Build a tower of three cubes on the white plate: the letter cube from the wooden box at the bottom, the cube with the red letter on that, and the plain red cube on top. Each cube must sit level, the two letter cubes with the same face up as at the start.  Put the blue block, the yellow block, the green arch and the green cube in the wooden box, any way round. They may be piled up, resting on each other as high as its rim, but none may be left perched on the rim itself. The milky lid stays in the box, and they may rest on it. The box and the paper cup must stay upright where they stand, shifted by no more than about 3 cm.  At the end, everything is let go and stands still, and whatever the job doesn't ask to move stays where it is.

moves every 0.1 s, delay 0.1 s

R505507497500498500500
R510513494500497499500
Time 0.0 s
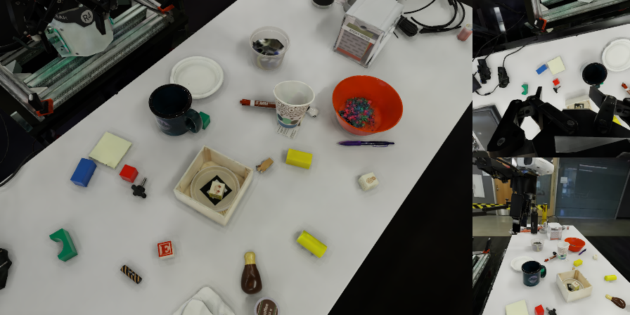C563 R438607352480598495577519561088e383518452

R523530485501492498473
R535544478501488497473
R550557470503484496476
R559565464504481495486
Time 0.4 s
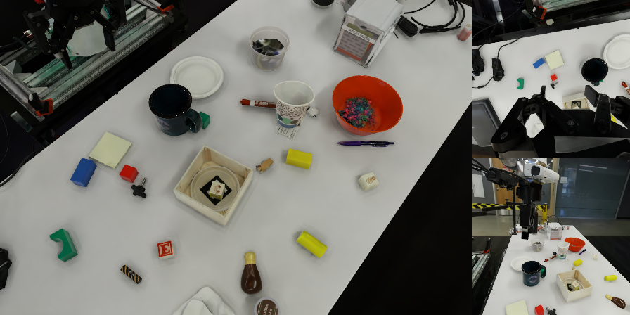C563 R444614348483598492572518567070e387517447

R565568459506479495495
R568567455506478495500
R570565451506478496500
R571565449506478496500
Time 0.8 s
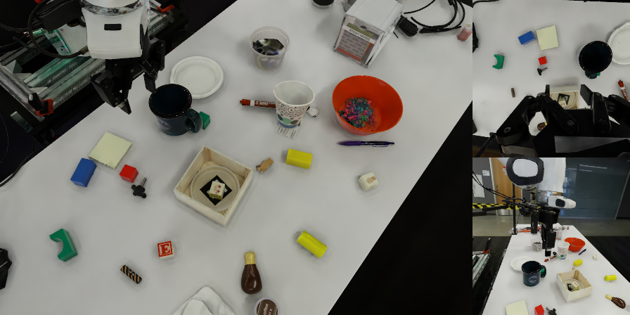C563 R462633340491599492557512581061e401515428

R571566448506478496500
R571567448505478496500
R564567452505481497500
R558566457504483497500
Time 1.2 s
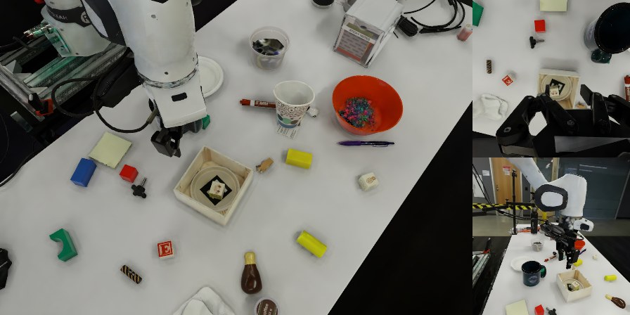C563 R481652328497600496539505592061e420521408

R544554467503487497500
R532542475502491498500
R520523482502495498500
R512509487501497498500
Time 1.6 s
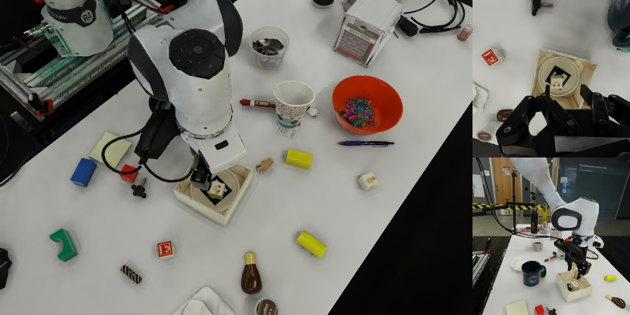C563 R492668321498600499527502596061e433531395

R509500490
R506497493
R505497496
R505498497
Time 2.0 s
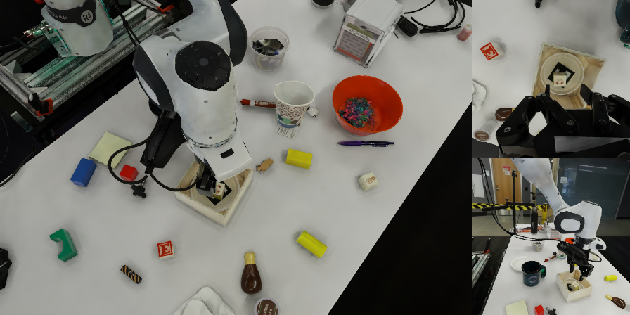C563 R494670319498600498525502597061e435534393

R503499498
R502500498
hold
hold
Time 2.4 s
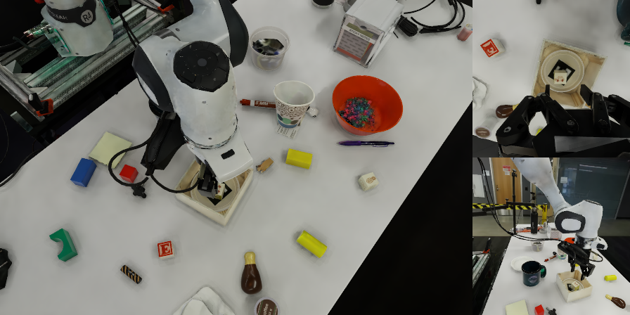C563 R495669318500600499525501597061e435534392

hold
hold
hold
hold
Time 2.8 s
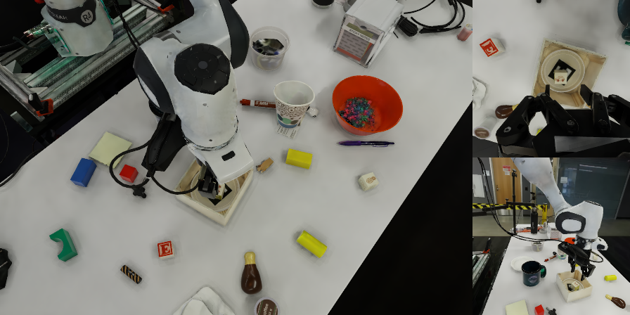C563 R495669318500600499525501597061e435534392

hold
R499506499
R499513498
R499527497
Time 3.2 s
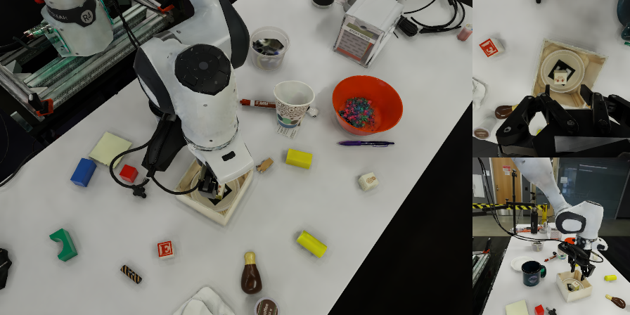C563 R495670318500600499525501597061e435535392

R501539495
R503539494
R504535494
R504524494
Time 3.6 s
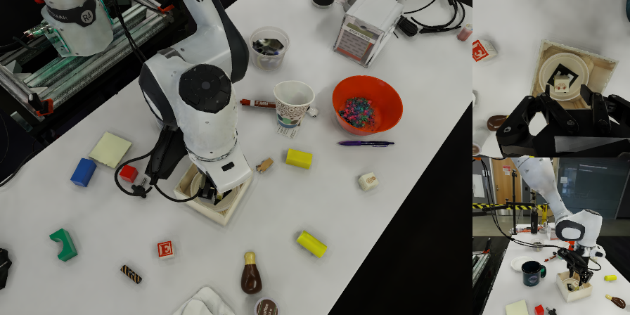C563 R494679319498600501525499597061e438538389

R504514494
R504506494
R504502495
R503501496
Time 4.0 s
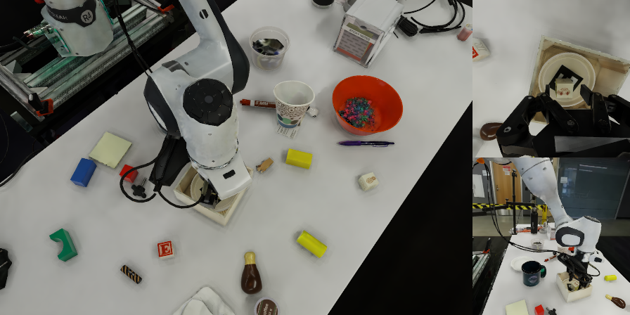C563 R494684318498600501525499597061e440542386

R503501496
R503501497498500498460
R502501498498500499460
R500501499499500499460
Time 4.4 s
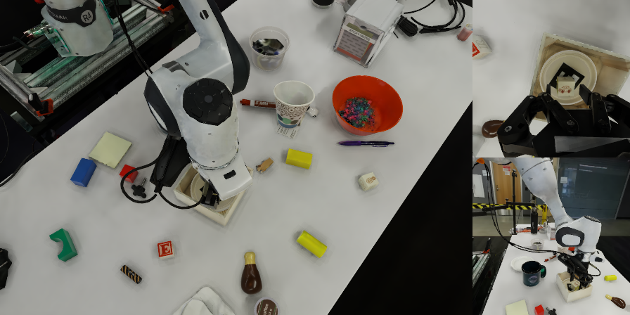C563 R495684317499600500525500597053e440542386

R499501500500500500460
R499501501500500500461
R499500501500500500470
R499500501500500500470
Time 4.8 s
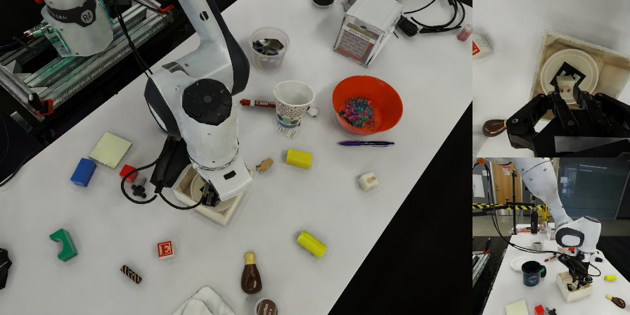C563 R495684317500600499525501597030e440542386

R499500501500500500470
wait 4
R499491501
R499482501
R498461508
R496442515
R492427535501502501490
R487419554501502502490
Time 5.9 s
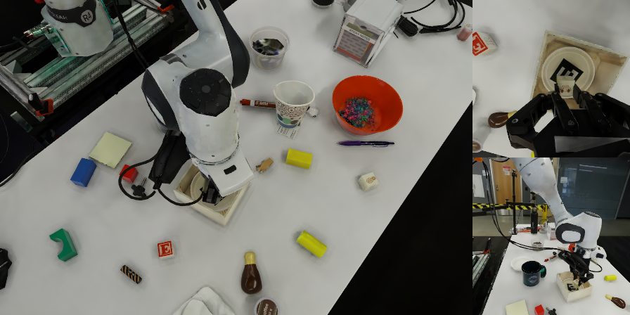C563 R496677317501600498525501597030e437538389

R482431575501504502490
R478446589501504502490
R474467596500505503490
R472481597500505503490
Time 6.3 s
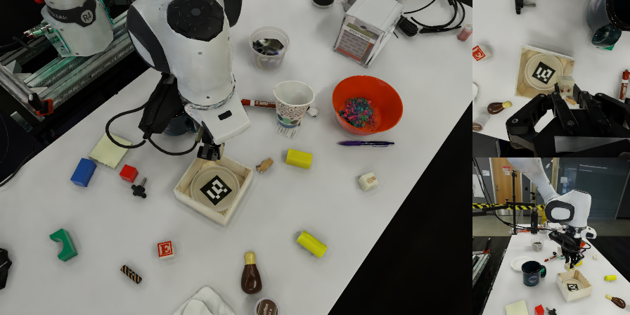C563 R494660335502600500526500596030e428525403

R473488593499505503490
R474490589498505502490
R476490587497505501490
R477490586497505500490
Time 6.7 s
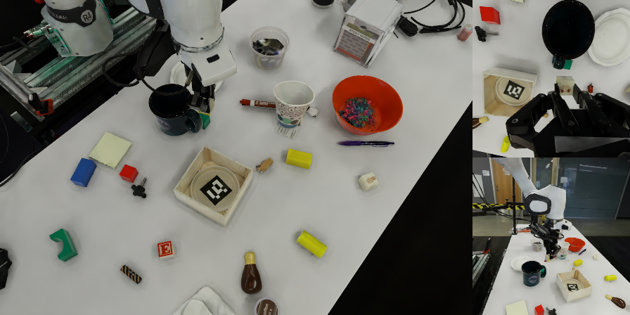C563 R488658362499600502530498595030e418518417

R477495585497505500490
R478500585497506500490
R482517576498506499490
R485533566498505499490
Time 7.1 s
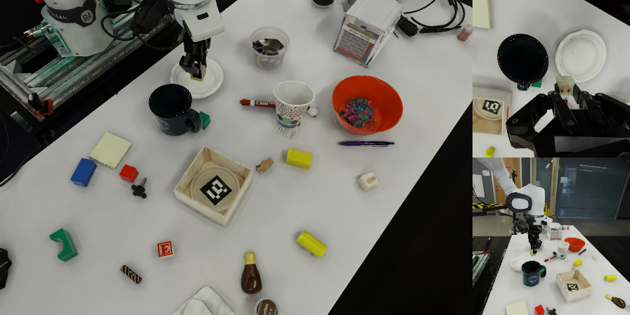C563 R483660388498600501532500595030e410515428

R489546546499505499490
R493553530500504500490
R498547515501503500490
R502540507
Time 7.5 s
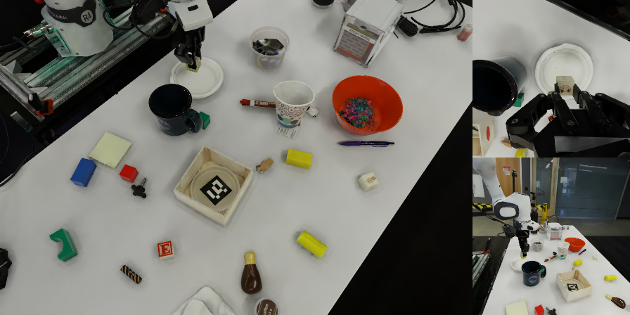C563 R478672402500600498534501594030e413515428

R504528502
R505518499
R507509496
R507504496
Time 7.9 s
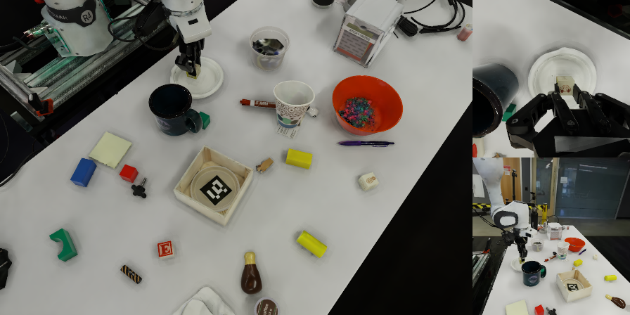C563 R477680404500600500535500594030e423518422

R506501496
R505500496
R505500496
R505500496
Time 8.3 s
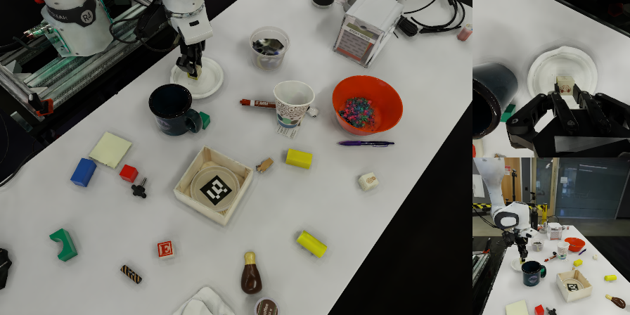C563 R478681404500600500535500594030e424519421

R504501497
R502501499
hold
hold
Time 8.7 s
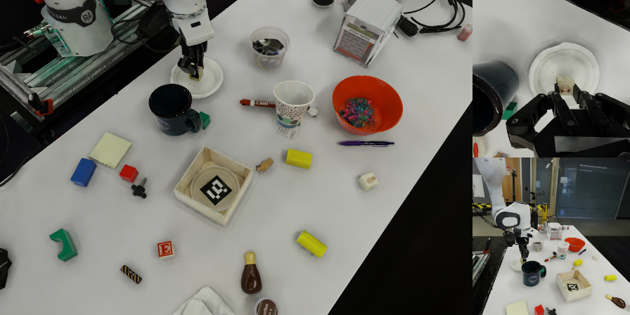C563 R479681403501600499536500593030e425519420

hold
hold
hold
hold
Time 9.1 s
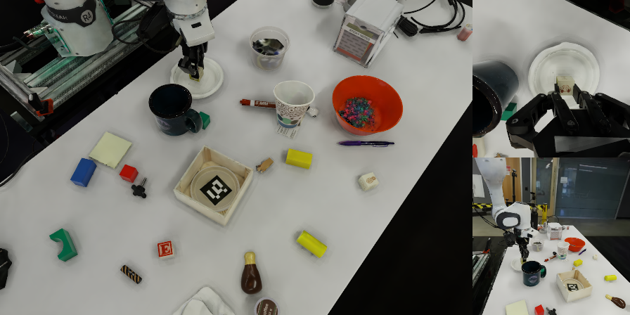C563 R479681403500600500536500593029e425519420

hold
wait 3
R500502499
R500505500
R500506500
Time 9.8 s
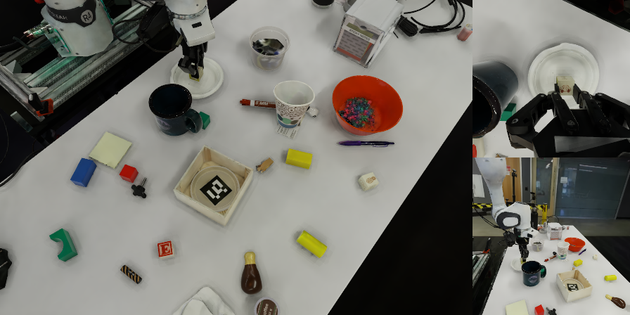C563 R479681403500600500536501593029e425519420

R500508500
R501508501500500500526
R502508501500500499526
R503506501500500499526
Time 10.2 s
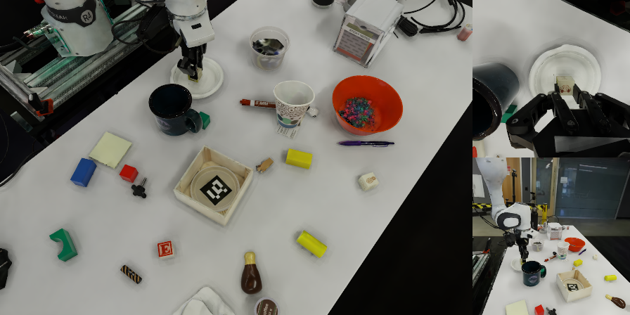C563 R478682403498600499536501593033e426519419

R504504501500500499518
R504493501500500498510
R504484501
R508469495
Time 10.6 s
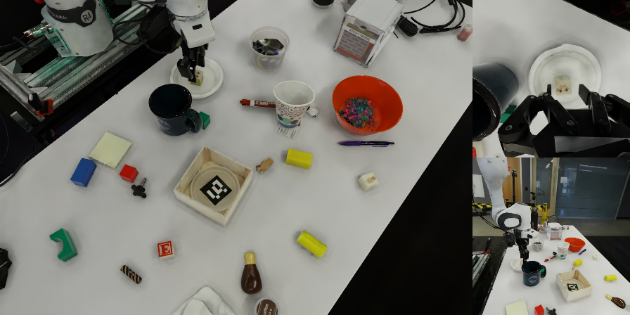C563 R479682403498600499537501593055e426519420

R511455488
R524445471500498500505
R535440458500497501505
R546440446501497501500
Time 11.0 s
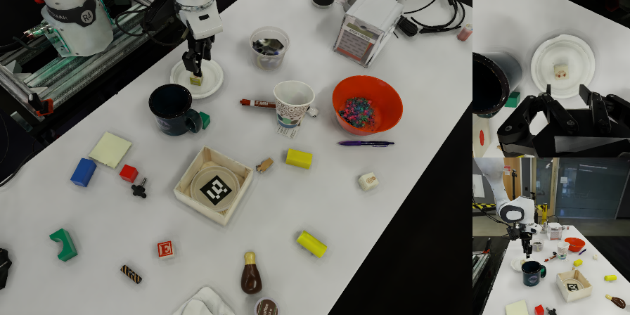C563 R484672399498600499537501593059e419517424

R554444440502497502500
R558459436502496502500
R561473435503496503500
R563492434503496504500
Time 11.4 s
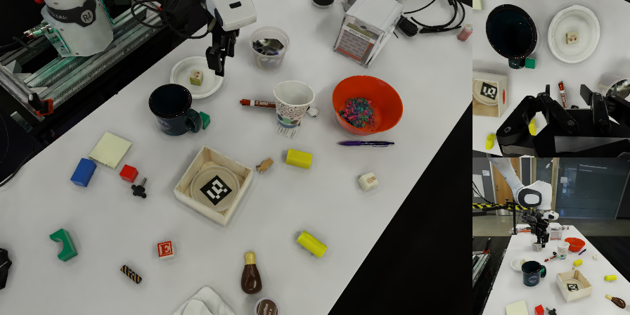C563 R501653383498600498536502593060e417517424

R566506433504495504500
R568514432504495504500
R570516431504495504500
R571515431504495504500
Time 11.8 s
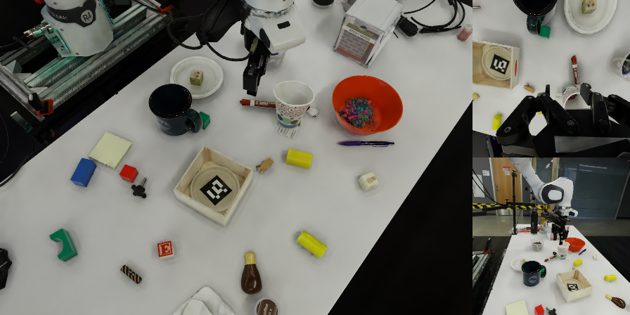C563 R518650364496600499534503594060e430523413

R571512432503495504500
R564511440503496503500
R556510448503496502500
R540509464503496501500
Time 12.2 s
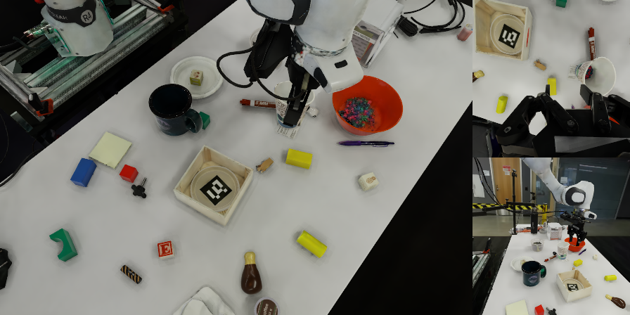C563 R536651347492600499532503595060e445536401

R527508477503496500500
R516508487503497500500
R509507493502497500500
R506521496502497500500
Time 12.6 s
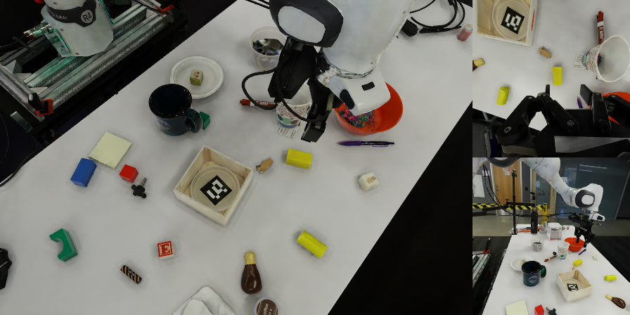C563 R544653340491600500531502595060e452545396

R504536497502497500500
R504542498502497499500
R506544496501497498500
R507531495500497498500
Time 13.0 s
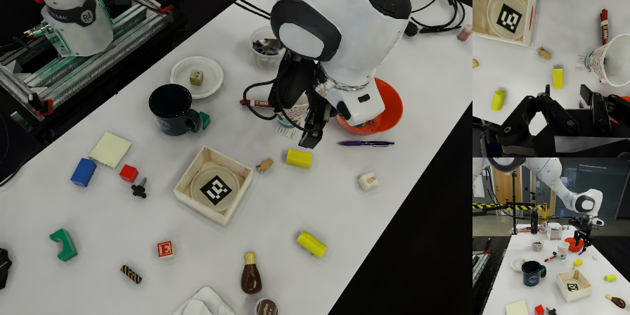C563 R543661341489599502531502595060e454548394

R507517495500498498500
R507506495500498497500
R508501495500498497500
R507500495500498497500
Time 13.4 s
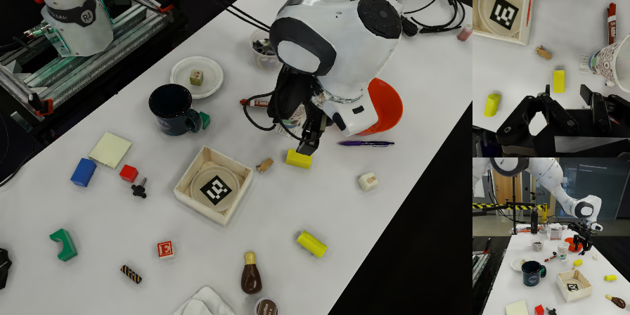C563 R543667341489599502530502595060e455551393

R506501496500498497500
R505502497501498498500
R503503498
R502503499
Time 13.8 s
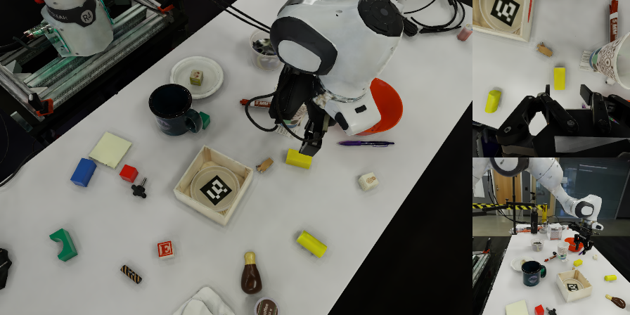C563 R544667340490599501529502596060e455551393

R502503499
R501502500
hold
R501499502
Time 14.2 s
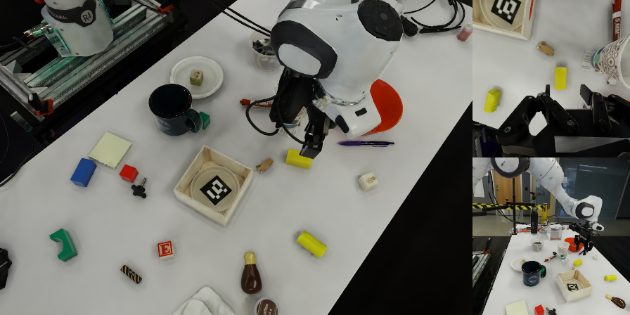C563 R545668339490600501528502596060e456552392

R501499502
R501499502
R500499502
R500499502
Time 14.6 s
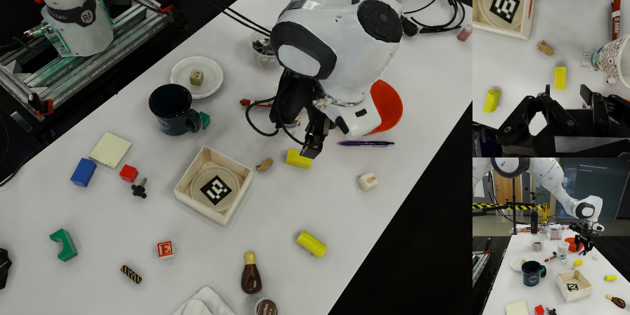C563 R545668339491600502529501596060e456552392

hold
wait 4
R499506500
R499513499500498500500
R500529498
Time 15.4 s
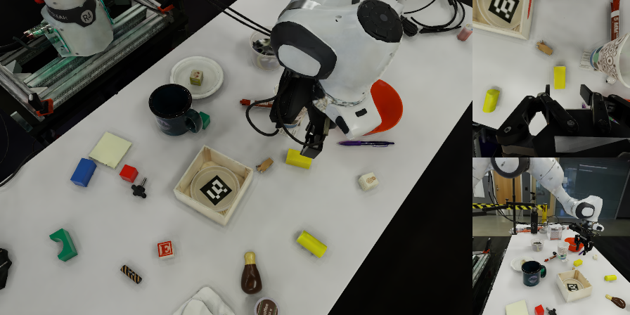C563 R545668340491600502528500596060e456553392

R502544497
R503550496
R503551496
R503537495
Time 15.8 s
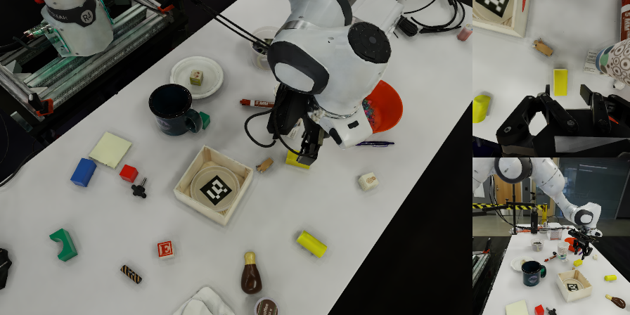C563 R545679340491600504528499596060e458557390

R504523493
R504510493497499500500
R503502492497498500500
R502500493497498500500
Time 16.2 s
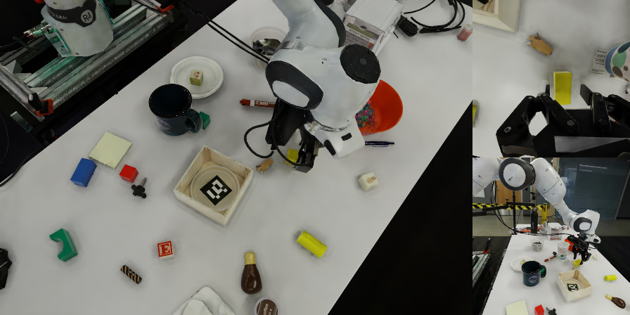C563 R545686340491600504528498596060e460562389

R501501494497498500500
R500502495497499501460
R500502495497499501460
R500502495497499501460
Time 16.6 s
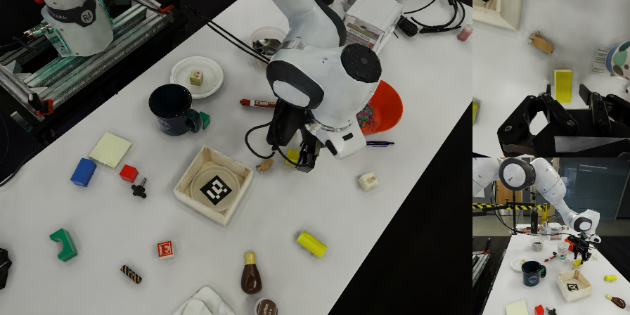C563 R545686340491600504527499596052e460562389

R501502496498500501460
R501502497499500500462
R501501499499500500470
R500501500499500500471
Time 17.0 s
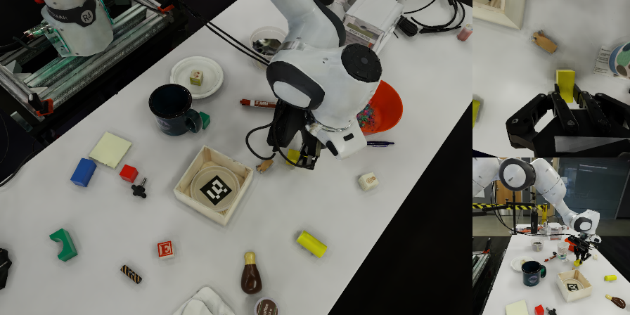C563 R545686339491600502526500597029e460562389

R500501500499500501471
hold
hold
hold
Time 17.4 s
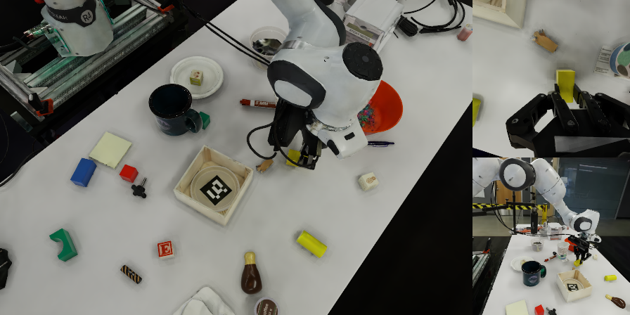C563 R546686339491600501525501597029e460562389

hold
R499492500
R499483501
R494463498
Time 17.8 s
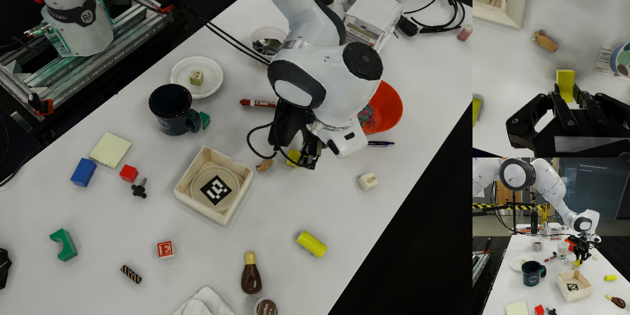C563 R546686339491600501526501597029e460562389

R487444496501499500490
R468430491501496501490
R450424487502493501490
R428440483502490501490
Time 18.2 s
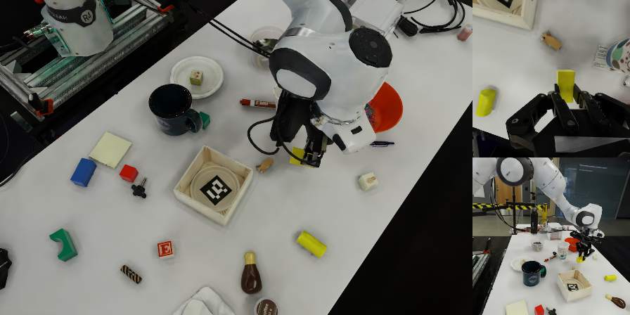C563 R545675334492600499525503597029e457557390

R413458482503488502490
R406476483503487502490
R406487484503486501490
R411491485502486500490
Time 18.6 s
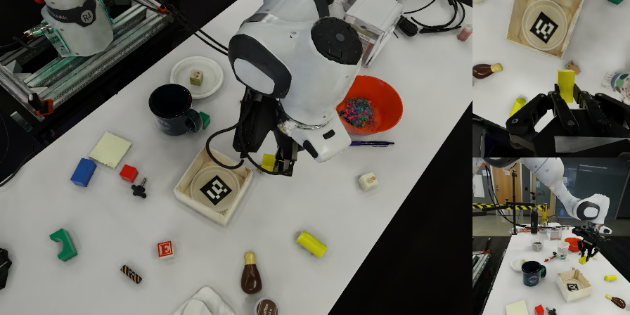C563 R525664323490600499517502599029e446545389

R414491486502486499490
R427491491501487499490
R439492495501489499490
R460497503500491499490
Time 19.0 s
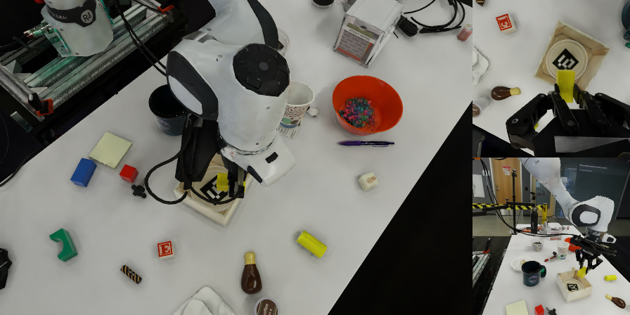C563 R502665314490600500506501600029e437539387

R476503508500493499490
R487504512500495499490
R492503512501496499490
R493499510501497499490
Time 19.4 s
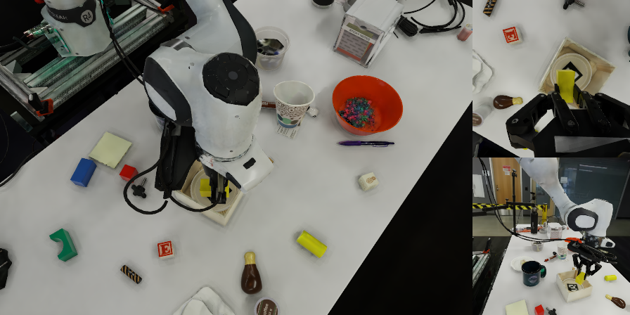C563 R495667313490600499502501600029e434537387

R495496508500497499490
R495495507500497499490
R495495507500497499490
R495495508
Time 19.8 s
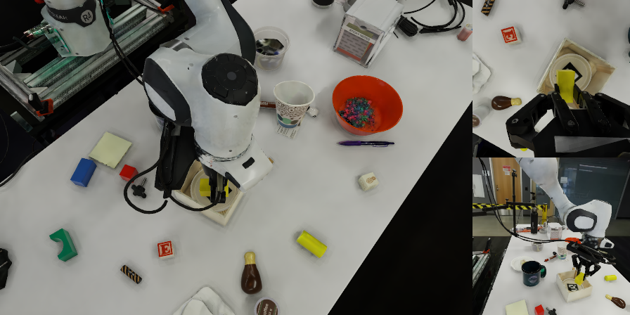C563 R495668313490600499502501600029e434537387

R495495508
R495494507
R495493506
R497494504
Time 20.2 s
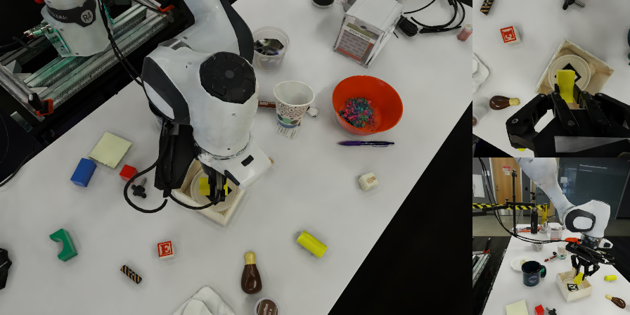C563 R494668314490600499500501600029e433537387

R498496503
R500498502
hold
R501502499
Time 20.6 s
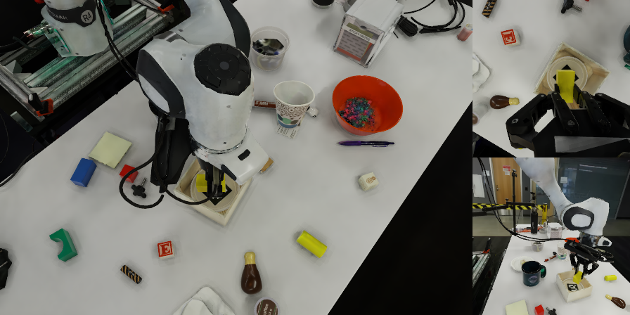C563 R493666315491600499499501600029e432535388

R501502499
R502502499
R502502499
R502502499
R502502499
R501502499
R501502499
R502512498
R502522498
R502530498
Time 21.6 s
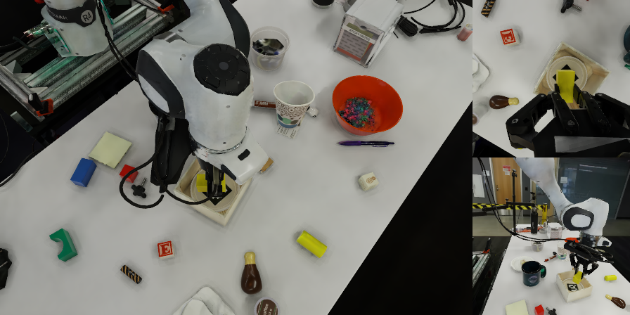C563 R493667315491600499499501600029e432536388

R501535497
R501536496
R500535495
R500526494
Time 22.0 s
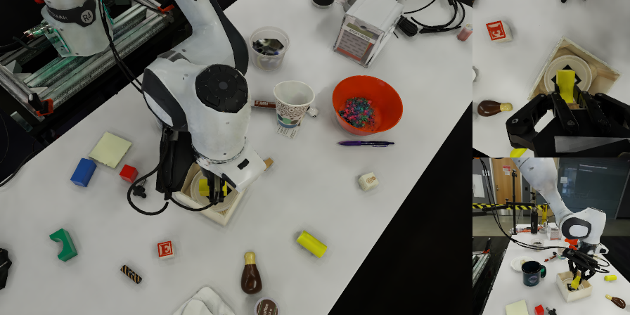C563 R494677316492600500499500600029e434539385

R500518492
R500509491
R500504491
R500502492
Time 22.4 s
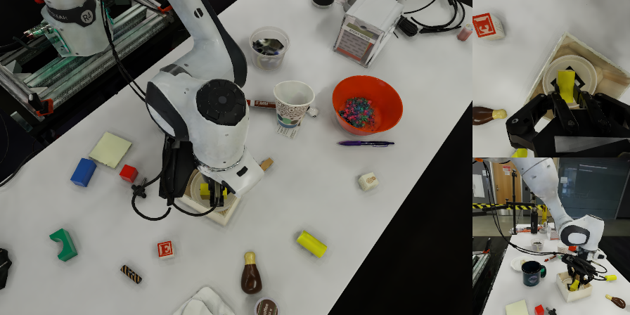C563 R494683317493600501499499600029e436542382

R500502493
R500502493
R499503493
R499503493499501502514
R500503494499501502514
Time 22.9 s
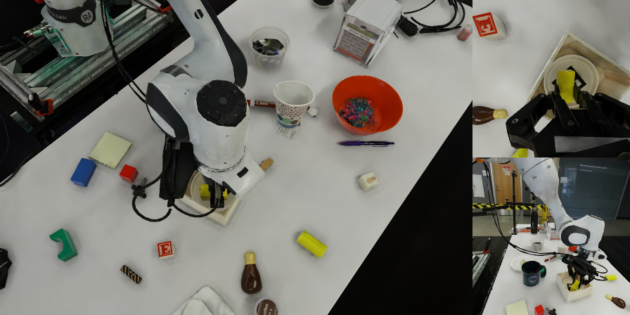C563 R494683316492600500499500600029e436543382

R500502496499501501514
R501500499500501501507
R500490501
R500480502
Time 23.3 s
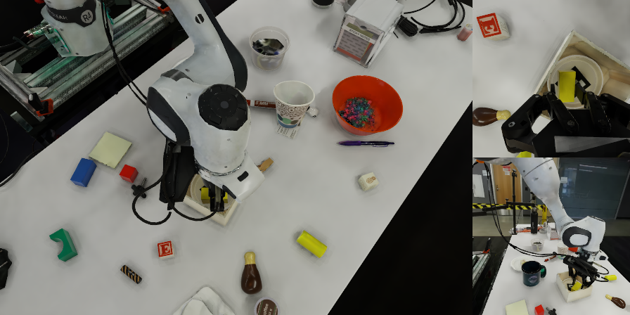C563 R494684314492600499500501600044e436544381

R498461502
R495443504
R483443502501504501500
R472450502501508500500
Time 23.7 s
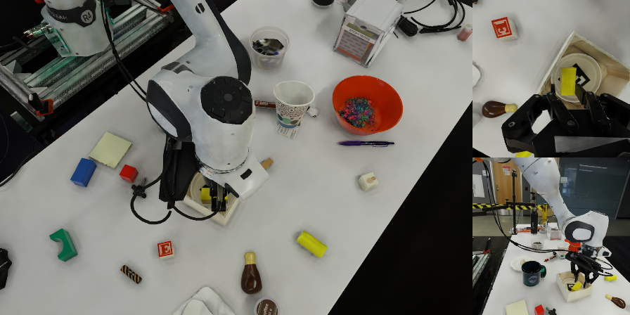C563 R495676312491600498500502600043e435541383

R450470498502516498500
R432487496503521497500
R417503493503525497500
R414511490502528496500
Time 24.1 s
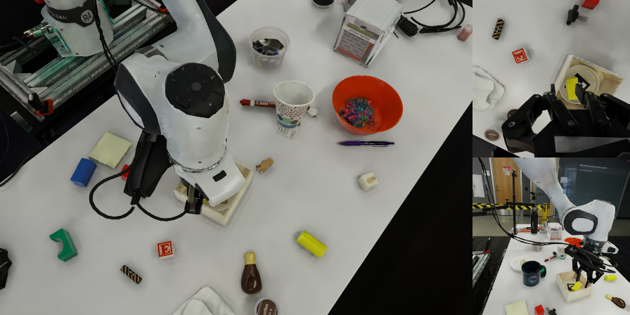C563 R482667306491600499515503599043e429536386

R416515490500529495500
R419517490499529495500
R421515490499529495500
R423514489499529495500
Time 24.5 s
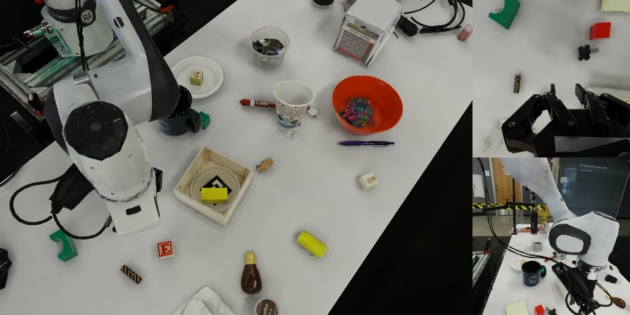C563 R455673299492600501543502590043e422535383

R424509487499530495500
R424505485498530495500
R429503485498528495500
R433501485498527496500
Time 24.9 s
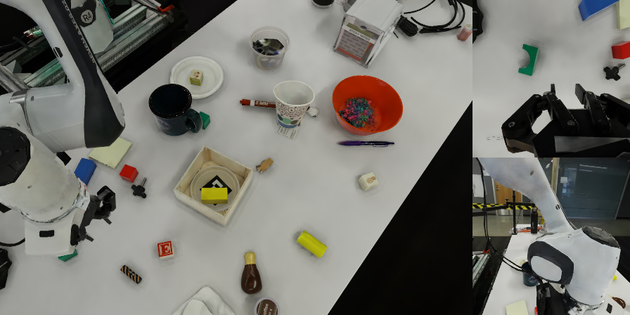C563 R430676292495600501568503573043e415535380

R451501490498521496500
R466501492498516496500
R485501496499510497500
R497502498500505497500
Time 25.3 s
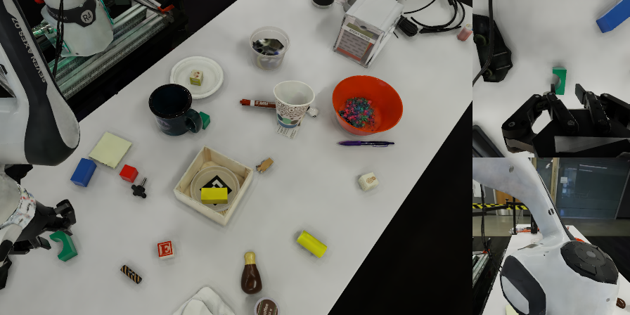C563 R413676287497600500581503558043e410536378

R503502500500503497500
R504502501500502497500
R504502502500502497500
R504501502500502497500
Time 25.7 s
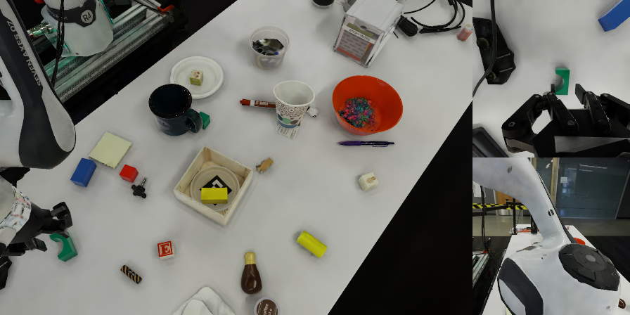C563 R412676287497600500583503556043e410536378

R503501502
R501500502
R500500502
hold
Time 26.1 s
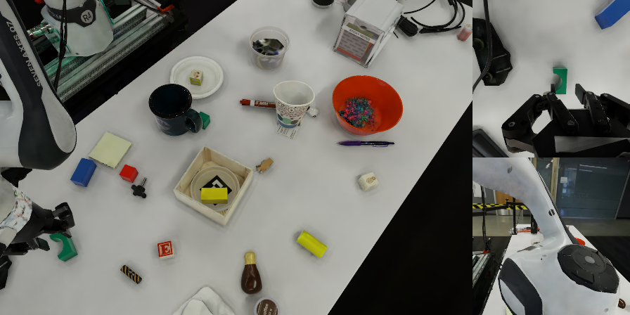C563 R413676287499600500584501554043e410536378

hold
hold
hold
hold
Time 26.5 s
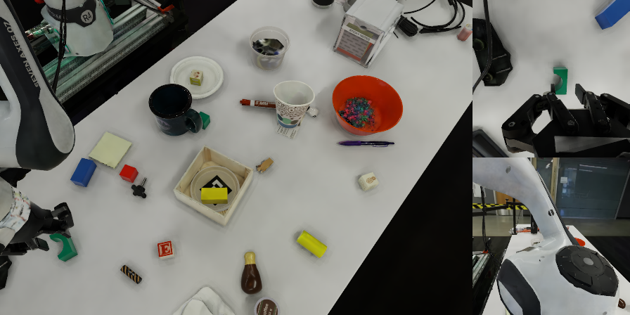C563 R413676287499600500584501554043e409536378

hold
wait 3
R500505501
R501511502
R501522501
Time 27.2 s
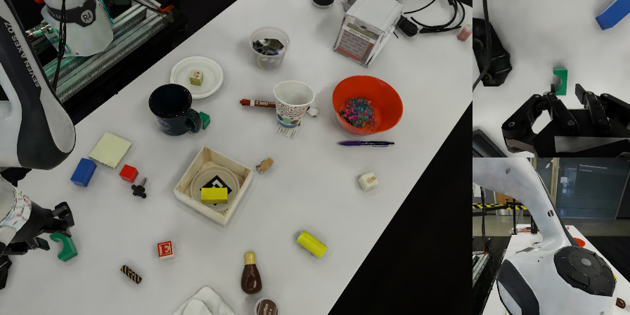C563 R413677287499600500584501555043e409536377

R501531498
R500530497
R499526496
R499516494
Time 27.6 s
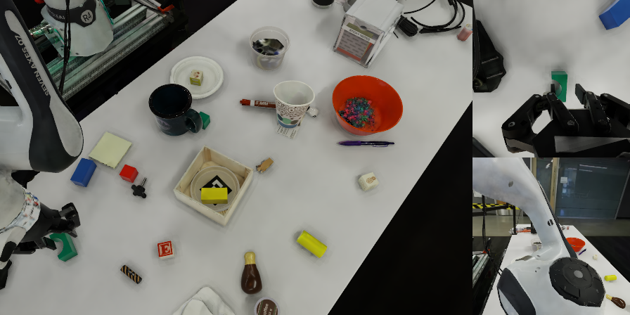C563 R413683289499600500584501555043e410538375

R500509493
R500504492
R501503492
R500504492500500500460
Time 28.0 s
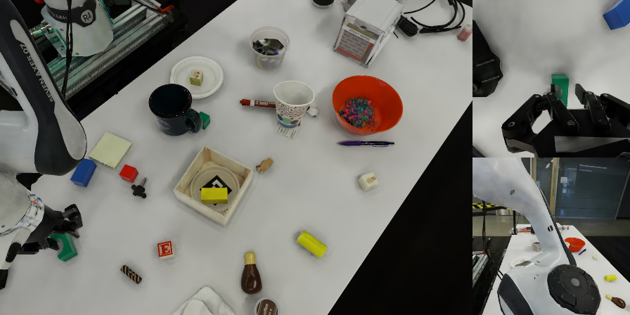C563 R413685289499600500584501555043e410540374

R500504493500500500460
R500504494500500500460
R500504496500500500470
R500503498500500500479
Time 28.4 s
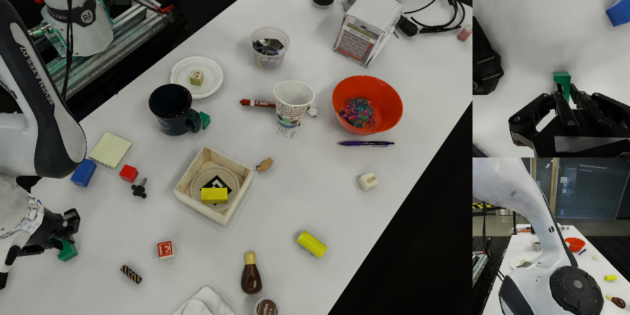C563 R413686287499600499584501555017e410541373

R500502500501500500486
R500502501501500500487
R500502502501500500487
R500502502
R500502502
R500502502
R500501502
R501492502
R501483502
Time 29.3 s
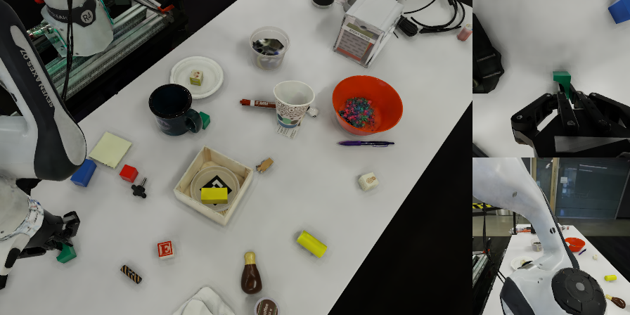C563 R413686287499600499584501555013e410541373

R509462506500496500490
R518441510500493500490
R537432520499487501490
R551431530499481501490
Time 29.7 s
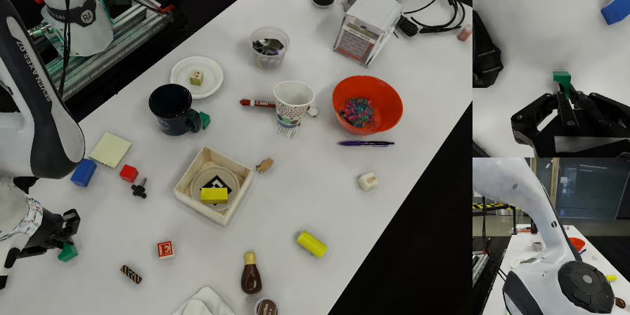C563 R416680287500600501581499558013e410539375

R565448542499476502490
R570466549499473502490
R570481552499472502490
R568488551498472502490
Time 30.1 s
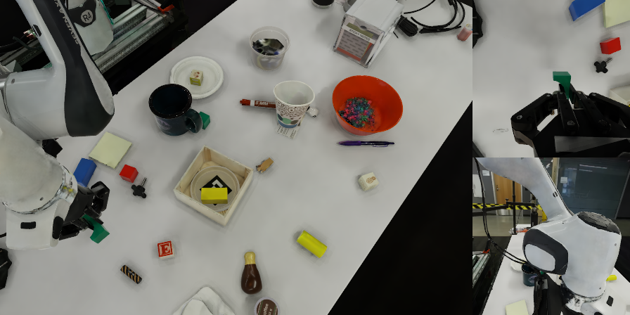C563 R437668295501600501566498575013e414531385

R566489547497471502490
R565488544496471502490
R566487541496471501490
R566487540496471501490
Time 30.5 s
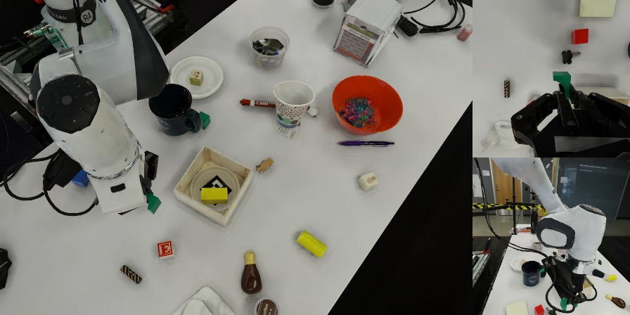C563 R461669310500600503541497591013e419529389

R566487538495472501490
R565487537495472501490
R555488530495476500490
R546489523496479500490
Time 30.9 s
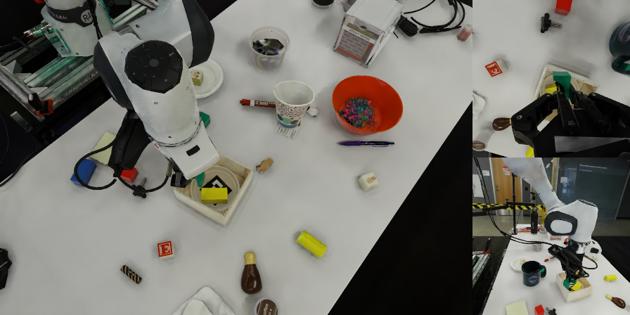C563 R483668323500600503514497599013e424529392

R527491511496486501490
R513493502496491501490
R503497497497495501490
R499499495497497501490
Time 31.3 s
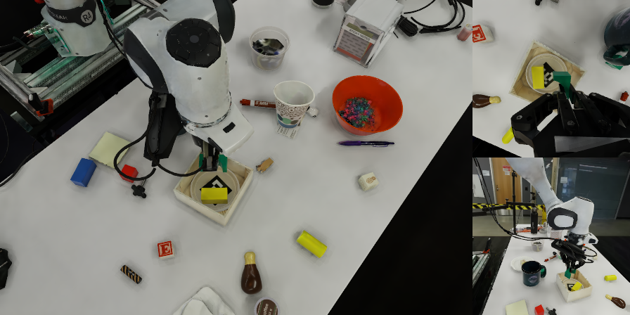C563 R493667329501600502500498600013e427529394

R499499495497498501490
R499497495497498501490
R499495495496498501490
R498494495496499501490
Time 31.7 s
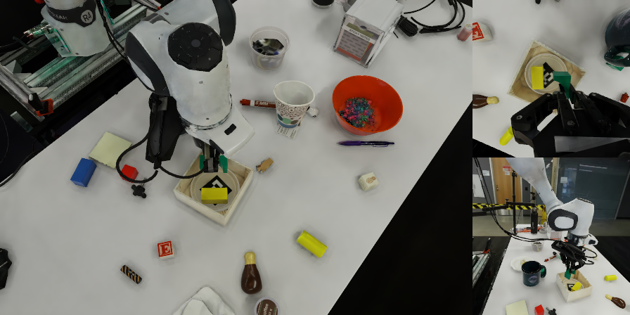C563 R493668329501600503499497600013e427530393

R498494495496499501490
R498494495496499501490
R499494496497500501490
R499495498
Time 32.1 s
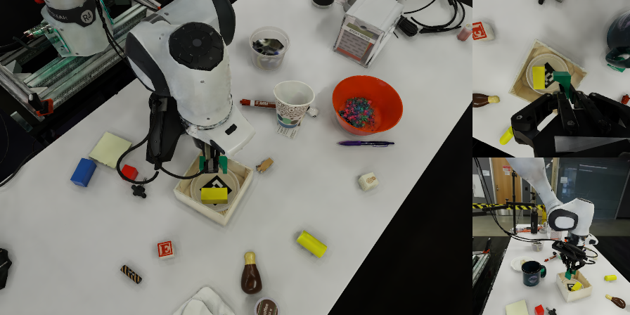C563 R493668328500600501497499600013e427530393

R500495500
R500496501
R500496502
R499498502
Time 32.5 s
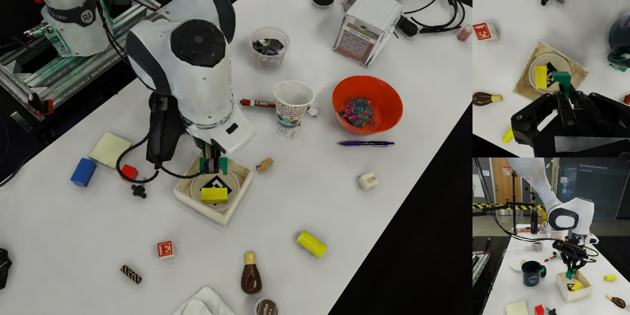C563 R493667327500600500498500600013e428530393

R497499502
R497500502
R497501502
R498501502
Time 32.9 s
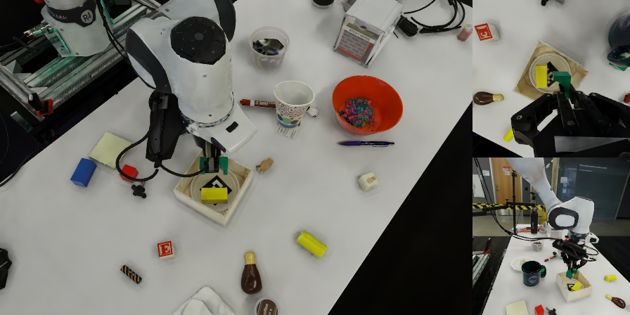C563 R493667327500600499498501600013e428529394

R499500502
hold
hold
hold
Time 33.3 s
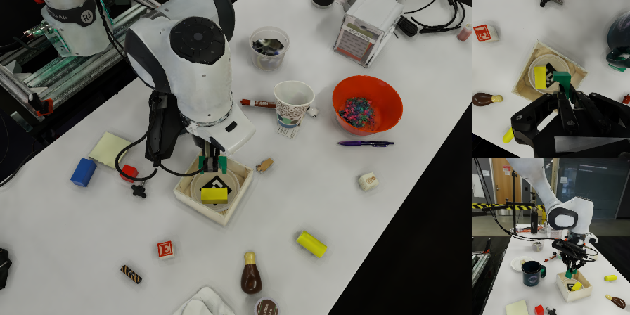C563 R492667328499600500498500600013e428529394

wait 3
R500510500
R501520499
R502529498
R503537496
R503541495
R504543495
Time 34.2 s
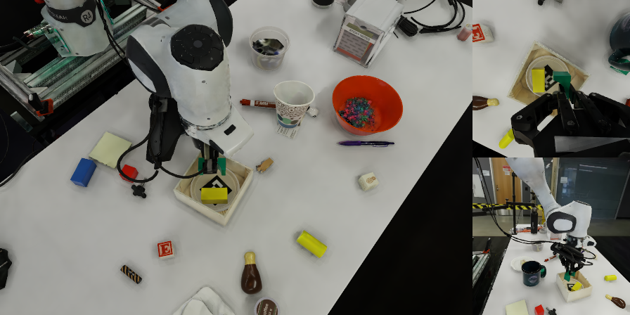C563 R492672329499600500498500600013e429531392

R505535495
R506526494
R506517493
R507511492
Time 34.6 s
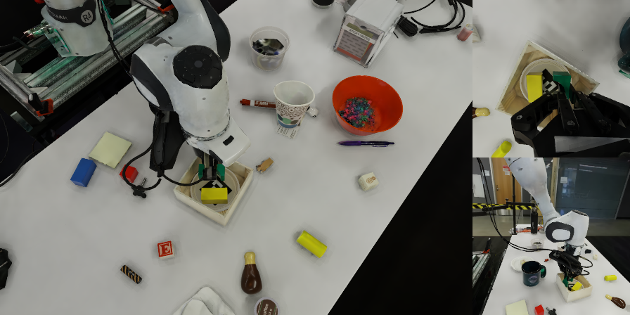C563 R491680329499600500498500600013e431535388

R507509491
R507509492
R506509492
R506510492
R506510492499500500518
R506510492499500499518
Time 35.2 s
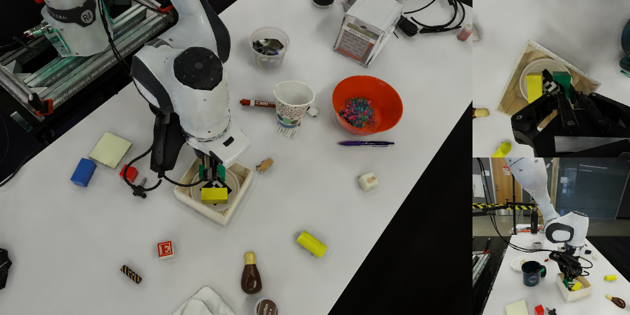C563 R491681329499600500498500600013e431535388

R506508494499500499518
R504506496500500500509
R502493497
R501480499
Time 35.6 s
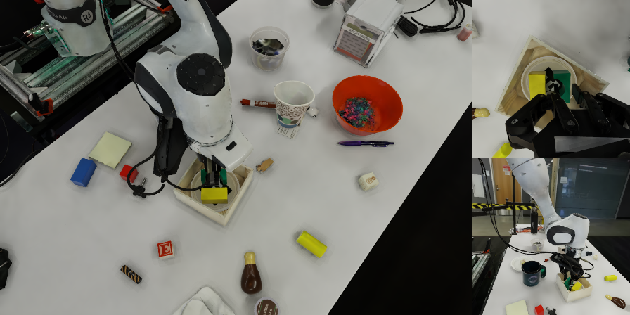C563 R493683328500600499498501600031e432537387

R499458502
R497439506501498502500
R495436521501492506513
R494441534501486509513
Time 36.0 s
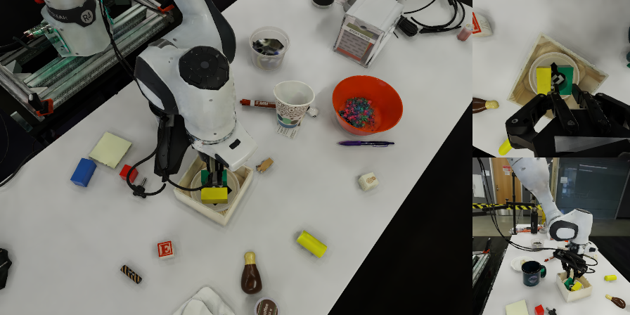C563 R494676325499600498497502600032e432535389

R492460555500475515510
R489477571498467520500
R487488582495462523500
R486492586493460525500
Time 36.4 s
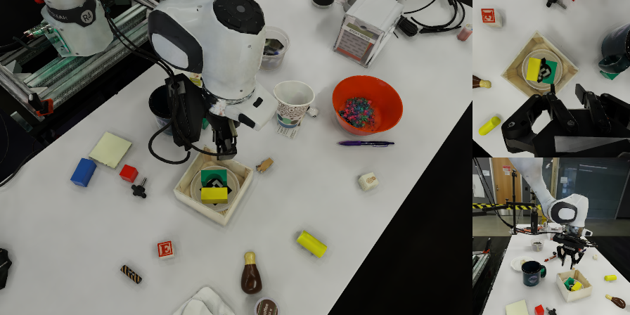C563 R496665337486599493473503596044e430528398

R484495585489459524500
R483497582487459523500
R481502576485461520500
R480506571483463518500
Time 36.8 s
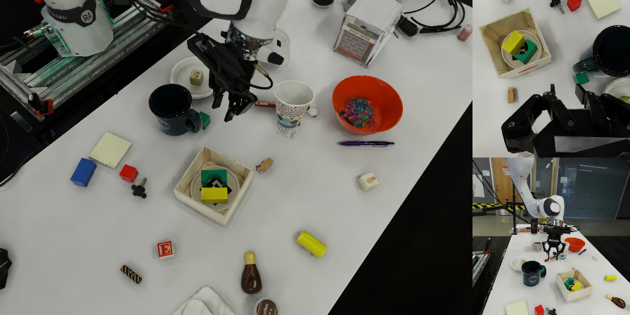C563 R496667362471591471434502575044e434526409

R481505554486471514500
R482503539488479511500
R484498519493488507500
R485496505496494504500
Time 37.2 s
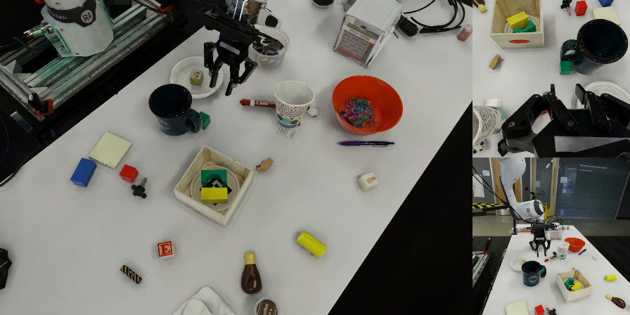C563 R495671380472582450414502551044e437525416

R486495499498498503500
R486495498
R486495498
R486495498
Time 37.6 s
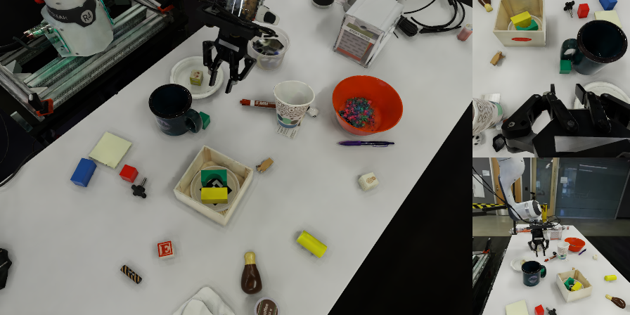C563 R494671381473581447412502548044e438525417

R488495499
R492495500
R495494501
R498495501
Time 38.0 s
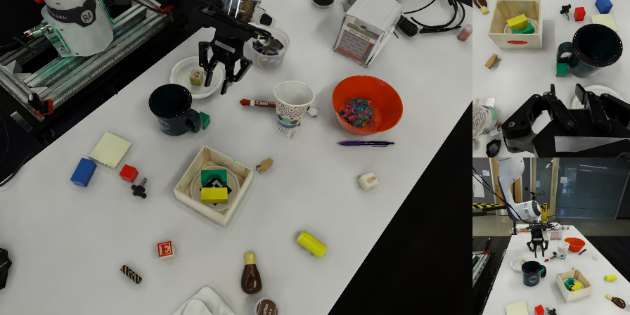C563 R491671380471580447412501548044e437525417

R500496501
hold
hold
hold
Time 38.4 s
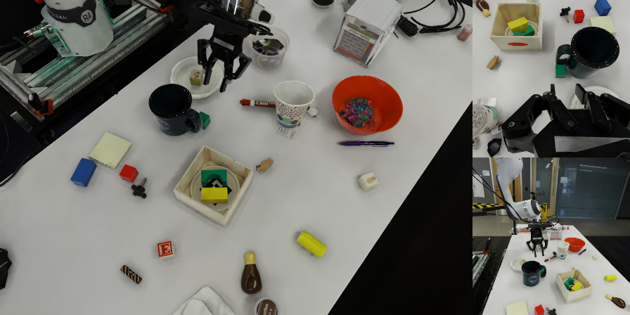C563 R491670380472580446412501548044e436524417

hold
hold
hold
hold
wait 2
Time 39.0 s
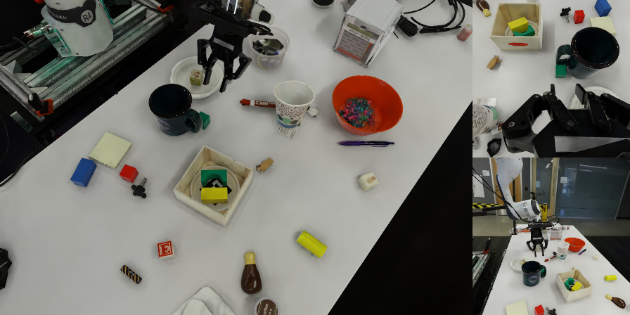C563 R491670380472580446412501548044e436524417

hold
R497510494501502500500
R494517487
R489534476
R486548467500502499500
R488550470
R492547477
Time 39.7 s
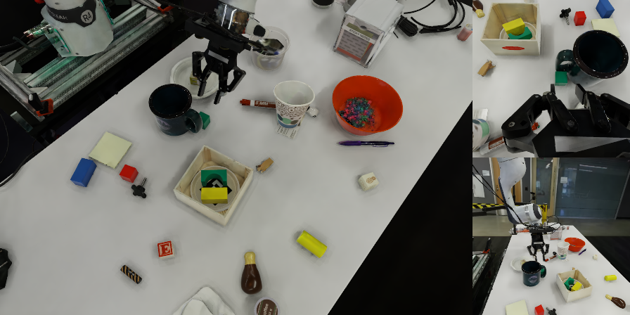C563 R486676373470579446413500548044e439527413

R499535486
R504524493
R505515496
R506509498
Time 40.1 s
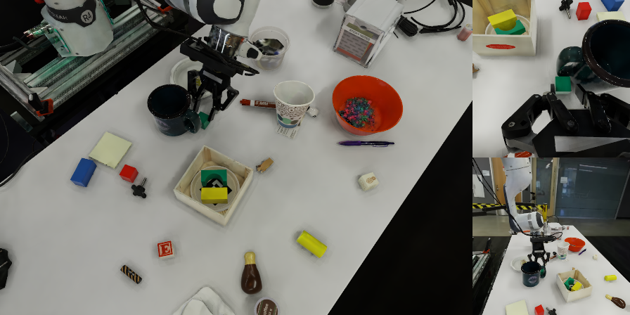C563 R483685369469579447413498550044e443531408

R506507498500500497500
R506506498500500497500
R506506498500500497500
R506506498500500497500
R505506499
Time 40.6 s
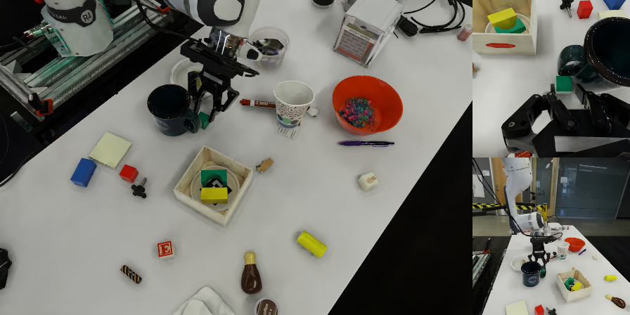C563 R484686369469579447413499549044e444532407

R503505500
R502503501
R502501501
hold
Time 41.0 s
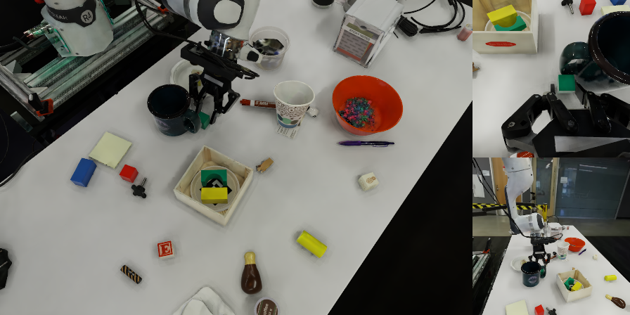C563 R484687368471580448413500550044e444533406

hold
hold
hold
hold
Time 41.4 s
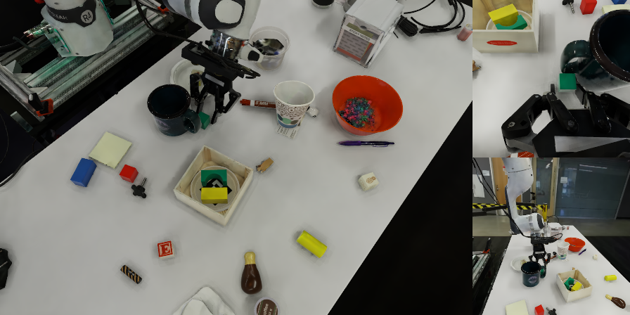C563 R485687369471580448413501549044e445533407

hold
hold
R499499500500500500460
R499499500500500500460
R499499500500500500460
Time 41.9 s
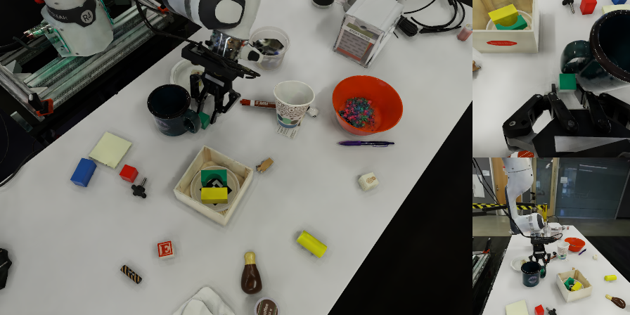C563 R485687369471580448413501550036e445533407

R499499500500500500469
R499499500500500500471
R499499500500500500471
R499499500500500500471
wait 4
R503489506
R507480513
R515459526
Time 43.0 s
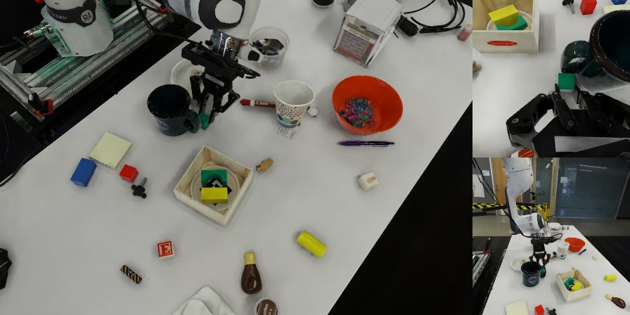C563 R485687369471580448413501550029e444532408

R520440539
R514425526
R506418509499498502490
R496425477499497502490
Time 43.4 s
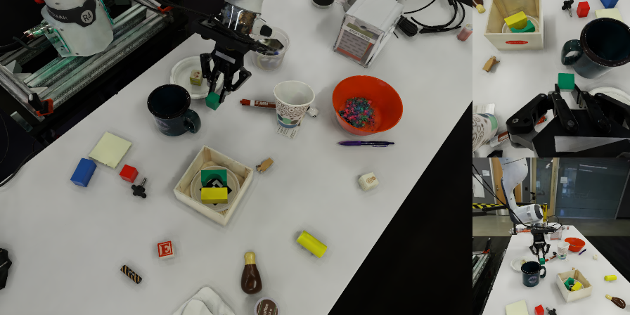C563 R493673377472581448414502550029e438526414

R489436453500496503490
R486460434501495503490
R485480422502495503490
R490501417502494502490
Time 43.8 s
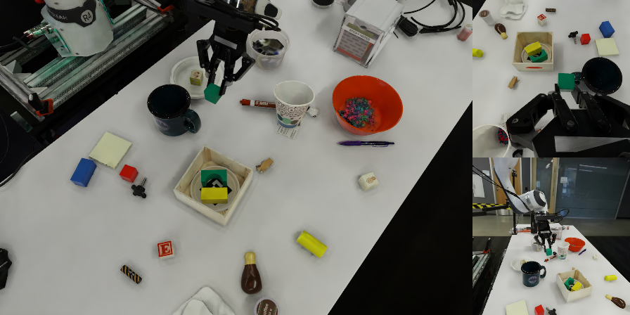C563 R492654363474579445412503547029e427520419

R496514414502493502490
R501524414503492502490
R505531414503492502490
R508534423503493502490
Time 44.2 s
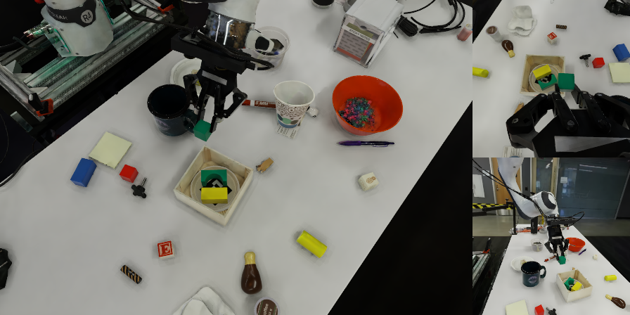C563 R489654338477579443409503542029e427522412

R509535431502494502490
R510534452502495501490
R511532470502496501490
R511526484502497501490
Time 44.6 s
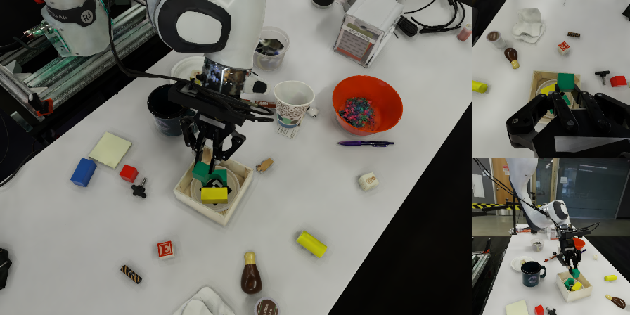C563 R488662319478579443408502538029e432528401

R510520491
R509513493
R507509494
R506507494
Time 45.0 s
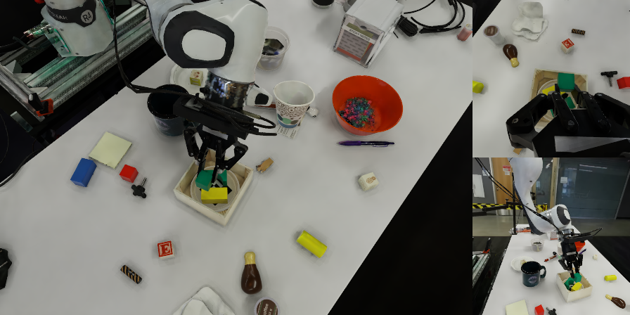C563 R489666318478580444407500537029e435531398

R506506495
R506506495
R506506495
R505506496
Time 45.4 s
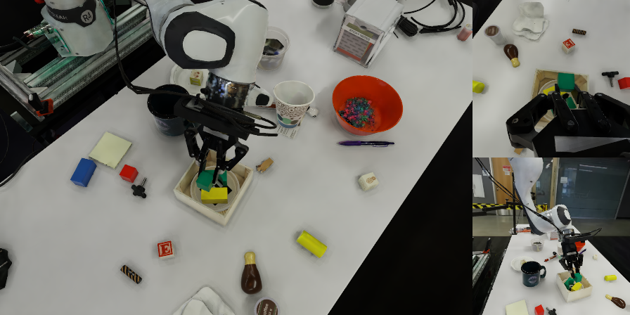C563 R490667317478580444407501537029e435531397

R503505497
R501503498
hold
hold
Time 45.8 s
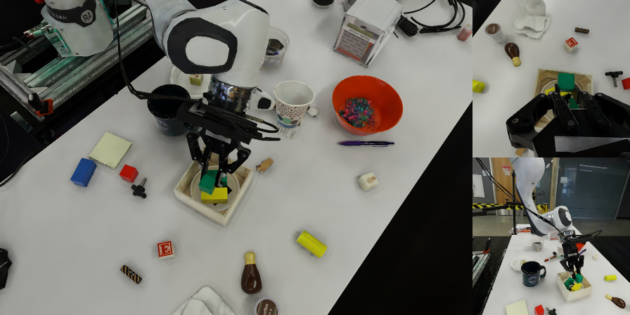C563 R491668316479580444407501536029e436532396

hold
R500499502
R500499502
hold
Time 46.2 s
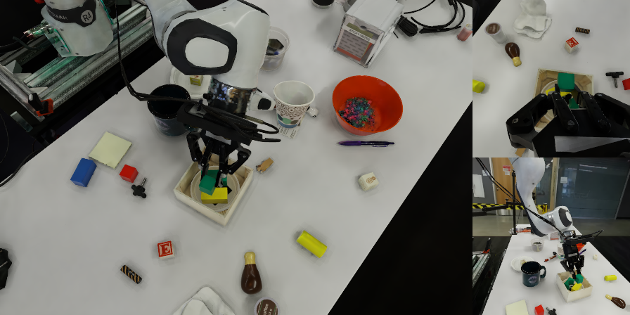C563 R491668316479580444407500536029e436533396

hold
R498499500
R498499500
R498499501
R499499501
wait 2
R500506500
R500514499
R501522499
R501528498
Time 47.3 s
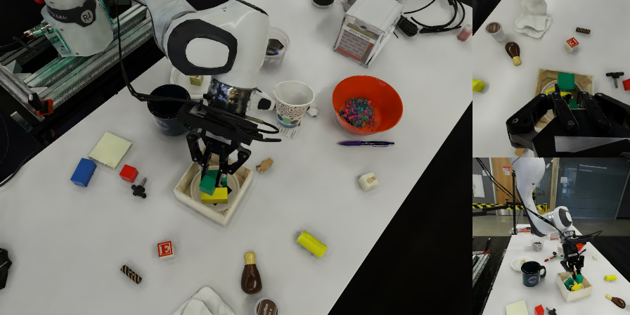C563 R491669316479580444406500535029e436533395

R502526498
R504521496
R505515494
R505510494499502498490
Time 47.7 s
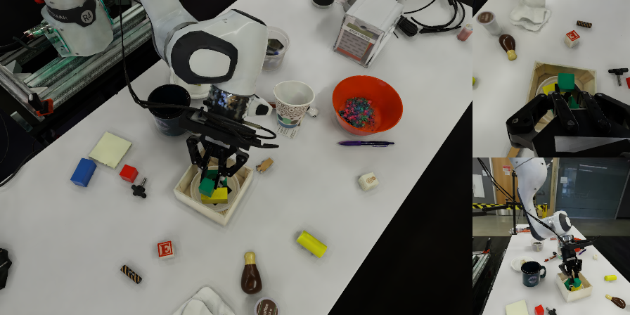C563 R490675317478580444406498535029e438535393

R505508494498502498490
R504507495498501498490
R504507495
R504507496
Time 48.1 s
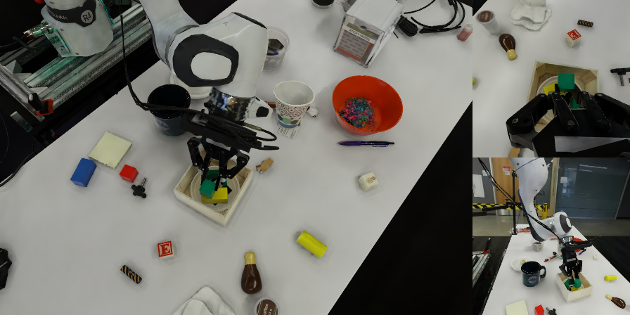C563 R490676317478580444406499534029e439536393

R504506496499502498524
R504506496499502498524
R504505496499502498524
R503505496499501498516
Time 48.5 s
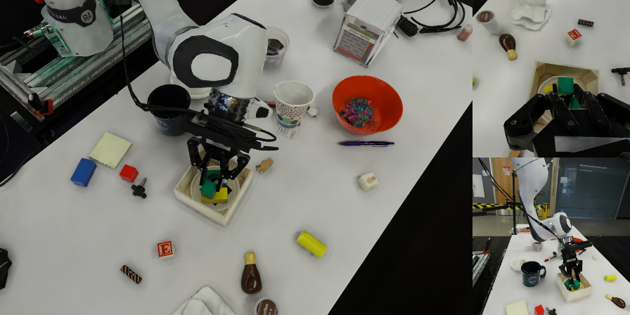C563 R491676316479580444406500535041e439537392

R503494498499501499508
R502483499
R495470502501504499500
R485459505503508499500
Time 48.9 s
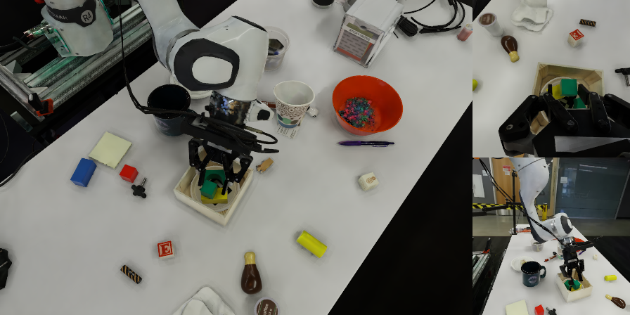C563 R492676315480580443407502536053e439537392

R463463511508517498535
R441470516511525497535
R421483523514533494532
R410493527516539491523
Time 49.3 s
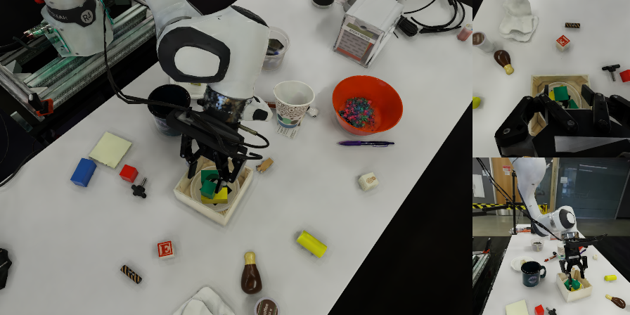C563 R485669315474584453416504553069e434532395

R405502530516541488515
R406508532515542486506
R409512532512542483500
R412514533510542482500
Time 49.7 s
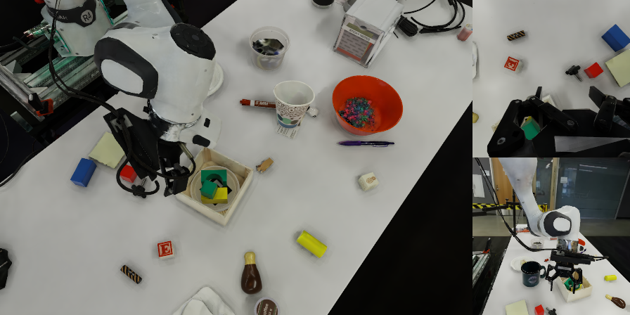C563 R458672318470593479448503585088e424528394

R415511533507542480500
R417507533505542480500
R422500532502540480500
R427494531500538481500
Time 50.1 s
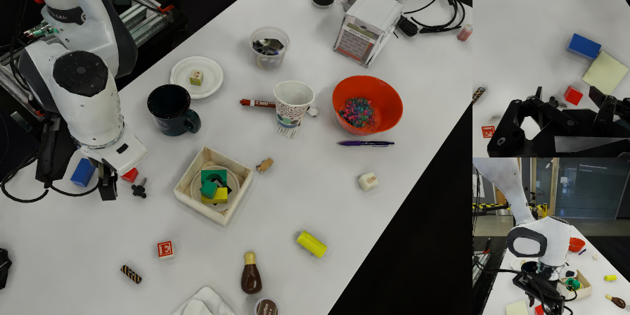C563 R432678323484599497492502600088e414526393

R445490528499529486500
R461489525499520490500
R483489521499510494500
R497490517500504496500
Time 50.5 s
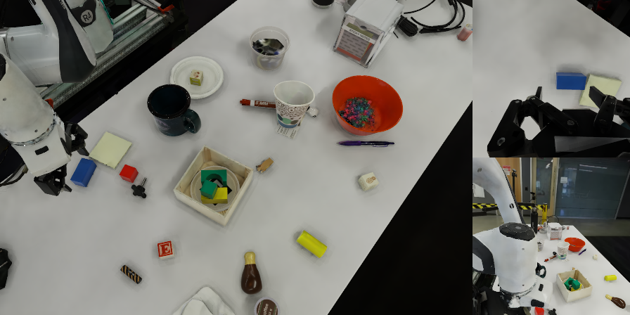C563 R413679326496600499525502597088e406523395

R504492515500501497500
R505493514
R503493513
R502493513
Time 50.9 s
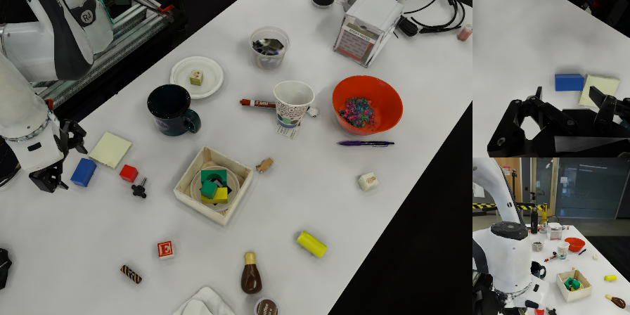C563 R413678327498600499528502596088e405522397

R500493511
R499494508
R499496505
R500499502
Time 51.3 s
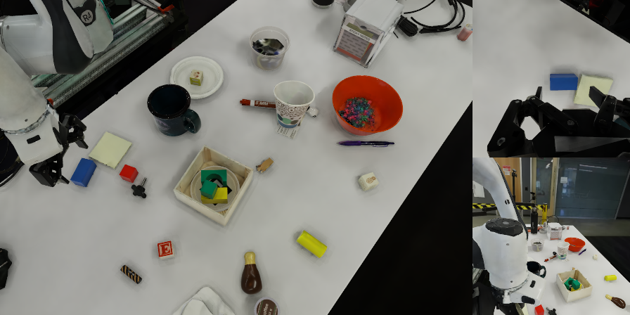C563 R413676330500600498527502596088e404521399

hold
R501502499
R500502499
R500502499
R500502499
R500502499
R500502499
R500502498
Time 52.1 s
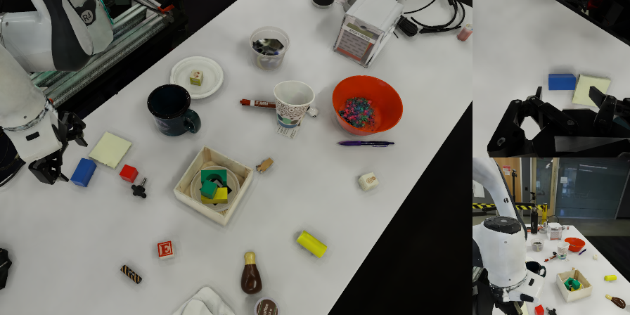C563 R413676330500600498527502596088e404521400

R500502498
R500502498
R500508497
R500513497
R500523497
R501530495
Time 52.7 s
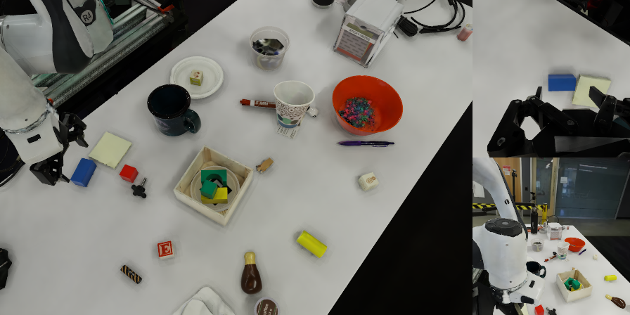C563 R413677330500600500527500596088e404522399

R501528494
R501523494
R501515494
R501507494
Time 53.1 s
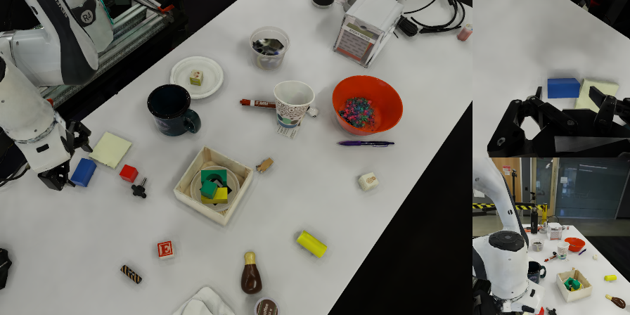C563 R413685331499600501527499596088e405525392

R500503495
R500501495
R500501496498500500460
R500501496498500500460
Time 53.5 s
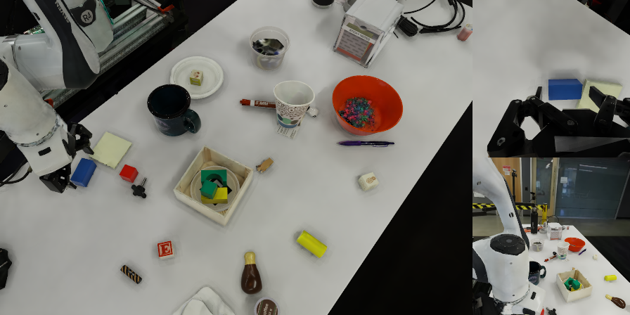C563 R413686330499600501527499596086e405526390

R500501497498500500460
R500501498498500500460
R500501498498500500460
R500501499499500500460
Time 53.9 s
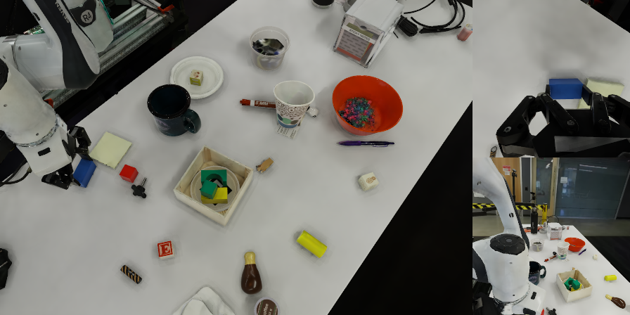C563 R413686329500600500527500596060e405526390

R500501501499500500460
R500502501500500500460
R500502502
R500502502
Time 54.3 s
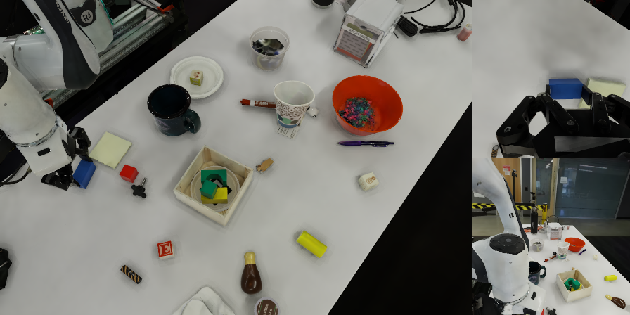C563 R414686329500600499527501596060e405526391

R500502502
R500502502
R500492502
R500483502
R510468502500506500490
R519453501500511500490
R539441501500523500490
R556433501500533500490
R570442501501541500490
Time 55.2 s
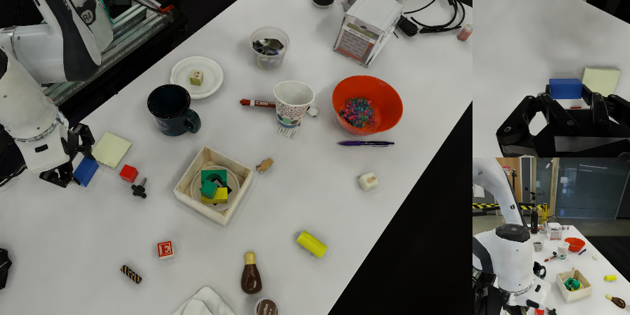C563 R419678328500600499540501592060e406523396

R576453501501546500490
R577469500501549500490
R575481499502550501490
R574488497502551501490
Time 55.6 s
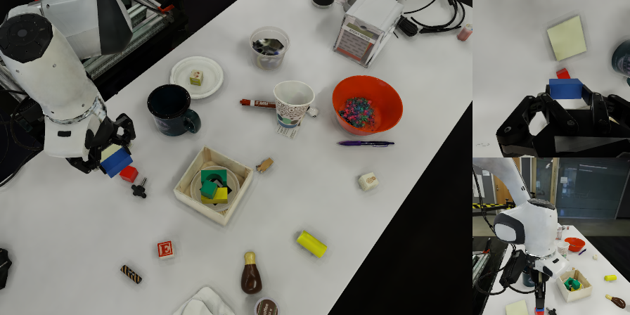C563 R442667328501600498576501565060e411520405

R574492495503551501490
R574495492503551502490
R575497491503550502490
R575497490502550503490
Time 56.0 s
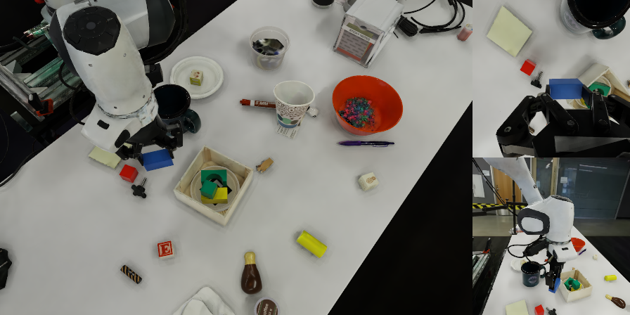C563 R465665328502600499598499518060e417522402

R574497490502550503490
R564496489502544503490
R555495488502538504490
R534496489502527504490
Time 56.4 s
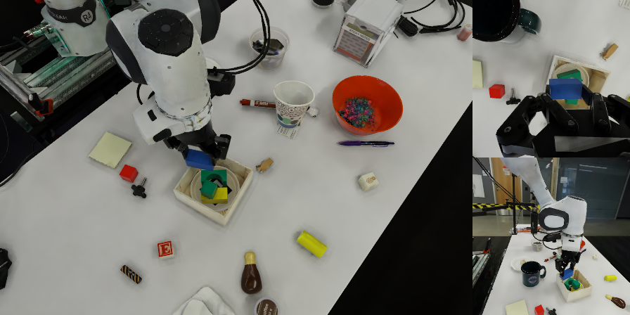C563 R488666328502600500595498470060e426527398

R519497490501518504490
R507498491501510504490
R500498493501506504490
R499496495501503504490
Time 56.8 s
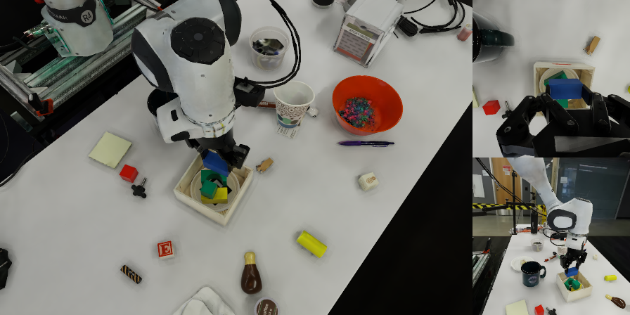C563 R495668327502600500589498454060e431530396

R499493497500502503490
R500491498500502503490
R500490498500502503490
R500489498500501503490
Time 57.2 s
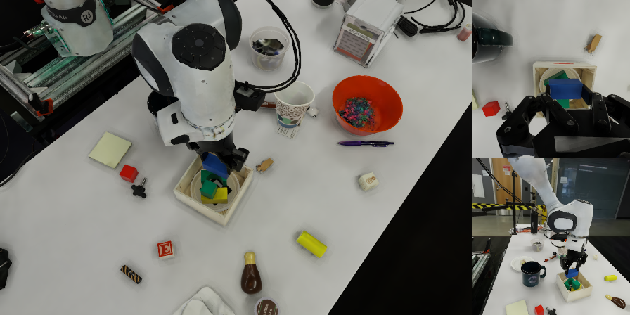C563 R495669326502600501588499453060e432531395

R500489497500501503490
R499490498
R499492499
R498495501
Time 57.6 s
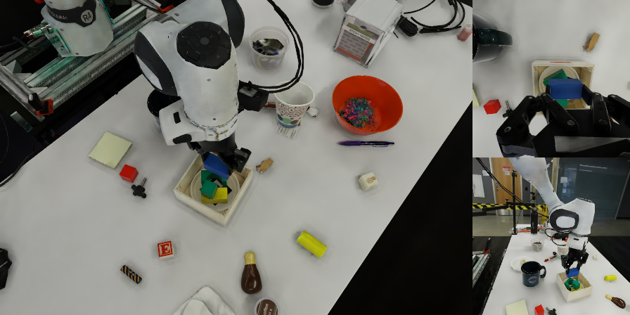C563 R496668325500600500588500452060e432531395

R497497502
R497498502
R498498502
R498498502
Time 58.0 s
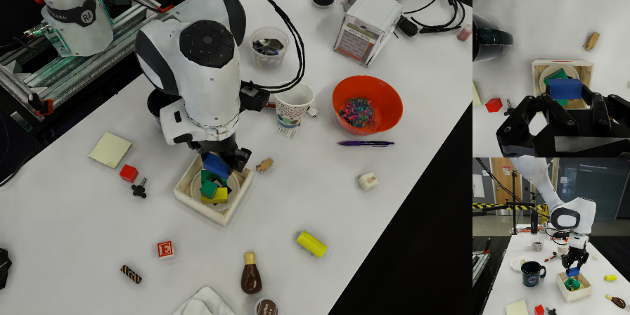C563 R495667325499600501588501452060e432531395

R499499502
R499500502
R498500502
R499501502
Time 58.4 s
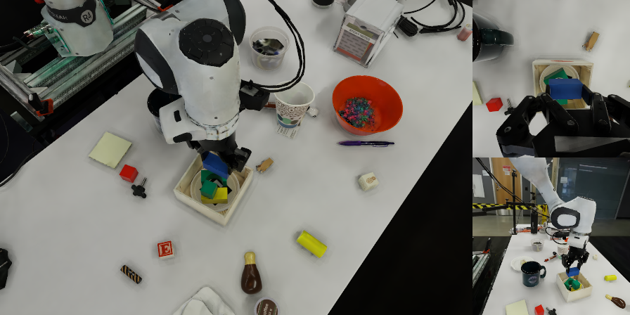C563 R495666325499600501588501452060e432530395

hold
hold
hold
hold
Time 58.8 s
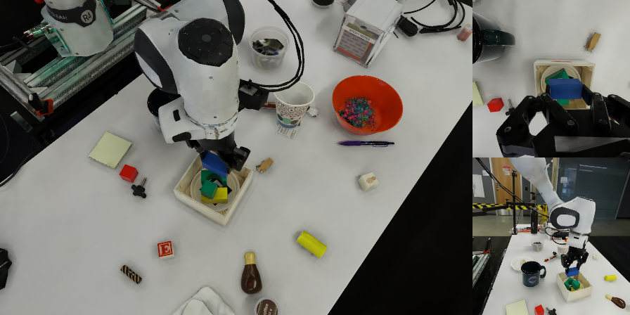C563 R495667326499600501588502452060e432530396

hold
R502507499
R502515498
R503521497
R504528495
R505527494
R505524494
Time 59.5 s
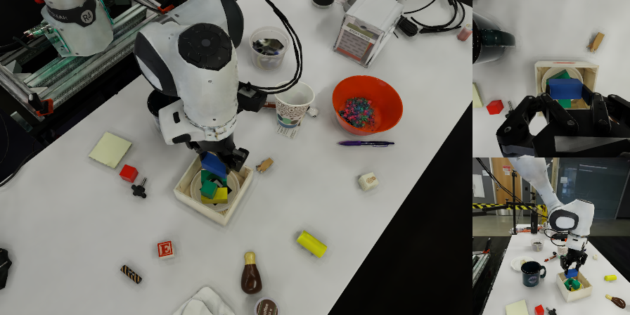C563 R494670326498600501588502452060e432531395

R505518494
R505513493
R506510493
R506509493
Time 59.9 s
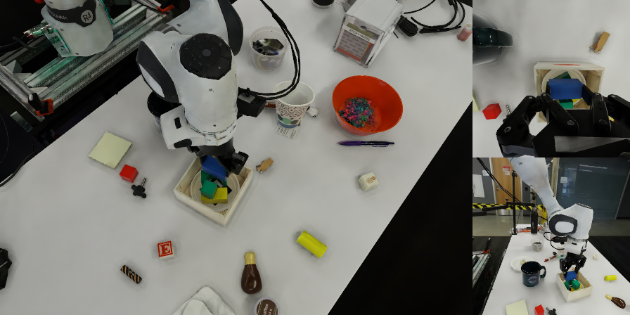C563 R494673327498600501588502452060e434533393

R506509493
R506509493
R505509493499500499524
R505509493499500500524
R504506494500500500524
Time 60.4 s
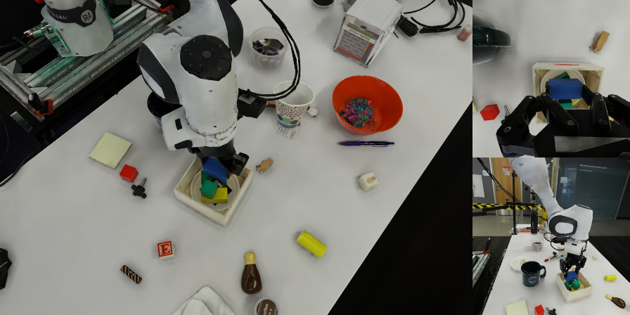C563 R495675326499600501588501452063e434533393

R503503495500500500517
R502492497500500500509
R500482499
R495473496500498500500
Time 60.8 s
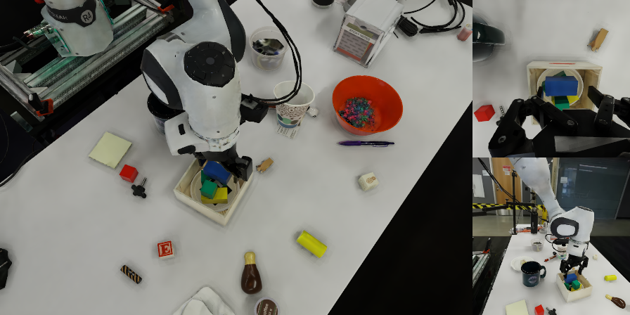C563 R496676324499600500588501452084e435535392

R490465495501496501500
R477469484502488501476
R467476473502482501476
R455488458502475501479
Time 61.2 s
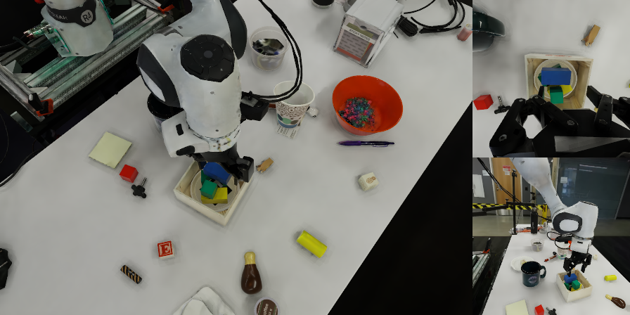C563 R495670319500600499590500457076e433533392

R448497448502471501489
R447507442503468501500
R450515440503466501500
R457521443503467501500
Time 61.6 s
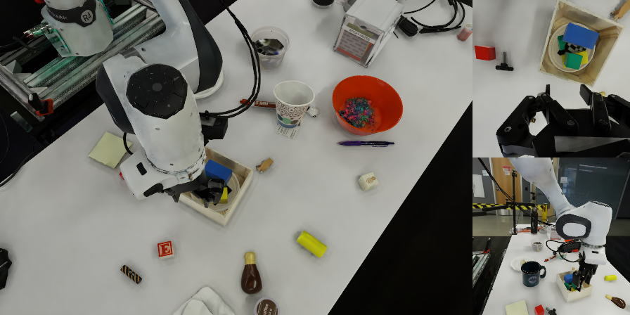C563 R480668302499600497599500484060e428535386

R464524447503469500500
R475521460504475500500
R484517471504481500500
R495509484503488499500
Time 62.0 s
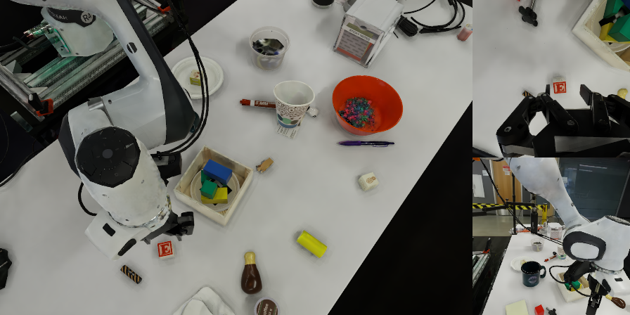C563 R468675286498600498599502512060e425542376

R501503494503492499500
R504498500503495499500
R503495503503497499500
R501494503503498499500
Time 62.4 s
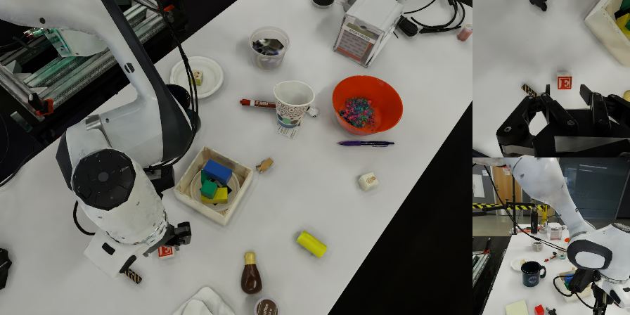C563 R467678282498600498598502519060e425546373

R499495504503498499500
R498496503
R498497502
R499498502
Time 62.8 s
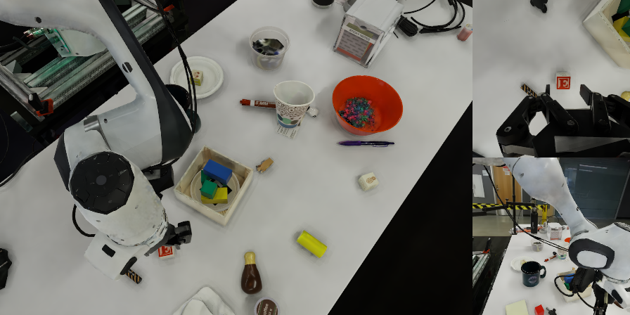C563 R467677283499600500598501520060e424546372

R500498502
R501498502
R501498502
R500498502
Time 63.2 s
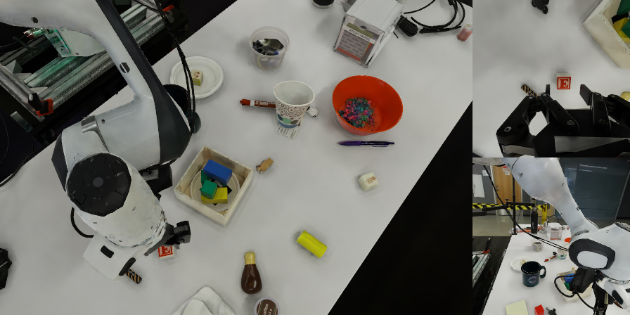C563 R467677283499600501598500521060e423546372

R500498501
R499498501
R499498501
R499499502
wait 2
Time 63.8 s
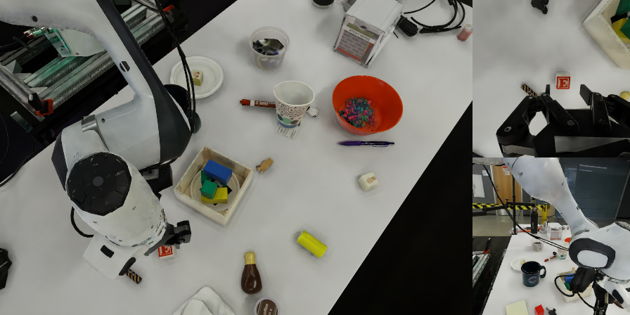C563 R467677283499600501598500521060e423546372

hold
hold
hold
hold
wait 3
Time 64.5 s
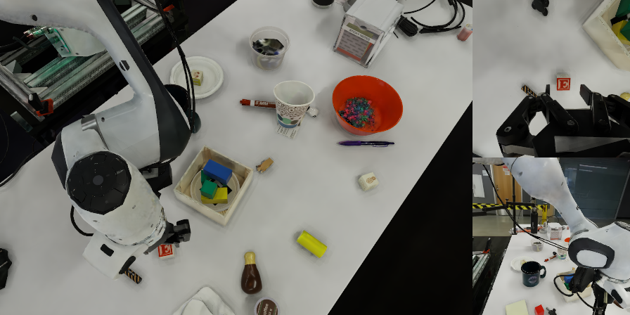C563 R467677284499600501598501521060e423546372

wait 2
R502507499
R502514500
R503525498
R504535495
R504534493
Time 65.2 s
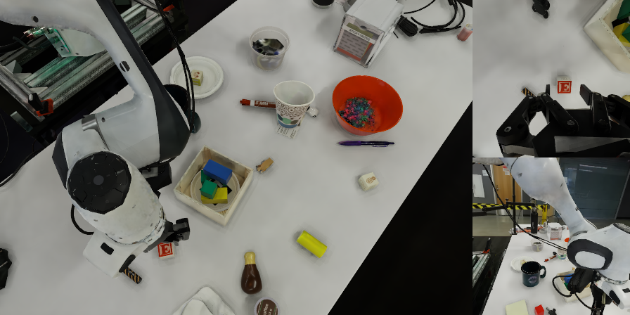C563 R466679285499600502598501521060e423546372

R504530492
R505521491
R506513490
R506508489
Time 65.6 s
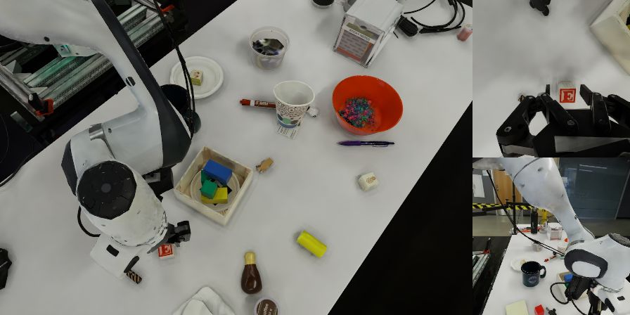C563 R466685286499600502598501520060e424549370

R506507489
R505507491498500500460
R504507493499500500460
R502505496499500501460
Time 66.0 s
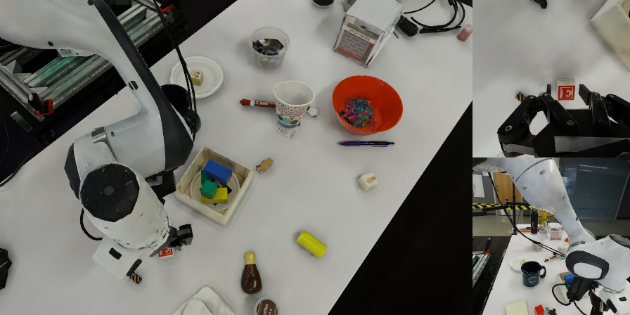C563 R467686284499600501598500521052e425551369

R500503498499500501460
R499500499499500501462
R499499501500500500470
R498499501500500500470
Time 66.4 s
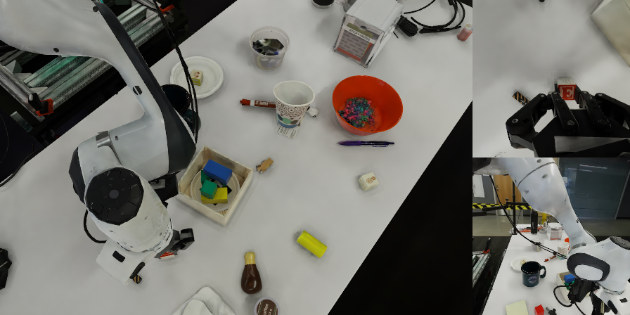C563 R468688283499600500598501521030e426552369

R498499501500500500470
R498499501
R498499501
R498499501
R498499501
R499490501
R499481502
R500467509500498500490
R501454516501497500490
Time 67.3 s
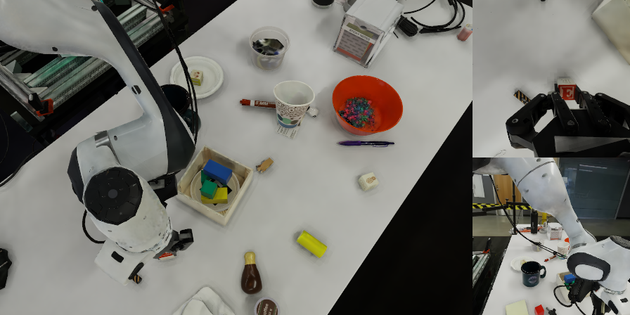C563 R468686282499600499598501521030e425551369

R502446539502492501490
R503442560502488501490
R503442581503482501490
R501442596503479501490
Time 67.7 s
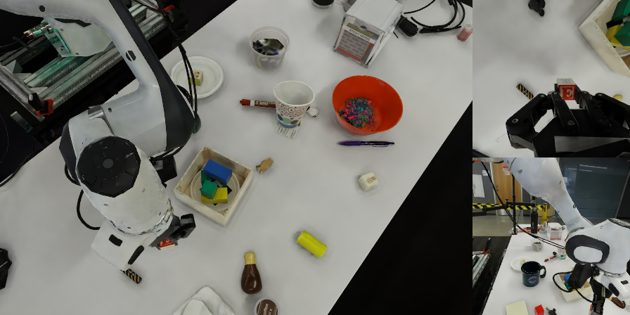C563 R470674288500600498596501527030e423542376

R499447603502477501490
R497453606502477502490
R496467605501477501490
R497479604501477501490
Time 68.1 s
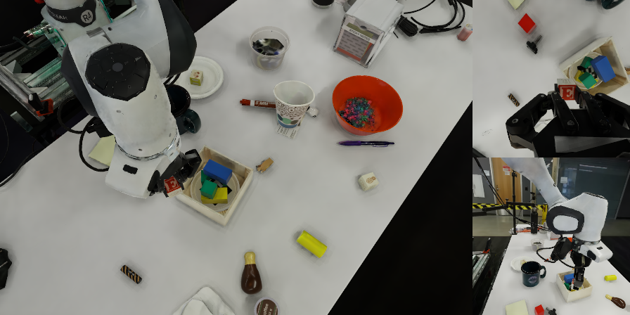C563 R473660313499600499589501546030e419527393

R498488602500477500490
R499493599500477499490
R500494597500477498490
R500493595500477498490
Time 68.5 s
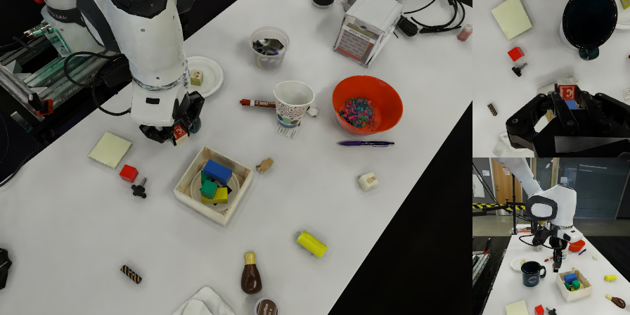C563 R475658341498600500576502565030e416519410

R499492593499477499490
R499492591499477499490
R499493590498478499490
R499495589498478498490
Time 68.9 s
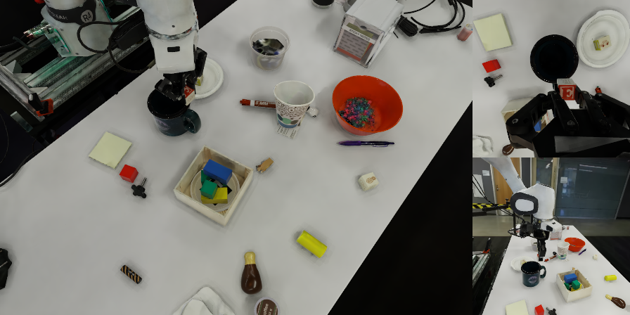C563 R477658368498600501559501580030e412515425

R499508584498479498490
R499520579499479498490
R497533560499484498490
R496542544500488499490
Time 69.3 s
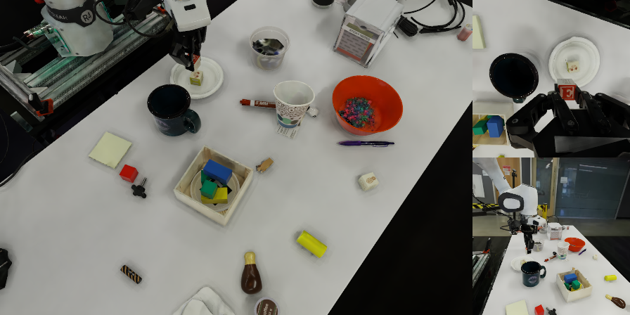C563 R479661393499600499541502591030e408515436

R496540525501493499490
R498536514502497500490
R499527507
R500520503
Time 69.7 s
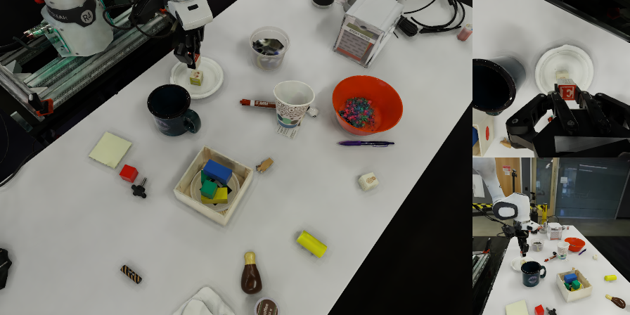C563 R478671402500600498533502594030e414515431

R501512501
R502506500
R502503500
R502501500
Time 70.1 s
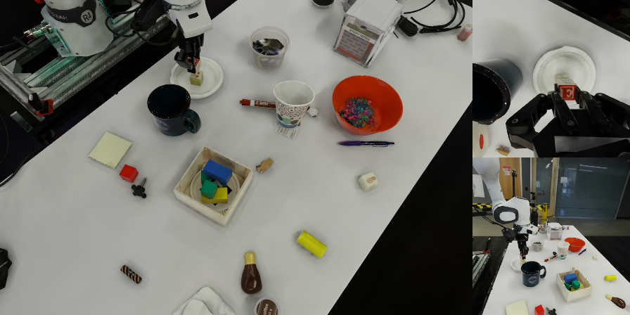C563 R477675402499600499533501594030e418516426

hold
hold
hold
hold
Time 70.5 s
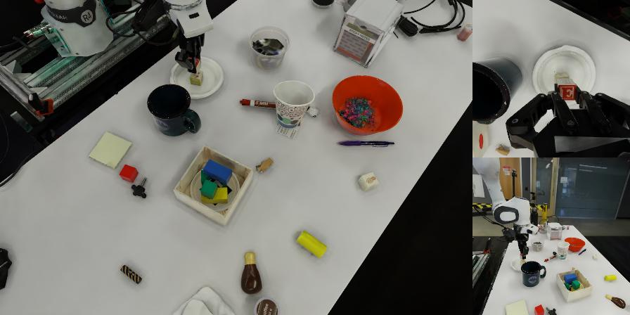C563 R478675402500600499533501594030e418516426

hold
hold
hold
hold
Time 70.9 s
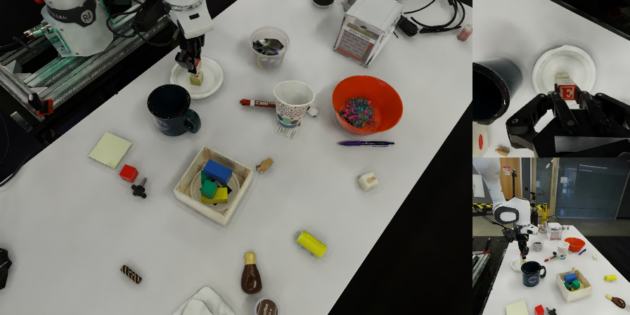C563 R478675402499600499534501594030e418516426

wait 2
R500503499
R501506498
R500507498
R500508499
R500507499501500500526
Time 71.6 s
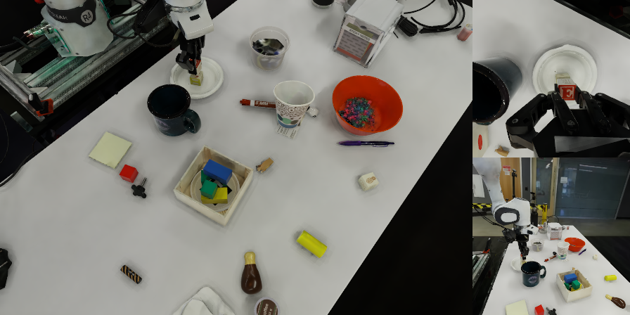C563 R478676402499600499533501594030e419517424

R501505499501500500526
R500503498500500500526
R500501498500500500518
R499491498500501500509
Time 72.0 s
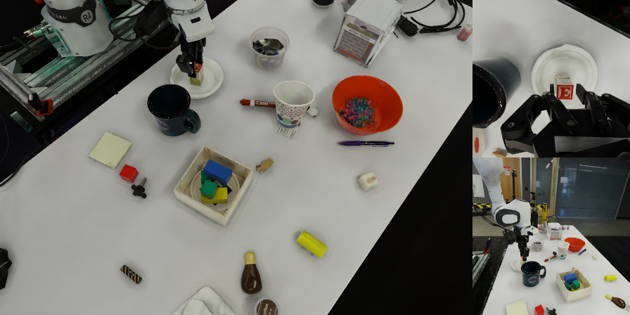C563 R478678402499600499533501595050e420517422

R499482498
R497462495
R494444493
R487438482498497500500
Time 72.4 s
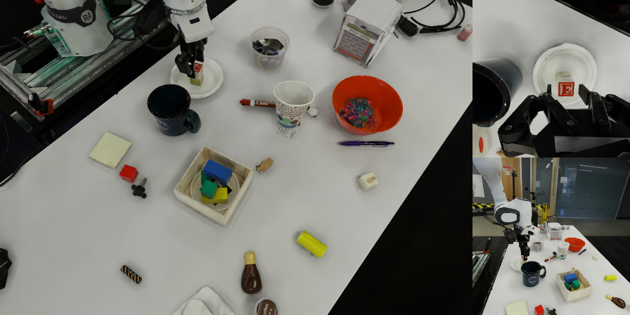C563 R478675401499600501536499593055e418517426

R479439471497497500500
R467456456
R459474446
R453488438
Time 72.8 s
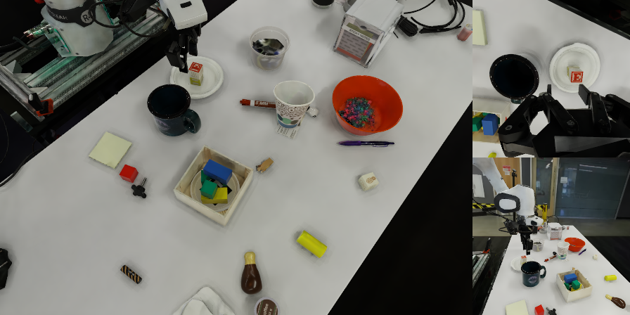C563 R475660390500600498535502594055e406514438

R450497435502499501500
R451499434
R456500434503498501500
R460501433503498500500
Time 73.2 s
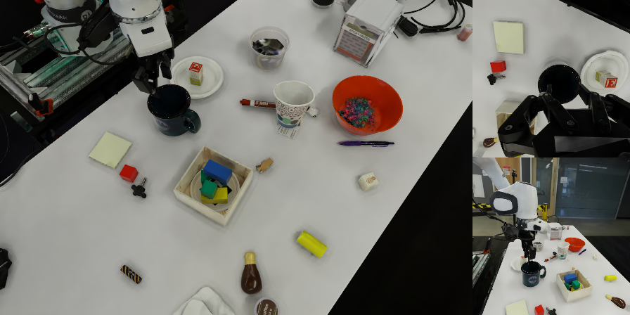C563 R460657369500600497536503593055e404514436

R462502432503498500500
R463514431503498501500
R464525431503498501500
R469543438503498501500
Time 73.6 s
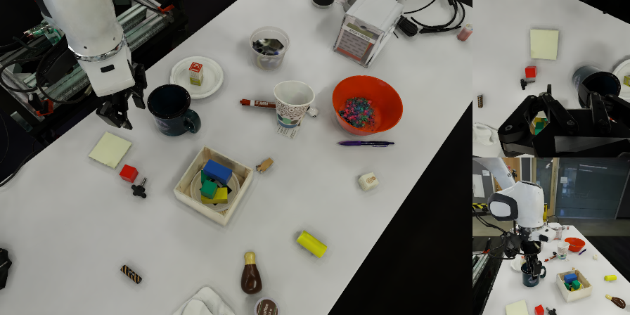C563 R448658347500600497537503593055e406515424

R475558444502497500500
R485556460502497500500
R493549474502497500500
R500530485501497500500
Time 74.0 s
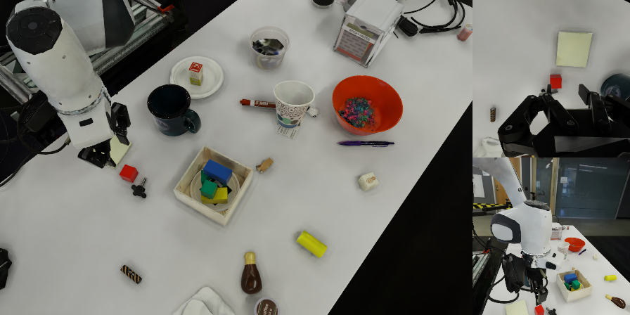C563 R439671332500600498537502593055e410519405

R503514491
R503502494
R503496496
R502495497
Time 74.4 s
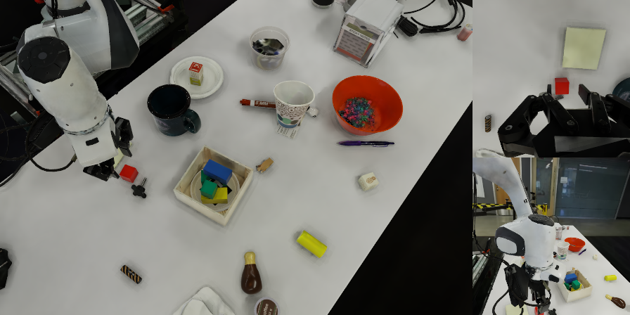C563 R439678330499600500537501593055e413523397

R502496499
R501497500
R501497501
R501497501
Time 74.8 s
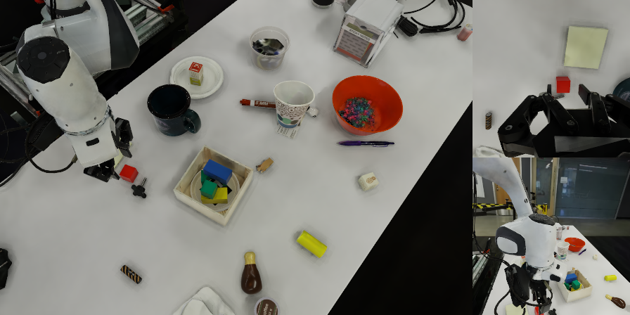C563 R439677329500600499535501594055e413523397

R501497501
R501497501
R501498501
R500499502
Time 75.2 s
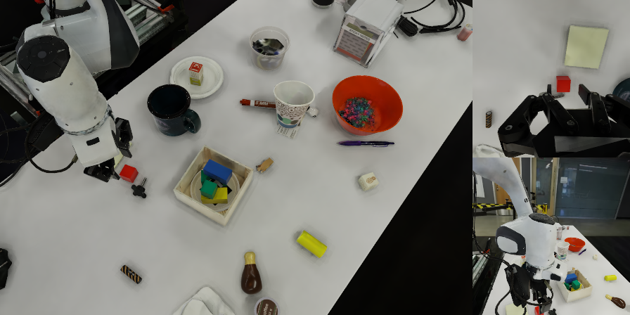C563 R439677329500600499535502594055e413523397

R500500502
R499500502
R499500503
R499500502
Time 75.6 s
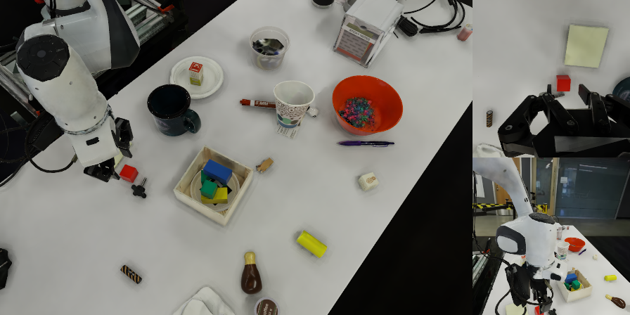C563 R440677329500600498535502594055e413523398

R500506502
R501512502501499500500
R503524500
R505534496
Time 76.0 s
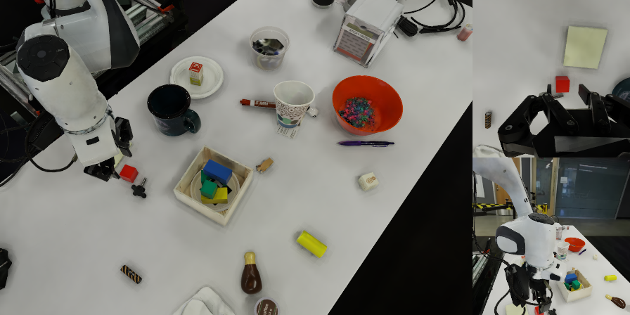C563 R439677330500600499535501594055e413523397

R506534495
R506531493
R506523492
R506515490
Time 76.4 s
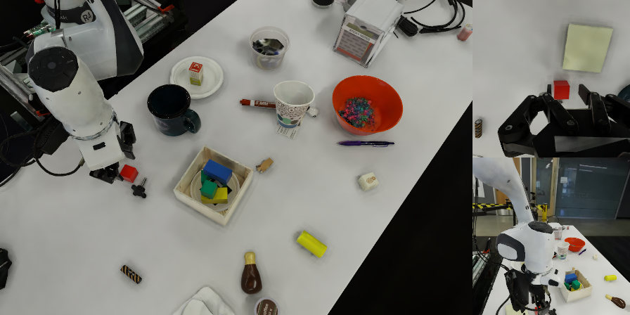C563 R439684331499600500534500594055e415526393

R506511491
R505509491
R505509492499500500460
R505509493499500500460
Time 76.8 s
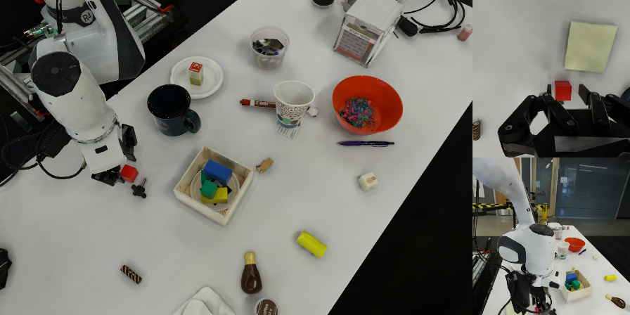C563 R440685330499600500534500594053e416527391

R504508494500500500460
R502507496500500500460
R501504497500501500467
R500503499500501500470
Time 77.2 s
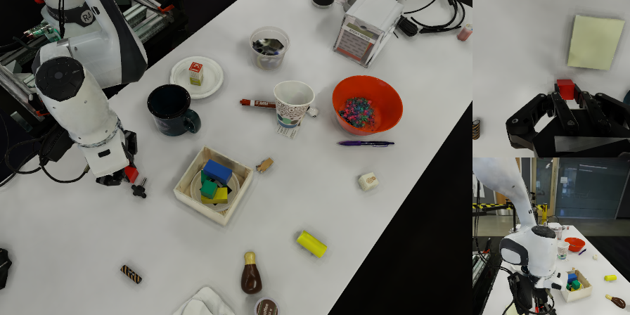C563 R441686329500600499534501594030e417528390

R500503501500501500470
R499503501500501500470
R499503501
R499503501
R499503501
R499503502
R497494502
R494485503
R493465504
R493444505
R501425515
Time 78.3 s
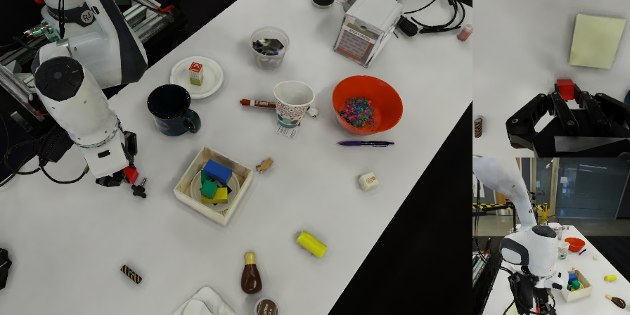C563 R441685328500600499534501594030e416527391

R509413526
R519416549
R526424569
R530446584
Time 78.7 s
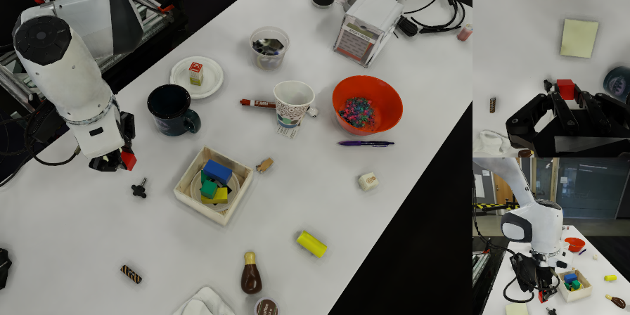C563 R446666331500600499534501594030e411519406

R529465592
R526480593
R524488591500500501490
R523490588
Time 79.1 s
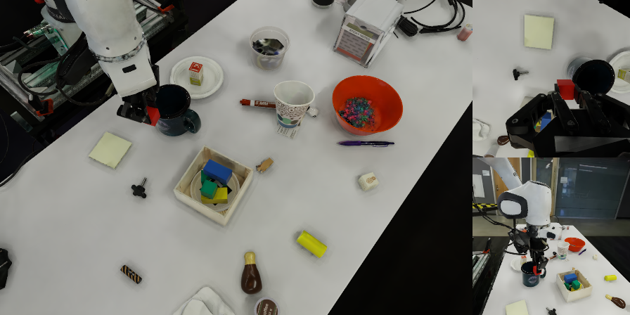C563 R459657354501600499533500594030e407515426

R523490585
R523490583
R522491581
R520495575
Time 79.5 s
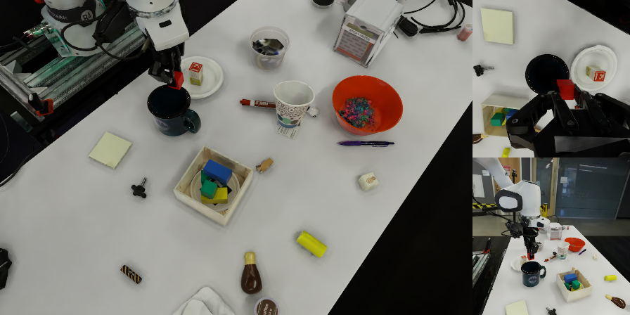C563 R471656379501600500532500595030e404514436

R518500568
R509515550
R503528534
R496532517
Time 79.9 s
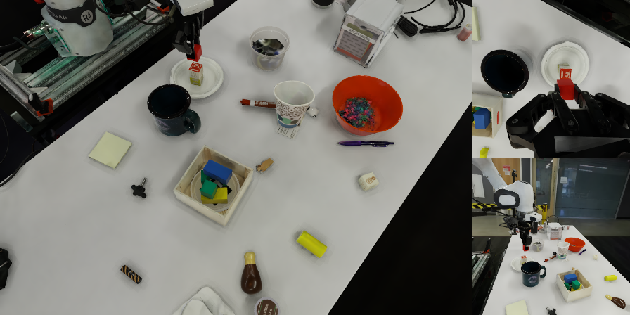C563 R479658399501600499531500595030e403515441

R493532509
R492525503
R492517499
R492509497
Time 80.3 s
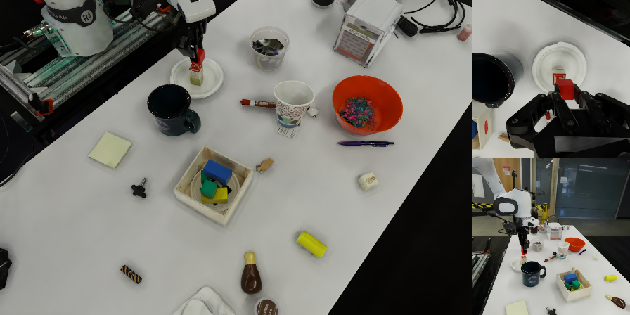C563 R480666403501600500533499595030e409515436

R492503496
R493499496
R493498495
R493498495
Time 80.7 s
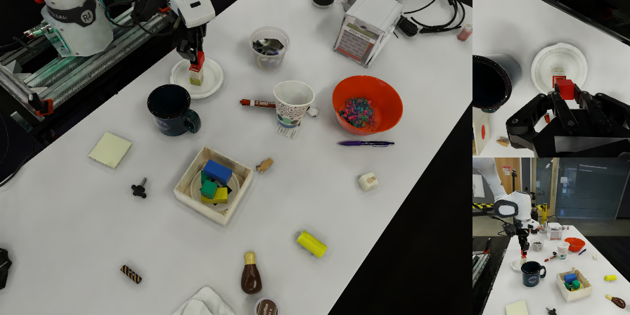C563 R480668403501600501533499594030e412515433

R493498495
R494498496
R494498497
R495497499
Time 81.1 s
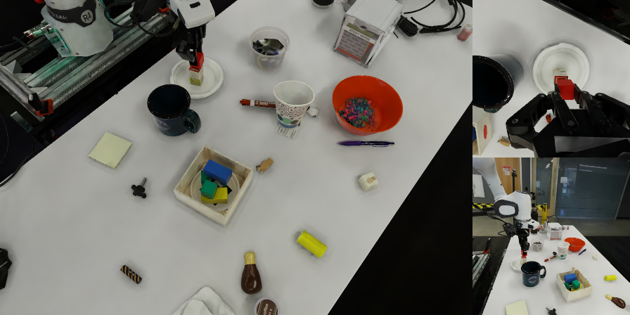C563 R479668402500600500533500594030e412515434

R495497499
R496497500
R497498500
R498499501
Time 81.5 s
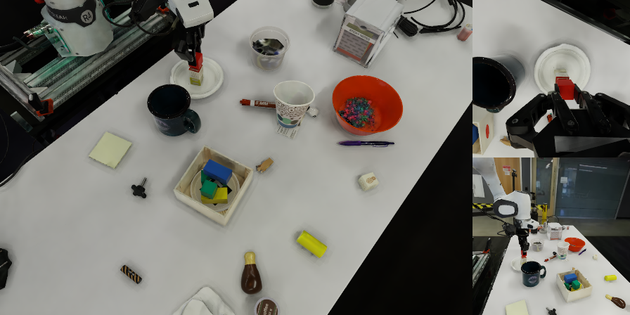C563 R478668402500600499533501594030e411515434

hold
hold
hold
hold
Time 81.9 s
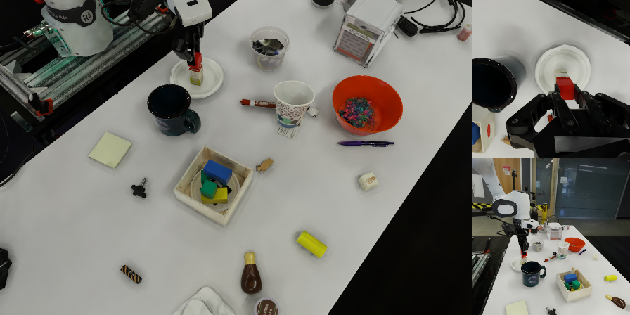C563 R478668402500600498533501594030e410515435

R500503501
R501506500
R501508500
R501509500
R502510500501500500526
R503509500501500500526
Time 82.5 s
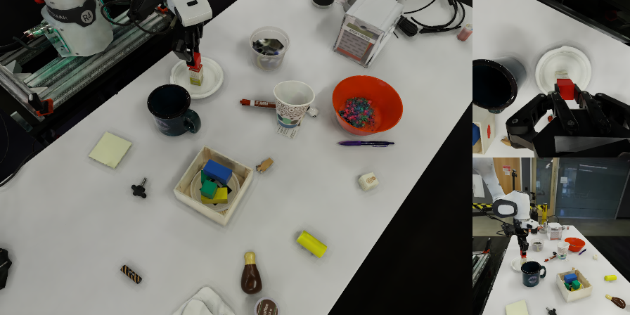C563 R477668402499600498533502594030e411515435

R504508500501500499526
R505506500501500499518
R505494500501500499509
R505483499
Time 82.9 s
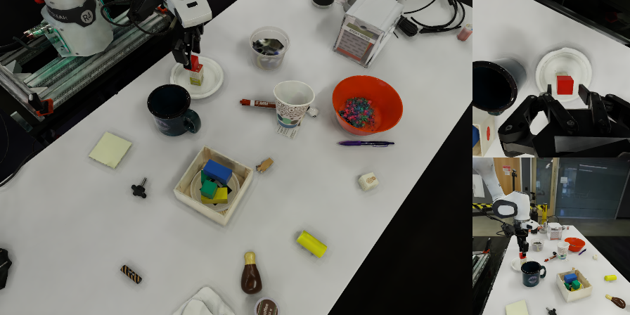C563 R477669402498600498533502594055e410515435

R505460500501500499532
R505438500501500499532
R505434501501499498532
R504438502500498497524
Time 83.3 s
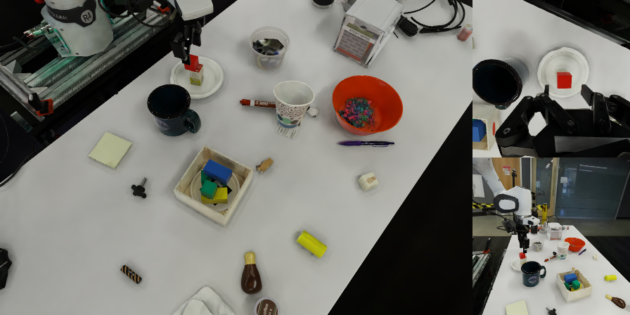C563 R477660401497600499535502594068e405515440

R501459505501498497515
R500478506502498497507
R501491507503498498500
R500498507504498498500
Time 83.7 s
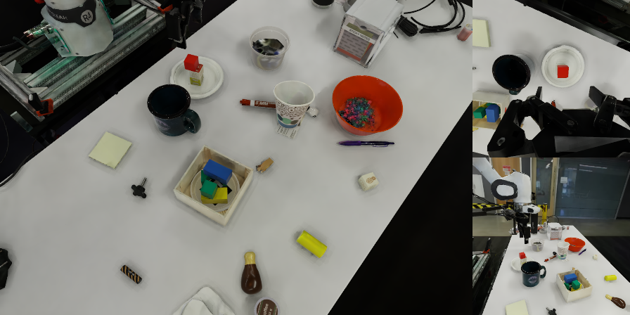C563 R478648400498600496535505594088e393516450

R501500507504498498500
R501500507504498498500
R501500506503498499500
R501499504
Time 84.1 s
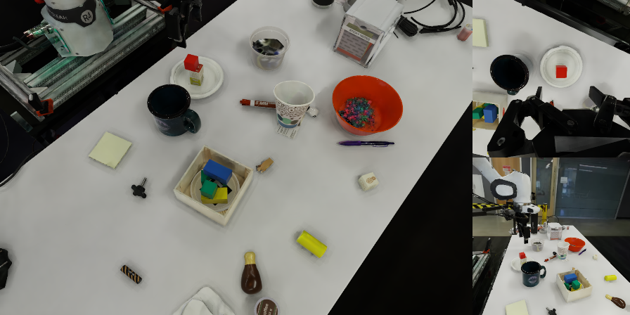C563 R478648401499600498534502594088e392516450

R501499502
hold
hold
hold
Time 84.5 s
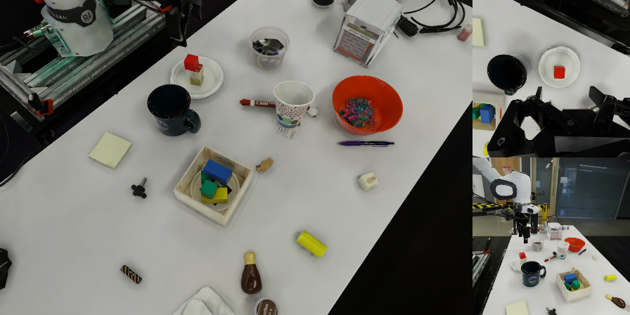C563 R478648402499600499533501594088e392516450

R500493500500504500500
R500486500500508500500
R501490499499519500500
R502497498499528500500
R501508498499537500500
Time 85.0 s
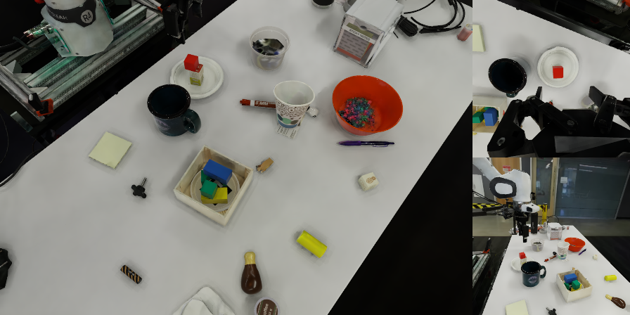C563 R478646403500600501542500591088e390517452

R500516497499543501500
R499522495498547502500
R500526494498549501500
R502529494498550501500
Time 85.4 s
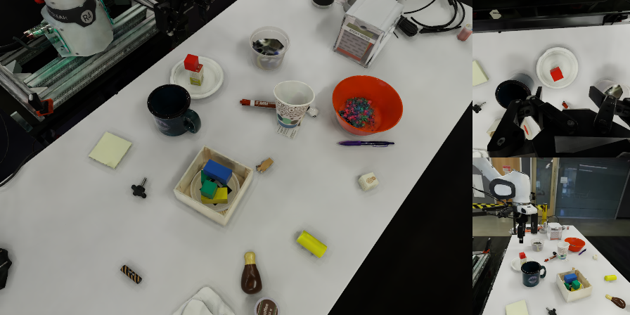C563 R477648403499600501575500566088e392517453

R502530495498550501500
R503530495499550501500
R503529496499550500500
R503529496499548500500
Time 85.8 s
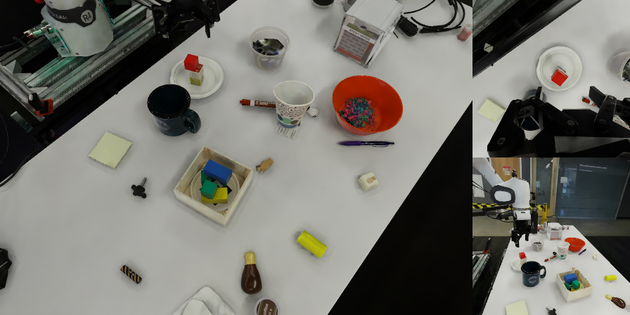C563 R477655403499600501597501522088e399516452

R503529497499546500500
R503529498500538500500
R504529499500530500500
R504529499500520499500
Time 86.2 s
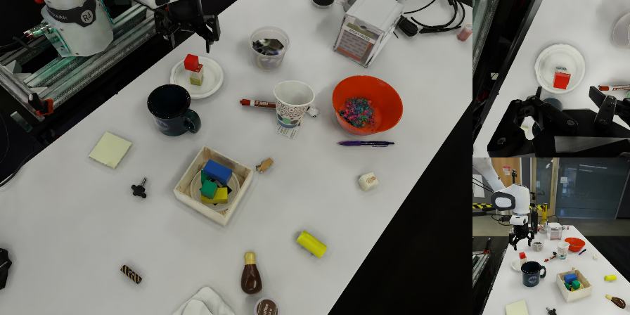C563 R477661402498600500598502480088e406516448

R504529499500512499500
R504526499500506499500
R504523500500503500500
R505517501
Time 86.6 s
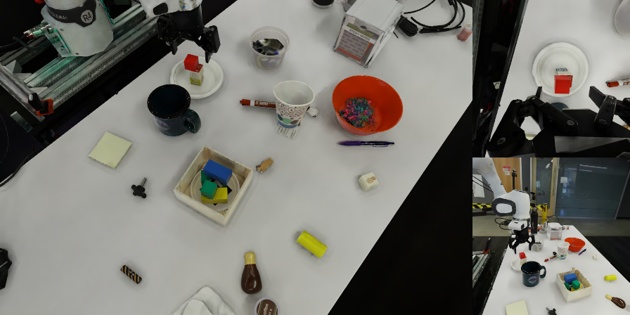C563 R476668401498600500595502469088e412515442

R505511501
R506507501
R507504501
R507503500
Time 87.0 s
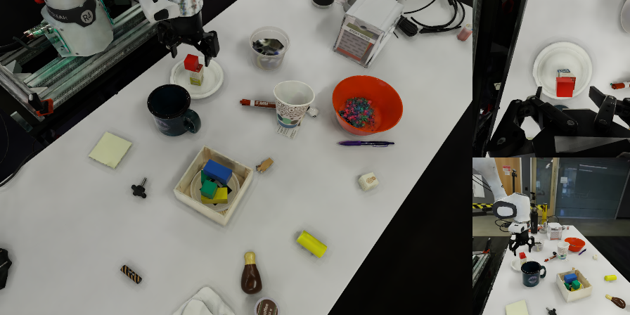C563 R476670402497600501595503468088e415516437

R507503500
R506503500
R504503501
R503502501
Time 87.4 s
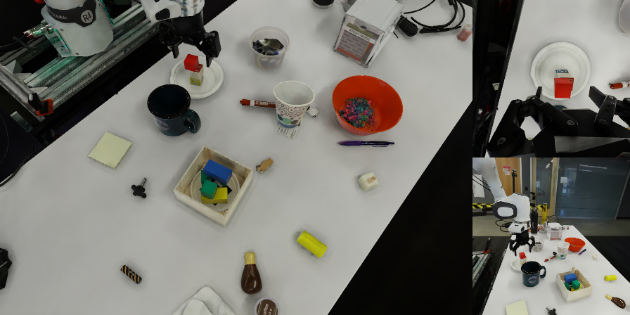C563 R477671401498600500595501468088e416516436

hold
hold
hold
hold
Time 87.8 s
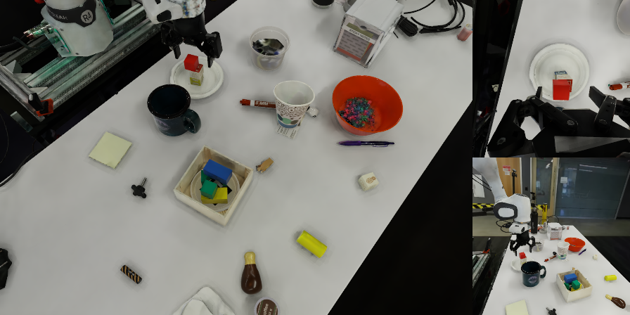C563 R478671402499600501594501467088e416516435

hold
R499499499500500500460
R499499499500500500460
R499499499500500500460
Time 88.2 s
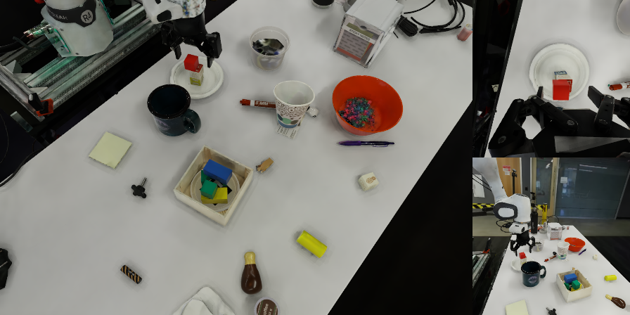C563 R478671402499600501594501467080e416516435

R499499499500500500460
R499499499500500500460
R499499499500500500460
R499499499500500500460
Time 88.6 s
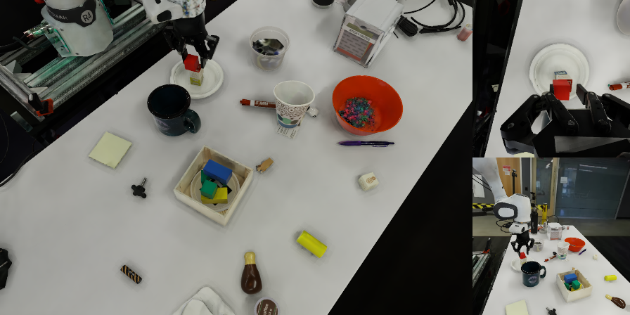C563 R478671402499600501594501467043e416516435

R499499499500500500462
R499499499500500500471
R499499500500500500471
R499499500500500500471
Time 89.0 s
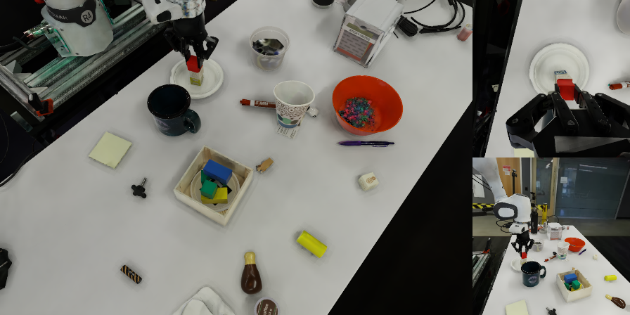C563 R478671401499600501594501467029e416516435

hold
hold
hold
hold
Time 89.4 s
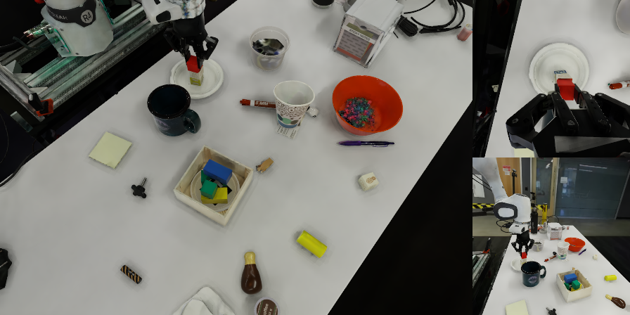C563 R478671401499600501594501466029e416516435

R499500501500500500540
R499500501500500500540
R498500501500500500540
R498500501500500500540
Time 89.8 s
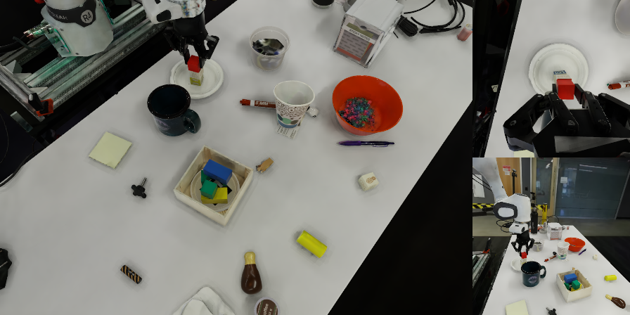C563 R478671402499600501594501467042e416516435

R498501500500500501531
R499501500500500501523
R499500500500500501514
R499500500500500500505
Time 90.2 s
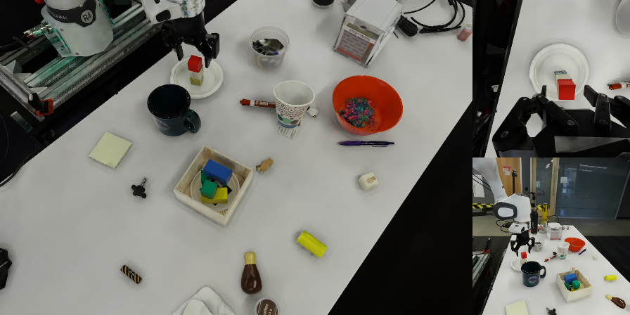C563 R478671402499600501594501467076e416516435

hold
hold
hold
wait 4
R501490500500500500510
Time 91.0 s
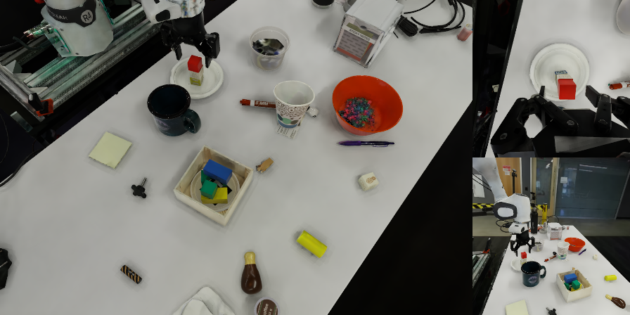C563 R478671402499600501594501467078e415516436

R501481500500500500510
R501459500499500500508
R503441499
R504438498
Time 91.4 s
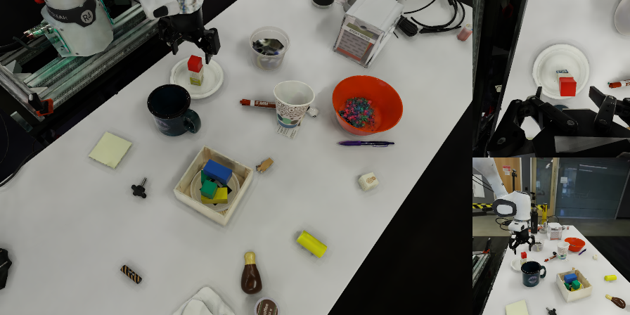C563 R477666402498600503594503466088e411516442

R503442498497499499500
R501462499
R499480499
R499493500
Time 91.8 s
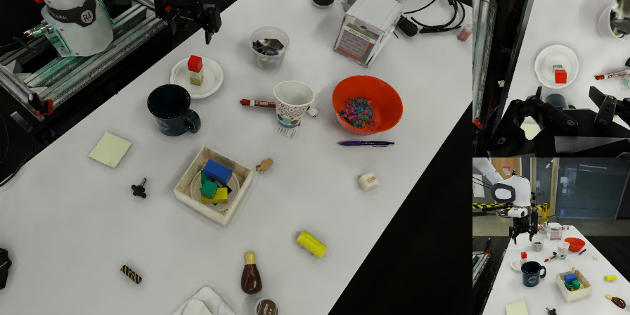C563 R478651402499600499594501467088e399518458

hold
R499503500
R499503500
R500503500
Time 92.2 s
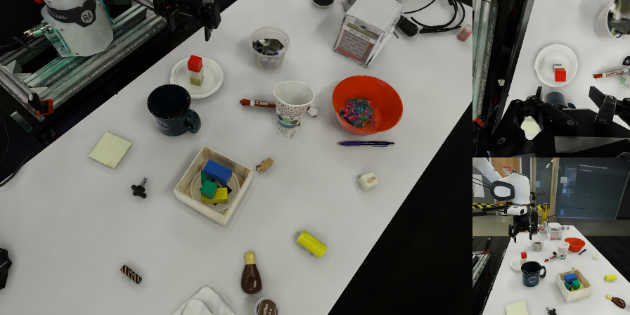C563 R478649402499600499594501467088e397519461

R500503500
R501503500
R501502500
R501501499
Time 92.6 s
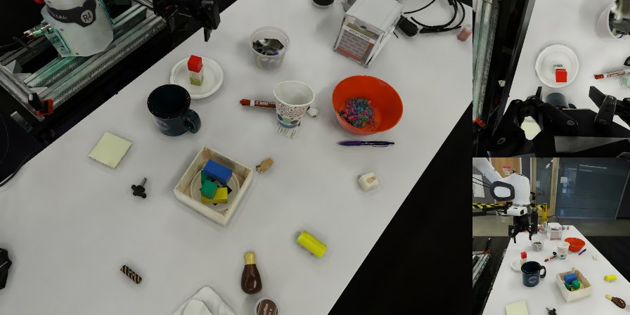C563 R477650402499600500594501467088e397519460

R502500498
R502499498
R502499498
R503499498
R503499499
R502499499
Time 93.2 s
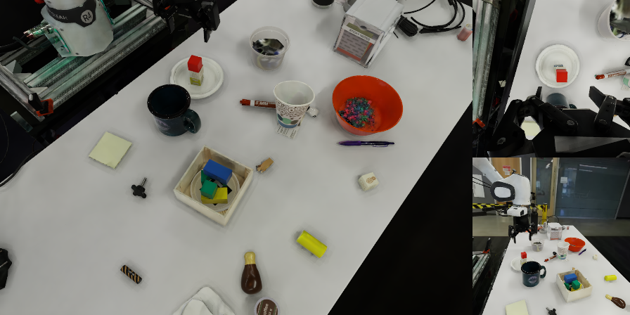C563 R477650402499600500594502467088e397519460

hold
hold
hold
hold
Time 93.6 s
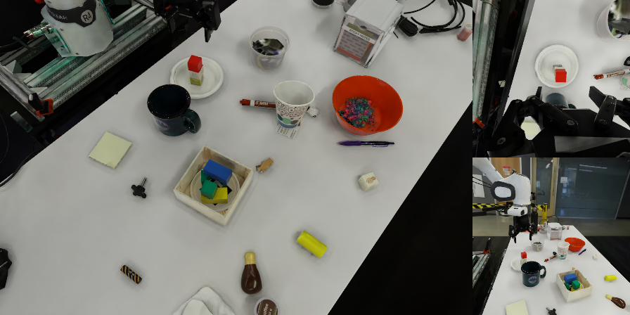C563 R478650402499600500594501467088e398519460

hold
hold
hold
hold
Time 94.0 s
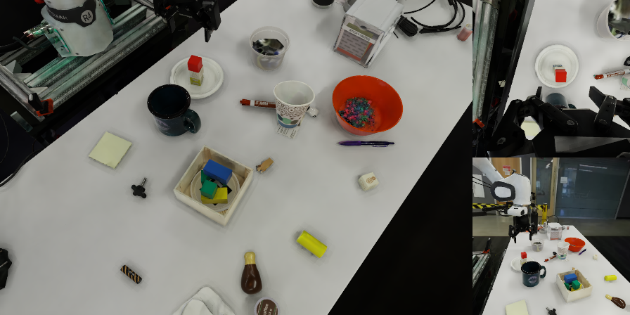C563 R478650402499600500594501467088e398519459

hold
hold
hold
hold
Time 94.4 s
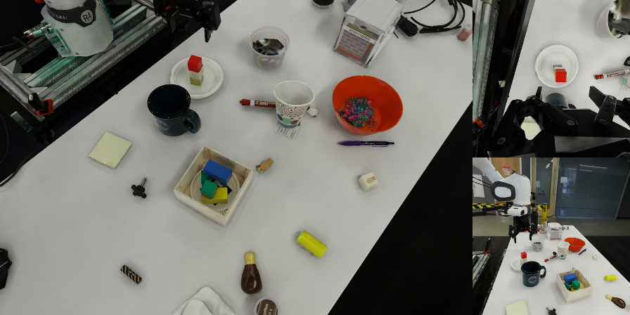C563 R478650402499600500594501467088e398519459

hold
hold
hold
hold
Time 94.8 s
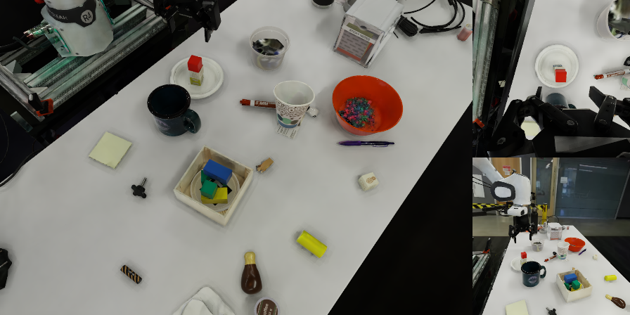C563 R478650402499600500594501467088e398519459

done
